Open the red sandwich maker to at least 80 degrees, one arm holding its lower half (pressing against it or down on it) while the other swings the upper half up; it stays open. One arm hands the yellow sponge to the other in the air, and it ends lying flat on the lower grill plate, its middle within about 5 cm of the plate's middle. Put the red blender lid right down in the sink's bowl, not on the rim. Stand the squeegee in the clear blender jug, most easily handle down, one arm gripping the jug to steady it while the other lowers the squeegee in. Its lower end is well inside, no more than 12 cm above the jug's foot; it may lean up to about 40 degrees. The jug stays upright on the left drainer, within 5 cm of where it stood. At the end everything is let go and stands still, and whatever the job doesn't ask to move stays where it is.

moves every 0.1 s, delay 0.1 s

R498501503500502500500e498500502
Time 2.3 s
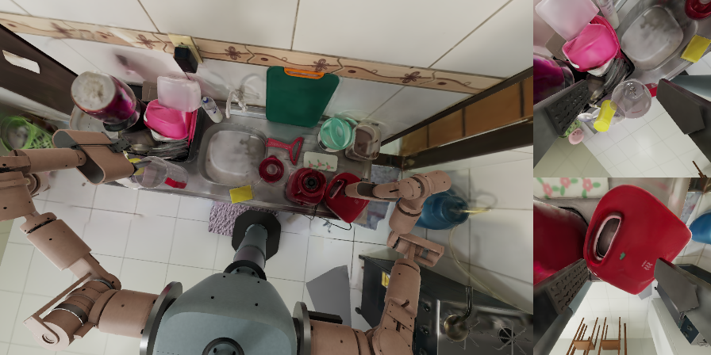C583 R595713257498600498599501485082e620678215 L393656286508595530567517428082e340628256

R494503512498506501500e492498507
R489507520496512503500e486495513
R485510527495517503500e480494517
R484514528493518501500e476492520
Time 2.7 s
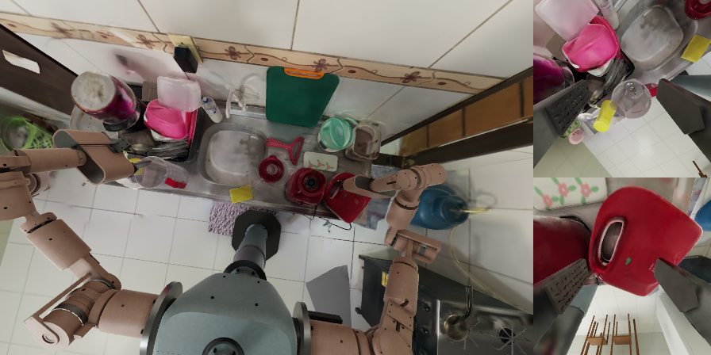C583 R593715262495600494596503472082e616677217 L393656286508595530567517427082e340628256

R483517526492518499500e474490521
R484517523492517498500e474489519
R486516517493515496500e476490517
R490512511495511496500e481491513
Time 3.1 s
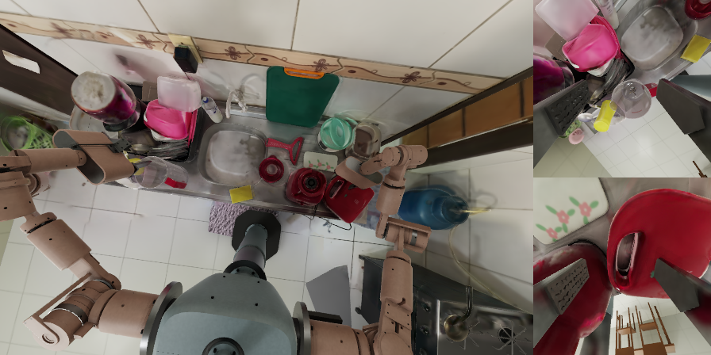C583 R587723271494599484584496446082e607674225 L393656286508595530567517427082e340628256

R494507507497505498500e488494508
R497501504e494496504
R499498502
R499498501
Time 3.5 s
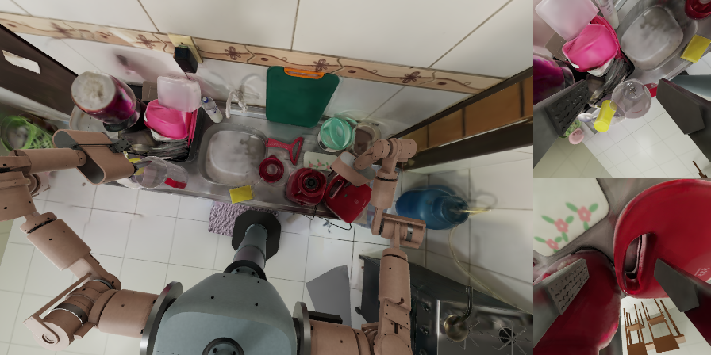C583 R585726274495598481580492440082e602672227 L393656286508595530567517427082e340628256

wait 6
L508503501499502500500e504501502
L529512503498509500500e515505508
L556524505497518499500e530511515
L581537502495524498500e545519520
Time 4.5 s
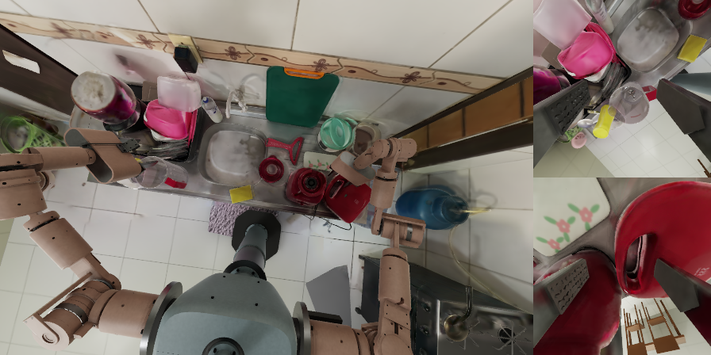C583 R585726274496598481580492440082e602672228 L401659287511595528559516421082e345630259

L601548495495530498500e558525521
L614556485495534497500e567531517
L620562472496535495500e572537511
L619563460497534494500e573541503
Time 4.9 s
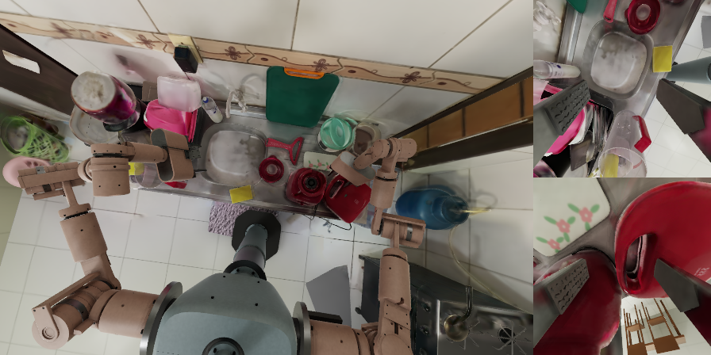C583 R585726274496598481580492440082e602672228 L444679285525596514518509402082e368641266

L613560449498533493500e572541495
L602553442499531492500e565538488
L583542443500526492500e554532485
L562530453501519494500e541525485
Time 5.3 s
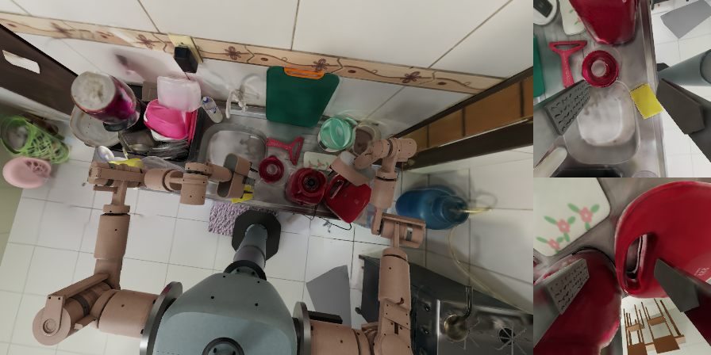C583 R585726274496598481580492440082e602672228 L489702265538592498472509405082e395656264

L536517470501511496500e525514490
L514507487500504499500e509506496
L503501497
hold
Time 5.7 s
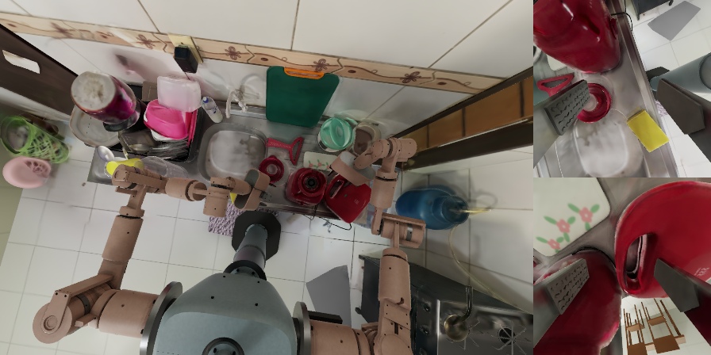C583 R585726274496598481580492440082e602672228 L503708255542591493459511410082e405662261

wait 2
L501501500e499502500
L504502497500502498500e499504499
L509502494499504496500e500506498
L513504492499505495500e502509496
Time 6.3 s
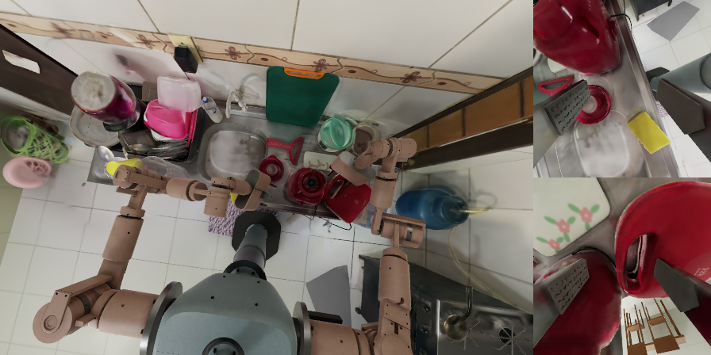C583 R585726274496598481580492440082e602672228 L504708254543590492457512411082e405663260

L517505490499507494500e503511495
L521506487498508493500e505513493
L524507485498509491500e505515492
L527507484499510490500e505517491
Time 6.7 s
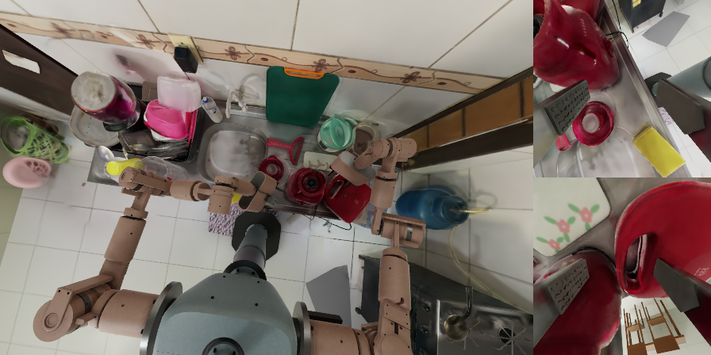C583 R585726274496598481580492440082e602672228 L512710250551585485448516416082e406667258

L529506483500510489500e506519489
L531506482500510487500e506521487
L533505483501510485500e505522486
L534505483502509485500e506522484
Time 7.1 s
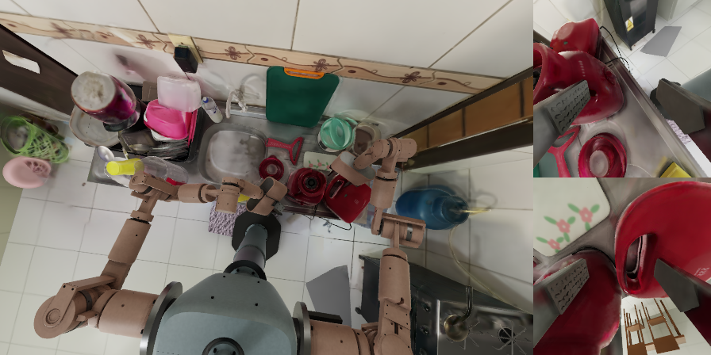C583 R585726274496598481580492440082e602672228 L525712243562575477439528426082e409675254

L533505484503508484500e507522483
L534504485504508483500e507523481
L534503487504507483500e508523480
L532503489505505483500e508522478
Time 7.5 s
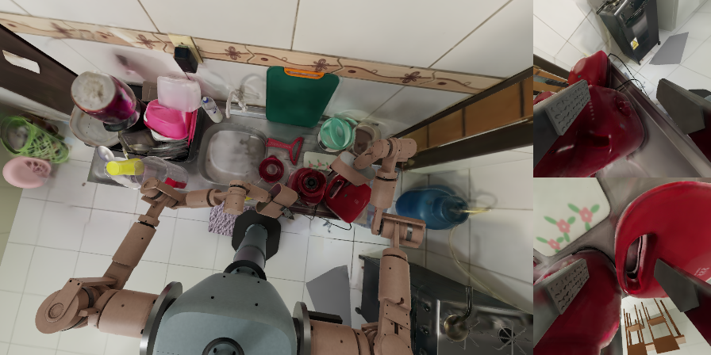C583 R585726274496598481580492440082e602672228 L539713237576559472439548437082e411685246

L531503491507503483500e507522477
L530504493508502484500e507521476
L528505495509501484500e507520475
L526506496509499485500e506520474
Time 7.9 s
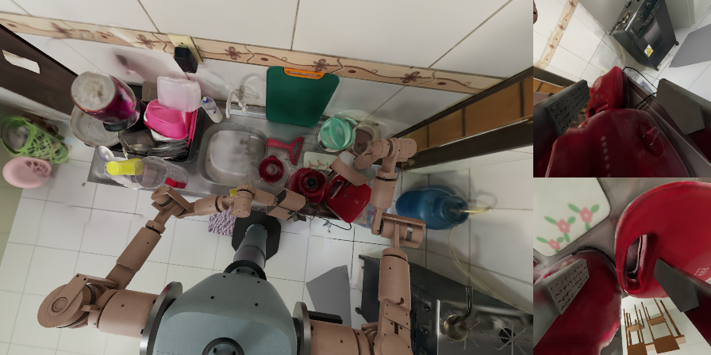C583 R585726274496598481580492440082e602672228 L553714234587542474451570448082e414693237

L522507498510498486500e506519474
L520508499511497487500e506518473
L518509501511495489500e506516473
L516509502511494490500e505515474
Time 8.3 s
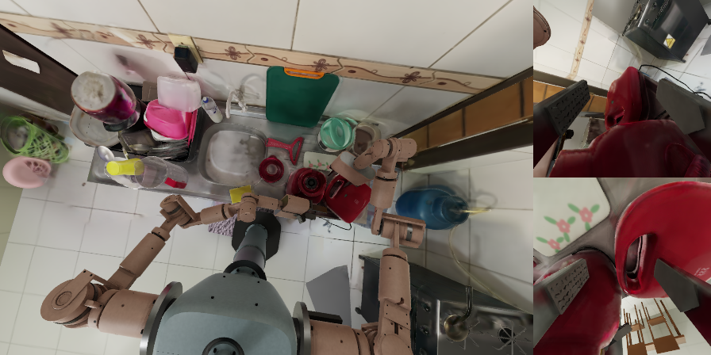C583 R585726274496598481580492440082e602672228 L562716235595527483469587462082e417701227

L513511502512494491500e505513474
L510511503512493493500e505512475
L508512503510493495500e504510476
L506512502511493496500e504509477
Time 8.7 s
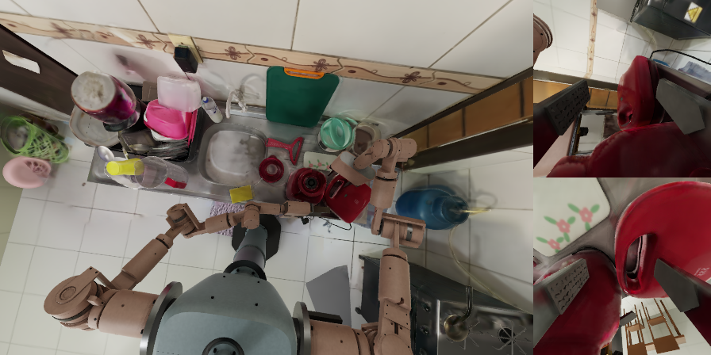C583 R585726274496598481580492440082e602672228 L567720237599517497483596477082e419706216

L504512502510493497500e504508478
L503512502509494497500e504506480
L502512502508494498500e504505483
L501510502506494499500e503504485
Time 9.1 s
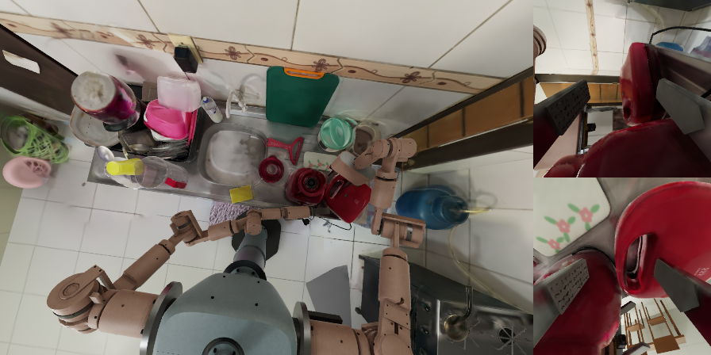C583 R585726274496598481580492440082e602672228 L569725238599512508489599492082e421709208

L500508501506496500500e502503487
L500507500505497500500e502502489
L500505500503497500500e501502492
L500503500e501501496
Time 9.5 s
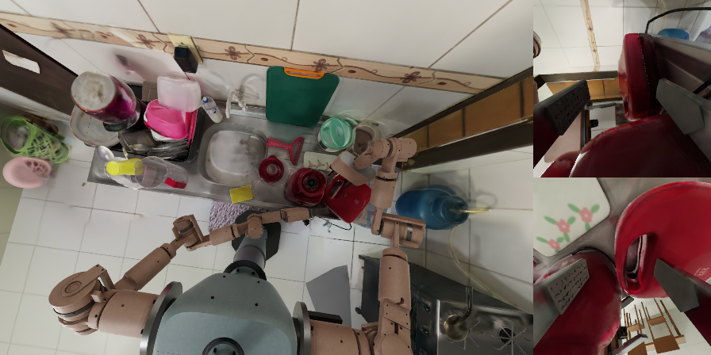C583 R585726274496598481580492440082e602672228 L569728239598510515490599500082e422710203

Le500500498
hold
hold
hold
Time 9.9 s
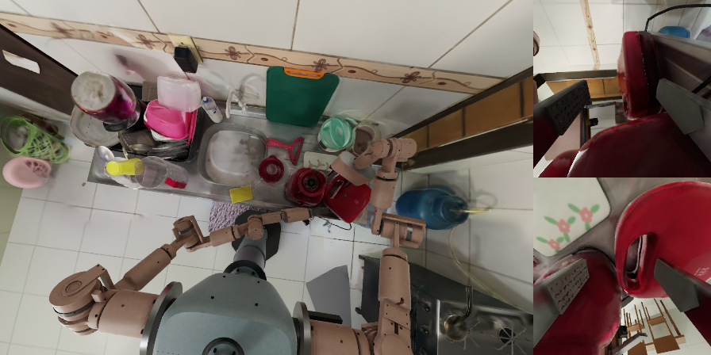C583 R585726274496598481580492440082e602672227 L569728239598510516490599500082e422710203

hold
R500505499500500500495 L505501501
R500509498500500500495 L510502503
R500510498500500500493 L511500503
R500509498500500500493 L510500503
R500508498500500500493 L510500503
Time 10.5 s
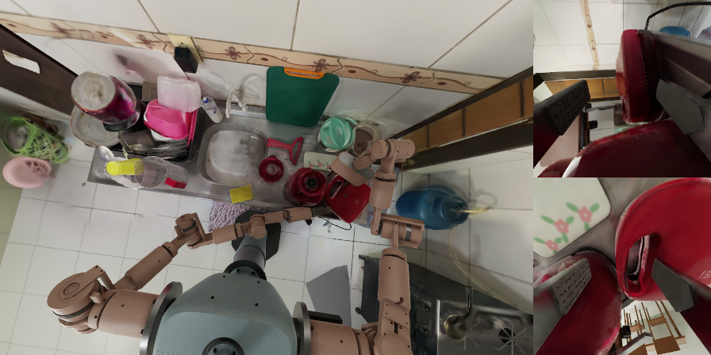C583 R584728274496598481580492440075e602673227 L572729240598510516490599499082e424708206

R500506499500500500493 L506499502
R500506499500500499493 L503499501
R500506498500500499493
R499506498499500500493
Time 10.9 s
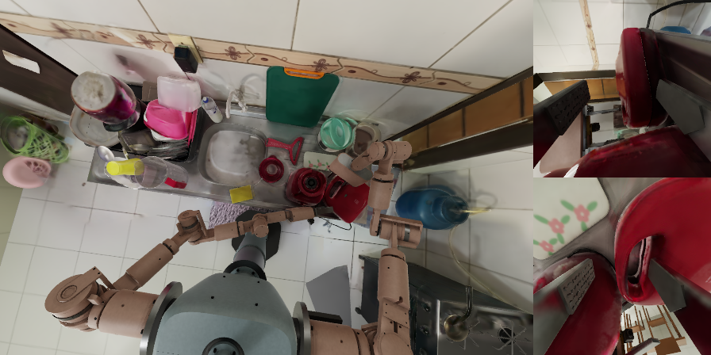C583 R584731274496598481580492440066e602675226 L574730240598510516490599500082e426705211

R500506499500500500493
R500506499500500500493
R500506499500500500493
R500505499500500500493
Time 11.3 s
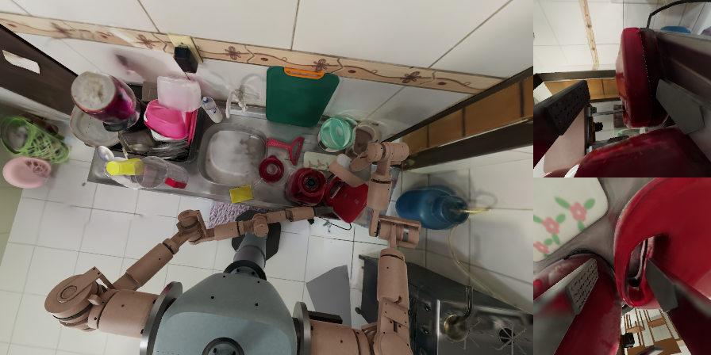C583 R584733273496598481580491440057e602676225 L575730240598510516490599500082e426705211

R500504499500500500493
R500503499500500500493
R500503499500500500493
R500503499500500500493
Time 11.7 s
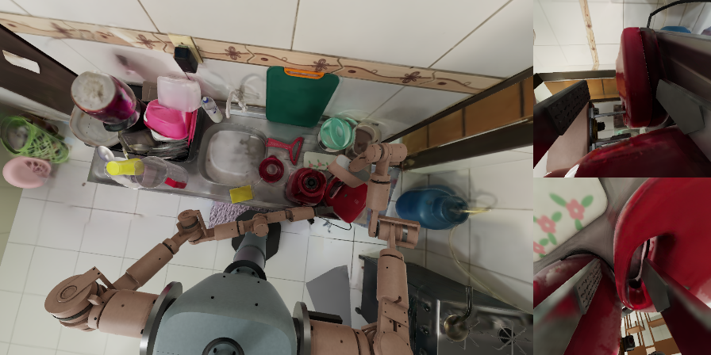C583 R584735273496598481580491440048e602677225 L575730240598510516490599500082e426705211

R500503500500500500495
R500503500
R500502499
R500502499
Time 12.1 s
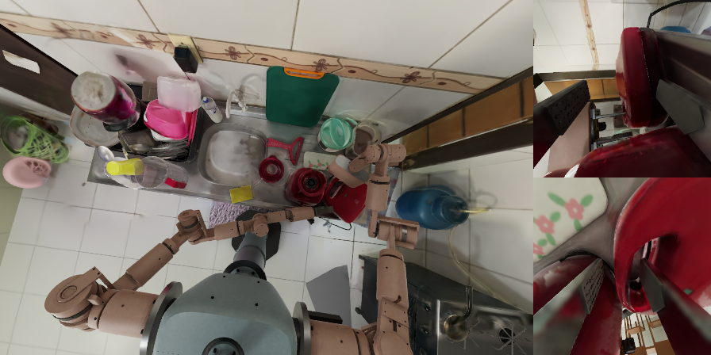C583 R584736273496598481580492440043e602677224 L575730240598510516490599500082e426705211

R500503499
R500503500
R500503500
R500502499
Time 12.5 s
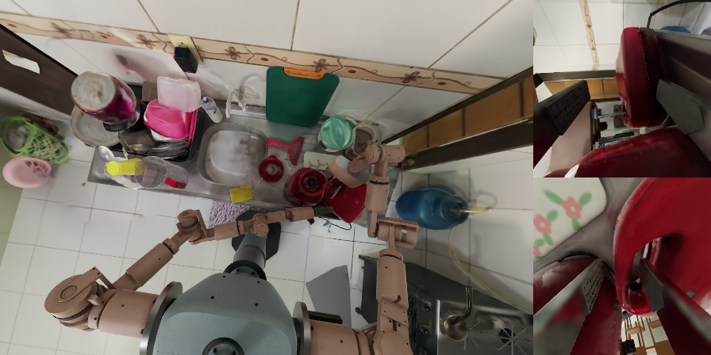C583 R584737273496598481580492440043e602678224 L575730240598510516490599500082e426705211

R500502499
R500503500
hold
R500501499500500500495
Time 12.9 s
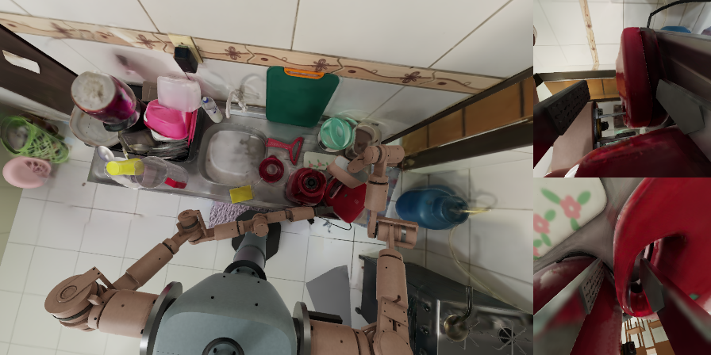C583 R584737272496598481580492440043e602678224 L575730240598510516490599500082e426705211

R500500499500500500495
R500500500500500500493
R500500500500500500493
R500500500500500500493
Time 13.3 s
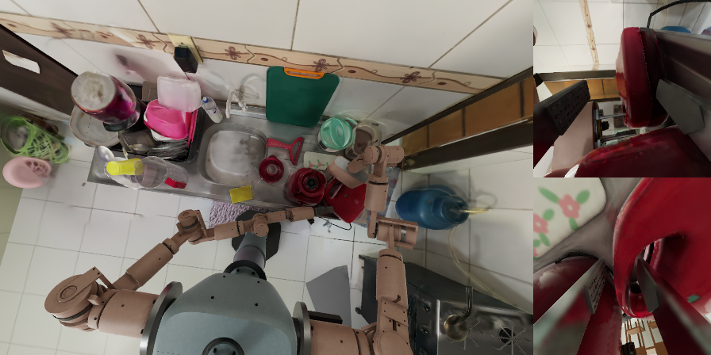C583 R584738272496598481580492440036e602679224 L575730240598510516490599500082e426705211

R500500500500500500493
R500500500500500500493
R500500500500500500493
R500500500500500500493
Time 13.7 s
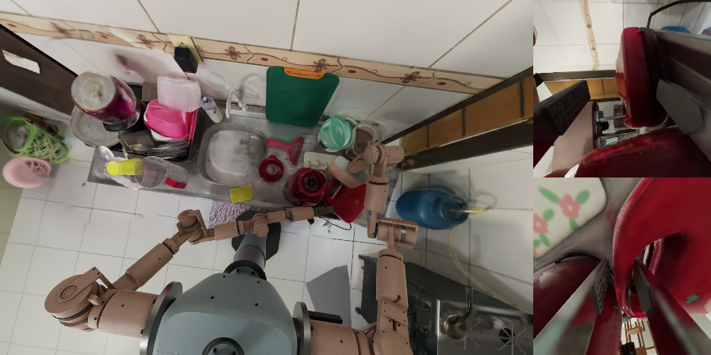C583 R584738272496598481580492440027e602679224 L575730240598510516490599500082e426705211

R500500500500500500493
R500500500500500500493
R500500500500500500493
R500500500500500500493
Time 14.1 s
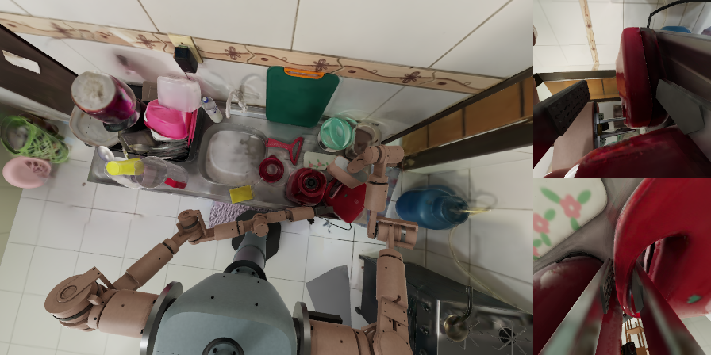C583 R584738272496598481580492440018e602679224 L575730240598510516490599500082e426705211

R500500500500500500494
R500500500500500500495
R501500500500500500495
R500500500500500500495
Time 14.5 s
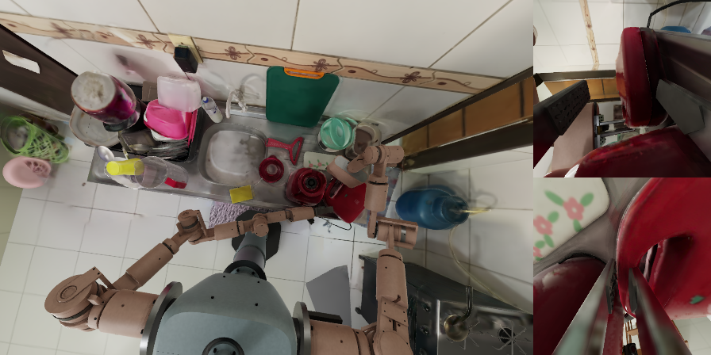C583 R583738273496598482580492440012e602679224 L575730240598510516490599500082e426705211

R500500500500500500495
R500500500500500500495
R500500500500500500507
hold
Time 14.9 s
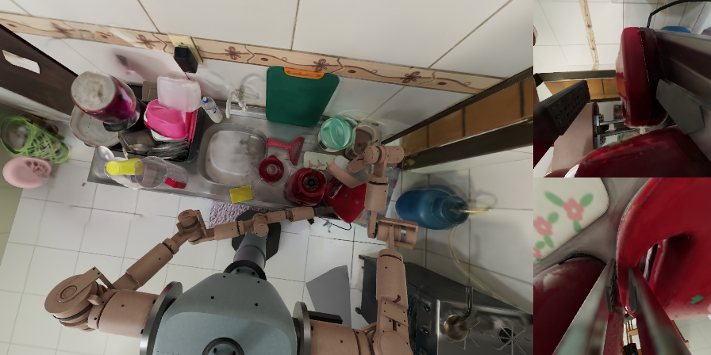C583 R583738273496598482579492440012e602679224 L575730240598510516490599500082e426705211

hold
hold
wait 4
R494499498500497501500
R489498497500494501500
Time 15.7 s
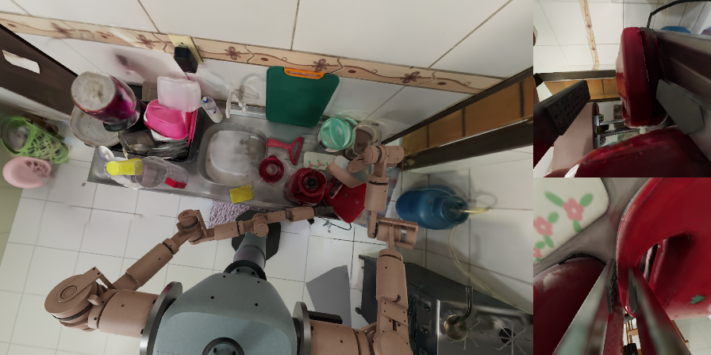C583 R583738273496598482580493440012e602679224 L575730240598510516490599500082e426705211

R486498496500493501500
R487498497501494501500
R493493498503496504500
R498488499504499506500
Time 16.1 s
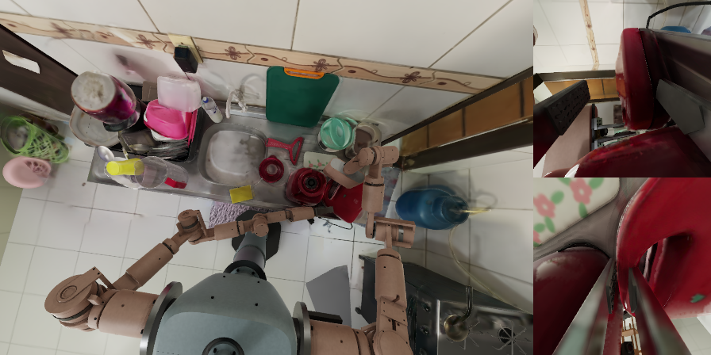C583 R580737271496598483585494447012e601680223 L575730240598510516490599500082e426705211

R500487499504500507500
R500487499504500507500
R501487498504501508500
R502487498505500508500
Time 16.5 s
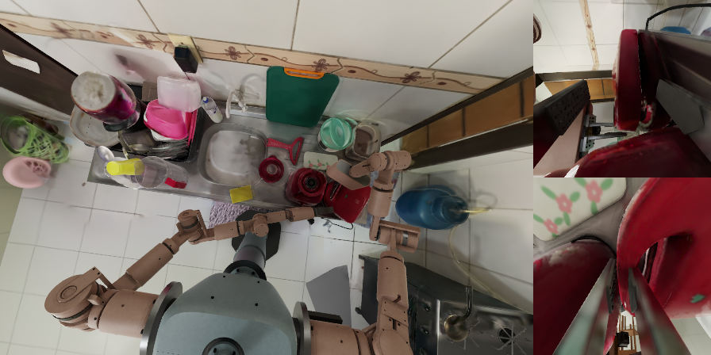C583 R580732271487598488586505449012e606681220 L575730240598510516490599500082e426705211

R502487498505500507500
R501487498504500507500
R502487497504500507500
R503487497504501508500
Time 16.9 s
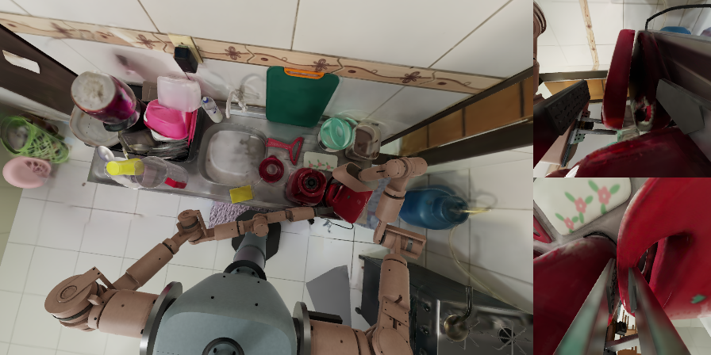C583 R581726270477597495585518450012e611683217 L575730240598510516490599500082e426705211

R503487497504501508500
R503487497504500507500
R504487496504500507500e515501489
R504488496504500508500e516501487
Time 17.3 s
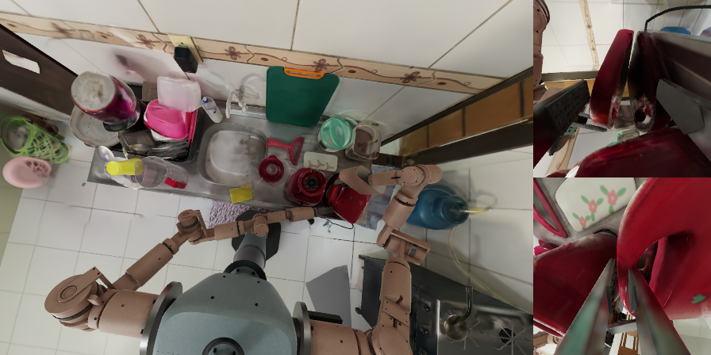C583 R582720269466594501583530452012e615684213 L575730240598510516490599500082e426705211

R505488496505500508500
R505488497505501507500
R506489496504501507500
R506489495504500508500
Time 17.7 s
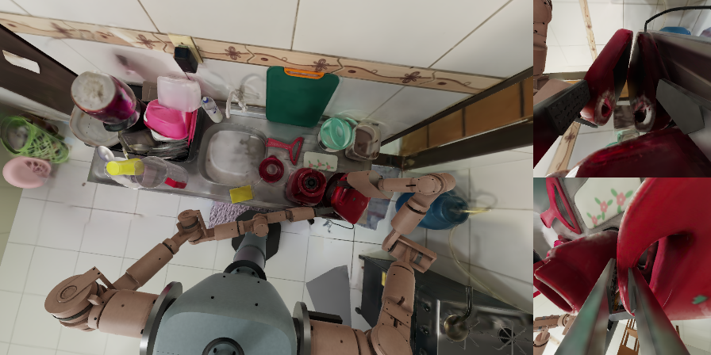C583 R584715267456590507579542455011e620685208 L575730240598510516490599500082e426705211

R506488495504500508500
R506489496503500507500
R506489495503500507500
R507489495504500508500e512503485
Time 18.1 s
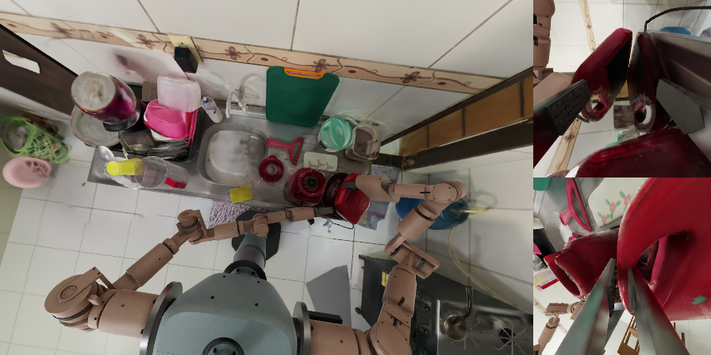C583 R587710265447584511574553459011e624687204 L575730240598510516490599500082e426705211

R507489495504501508500e512503484
R508490495504501508500 L501500500
R509491494504501507500
R509491494504501507500
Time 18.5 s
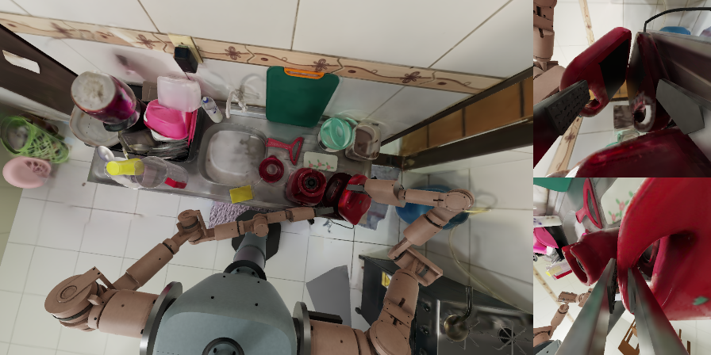C583 R590706263437576516568563463011e628688199 L575730240598510516490599500082e426705211

R508491495504500508500
R508492495504500508500
R509492494503501508500
R510492494503501508500
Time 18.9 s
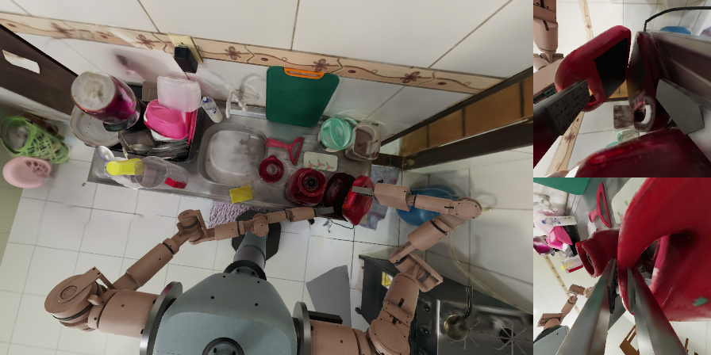C583 R593702261430568521560573467010e630689195 L575730240598510516490599500082e427705211

R510492494504501508500
R509492494504501507500
R510493494504500507500
R510493493504500508500 L501500500e502502492
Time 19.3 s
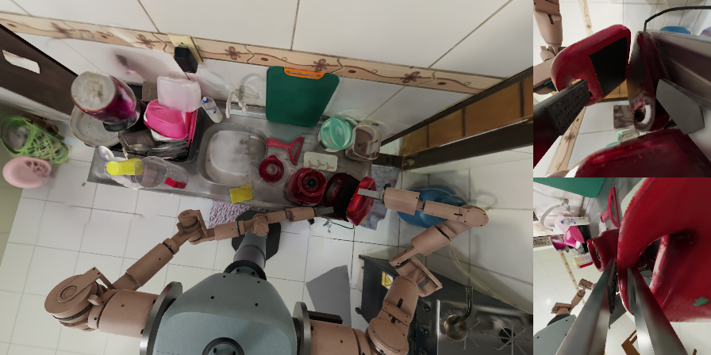C583 R597699259423559525552581472010e631691191 L575730240598510516490599500082e427705211

R510493493504500508500 Le503502490
R510494494504500508500
R511495494504500508500e506500488
R511495493504500507500e507500487
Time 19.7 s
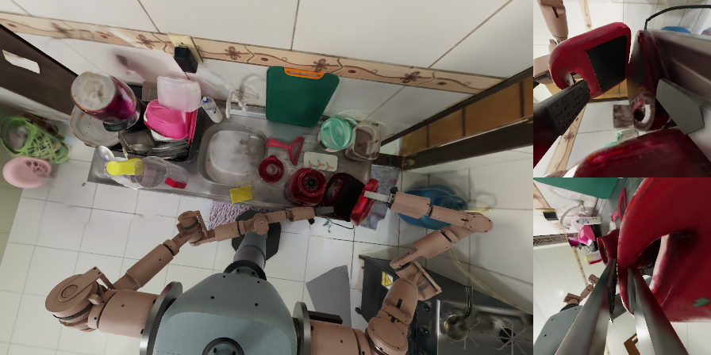C583 R602696256417548528542588477011e633692188 L575730240598510516490599499082e427705210

R512495492504501507500
R511495493504501508500
R511496493504500508500
R512497493504500508500 L501500500
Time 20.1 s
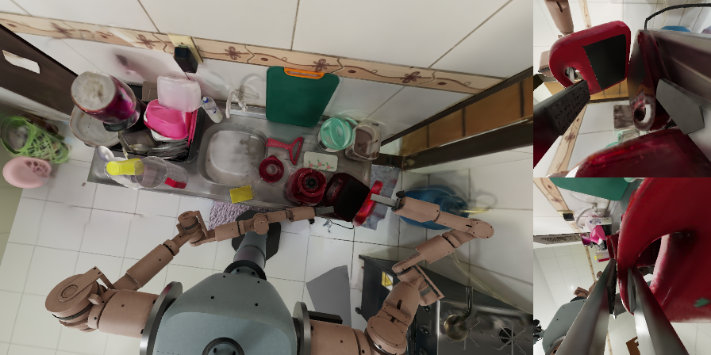C583 R607694254412536531532593482011e635692184 L575730241598510516489599500082e427705210

R511497493504500507500
R510497494504500507500
R506498496502500504500
R506499496502500504500e506497493
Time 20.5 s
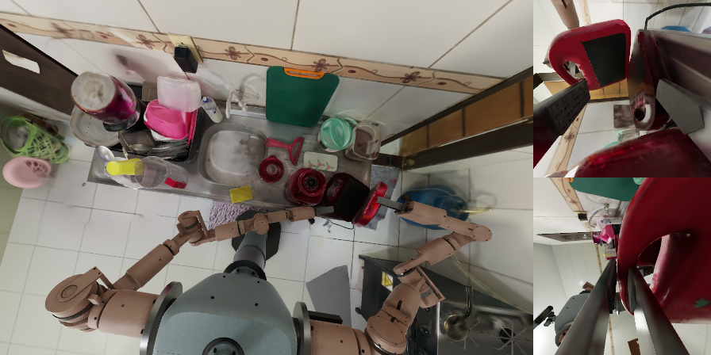C583 R612693251409526533523597487011e636692182 L575730241598510516490599500082e427705210

R508499495503500505500e507496492
R508499495503500505500
R507499495503500505500
R506499496502500504500
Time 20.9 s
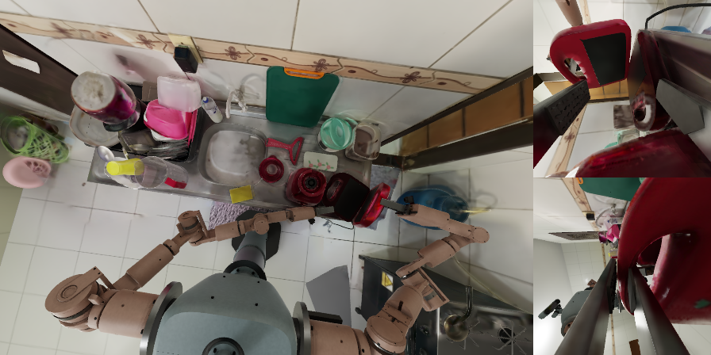C583 R615692249408518534516598491011e637691180 L575730240598510516490599500082e427705210

R506499496502500504500
R505499497502499503500
R504499498502499502500e506495496
R504499497501500503500e505496494
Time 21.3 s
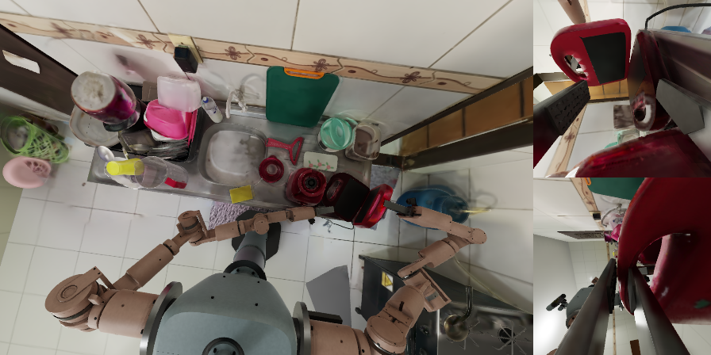C583 R617692248407512534511599494011e638690180 L575730240598510516490599500082e427705210

R504501496501500503500
R504501498
R503500498501500502500
R503499498
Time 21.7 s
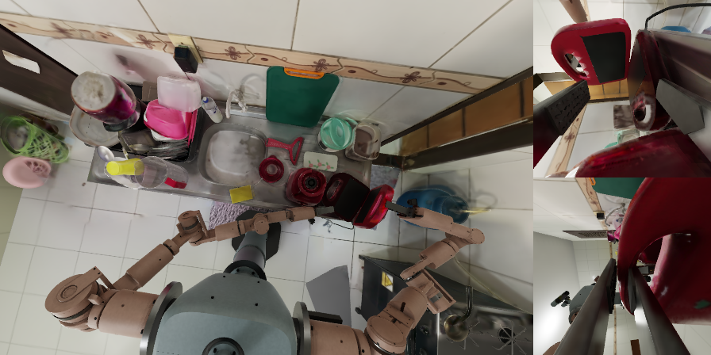C583 R618691247406508534508600496011e640688180 L575730240598510516490599500082e427705210

R503500498501500502500
R502500499
R502500499501500502500e504497496
R502500499e504496495
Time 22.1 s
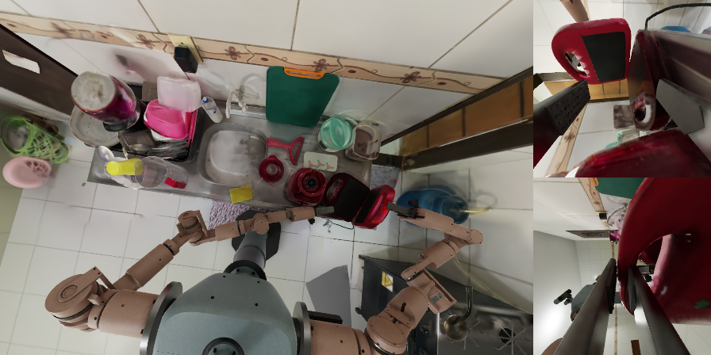C583 R620691246406505534505600498011e640688180 L575730240598510516490599500082e427705210

R502500498501500501500
R502500499
R502500499501500501500
R502499499
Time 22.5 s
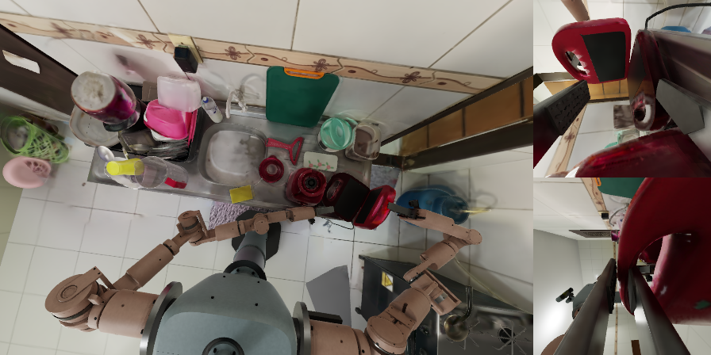C583 R620691246406503534503600499011e641686179 L575730240598510516490599500082e427705210

R502500499501500502500
R502500499
R502500499
R502500499501500501500
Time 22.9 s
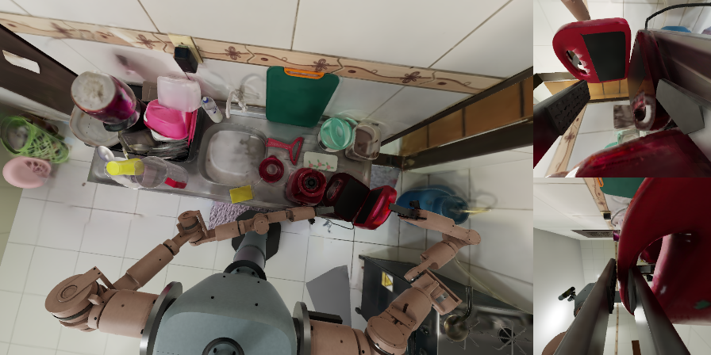C583 R621691245406501534501600500011e642686180 L575730240598510516490599500082e427705210

hold
R500500500501500501525e503497495
R500500500500500500525e503498495
R501500500499500500509
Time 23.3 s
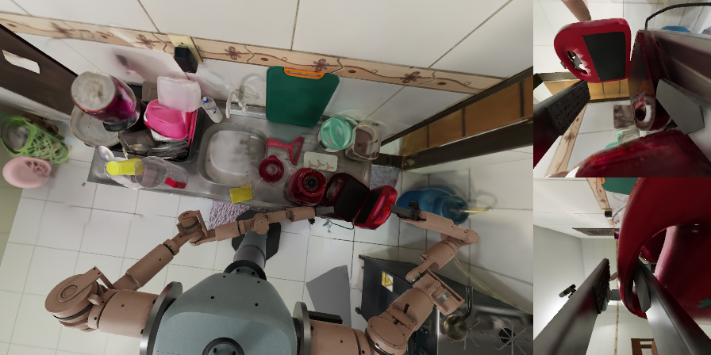C583 R621692244406500533500600501032e642685180 L575730240598510516490599500082e427705210

Le500498505
Le500498505
hold
hold
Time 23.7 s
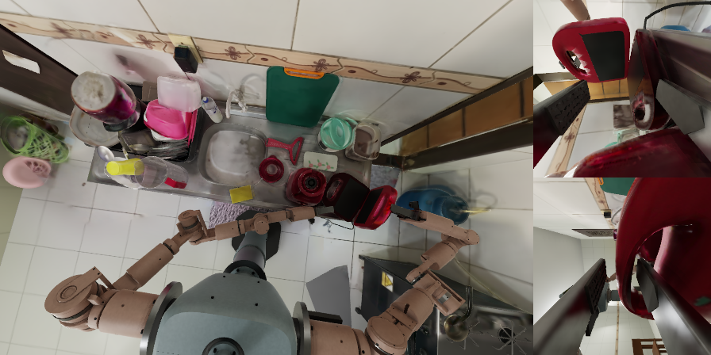C583 R622692244406500533500600500036e642685180 L575730241598511516489599500082e427705211

hold
hold
hold
R508503497497500495500e508491497
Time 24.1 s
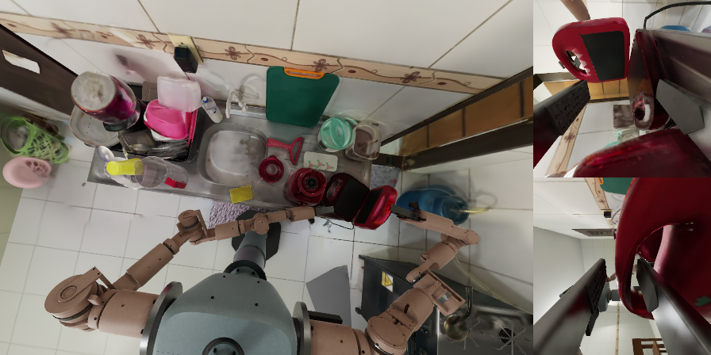C583 R621692244406500533500600500036e643683179 L575730241598511516489599500082e427705211

R530509487489500483500e524469492
R549511476484500475500e533450488
R546506477487501479500e527455489
R523500489494501490500e512479494
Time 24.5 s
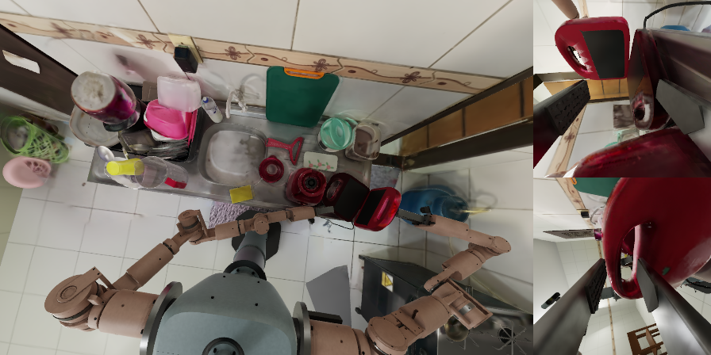C583 R634696238409527531524596486036e651673176 L575730241598511517489599500082e427704211

R506499497
hold
hold
hold
R500500500500500500540
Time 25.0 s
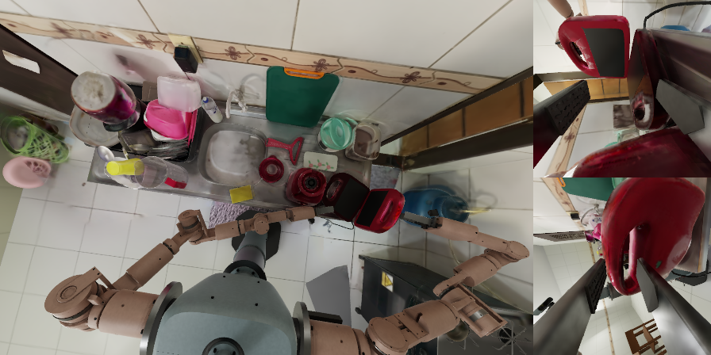C583 R638695236411533531529594482036e653668175 L575730241598511517489599500082e427704211

R500500500500500500540
R500500500500500500521
R500500500500500500506
hold
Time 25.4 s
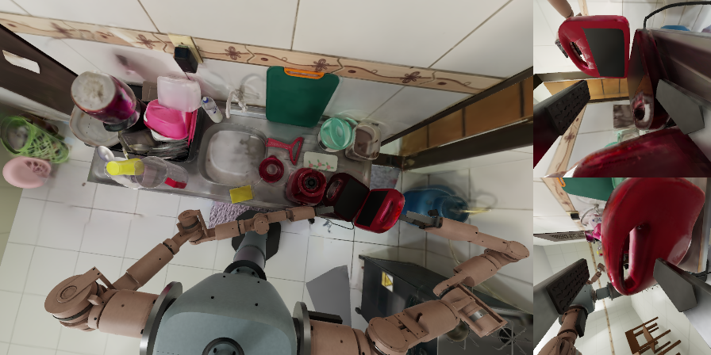C583 R638695236411533531529594482081e653668175 L575730241598511517489599500082e427704211

hold
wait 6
L500499499e500500501
L501498497500501500500e500500501
L501497494498503500500e499500502
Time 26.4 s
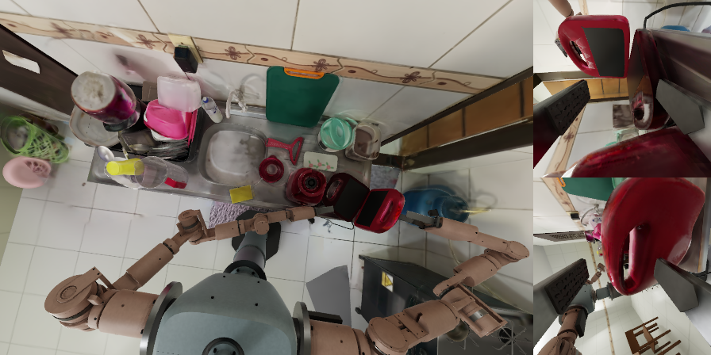C583 R638695236411533531529594482082e653668175 L575730241598511517489599500082e427704211

L501495491495504499500e498500502
L500493488494505499500e497500503
L500492485493506499500e497501503
L499491483493506499500e497501503
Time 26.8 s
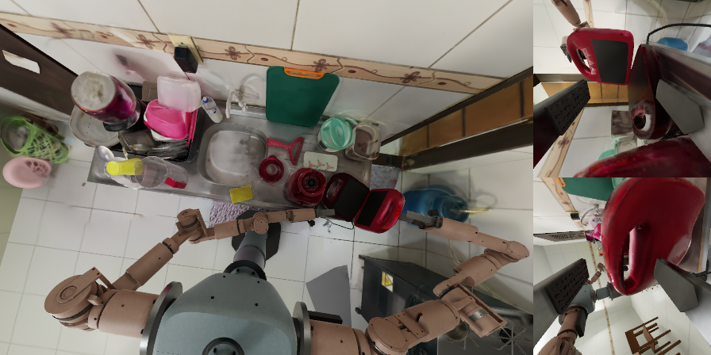C583 R638695236411533531529594482082e653668175 L576728236599510509490599493082e426704212

L498491481491507500500e496501504
L497491480491509501500e496500504
L495491479490509501500e495500505
L493491478489509502500e494501505
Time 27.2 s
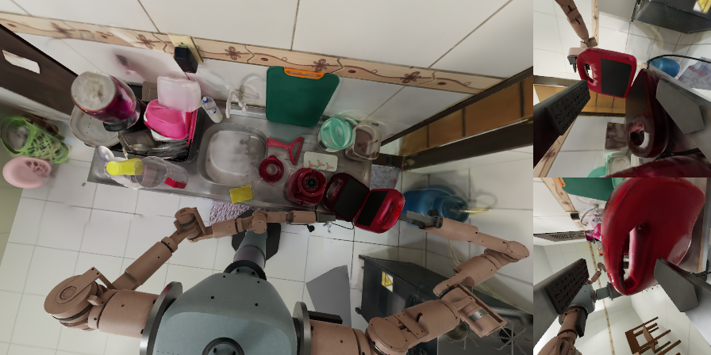C583 R638695236411533531529594482082e653668175 L575724227599511496488597480082e425705214

L490492477489509504500e494501505
L488493478489509505500e493501506
L485495478489509506500e493500506
L482497480488509508500e493500506
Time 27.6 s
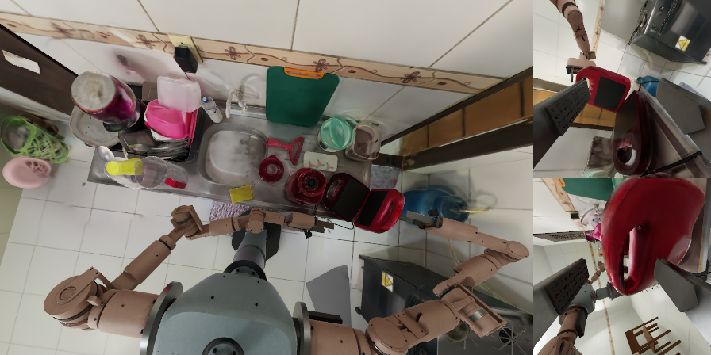C583 R638695236411533531529594482082e653668175 L571721217597515480479591465082e422705216

L480499482489509510500e493500506
L478501485490507511500e493500506
L475504488490506513500e491500507
L472507491490505514500e491500507
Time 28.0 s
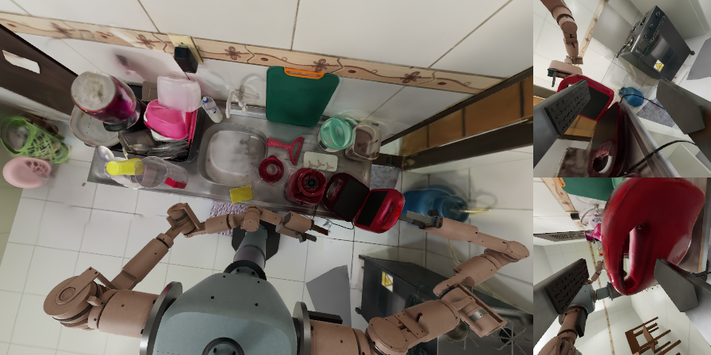C583 R638695236411533531529594482082e653668175 L562721209590524465460579452082e419705218

L470508495491503516500e491500507
L467511499492501517500e491500507
L465512503494499518500e491500507
L464513508494497519500e492499507
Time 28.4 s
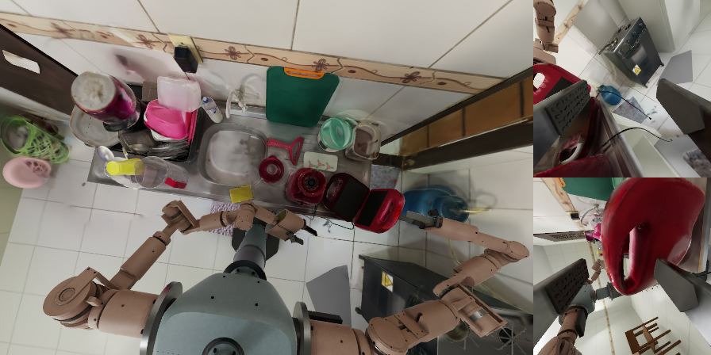C583 R638695236411533531529594482082e653668175 L548725207581540457442558443082e416705221

L463514512495496520500e492499507
L461515516495493520500e492499507
L460513520496491520500e491499506
L458513523497489520500e492499507
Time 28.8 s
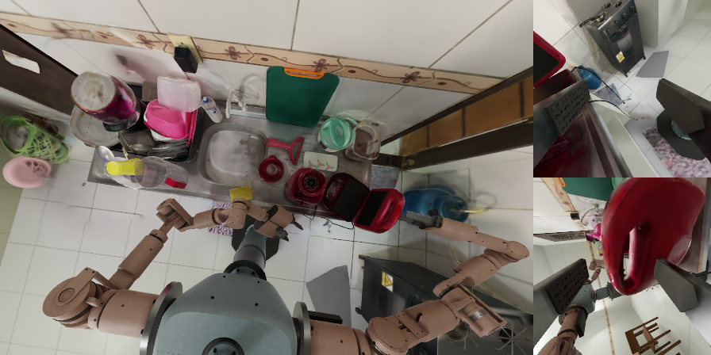C583 R638695236411533531529594482082e653668175 L532731212570559459433533433082e412705224

L458512526498487520500e491499507
L457511527498485519500e492499506
L458508529499484518500e491499506
L457507530500483517500e492498506
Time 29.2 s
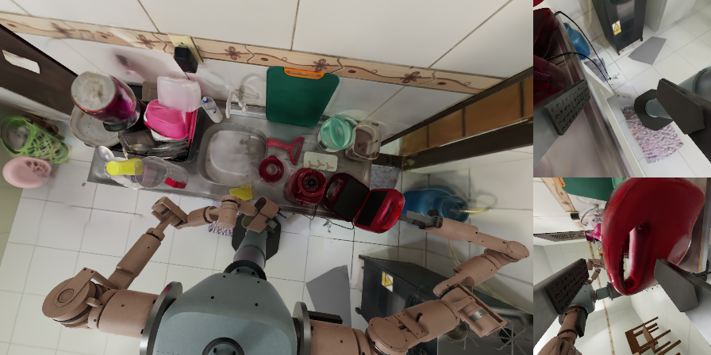C583 R638695236411533531529594482082e653668175 L514736222557576469442510419082e409704227

L457505531500482516500e492499506
L456504530500481515500e492499505
L457502529501480514500e492499505
L459500527502480513500e493498505
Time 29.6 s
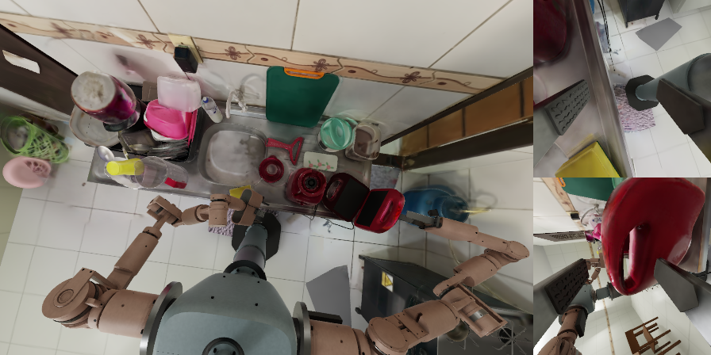C583 R638695236411533531529594482082e653668175 L495738234544588482466498406082e405704229

L461498525502481511500e494498505
L463497523501482510500e494498504
L465496521501482509500e495498504
L468496519502483507500e495499503
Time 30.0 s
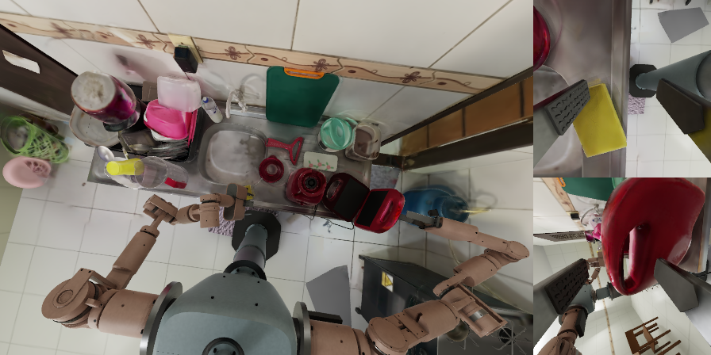C583 R638695236411533531529594482082e653668175 L479737244532595494495496400082e403703231

L472496516502485506500e495499503
L475496513502487506500e497499503
L479496511502489505500e497499502
L484497509501492503500e497499502
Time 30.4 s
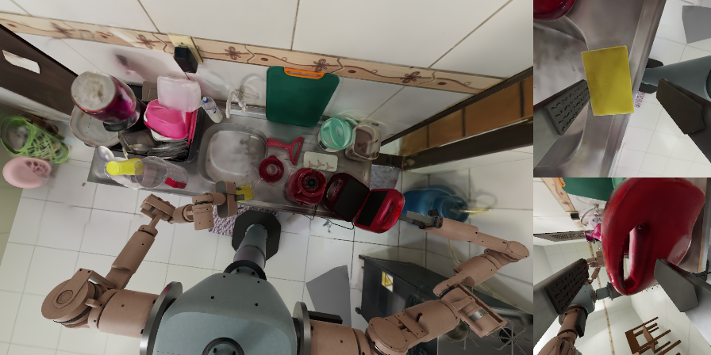C583 R638695236411533531529594482082e653668175 L467735250523597502517499401082e401703232

L489498506501494502500e497500501
L493499503501496501500e499500500
L497499502e499500500
hold
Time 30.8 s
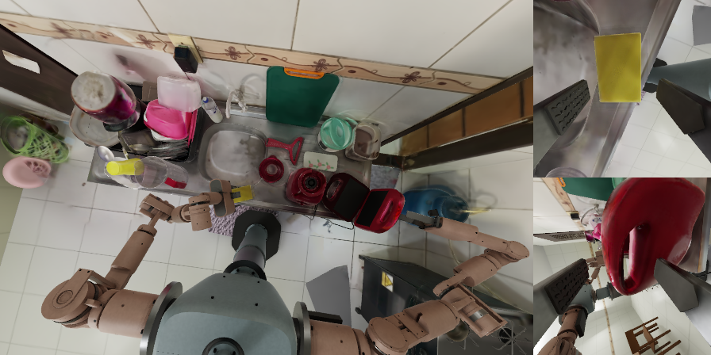C583 R638695236411533531529594482082e653668175 L463734253521598505524500403082e400702232

hold
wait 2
L499506500500498500500
L497512501
L496514501500498500500
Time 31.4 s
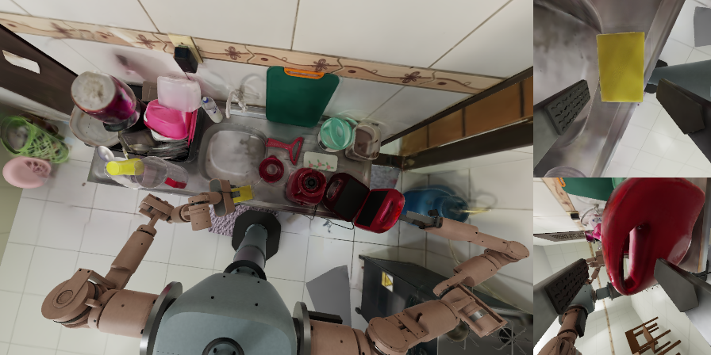C583 R638695236411533531529594482082e653668175 L462735253521598506526501403082e399703232

L496514501500497500500
L497510501
L498510500e501507490
L499513500e501508488
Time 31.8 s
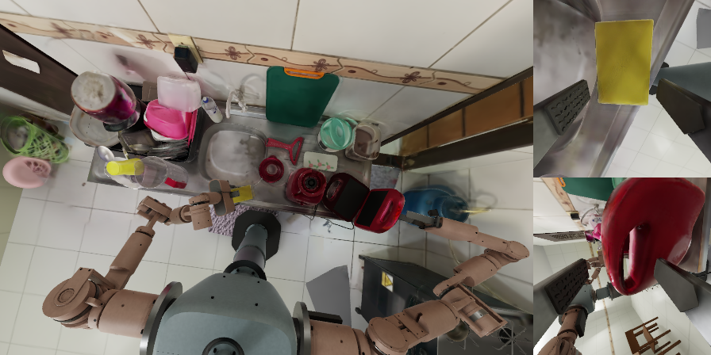C583 R638695236411533531529594482082e653668175 L461740254521598507528501404082e396705229

L501514499
L500513499
L499510500
L499505500500499500495
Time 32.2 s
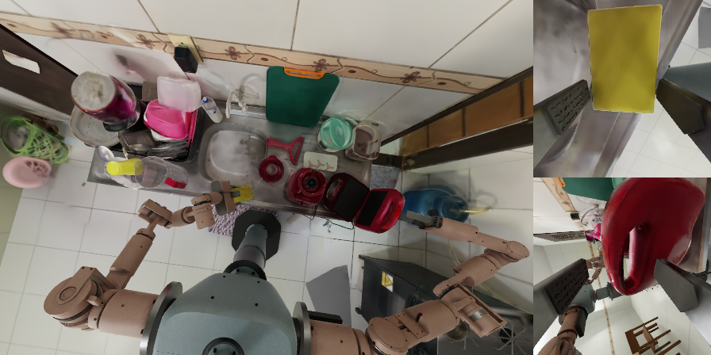C583 R638695236411533531529594482082e653668175 L461745254521597507528501404082e395708226

L500501500500499500495e503502497
L500500500500500500493
L501500500500500500493
L500500500500500500493
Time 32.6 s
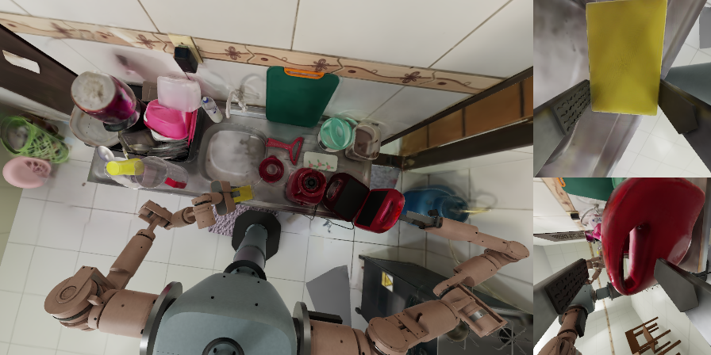C583 R638695236411533531529594482082e653668175 L461746254521598507529501404074e395708225

L500500500500500500493
L500500500500500500493
L500500500500500500493
L500500500500500500493
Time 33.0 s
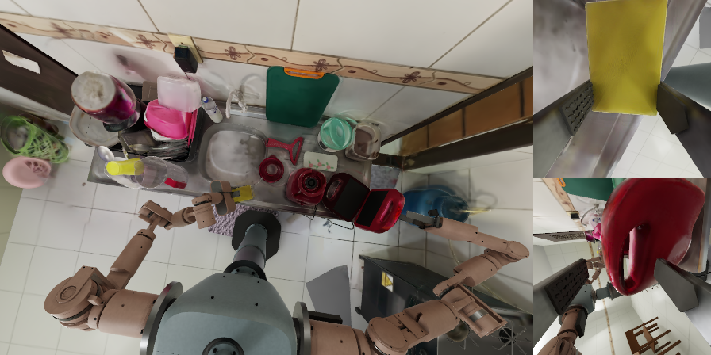C583 R638695236411533531529594482082e653668175 L461746254521598507529501404064e395708225

L500500500500500500493
L500500500500500500495
L500500499500500500495
L500494500500500500506
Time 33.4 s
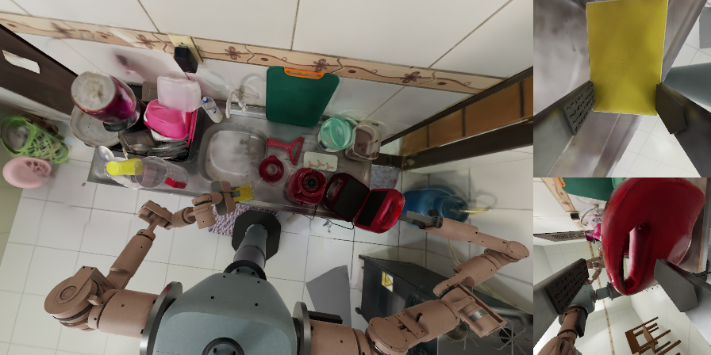C583 R638695236411533531529594482082e653668175 L461746254521598507529501404063e396708225

L500489500
L501486500
L501485500
L501485501e513497501
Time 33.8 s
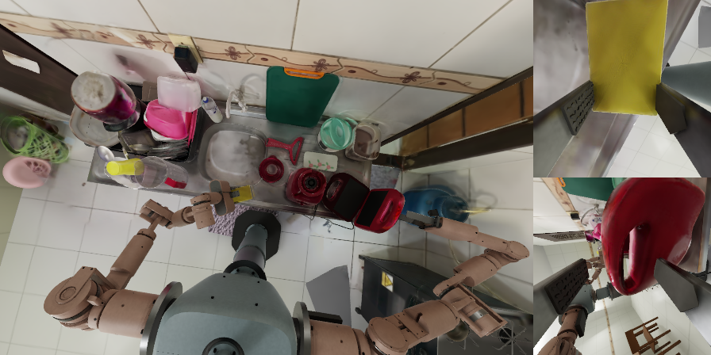C583 R638695236411533531529594482082e653668175 L460743253520598507529500404063e398707226

L501485501e514497500
L501485499
L501488500
L501494501
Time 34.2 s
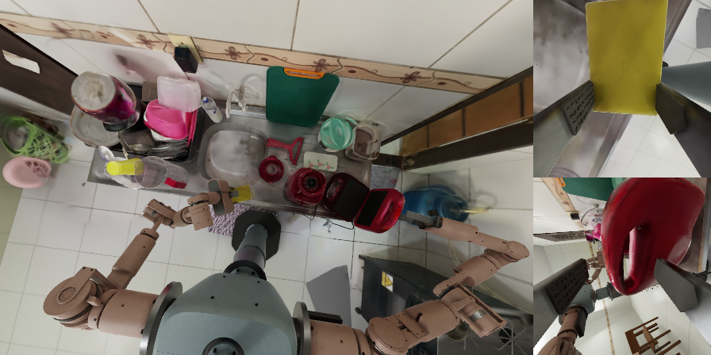C583 R638695236411533531529594482082e653668175 L460737254520598507529500404063e402706227

hold
hold
hold
L503497501e502497504
L510489506500498499500e506490513
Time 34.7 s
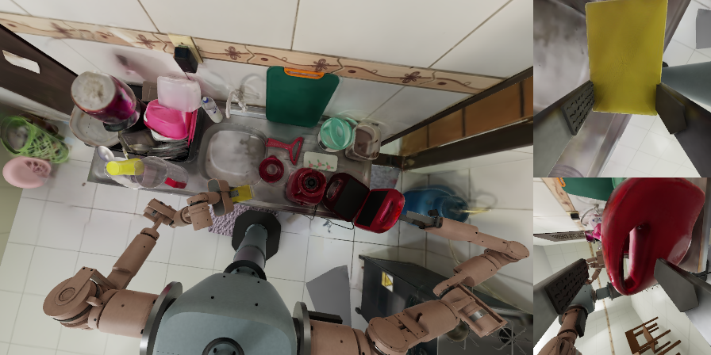C583 R638695236411533531529594482082e653668175 L461735254520598507529501404063e403704228

L519477512500496499500e511479524
L527466516500495498500e515468533
L531457517501494498500e518458538
L532452516501493499500e519450539
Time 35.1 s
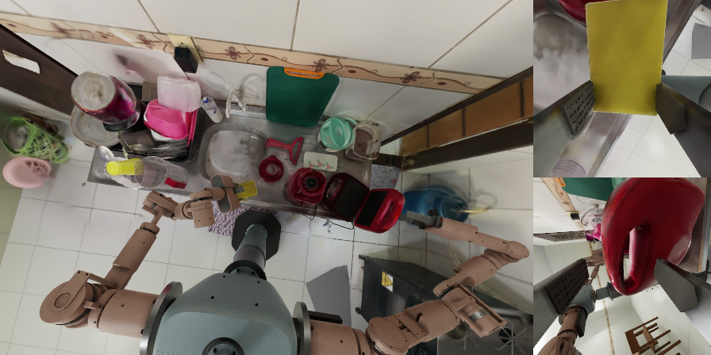C583 R638695236411533531529594482082e653668175 L469725258522597508536499407063e407695238

L530448513501492500500e520443538
L527446510501491501500e520439533
L523448507501490501500e518439527
L518453503501491502500e516443520
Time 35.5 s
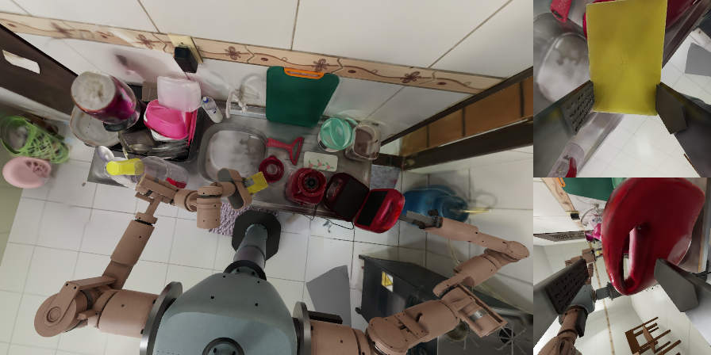C583 R638695236411533531529594482082e653668175 L481704263521597510550498413063e415673252

L513460501501492502500e513450514
L509469500501493501500e509461509
L505482500501496501500e505477504
L502493500e502491501
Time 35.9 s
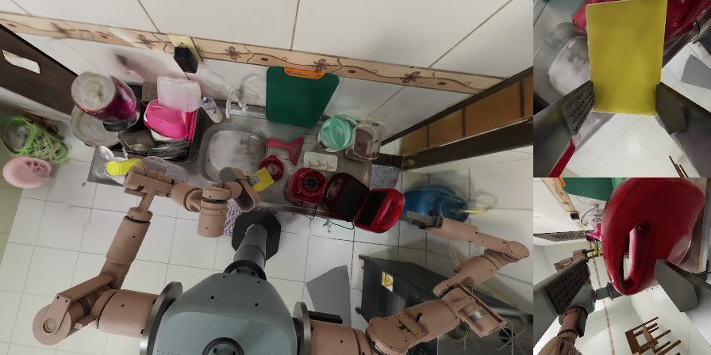C583 R638695236411533531529594482082e653668175 L486690263517598513560500420063e419654258

hold
hold
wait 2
R500499502498500500500e500498502
R500495506494500499500e501493506
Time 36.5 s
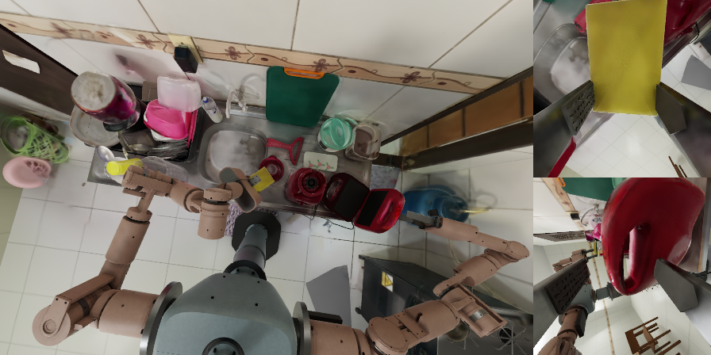C583 R638696236411534530529594482082e654668175 L486689263517598513561501420063e420652258

R501490510490501497500e502488509
R503486514486503494500e504483510
R507482516483505492500e505477511
R510479517482507490500e505471512
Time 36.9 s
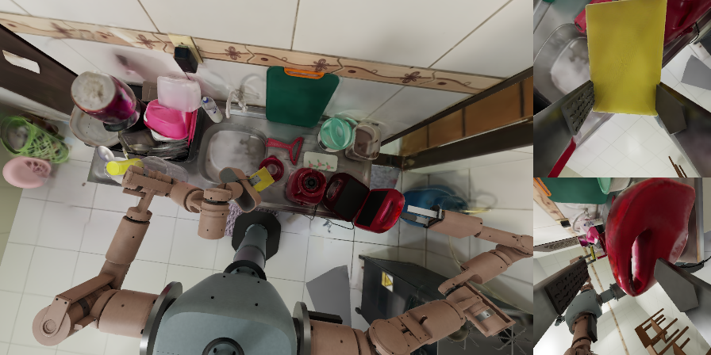C583 R639692241414544526533587463082e654662179 L486689263517598513561501420063e420652258

R513475517482510489500e505469511
R517474514483512489500e504469508
R519474512485514488500e504469506
R519474510487515489500e503472503
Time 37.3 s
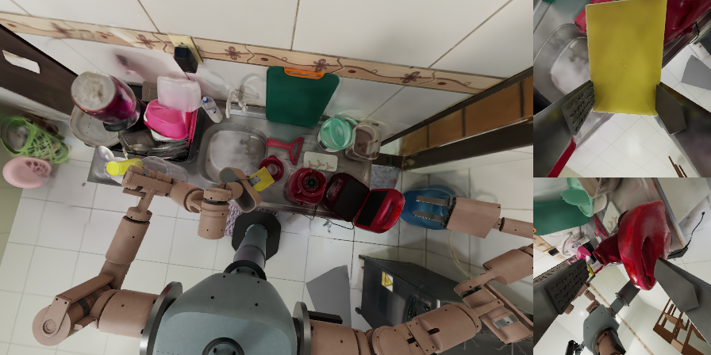C583 R645683247427564523536566434082e656650183 L486689263517598513561501420063e420652258

R518477507490513491500e502475502
R515481505493510493500e501480501
R510487503497506496500e501488500
R504495502499503498500e501496499
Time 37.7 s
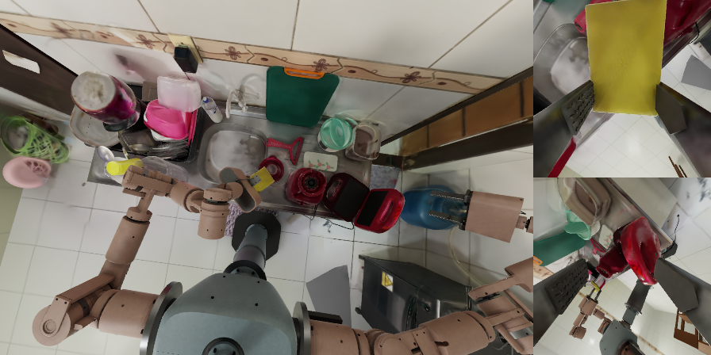C583 R651675249439575525531552420082e657641184 L486689263517598513561501420063e420652258

hold
hold
hold
hold
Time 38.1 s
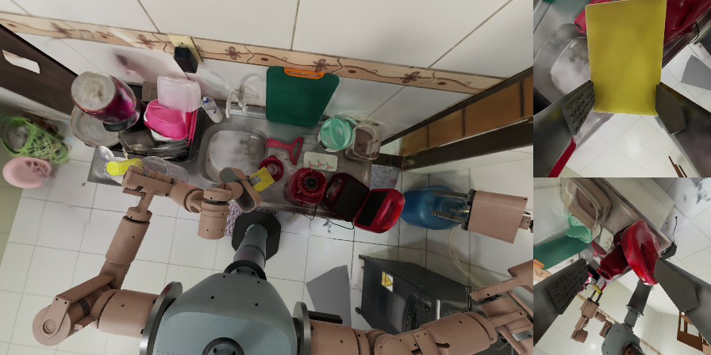C583 R652674250441576526530551419082e657641184 L486689263517598513561501420063e420652258

R497501502500499501500e499501502
R488504510499499502500e496503510
R475508520497499503500e492507519
R462512529495497505500e486509529
R448514536493496506500e480508538
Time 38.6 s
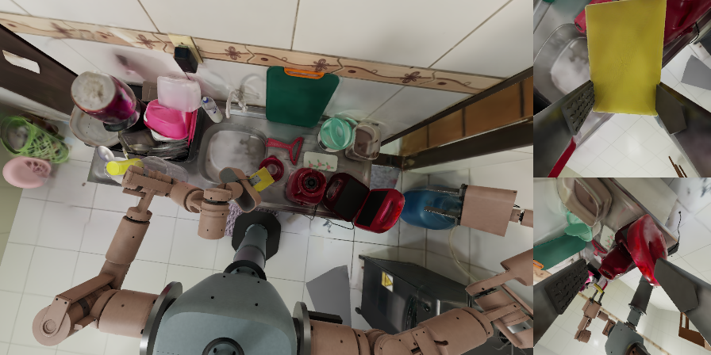C583 R645677255438575523529549418082e655642189 L486689263517598513561501420063e420652258

R435513541492495506500e474508545
R423511543491493505500e467507550
R412508543490492503500e459504553
R401505540490491501500e452501554
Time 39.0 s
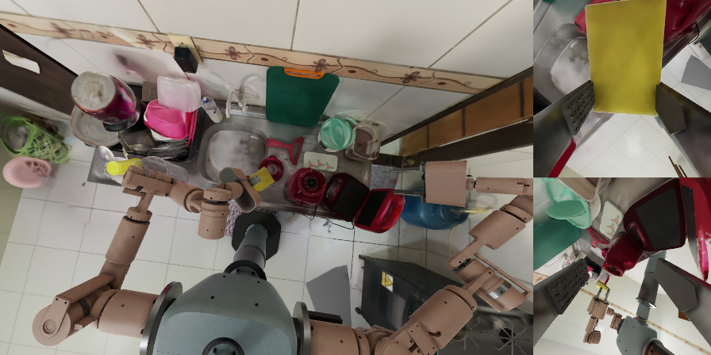C583 R617682271431572508531539413082e643645207 L486689263517598513561501420063e420652258

R395501533490491499500e446497551
R391499525491490497500e440492548
R391496517492490494500e435487543
R390495509493490492500e430483539
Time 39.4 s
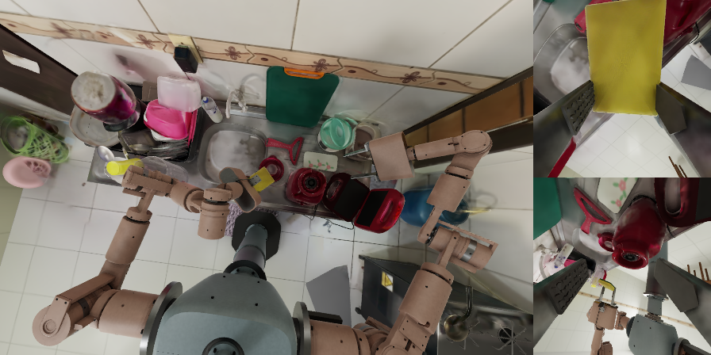C583 R574683283434574489542524412082e620644227 L486689263517598513561501420063e420652258

R394493500495491490500e430480531
R401493493496491489500e430478523
R409495487498492488500e431478517
R419495483499494488500e437480509
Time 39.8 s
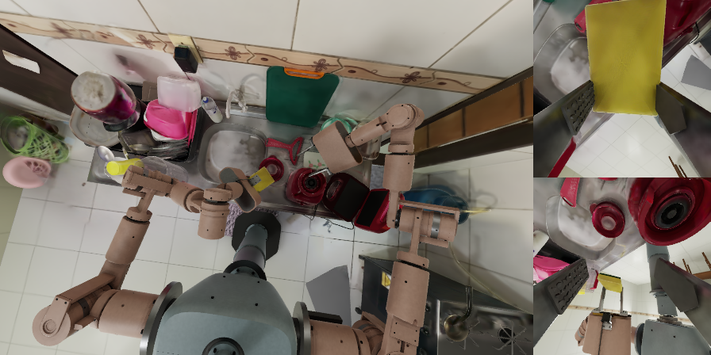C583 R533681283448582476554510416082e592636239 L486689263517598513561501420063e420652258

R431497481501494489500e443481504
R443498481502495490500e451484500
R454498483502496492500e459487498
R467499487502497494500e470490497
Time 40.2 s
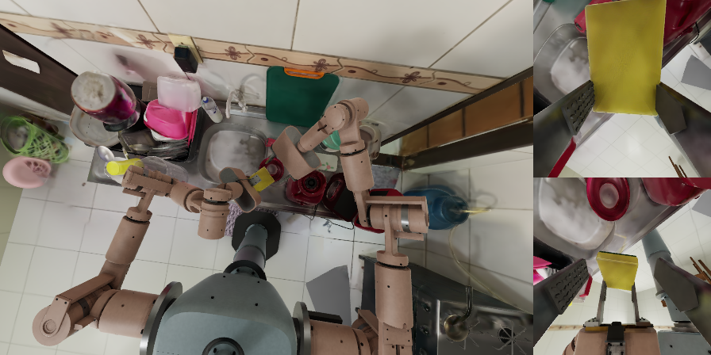C583 R506680275463589474560501420082e571629240 L486689263517598513561501420063e420652258

R482500493501498496500e482494498
R493500497e492498499
R498499499
hold
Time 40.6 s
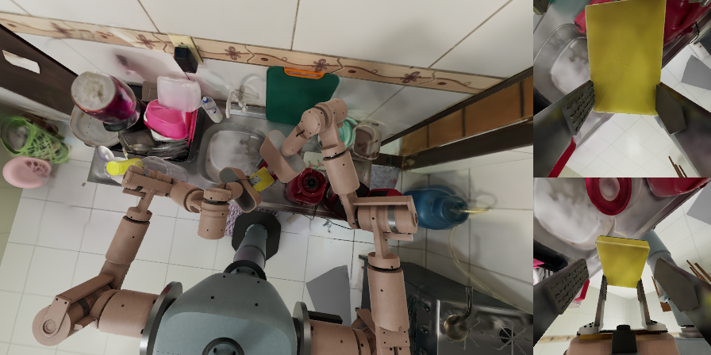C583 R500681273468591474561499421082e563627240 L486689263517598513561501420063e420652258

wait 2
R498504498
R497508497
R498508497
R498508497
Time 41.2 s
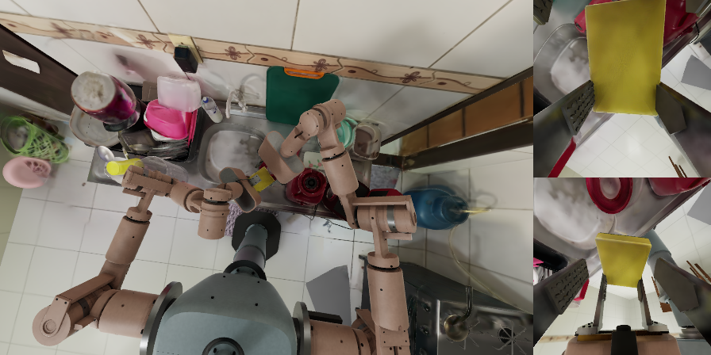C583 R499681272468591475562500421082e564628240 L486689263517598513561501420063e420652258

R498507498
R499506498
R499506498
R499505498
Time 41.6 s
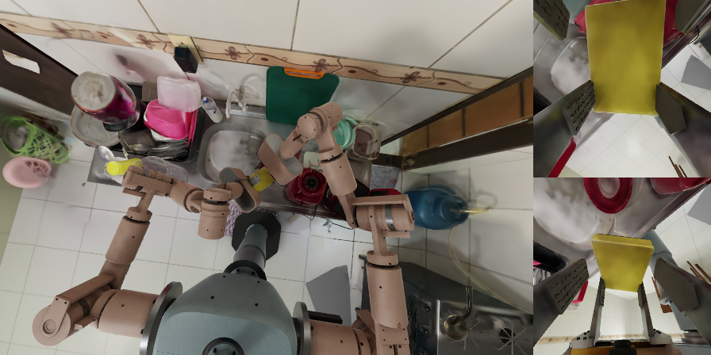C583 R498684271468591475561500421082e564631240 L486689263517598513561501420063e420652258

R499504499
R499504499
R499504499
R499504499
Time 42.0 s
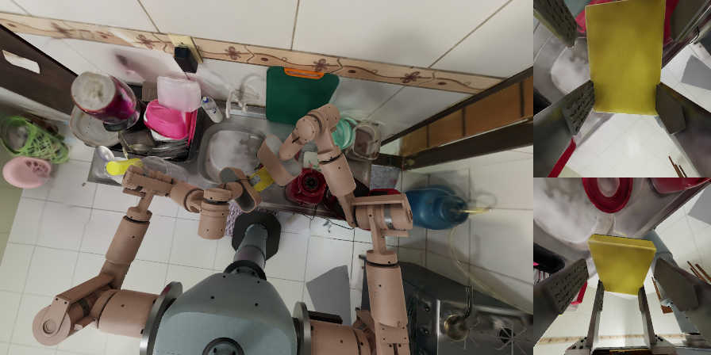C583 R498686271468591475562500421082e565632240 L486689263517598513561501420063e420652258

R499503499
R499503499
R500503499
R500502499
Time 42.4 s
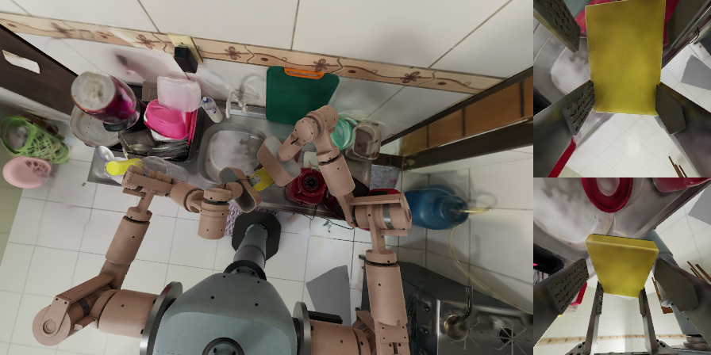C583 R497687270468591475562500421082e565633240 L486689263517598513561501420063e420652258

R499502499
R499503499
R500503500
R499502500
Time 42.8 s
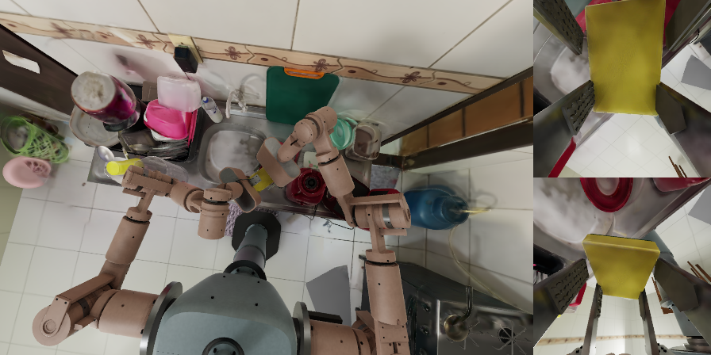C583 R497688270468591475562500421082e565634240 L486689263517598513561501420063e420652258

R499502499
R500502499
R500503499
R499502499
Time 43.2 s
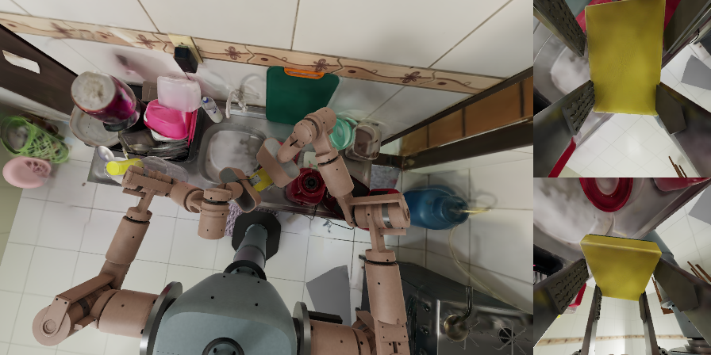C583 R497689270468591475562500421082e565635240 L486689263517598513561501420063e420652258

R500501500500500500495
R500501500500500500495
R500500500500500500493
R500500500500501500493
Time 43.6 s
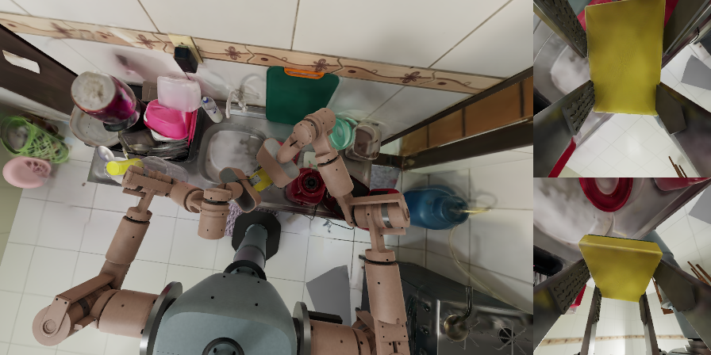C583 R497689269468591475561499421077e565635240 L486689263517598513561501420063e420652258

R500500500500501500493
R500500500500500500493
R500500500500500500493
R500500500500500500493
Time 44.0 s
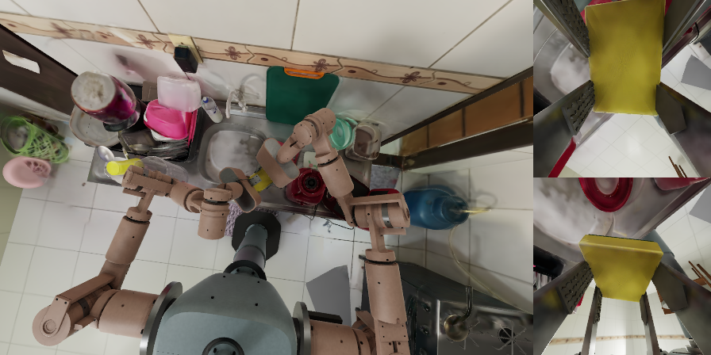C583 R497689270468591475561500421068e566636240 L486689263517598513561501420063e420652258

R500500500500500500493
R500500500500500500493
R500500500500500500493
R500500500500500500493
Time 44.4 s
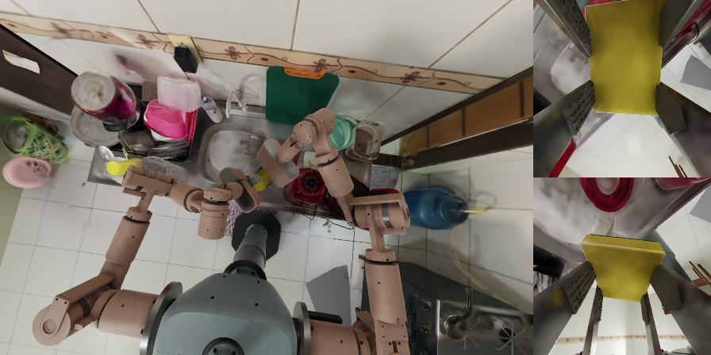C583 R496689270468591475561500421063e566636240 L486689263517598513560501420063e420652258

R500500500500500500495
R500500500500500500506
hold
hold
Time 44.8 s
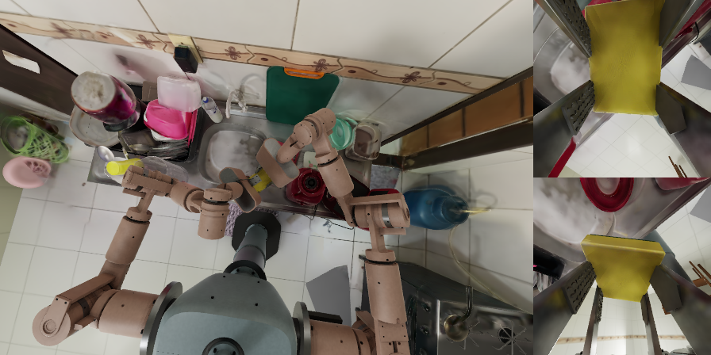C583 R496689270468591475561500421062e566636240 L486689263517598513561501420063e420652258

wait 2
L500500500500500500519
L500500501500501500519
L500500500500501500507
hold
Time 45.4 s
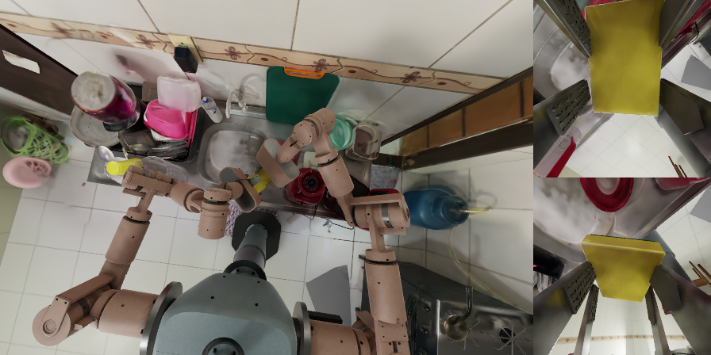C583 R496689270468591475561500421062e566636240 L486689263517598513560501420081e420652258

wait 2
L500494500
L500488500
L500486501
L500486500e496480506
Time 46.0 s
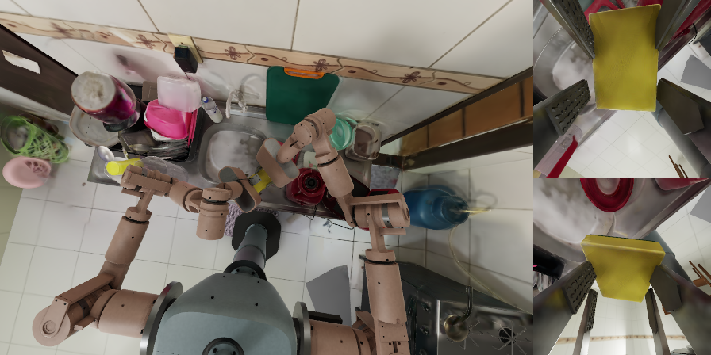C583 R496689270468591475561500421062e566636240 L486686263517598513560501420081e420650258

L500486500e494478507
L499485502
L500485501
L501488500
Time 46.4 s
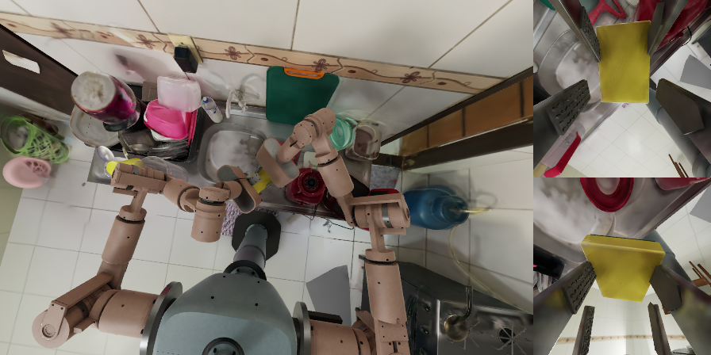C583 R496689270468591475561500421062e566636240 L486680263516598513560501420081e419643260

L500494500e496489503
Le495493503
hold
hold
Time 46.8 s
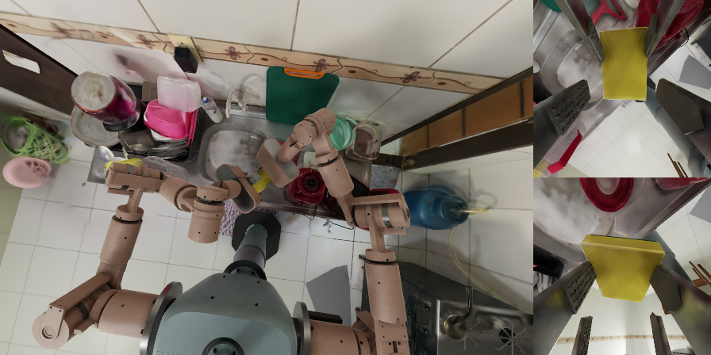C583 R496689270468591475561500421062e566636240 L486678263516598513560500420081e419639261

hold
R507501502e505501500
R527503508501498499500e517500501
R554506515502496498500e532499501
R578507517501496497500e546498500
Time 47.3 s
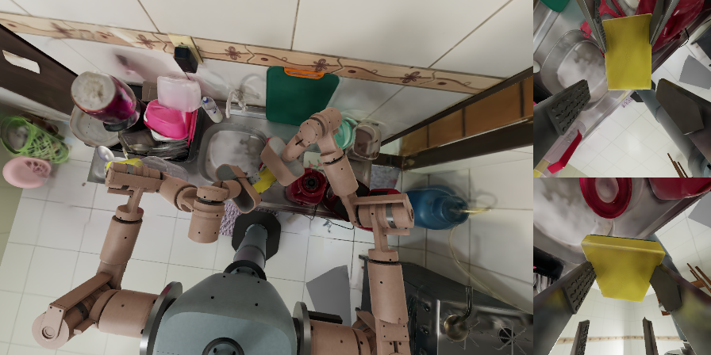C583 R504690272469592475563501423062e571636240 L486678263516598513560500420081e419639261

R596507515501496497500e557497496
R608505509500496498500e565497491
R616504501499496498500e568496485
R614502491499495499500e566495480
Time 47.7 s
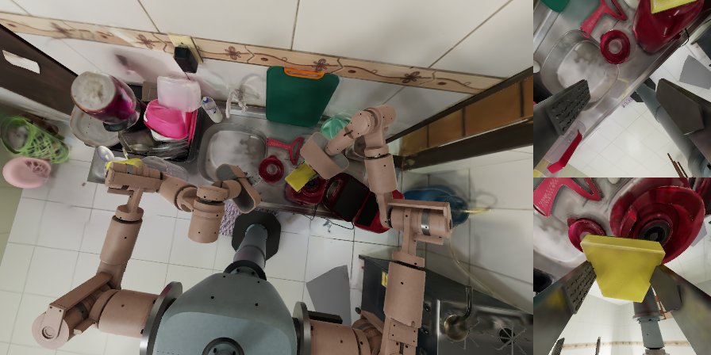C583 R544694277474593474570499429062e594635238 L486678263516598513560500420081e419639261

R607500482498496500500e563495475
R595498476498498501500e556495473
R577497474498498501500e546495474
R558498477498498501500e533496479
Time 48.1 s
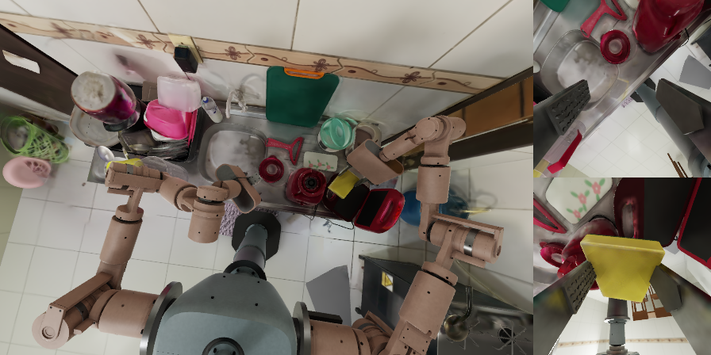C583 R586694269476592470576498435063e618633229 L486678263516598513560500420081e419639261

R534498486e519498487
R513499495e508499494
R503500499
hold
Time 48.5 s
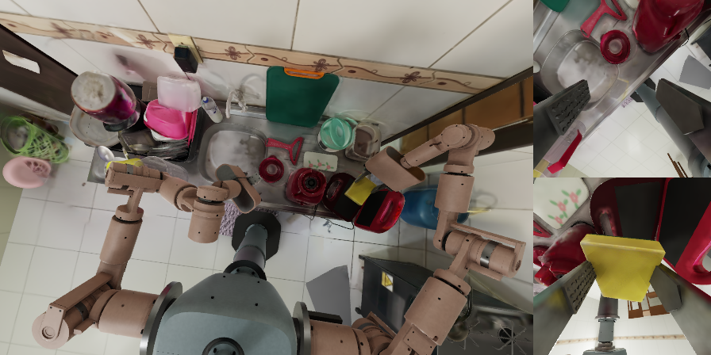C583 R598693265476592468576498436063e626633224 L486678263516598513560500420081e419639261

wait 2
R502511499500499501500e502507499
R508540495500496501500e506524494
R514571489500493501500e511542488
R518586481500492501500e513550483
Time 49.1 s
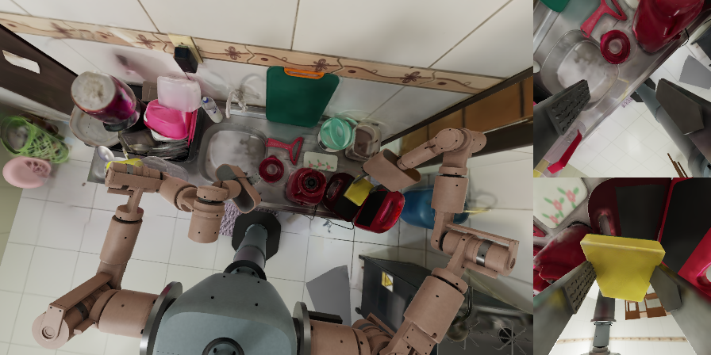C583 R600703264476591468580500440063e627638222 L486678263516598513560500420081e419639261

R516579477499493501500e512546480
R511554480499496500500e507531485
R505522489e504514492
R502505497
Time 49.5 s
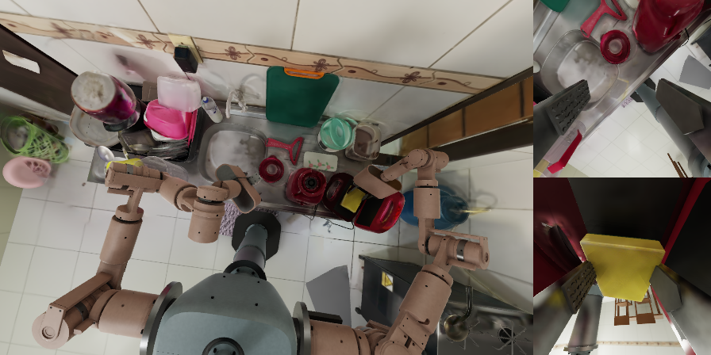C583 R606730255479591464585499447063e631654216 L486678263516598513560500420081e419639261

hold
hold
hold
R500505501
R500512500
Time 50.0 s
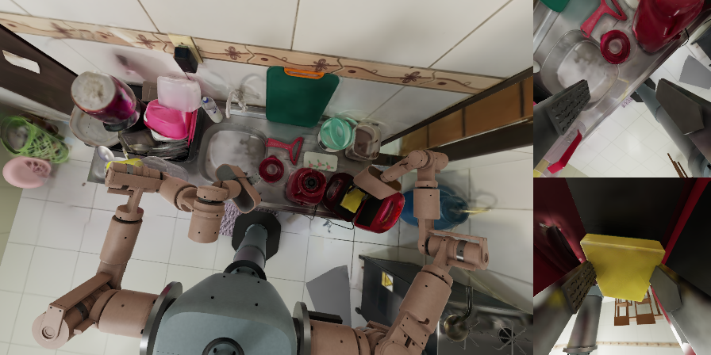C583 R606731256479591465585500447063e632655216 L486678263516598513560500420081e419639261

R499514500
R500513500
R500509499
R500504499500500500520
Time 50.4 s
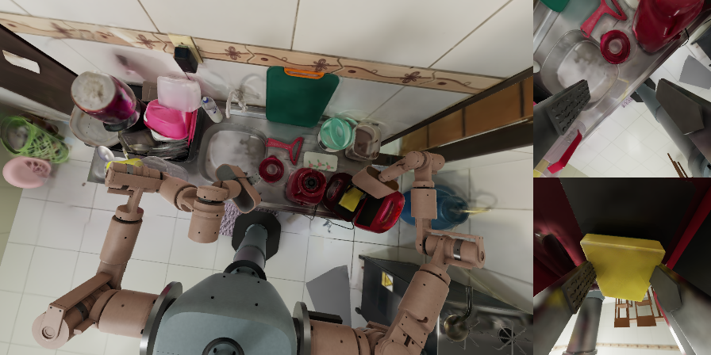C583 R606735256478591466585500447063e631656216 L486678263516598513560500420081e419639261

R500501500500500500520
R500500500500500500508
hold
hold
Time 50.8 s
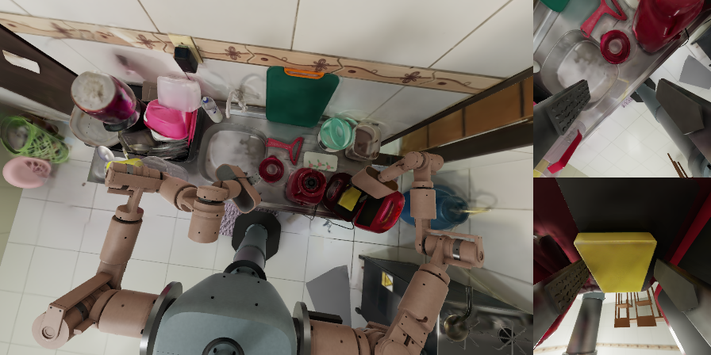C583 R606736256478591466585500447082e631656216 L486678263516598513560500420081e419639261

hold
R500494500
R500488500
R500486501
R500485501
R500485500
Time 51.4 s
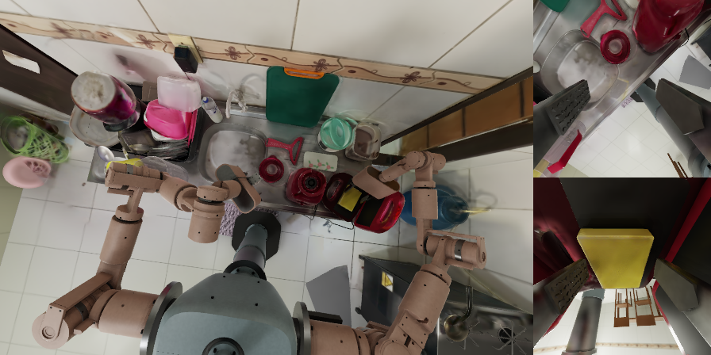C583 R606733256479591465585500447082e632655216 L486678263516598513560500420081e419639261

R500486500
R500486500
R500488500
R500494501
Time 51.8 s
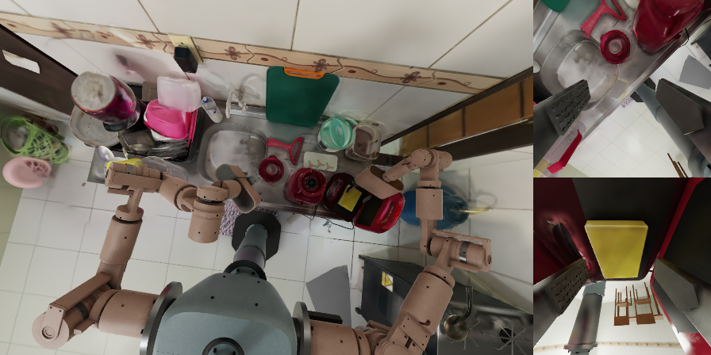C583 R606727256479591465585499447082e632653216 L486678263516598513560500420081e419639261

hold
hold
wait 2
L505506502500499499500e500505499
L517521509498498496500e500519498
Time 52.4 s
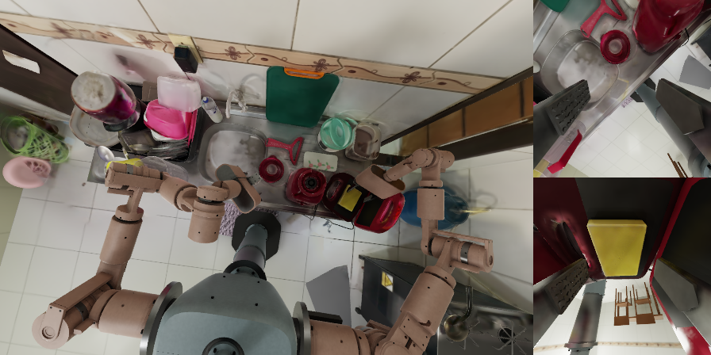C583 R606726256479591465585500447082e632652216 L487678263517598513560500420081e419641260

L530541519497498492500e500536495
L537560528499497490500e499550491
L536574534502496491500e498558485
L529581536504497493500e498560480
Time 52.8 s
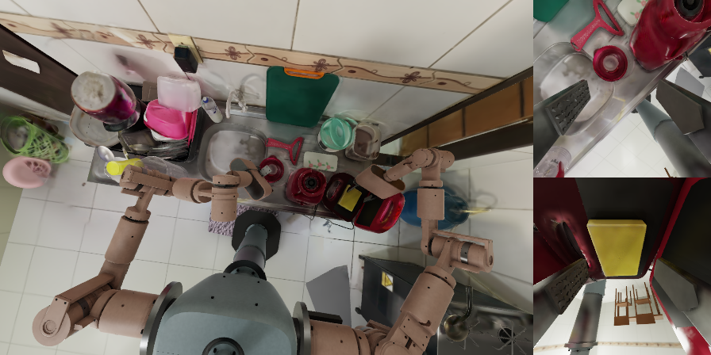C583 R606726256479591465585500447082e632652216 L500696273528595514562493422081e418655258

L519582534507499496500e497558476
L511576526509501498500e497550475
L505561516508502500500e497539478
L501538508504502501500e499523485
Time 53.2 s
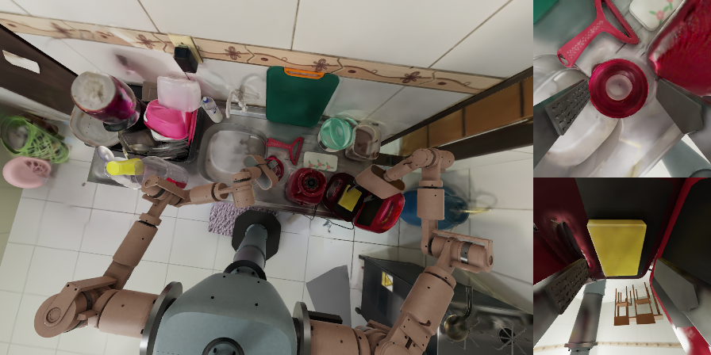C583 R606726256479591465585500447082e632652216 L507727287534591524561498421081e417676250

L500516501e500510494
L501503500
hold
hold
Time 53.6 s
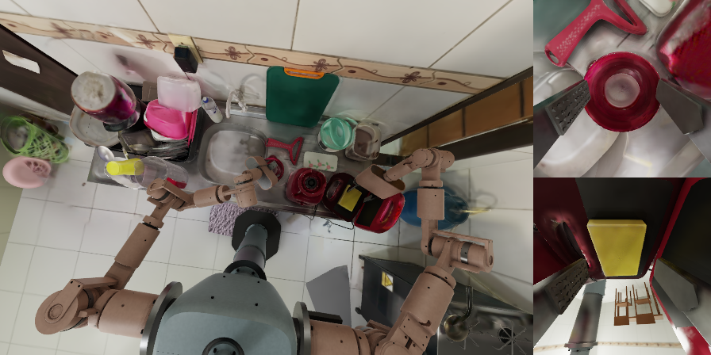C583 R606726256479591465585500447082e632652216 L508734288533591526560500420081e417681246

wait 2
L500506500500500499495
L499512500500500499495
L499515500
L499515501e504512488
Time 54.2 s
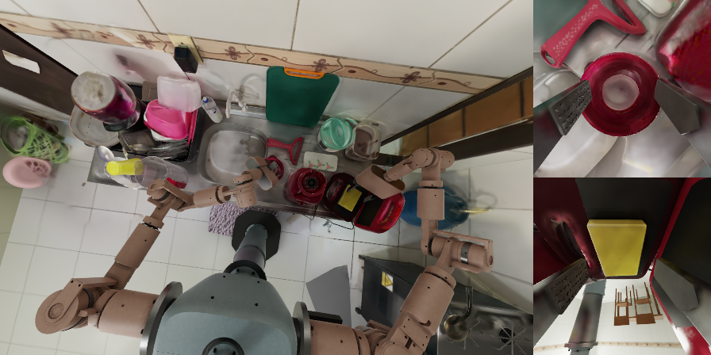C583 R606726256479591465585500447082e632652216 L508737288535590526560500420077e417683245

L499515501e505513486
L500515498
L500514498
L499511500
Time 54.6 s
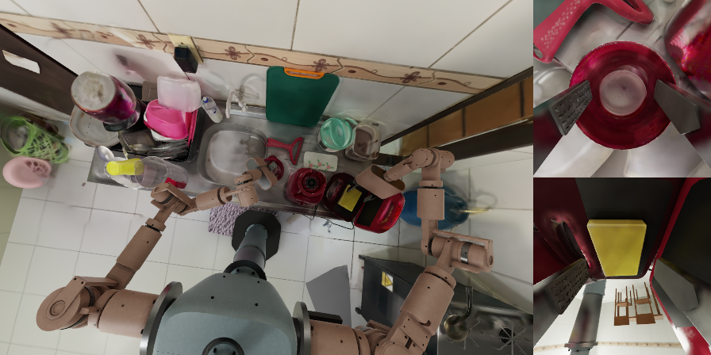C583 R606726256479591465585500447082e632652216 L508742289535590526560500420077e418687242

L499506500500500501495
L500501500500500501495e504503495
L500500500500500500491e503503495
L500500499500499499491
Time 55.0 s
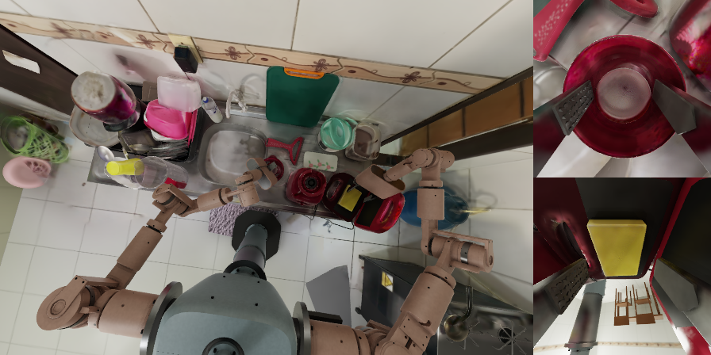C583 R606726256479591465585500447082e632652216 L508745289534590526560501420071e418688240

L500500500500500500491
L500501500500500500491
L500500500500500500491
L500500500500500500491
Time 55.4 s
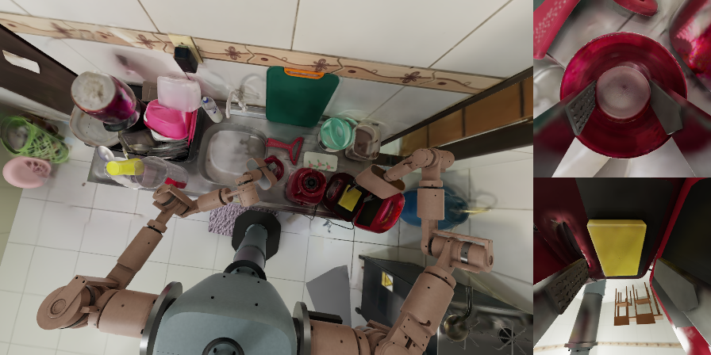C583 R606726256479591465585500447082e632652216 L507745289534590526560500420057e418689240

L500500500500500500491
L500500500500500500495
L500500500500500500495
L500494500500500500495
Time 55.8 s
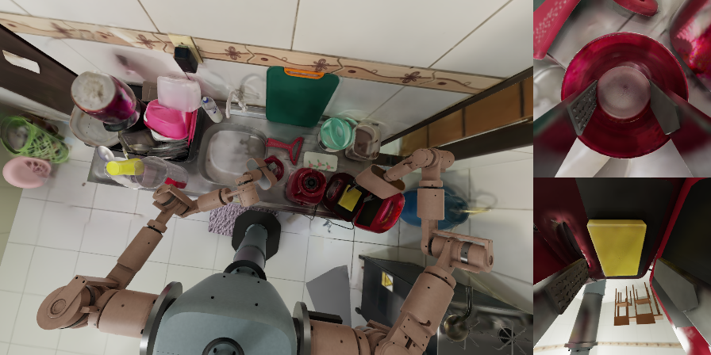C583 R606726256479591465585500447082e632652216 L507745289534590526560500420056e418689240

L500488500500500500505
L500486500
L500485501
L500485501
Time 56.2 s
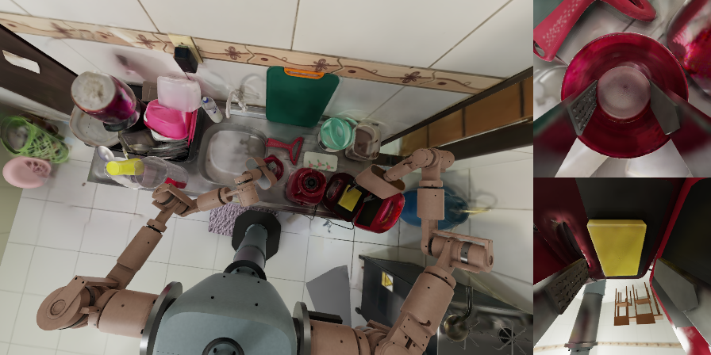C583 R606726256479591465585500447082e632652216 L507741289533591526560501420056e419687241

L501485500
L501485500
L500488500
L500495500
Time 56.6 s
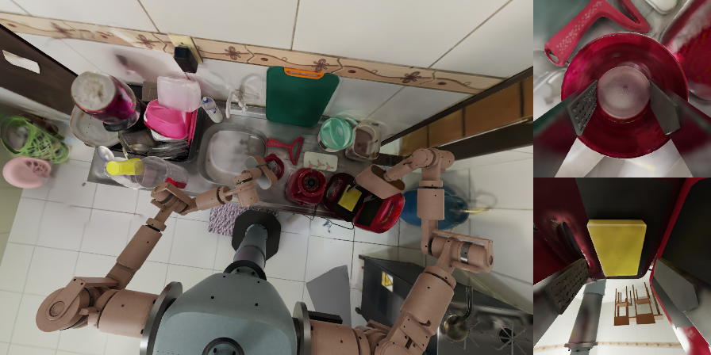C583 R606726256479591465585500447082e632652216 L507735289533591526560501420056e419685242

hold
hold
hold
L492499504500499501500e498502499
L469499514499498504500e493507497
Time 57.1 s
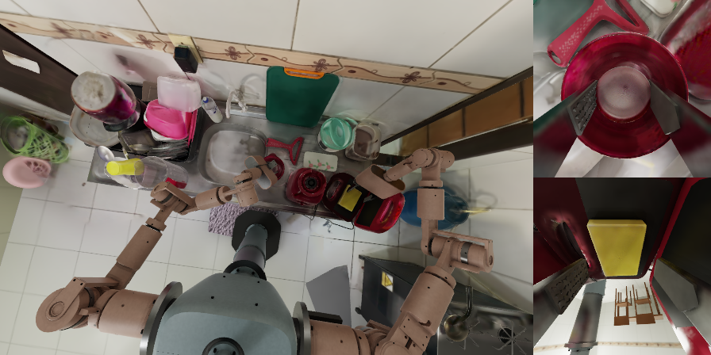C583 R606726256479591465585500447082e632652216 L507734289533591526561501420056e419685242

L444501522498496506500e487512495
L427505523496493507500e483516494
L427508517495493508500e484514494
L449507509495495505500e490509496
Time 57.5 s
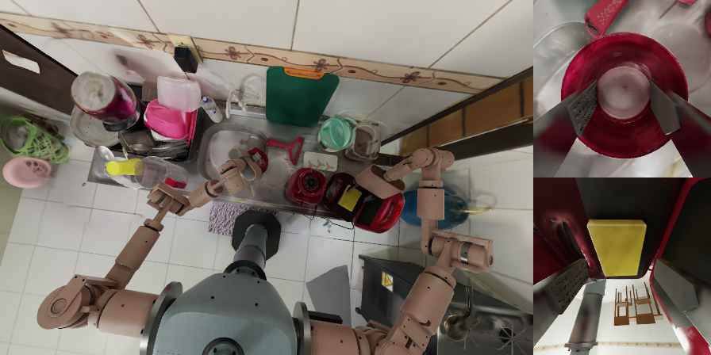C583 R606726256479591465585500447082e632652216 L483735297523594525565504424056e415689241

L479504503498498502500e495504498
L495501500
hold
hold
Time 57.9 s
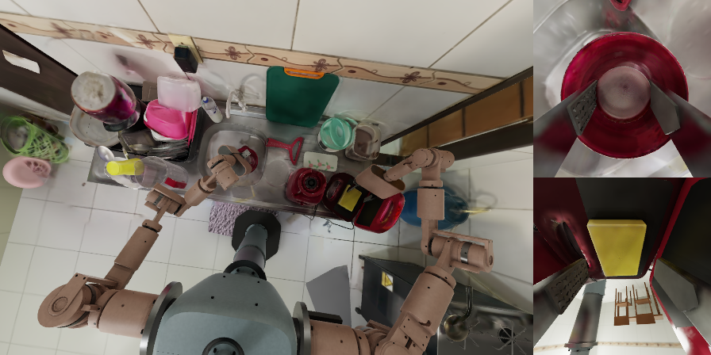C583 R606726256479591465585500447082e632652216 L474736299519595523567504426056e412691240

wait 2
L499508502500501498500e496504498
L496527508500503496500e486514493
L490550513501504494500e476523486
L481564515502503493500e468530479
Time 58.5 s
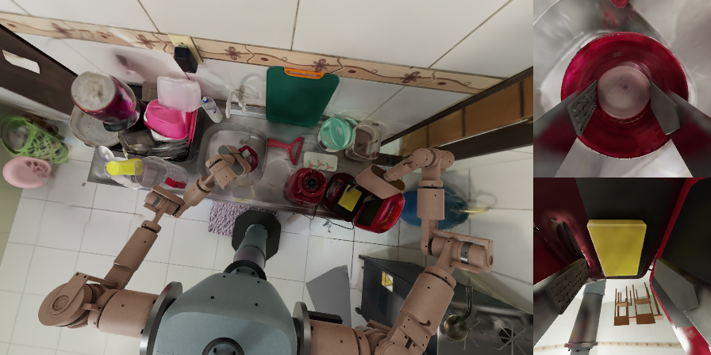C583 R606726256479591465585500447082e632652216 L473742301525594523564502423056e409695238

L473568512503503493500e465530476
L470559509503502495500e469525477
L477539504502500498500e480515484
L489516500e491506493
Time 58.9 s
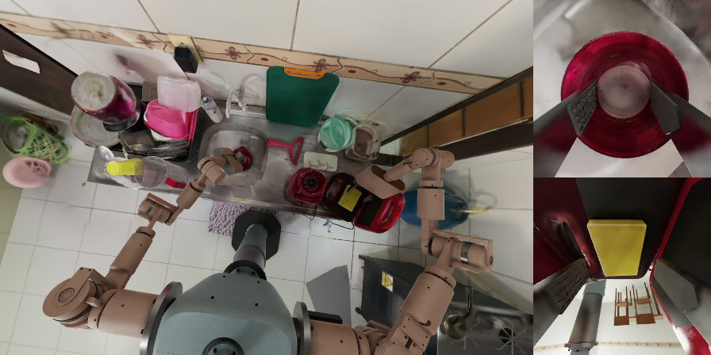C583 R606726256479591465585500447082e632652216 L463768306533591526560501420056e397705229

L498503500
hold
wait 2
L500506500
L500512500
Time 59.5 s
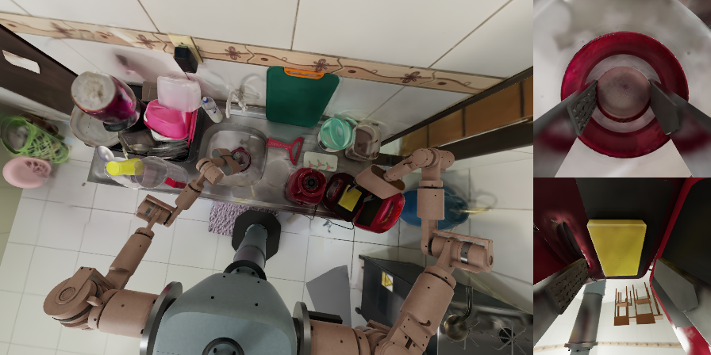C583 R606726256479591465585500447082e632652216 L462770306533590527561501421056e395706228

L500513500
L500512500
L500507499500500500519
L500502499500500500519
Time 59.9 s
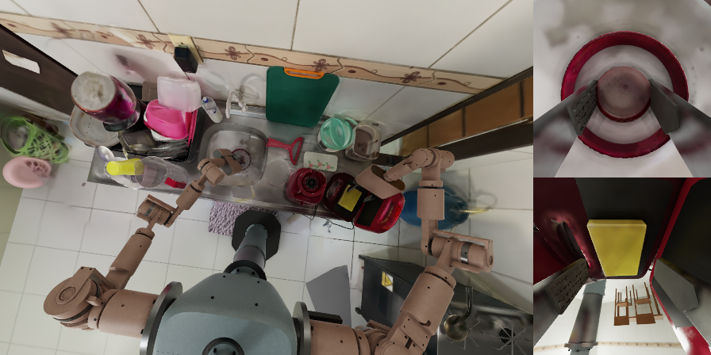C583 R606726256479591465585500447082e632652216 L462774307533590527561501421062e395707227

L500500500500500500508
hold
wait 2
L500494500
L500488500
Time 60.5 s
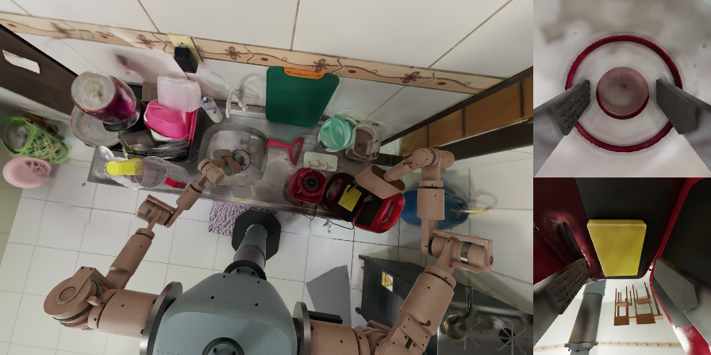C583 R606726256479591465585500447082e632652216 L462775306533590527561501420075e395707227

L500486500e493497507
L500486501e493496508
L499486501
L500485501
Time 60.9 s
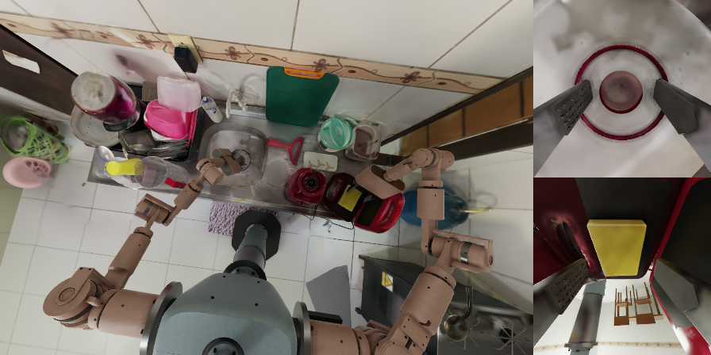C583 R606726256479591465585500447082e632652216 L462770306533591526560501420075e394706229

L500485501
L500488501
L500495500
hold
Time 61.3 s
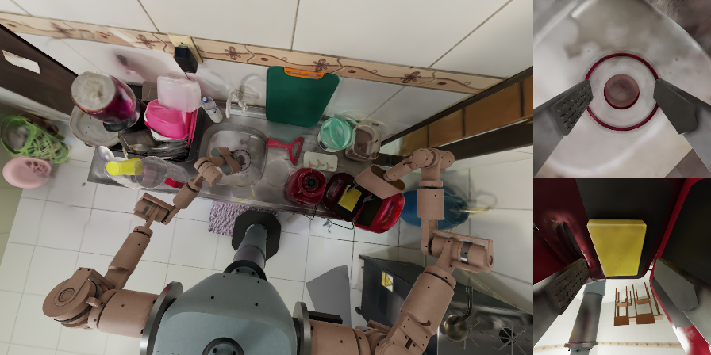C583 R606726256479591465585500447082e632652216 L462765306533591526560501420075e393705230

hold
hold
L502498499498498500500e503497503
L509491495494495501500e512491509
L516482491491491503500e524483516
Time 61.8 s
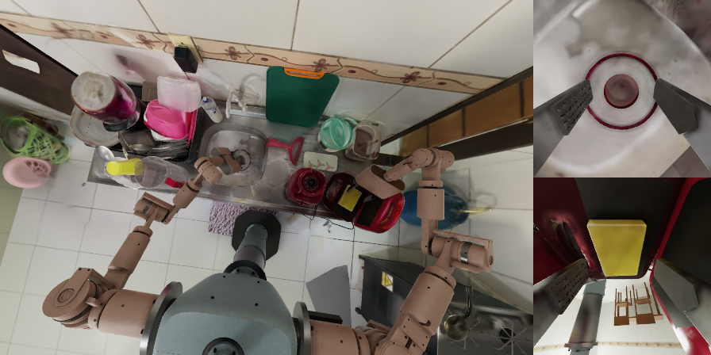C583 R606726256479591465585500447082e632652216 L463763305532591525563499422075e395704232

L520474487489488505500e533476520
L520468483488487508500e537470521
L518464482490486509500e538467520
L513464484492487509500e534469515
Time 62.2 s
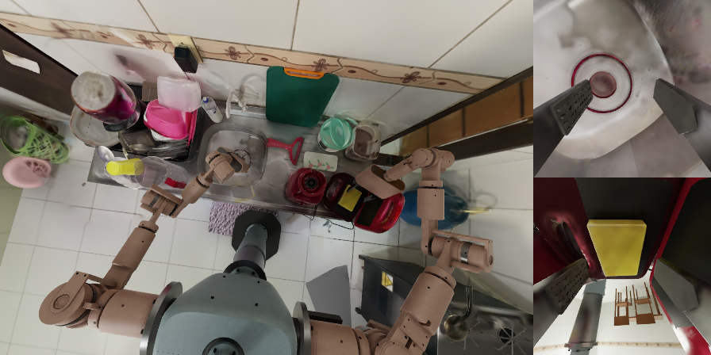C583 R606726256479591465585500447082e632652216 L469753299520597514578493437075e407694239

L508470487495490508500e528474510
L505479492498494506500e517483506
L503491497499498502500e508492503
L501498499
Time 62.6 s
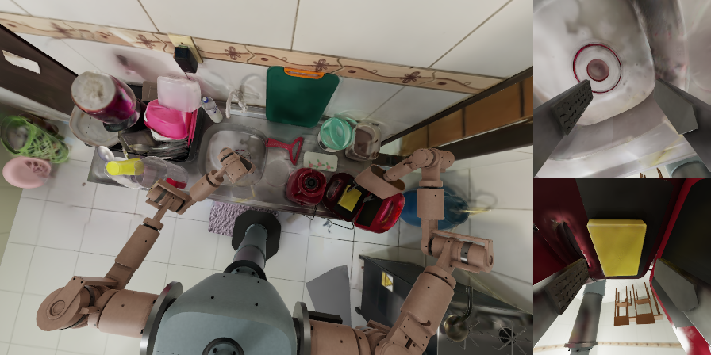C583 R606726256479591465585500447082e632652216 L472743294509599509586497449075e417685243

hold
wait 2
L501497501e501497502
L501489503e499492507
L502478506500498499500e497484514
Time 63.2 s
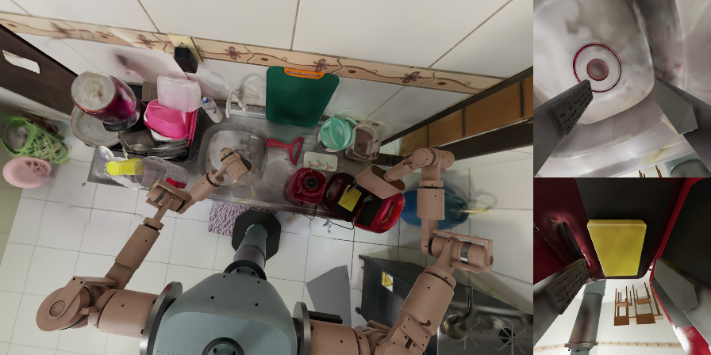C583 R606726256479591465585500447082e632652216 L473742294509599509586496449075e417684244

L502467510499496498500e495476520
L501457512499496499500e494467524
L499448512499495499500e492459527
L497441510499495499500e490453527
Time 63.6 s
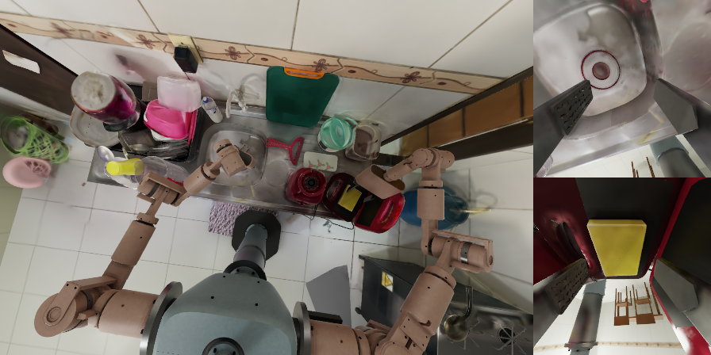C583 R606726256479591465585500447082e632652216 L473727297511599507589493454075e415673252

L493435507499495500500e489447526
L489431504499494501500e487442523
L486428500498494502500e486438520
L482428496498494502500e486436515
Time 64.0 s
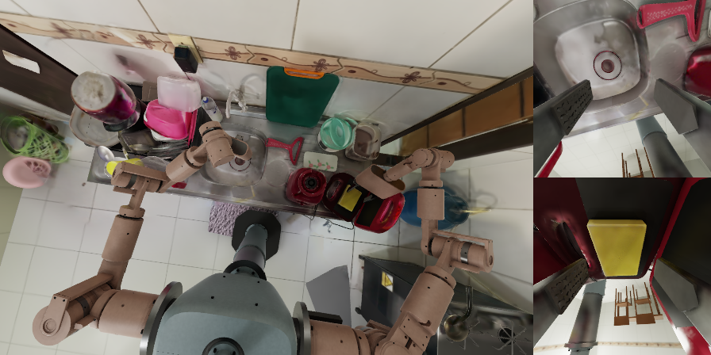C583 R606726256479591465585500447082e632652216 L470701298510599504593492463075e410651262

L480429492499493503500e484437510
L478433490500493503500e485439505
L477437487500494503500e485443500
L478443485499494504500e486448497
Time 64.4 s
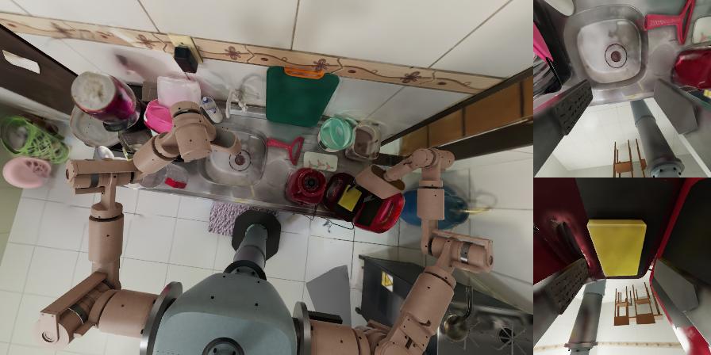C583 R606726256479591465585500447082e632652216 L461673293505600502597495474075e404626266

L480451485499495503500e489454494
L483459486500496502500e489464494
L487470490500496502500e492473494
L492483494e496484496
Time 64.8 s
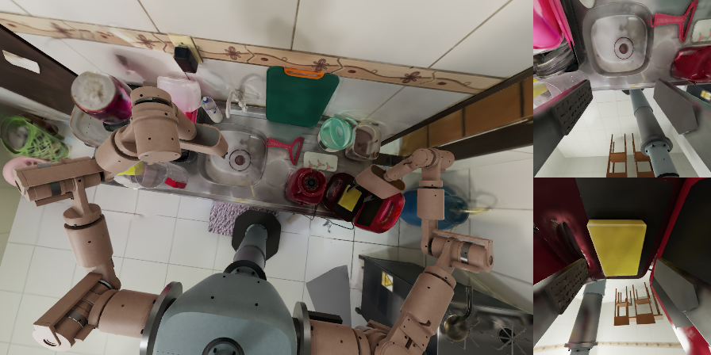C583 R606726256479591465585500447082e632652216 L454655287501600500598499482075e399610264

L497493498e498494499
hold
hold
hold
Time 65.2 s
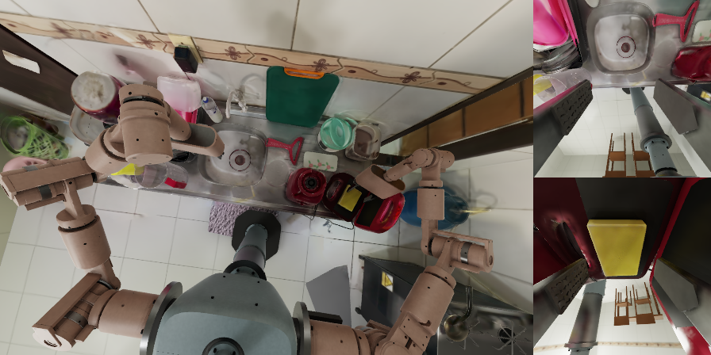C583 R606726256479591465585500447082e632652216 L452652286500600500599500483075e398606263

hold
R496497505502497501500e497498503
R485488520507489503500e492494509
R470475538514479506500e485488517
R456462551520471507500e479482522
R447452557524466507500e475477524
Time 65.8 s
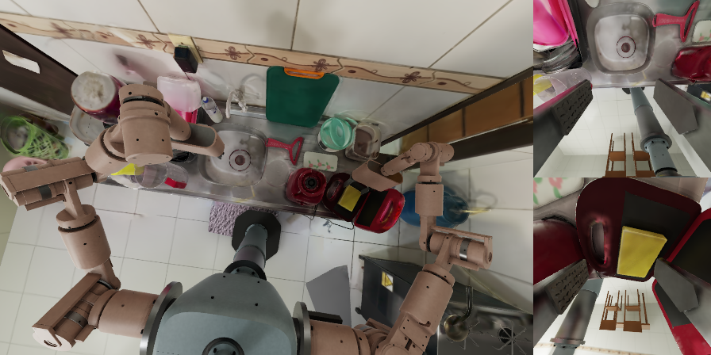C583 R598719266480594473594512469082e628649221 L452652286500600500599500483075e398606263

R441445556525463506500e472474523
R440442549524464504500e472473521
R445445539522468502500e475475517
R456455528518476501500e480480512
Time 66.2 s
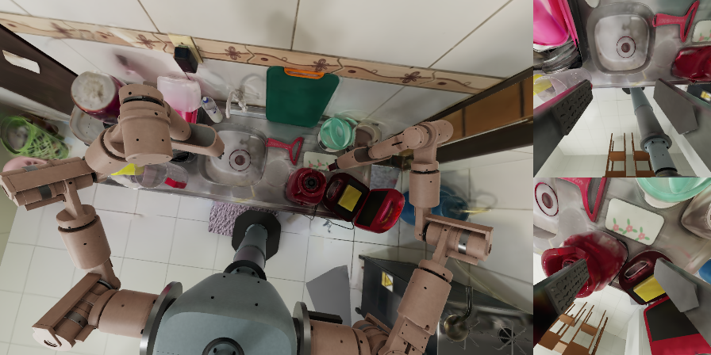C583 R574697287479598496594521527082e617639229 L452652286500600500599500483075e398606263

R472472515511486500500e488487507
R489489506504494500500e494494503
R498497501
hold
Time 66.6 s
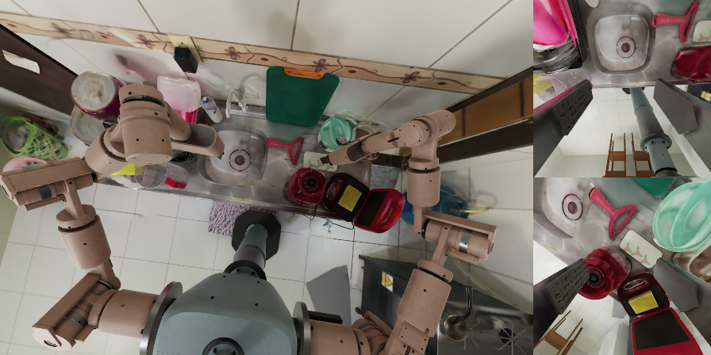C583 R564686294477597506586517548082e612634232 L452652286500600500599500483075e398606263

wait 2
R495506505501499500500e496503502
R482520517504496502500e488511505
R465538531507492503500e478521509
R452555538509489504500e468529511
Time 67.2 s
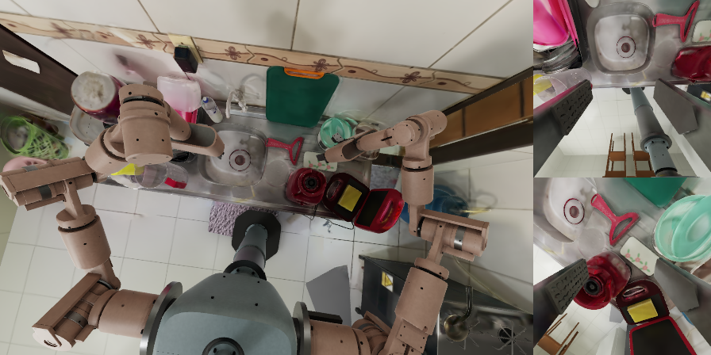C583 R559691299475596510584516552082e609637233 L452652286500600500599500483075e398606263

R443566539511488503500e462535509
R440570536512487502500e458538507
R441569528512487501500e458537503
R447561519510489501500e462532500
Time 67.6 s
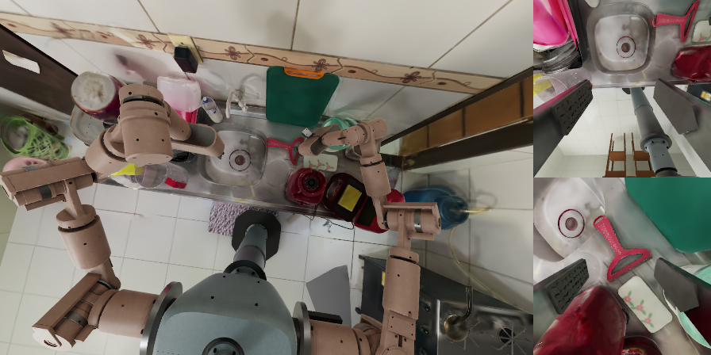C583 R536717316469592522572508569082e595650236 L452652286500600500599500483075e398606263

R458548511508491500500e469525498
R473529504505495500500e481516498
R489512499e493507499
R498503499
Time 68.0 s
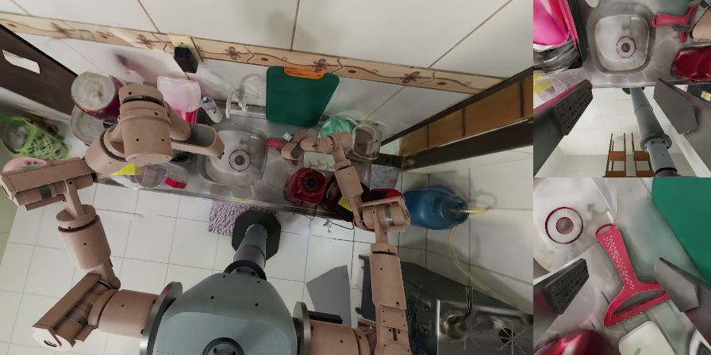C583 R521735319465590527563501577082e584660236 L452652286500600500599500483075e398606263

hold
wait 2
R501505502500500500495
R502511503500501500495
R504514504500502500492
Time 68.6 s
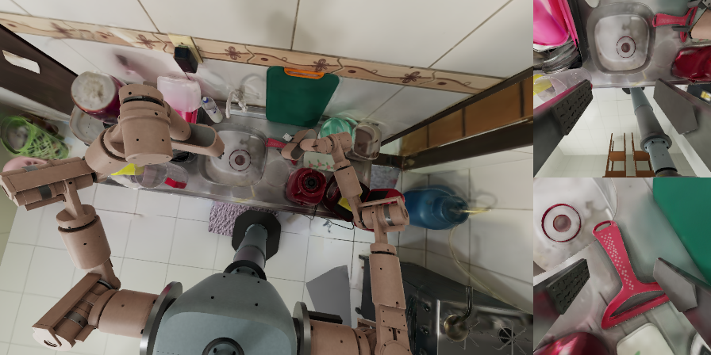C583 R522737320466590528564500577079e583661236 L452652286500600500599500483075e398606263

R503514503500501500493
R502511502
R500511501
R499513500
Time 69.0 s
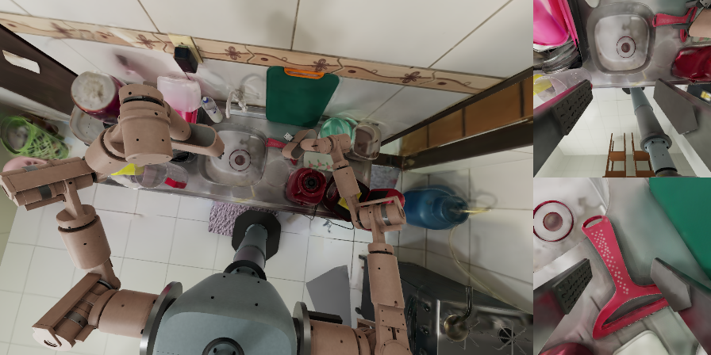C583 R523741322466590529565500576073e582662235 L452652286500600500599500483075e398606263

R499514500
R500514500
R500511500
R499505499499501500495
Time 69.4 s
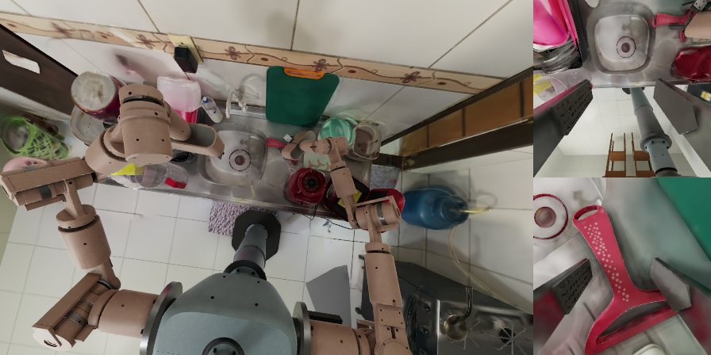C583 R523746322466590529565500576073e579663235 L452652286500600500599500483075e398606263

R499500500500501500495
R499500500500500500489
R500501500500499500489
R500500500500500500489
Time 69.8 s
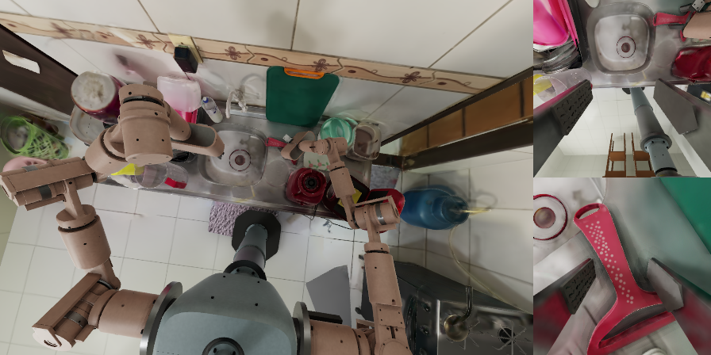C583 R523747322466590528565501576063e579663235 L452652286500600500599500483075e398606263

R500500500500500500489
R500500500500500500489
R500500500500500500489
R500500500500500500489
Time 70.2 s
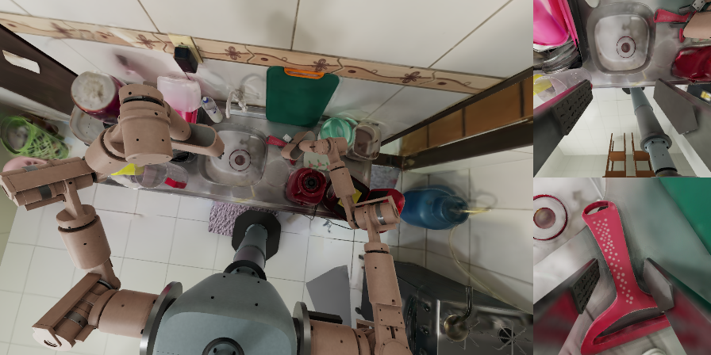C583 R523747323466590529565501576053e579663235 L452652286500600500599500483075e398606263

R500500500500500500495
R500500500500500500495
R500494500500500500495
R500488500500500500505
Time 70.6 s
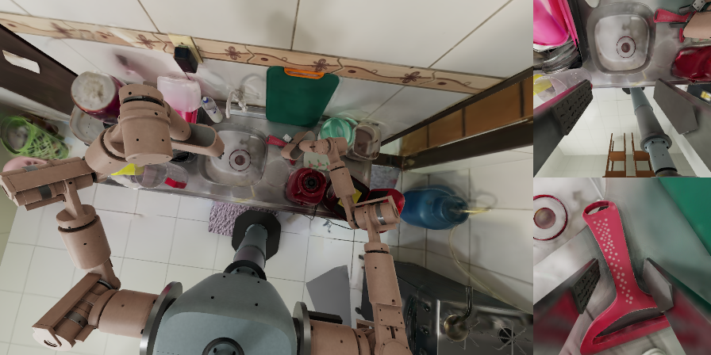C583 R522747323466590529565500576053e579663235 L452652286500600500599500483075e398606263

R500486500
R501486500500500500505
R501491501
R500491500
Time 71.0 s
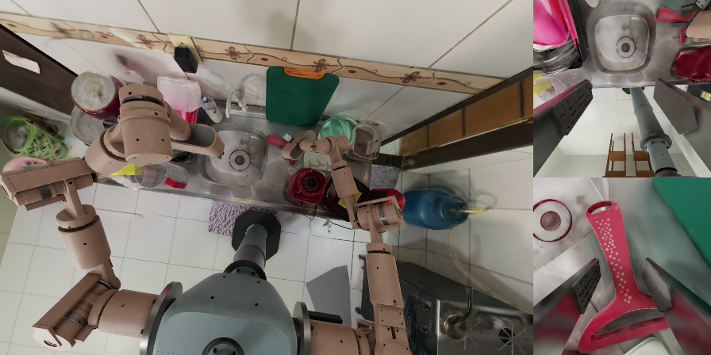C583 R523743322466590528565501576051e581662235 L452652286500600500599500483075e398606263

R500488500
R501486501
R500485500
R500491500
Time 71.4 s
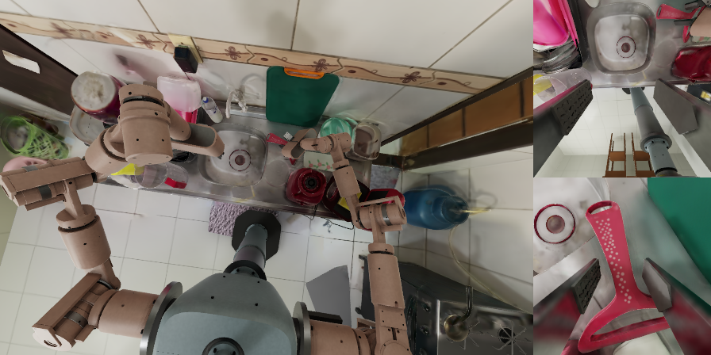C583 R523738322466590528565500576051e582661236 L452652286500600500599500483075e398606263

R501498501
R500500500
hold
Re499499500
R498499499499501501500e499500500
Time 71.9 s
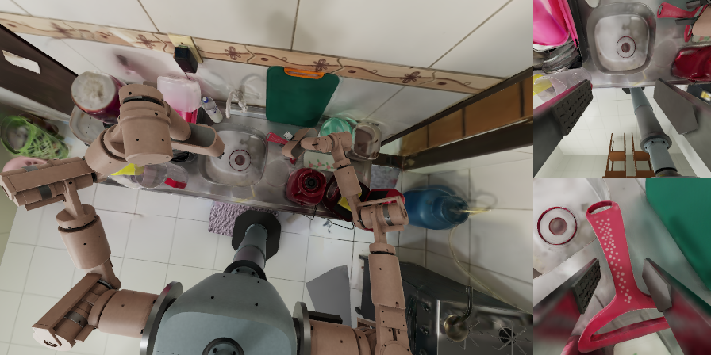C583 R523736322466590528565500576051e582660236 L452652286500600500599500483075e398606263

R496498499499503502500e499501500
R494499498498505503500e500502499
R491498496497506504500e499502499
R489497496496507505500e500502499
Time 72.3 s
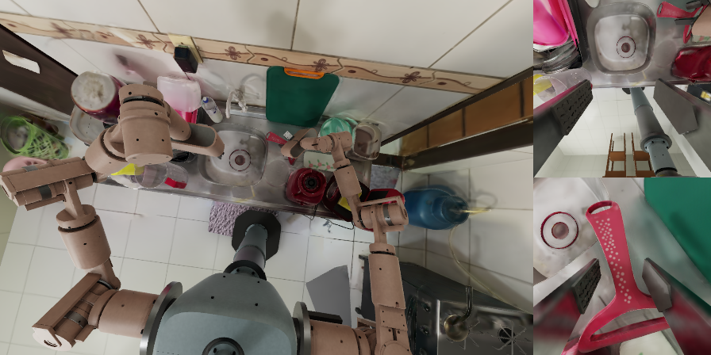C583 R521735322466589528569504572051e582660236 L452652286500600500599500483075e398606263

R488496495496508506500e500503499
R487495495495510507500e502504498
R485495494494511508500e501504498
R483495493494511509500e501505498
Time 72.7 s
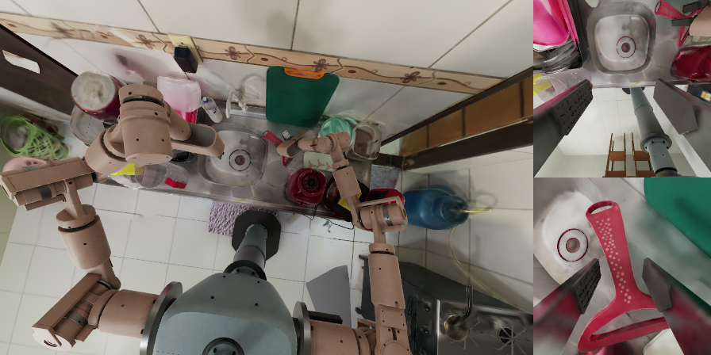C583 R516733320461588528578516561051e582661236 L452652286500600500599500483075e398606263

R483494492493512509500e501506498
R483493492491513510500e500506498
R481492491491514510500e500506498
R480491490490515511500e501506498
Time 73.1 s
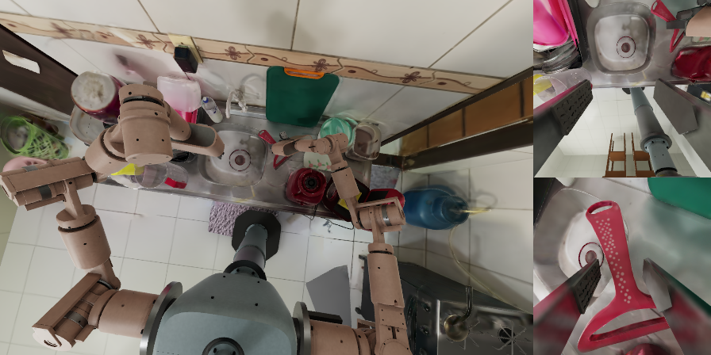C583 R509730317454585526585534541051e582663235 L452652286500600500599500483075e398606263

R480490489490514511500e501506498
R481489489489515511500e500506498
R480489489488515511500e499506498
R481488489486515512500e499506498
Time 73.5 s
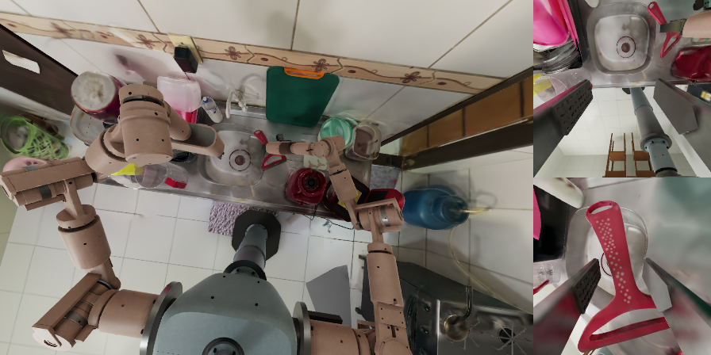C583 R500726312446581524584553513051e583666234 L452652286500600500599500483075e398606263

R481487488486515512500e499507497
R481487487485516511500e500508497
R480486486485515511500e500507497
R481485487485515512500e501507497
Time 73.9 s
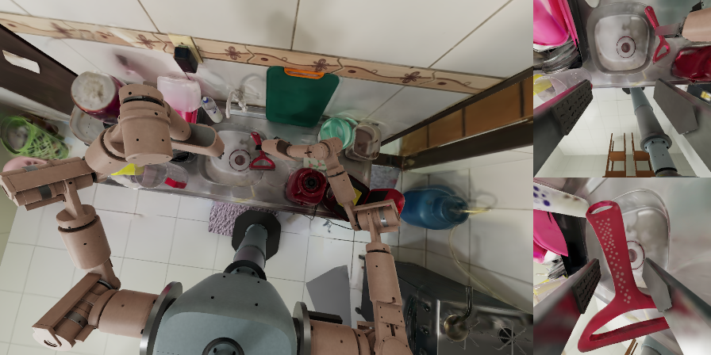C583 R492720307438575520573566480051e583669233 L452652286500600500599500483075e398606263

R483485486483515512500e501507497
R484485486483514511500e500507497
R484483486483514511500e499507497
R485483486482514510500e500507497
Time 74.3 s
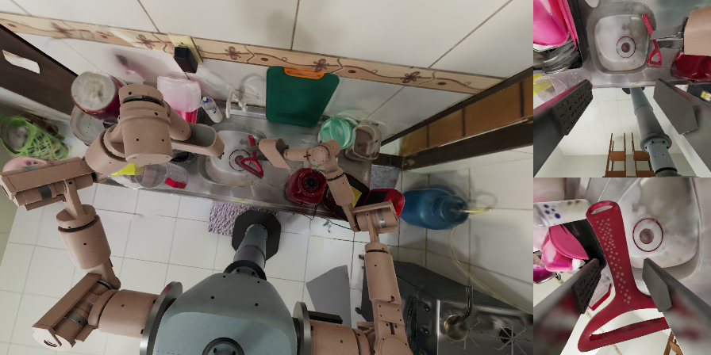C583 R485713301429569517552567447051e583672231 L452652286500600500599500483075e398606263

R486484486482513510500e499506497
R486483486482512510500e500507496
R488484486482512510500e500507497
R489484486482511509500e501507496
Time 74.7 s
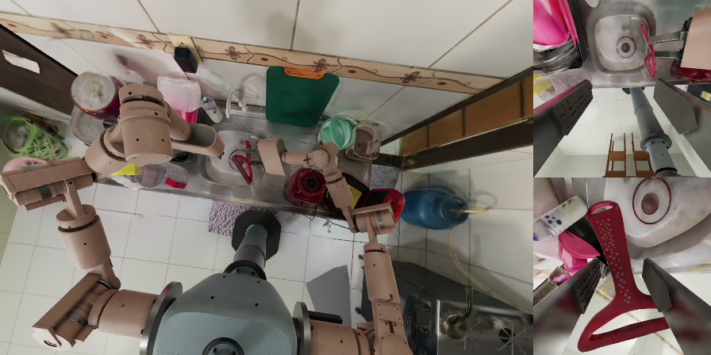C583 R479706295423562514529554421051e583674230 L452652286500600500599500483075e398606263

R490484486482510508500e500506497
R490483487483510508500e500506497
R491484487483509508500e501506496
R492486487483508507500e500506496
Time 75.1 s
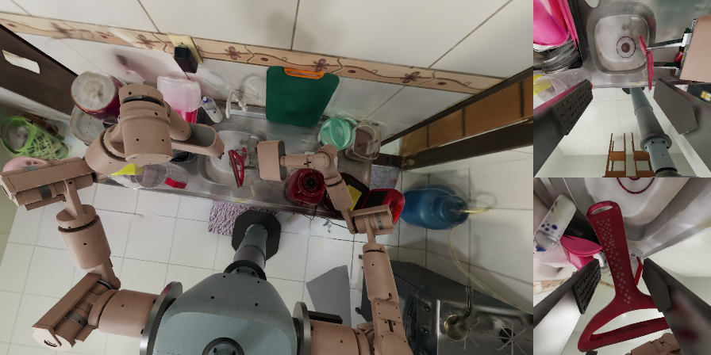C583 R475699290418556511509532406051e583677228 L452652286500600500599500483075e398606263

R493486488484508507500e500506497
R494486488485507506500e501506496
R495488489486506506500e501505497
R495488490487506505500e501505497
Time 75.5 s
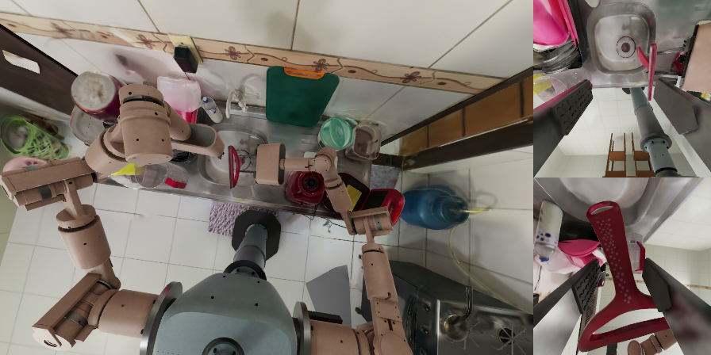C583 R472693285414550508496508400051e583679227 L452652286500600500599500483075e398606263

R496490490487505504500e500504497
R497490491489504504500e500504498
R497491492490504504500e501504498
R497493493491503503500e501503498
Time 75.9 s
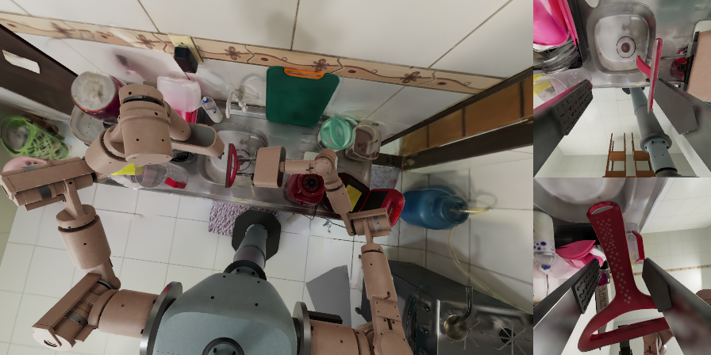C583 R471689281411546506488488401051e583681226 L452652286500600500599500483075e398606263

R498494494493502502500e500502499
R499495496495502502500e501502498
R499497497496502502500e501502498
R499498498e500501499
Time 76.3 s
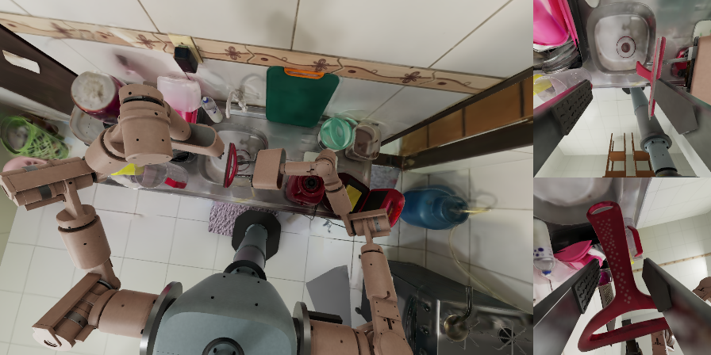C583 R470686279410544504485478404051e583681226 L452652286500600500599500483075e398606263

R500499498e500500500
hold
hold
hold
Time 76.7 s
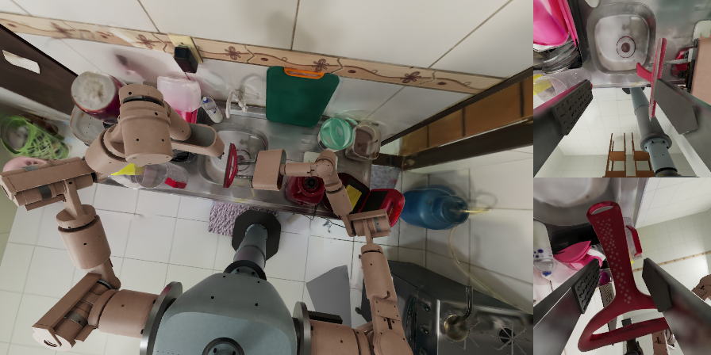C583 R470686278410543504484477404051e583682225 L452652286500600500599500483075e400606263

hold
L516505495e514503498
L546515485e539510494
L552519480e545512491
L528511487e524507495
L507503496
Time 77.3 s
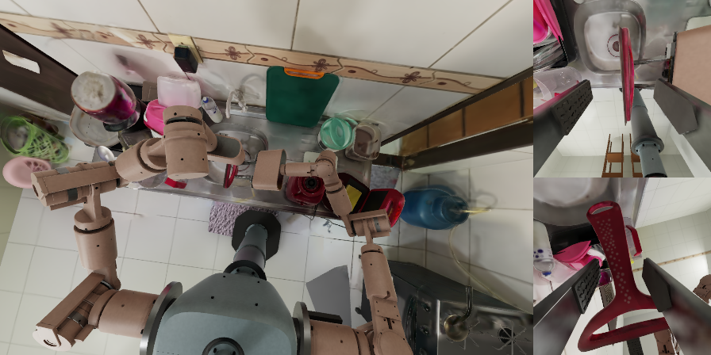C583 R470686278410543504484477404051e583682225 L467657281500600501599500483075e410609261

hold
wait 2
L500505501500500500495
L500509500500500500495
L500510500500500500489
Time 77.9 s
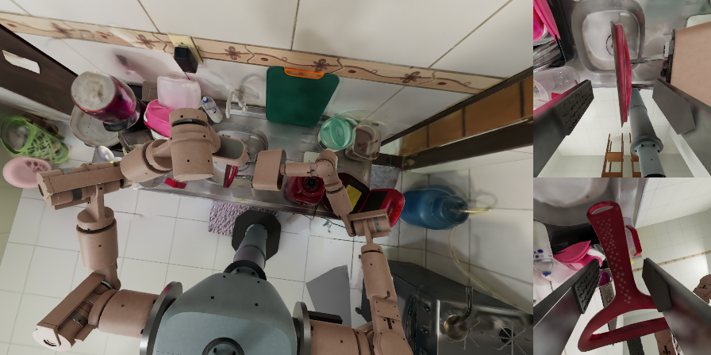C583 R470686278410543504484477404051e583682225 L467658280500600500599500483072e411610261

L500509500500500500489e504515502
L500509500500500500489e505516502
L500509499500500500489
L500506500500500500489
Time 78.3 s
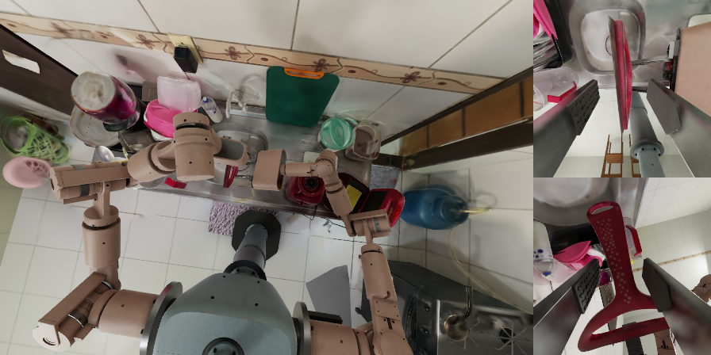C583 R470686278410543504484477404051e583682225 L468662281500600501599500483056e411615262

L500505500500500500491
L500506500
L500505500
L500505500
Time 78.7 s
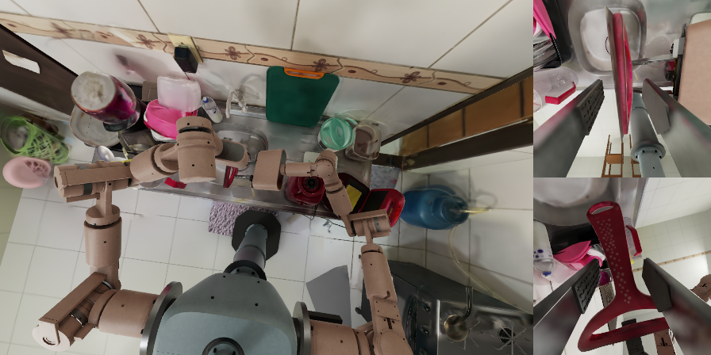C583 R470686278410543504484477404051e583682225 L467664280500600501599500483045e411617262

L500504500e503508500
L500504500e503508500
L500504499
L500503500
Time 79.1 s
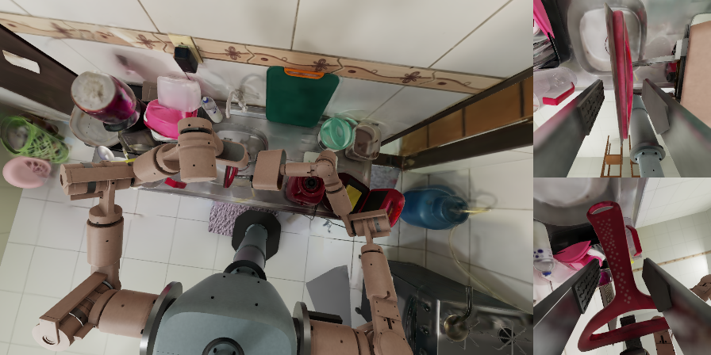C583 R470686278410543504484477404051e583682225 L467666281500600501599500484045e412619263

L500503500
L500503500
L500503500
L500503500
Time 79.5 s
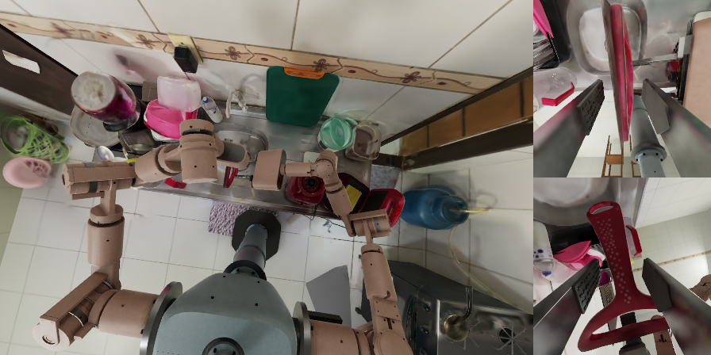C583 R470686278410543504484477404051e583682225 L467667280500600501599500483045e412620263

L500503500
L500502500
L500502500
L500503500
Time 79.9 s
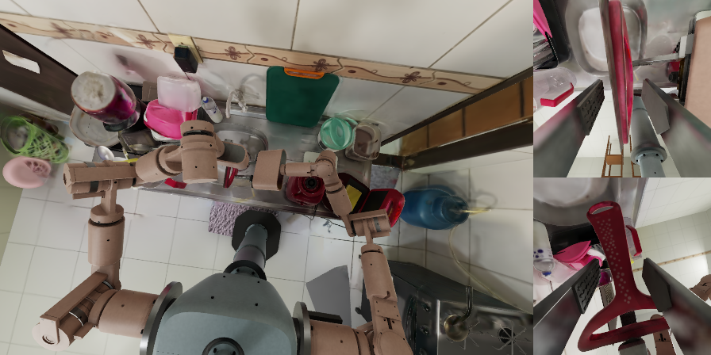C583 R470686278410543504484477404051e583682225 L468667280500600501599500483045e411621263

L500503500
L500503500
hold
L500501500500500500495
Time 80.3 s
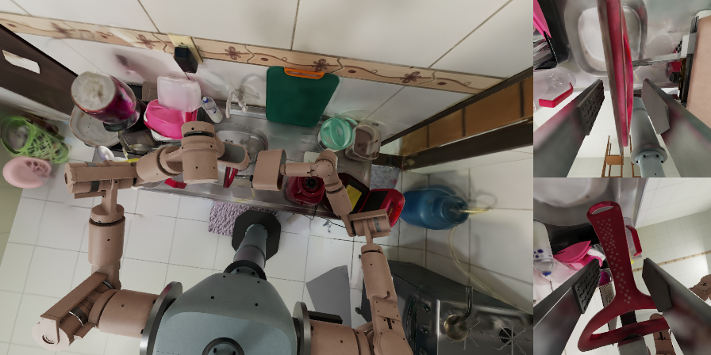C583 R470686278410543504484477404051e583682225 L468668280500600501599500483045e411622263

L500500500500500500495
L500500500500500500489
L500500500500500500489
L500500500500500500489
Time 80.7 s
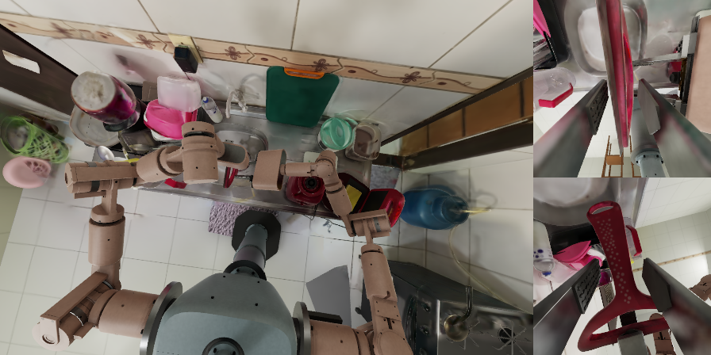C583 R470686278410543504484477404051e583682225 L468669280500600501599500483034e411622263

L500500500500500500489
L500500500500500500489
L500500500500500500489
L500500500500500500490
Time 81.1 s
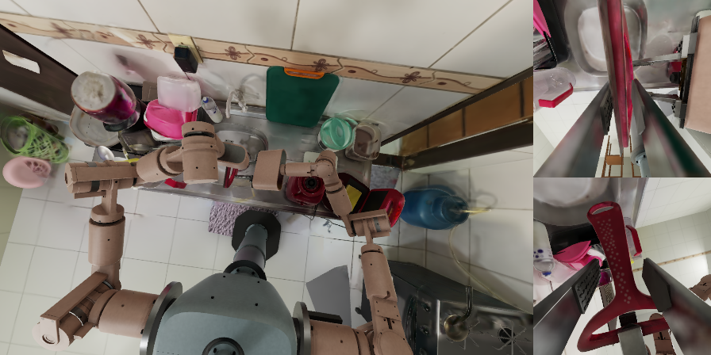C583 R470686278410543504484477404051e583682225 L468669280500600501599500483017e411622263

L500500500500500500492
R499500500500500500505 L500500500500500500493
L500500500500500500494
L499500500500500500495
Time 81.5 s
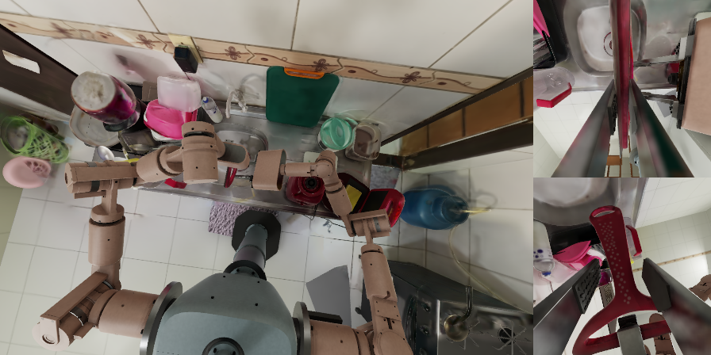C583 R470686278410543504484477404050e583682225 L468669280501600501599500484011e411622263

L500500500500500500495
L500500500500500500505
hold
hold
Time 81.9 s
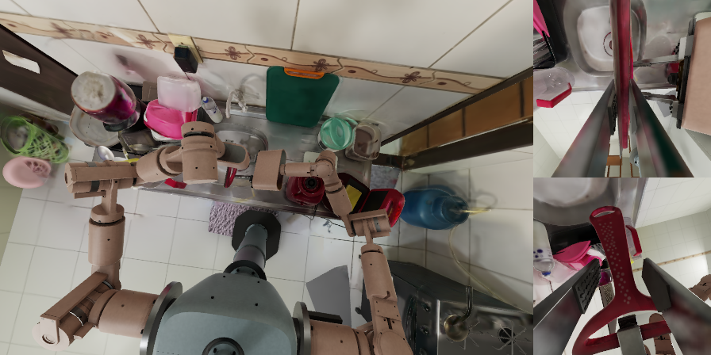C583 R470686278410543504484477404050e583682225 L468669280501600501599499484011e411622263

hold
R501500500500500500533
R501500500500500500533
R500500500500500500512
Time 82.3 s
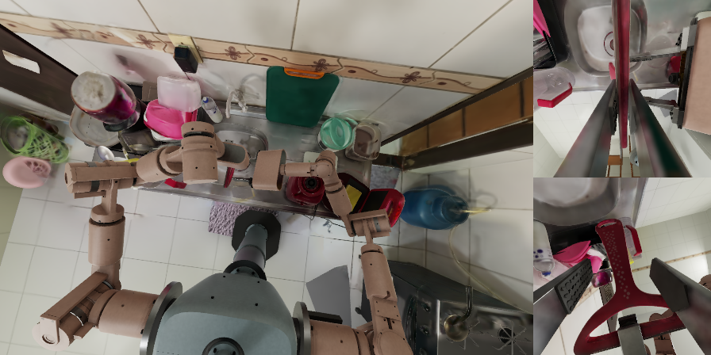C583 R470686278410543504484477404076e583682225 L468669280500600501599500484009e411622263

hold
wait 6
L495497503e497497501
L482490509e485492504
L466482515501500500500e469485506
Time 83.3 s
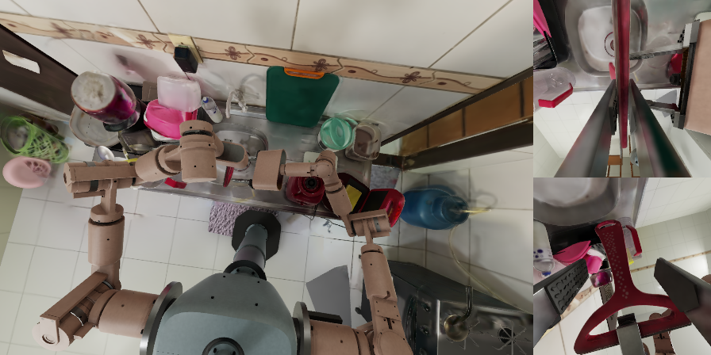C583 R470686278410543504484477404082e583682225 L466668281500600501599500484009e408621264

L449474519502499499500e453479507
L434468520502498499500e439476505
L423465516502498499500e429475500
L416466510502498498500e421477494
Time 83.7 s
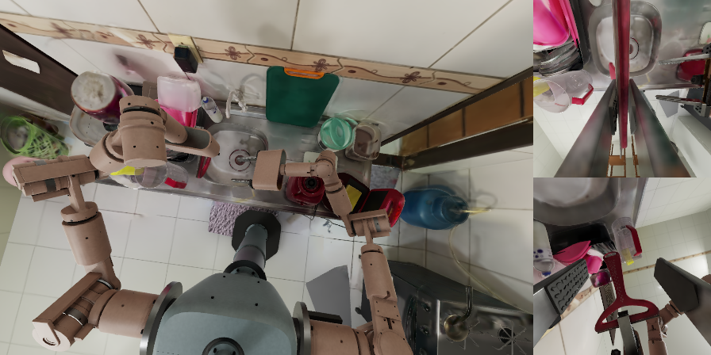C583 R470686278410543504484477404082e583682225 L443657288501600502599499484009e388613265

L413469501501499497500e418481487
L413474492499499496500e418487480
L417481484498498496500e422493474
L427487478498499496500e430499471
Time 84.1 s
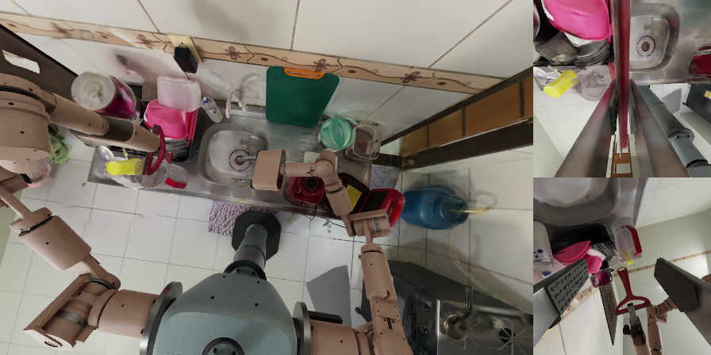C583 R470686278410543504484477404082e583682225 L408646286505600502599496484009e357606259

L439493476498500495500e440504471
L451497477498500495500e451507474
L465500481498500496500e465508479
L481500489e481505488
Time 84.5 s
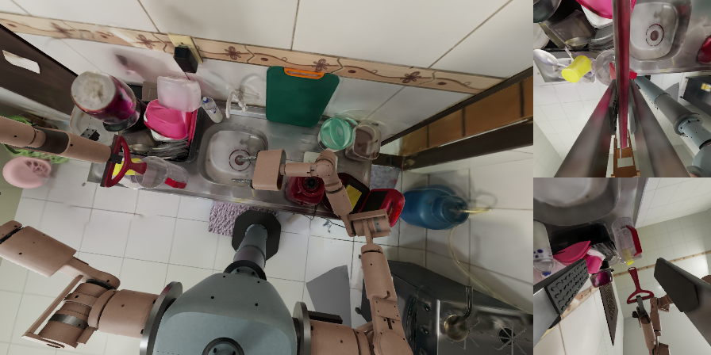C583 R470686278410543504484477404082e583682225 L385643276511599499598489484009e334607249

L492500496e492502495
L498500499
hold
hold
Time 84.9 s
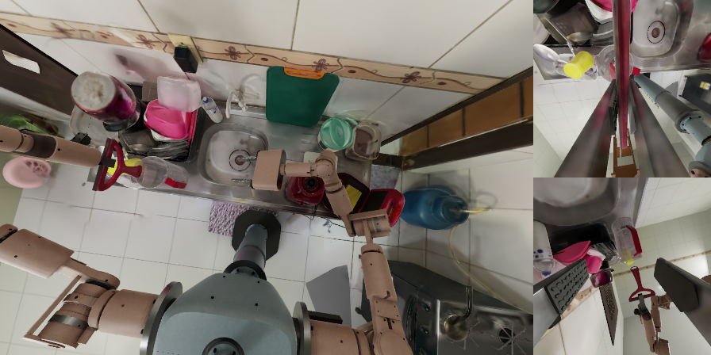C583 R470686278410543504484477404082e583682225 L381643274512599498598488484009e330608246

hold
R496503501e498501500
R487511503500502500500e492504498
R475522505500505499500e486509494
R463532504501507499500e480514491
R453536501503508500500e475517488
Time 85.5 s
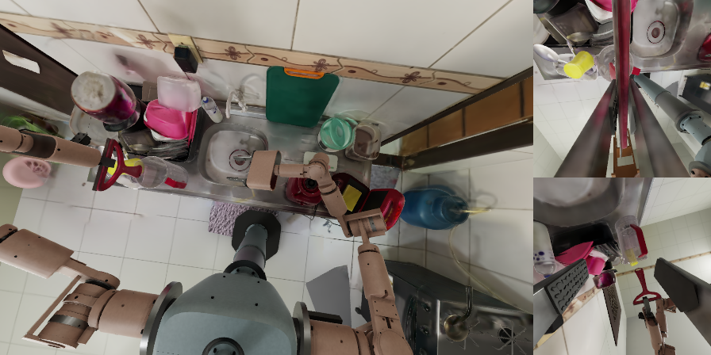C583 R463692280410543510479478405082e579684224 L381643274512599498598488484009e330608246

R447536496504508501500e471518485
R443533492506507501500e468518483
R440525485508506503500e466517481
R440515479510506505500e467516479
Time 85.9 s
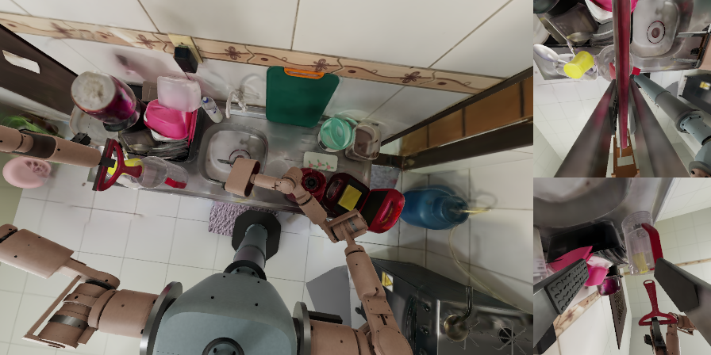C583 R441706280412540524468484407082e568691217 L381643274512599498598488484009e330608246

R442504473511504506500e468513479
R446493470512502507500e469510480
R452486468511501508500e473508482
R460483470509500508500e478505484
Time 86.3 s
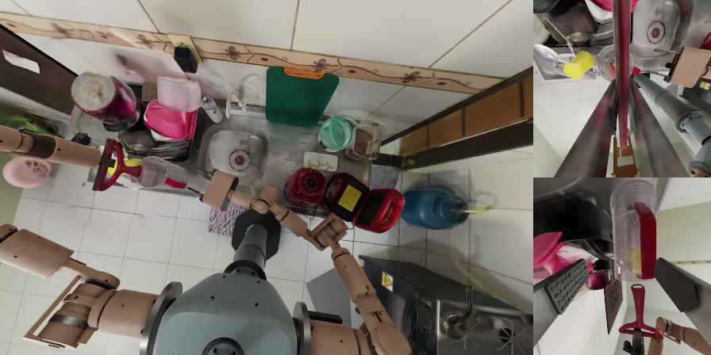C583 R418706269410527535463496407082e555696209 L381643274512599498598488484009e330608246

R471484475507500506500e483503488
R483490484504500503500e490502493
R493496493e496501497
R498499498
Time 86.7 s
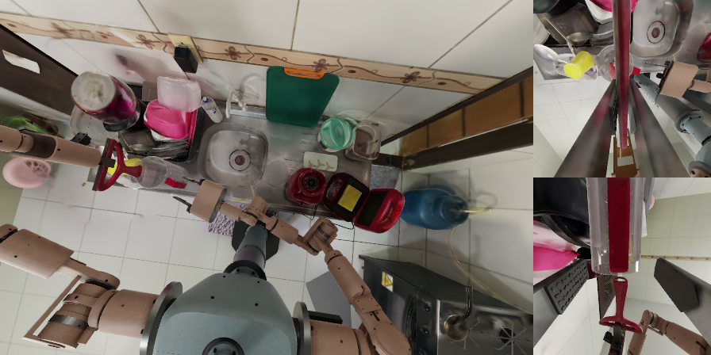C583 R408702261409518537463502407082e549698205 L381643274512599498598488484009e330608246

hold
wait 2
R498500502500500500495
R495501503500500500495
R494501504500500500495
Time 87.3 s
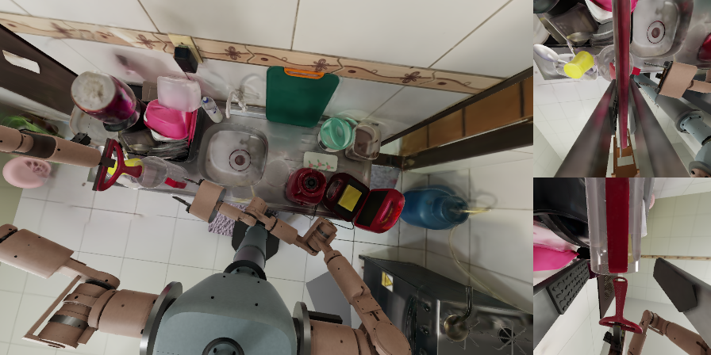C583 R407702261409518537462501407080e548698205 L381643274512599498598488484009e330608246

R495500503500500500495e492501495
R496500503500500500495e492502493
R496501502498501501495
R496501502500500500495
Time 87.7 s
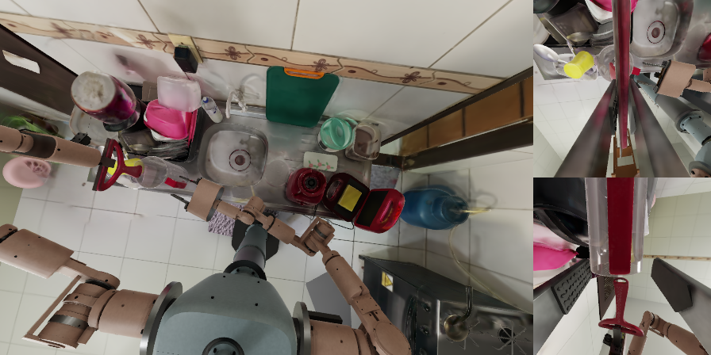C583 R405702262409517537462502407074e546697204 L381643274512599498598488484009e330608246

R496500502500500500495
R497501502500500500495
R497499501500500500495
R498500502500500500495
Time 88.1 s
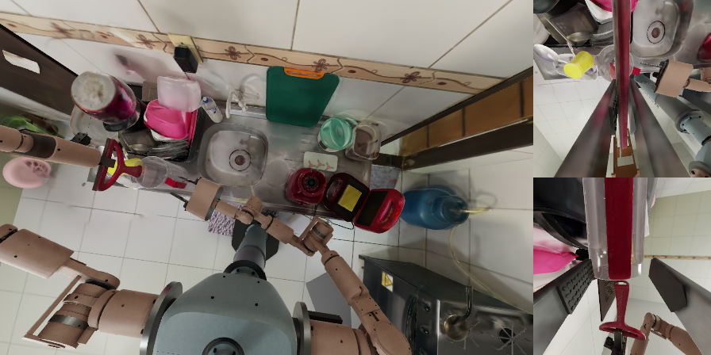C583 R404703263409517538462501408068e544696205 L381643274512599498598488484009e330608246

R498500501500500500495
R498500502500500500495
R498500501500500500495
R498500501500500500495
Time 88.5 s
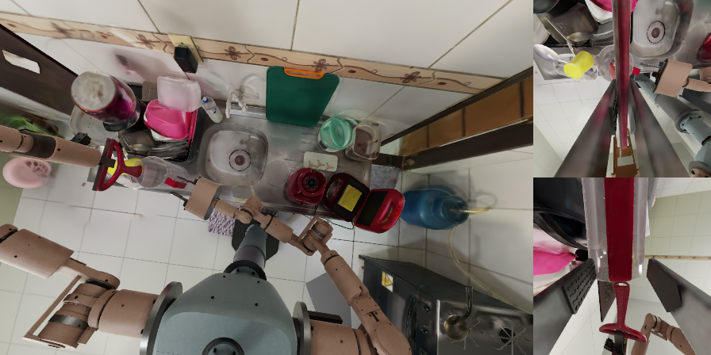C583 R403703264409518538462500408062e544695205 L381643274512599498598488484009e330608246

R498500501500500500495
R498500501500500500495
R498500501500500500495
R498500501500500500495
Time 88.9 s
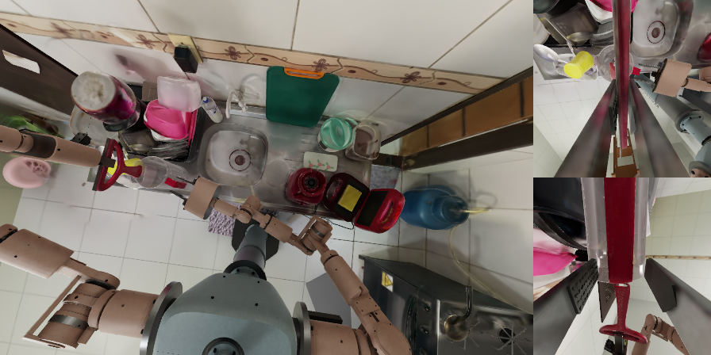C583 R403703264409518538462500408056e543694206 L381643274512599498598488484009e330608246

R498500502
R498500501
R499500500501500500495
R499500500501500500495
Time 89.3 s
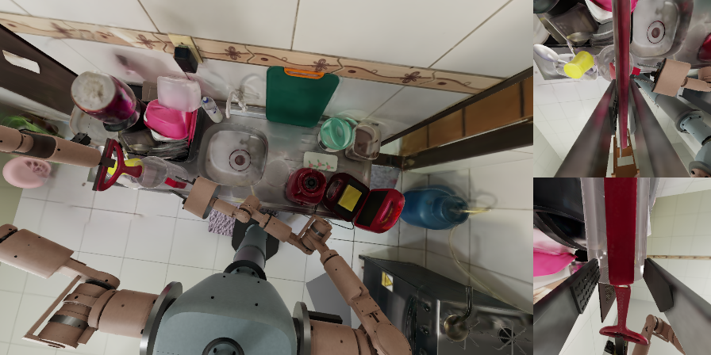C583 R402703264409517538462500408052e543693207 L381643274512599498598488484009e330608246

R500500500500500500495
R500500500500500500495
R500500500500500500495
R500500500500500500495
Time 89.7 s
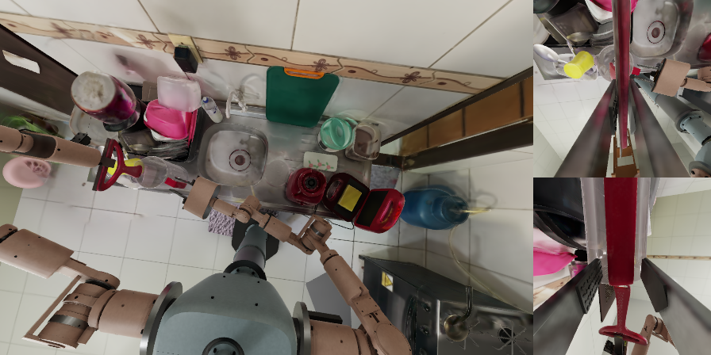C583 R402703264409517538462501408046e543693207 L381643274512599498598488484009e330608246

R500500500500500500495
R500500500500500500495
R500500500500500500495
R500500500500500500495
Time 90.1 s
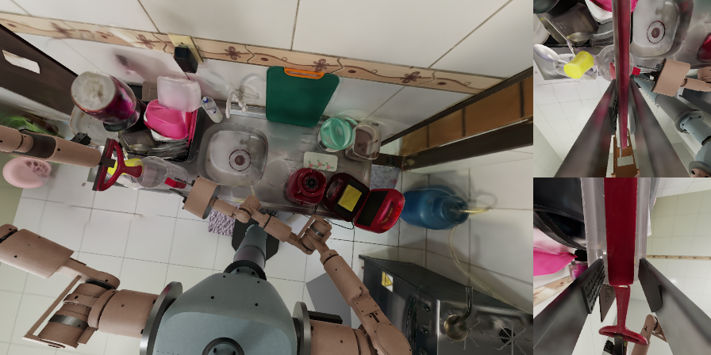C583 R402703264409517538462501408040e543693207 L381643274512599498598488484009e330608246

R500500500500500500495
R500500500500500500495
R500500500500500500495
R500500500500500500495
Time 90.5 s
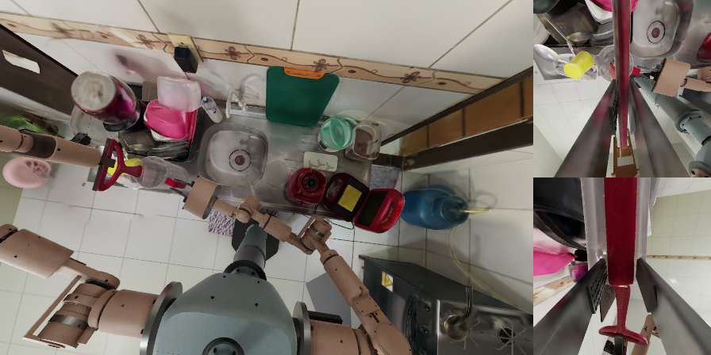C583 R402703264409517538462501408034e543693207 L381643274512599498598488484009e330608246

R500500500500500500495
R500500500500500500495
R500500500500500500495
R500500500500500500495
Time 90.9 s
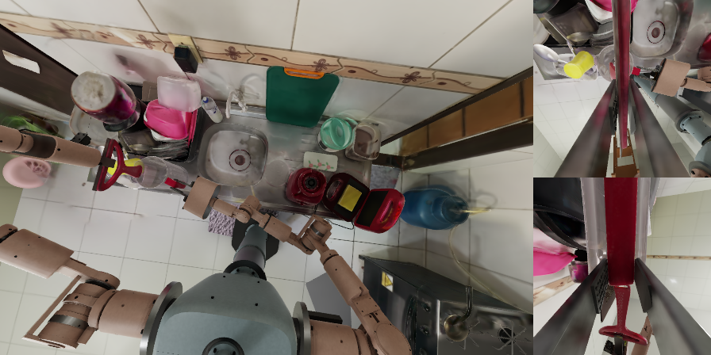C583 R402703264409517538462501408028e543693207 L381643274512599498598488484009e330608246

R500500500500500500495
R500500500500500500495
R500500500500500500495
R500500500500500500507
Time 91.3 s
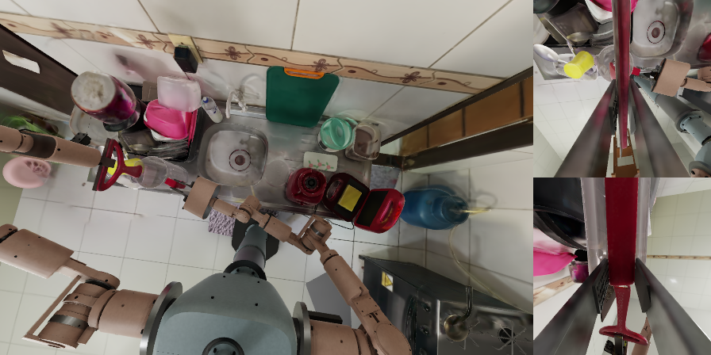C583 R402703264409517538462501408028e543693207 L381643274512599498598488484009e330608246

hold
hold
hold
L501512502e497509501
L501543506e490530501
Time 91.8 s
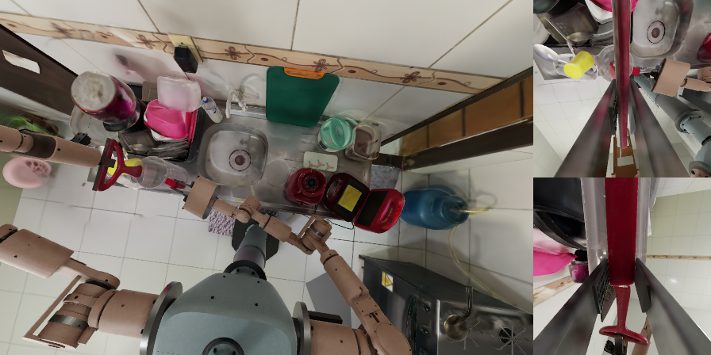C583 R402703264409517538462501408028e543693207 L381644274512599498598488484009e329610246

L500575506e483552498
L499590500e479562493
L498584493e480557487
L497558491e486538488
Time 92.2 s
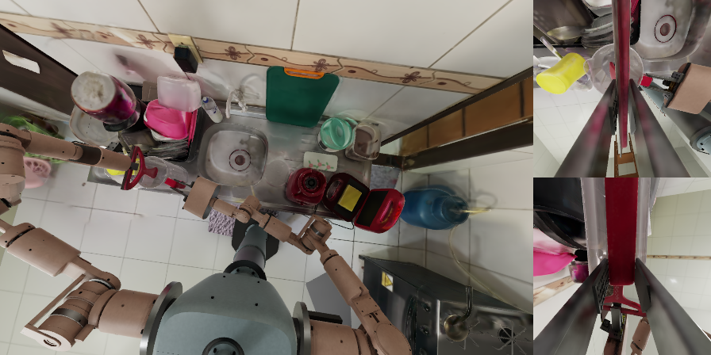C583 R402703264409517538462500408028e543693207 L382674276511599499598489484009e324627245

L498524495e494516494
L500505499
hold
hold
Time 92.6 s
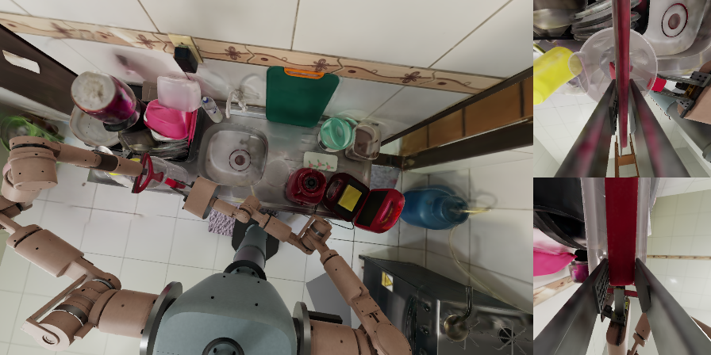C583 R402703264409517538462500408028e543693207 L381684274511599498598489483009e321636242

hold
L500506500
L500512500
L500515499
L500513499e504521501
L499507500500500500540e505518502
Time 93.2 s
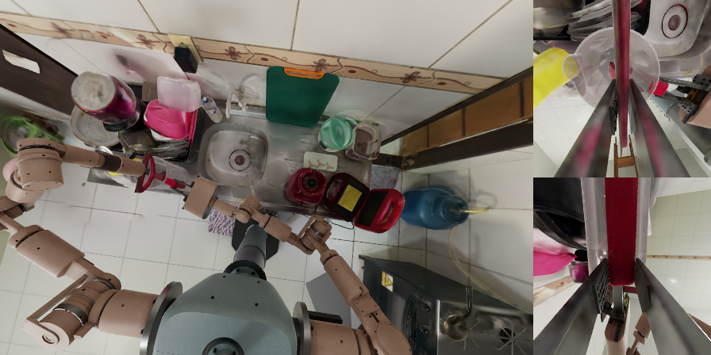C583 R402703264409517538462500408028e543693207 L381688274512599499598488484009e320638242

L501502499500500499540
L500501499500500500517
hold
hold
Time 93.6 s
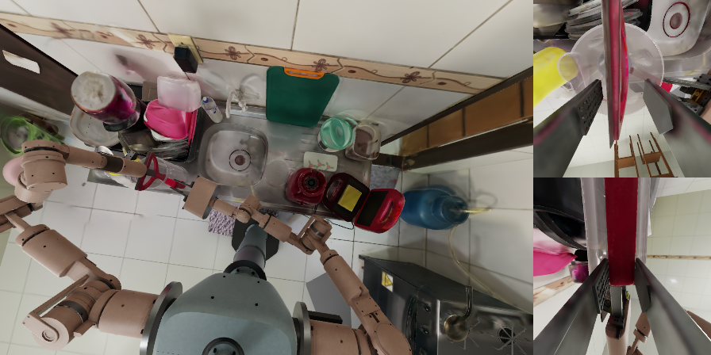C583 R402703264409517538462500408028e543693207 L381689274512599499598488483049e321642242

hold
L500494500
L500488500
L500485500
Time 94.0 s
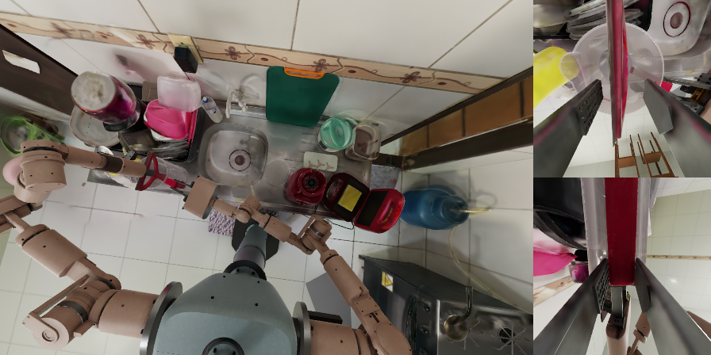C583 R402703264409517538462500408028e543693207 L381688274511599498598489483049e322642243

L500485501e510504509
L501486501e512506509
L502488500
L501487499
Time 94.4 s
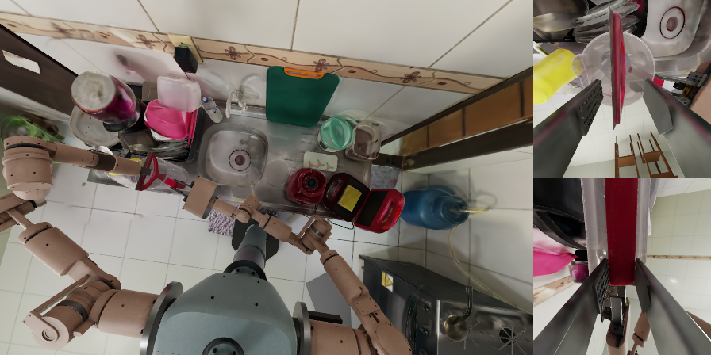C583 R402703264409517538462500408028e543693207 L381682274511599499598489483049e325641245

L500486500
L500486500
L501485500
L501485500
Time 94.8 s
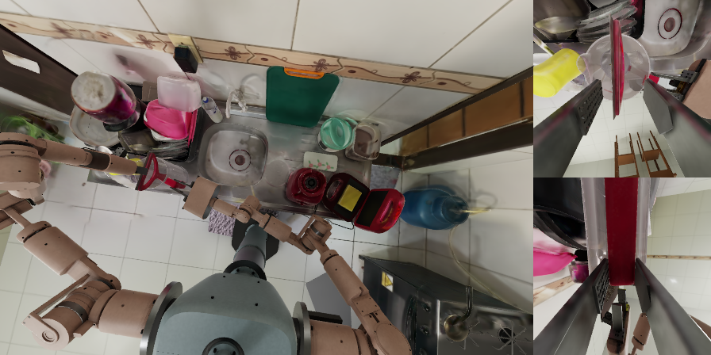C583 R402703264409517538462500408028e543693207 L381676274511599499598489483049e326638247

L500486501
L500493501
hold
hold
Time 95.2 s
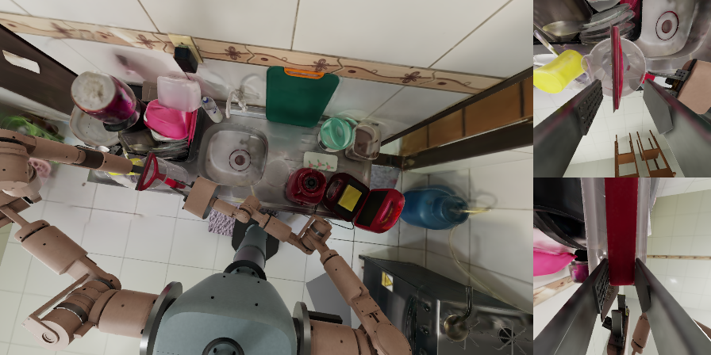C583 R402703264409517538462500408028e543693207 L381672274511599499598489483049e327636248

hold
R500500500500500500531
R500500500500500500531
R500500500500500500510
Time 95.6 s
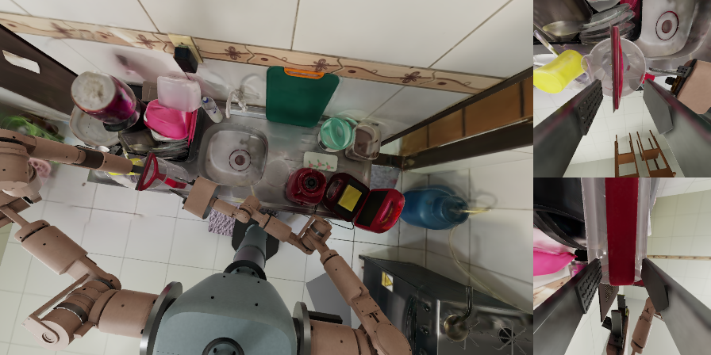C583 R402703264409517538462501408053e543693207 L381672274511599499598489483049e327636248

hold
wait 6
R502499497e502504497
R510496490499499501500e509513491
R521492486e518521485
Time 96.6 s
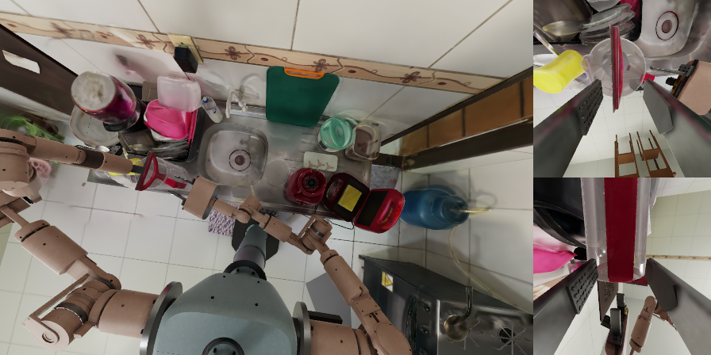C583 R402702263409517537462502407058e544694206 L381672274511599499598489483049e327636248

R530496487e522525480
R533499493e521523479
R525502497500502499500e514515485
R511502499e506506493
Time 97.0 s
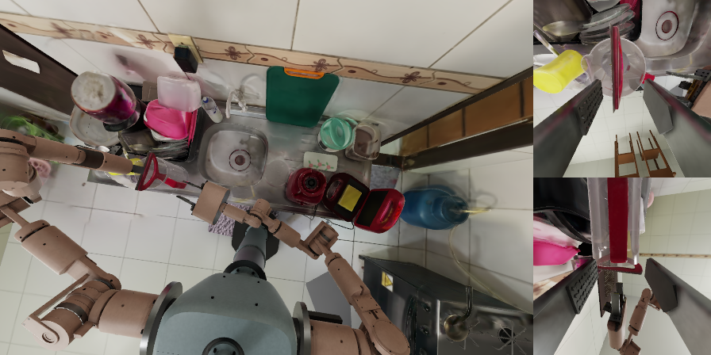C583 R413699259409516537462501407058e551702200 L381672274511599499598489483049e327636248

R503502500
hold
hold
hold
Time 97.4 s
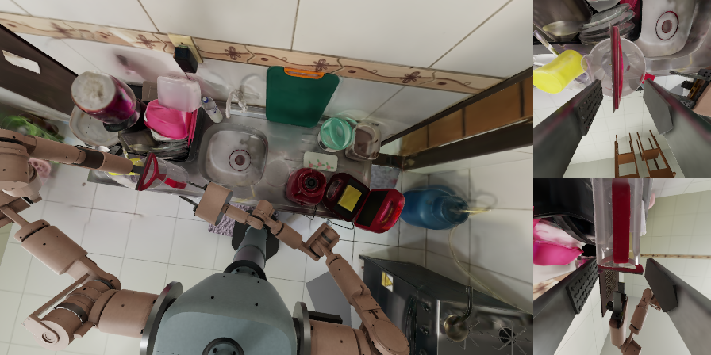C583 R415700259409517538461501408058e552704198 L381672274511599499598489483049e327636248

hold
hold
hold
hold
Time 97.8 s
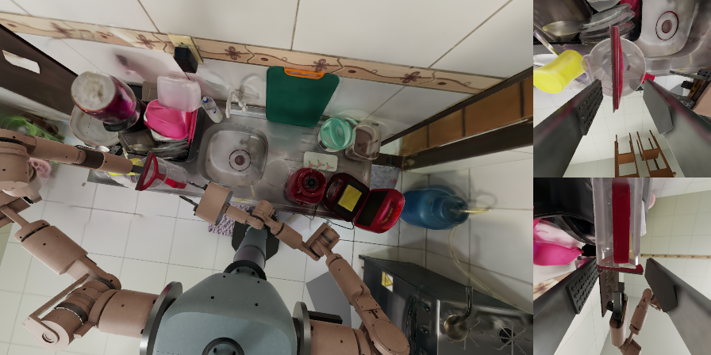C583 R415700259409517538461501408058e552704198 L381672274511599499598489483049e327636248

hold
hold
hold
hold
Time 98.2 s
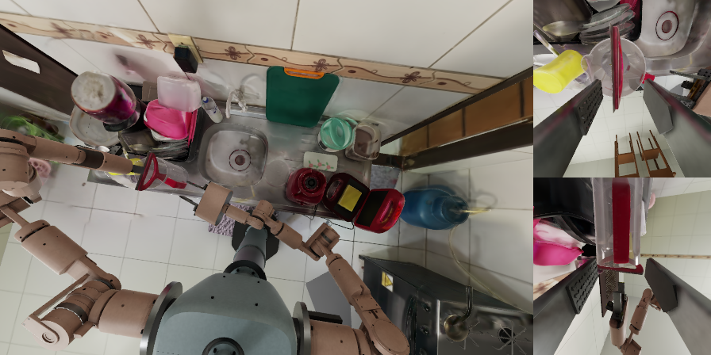C583 R415700259409517538461501408058e552704198 L381672274511599499598489483049e327636248

hold
hold
hold
hold
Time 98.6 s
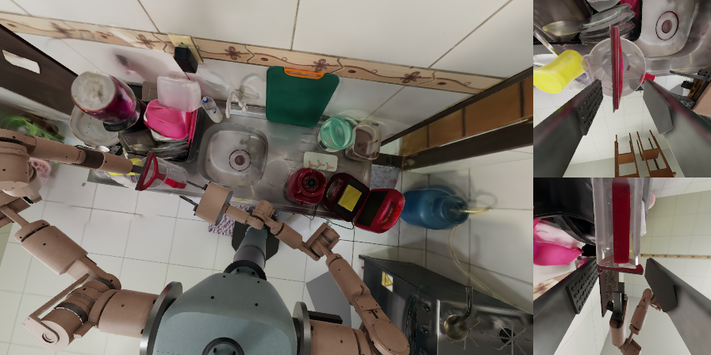C583 R415700259409517538461501408058e552704198 L381672274511599499598489483049e327636248

done
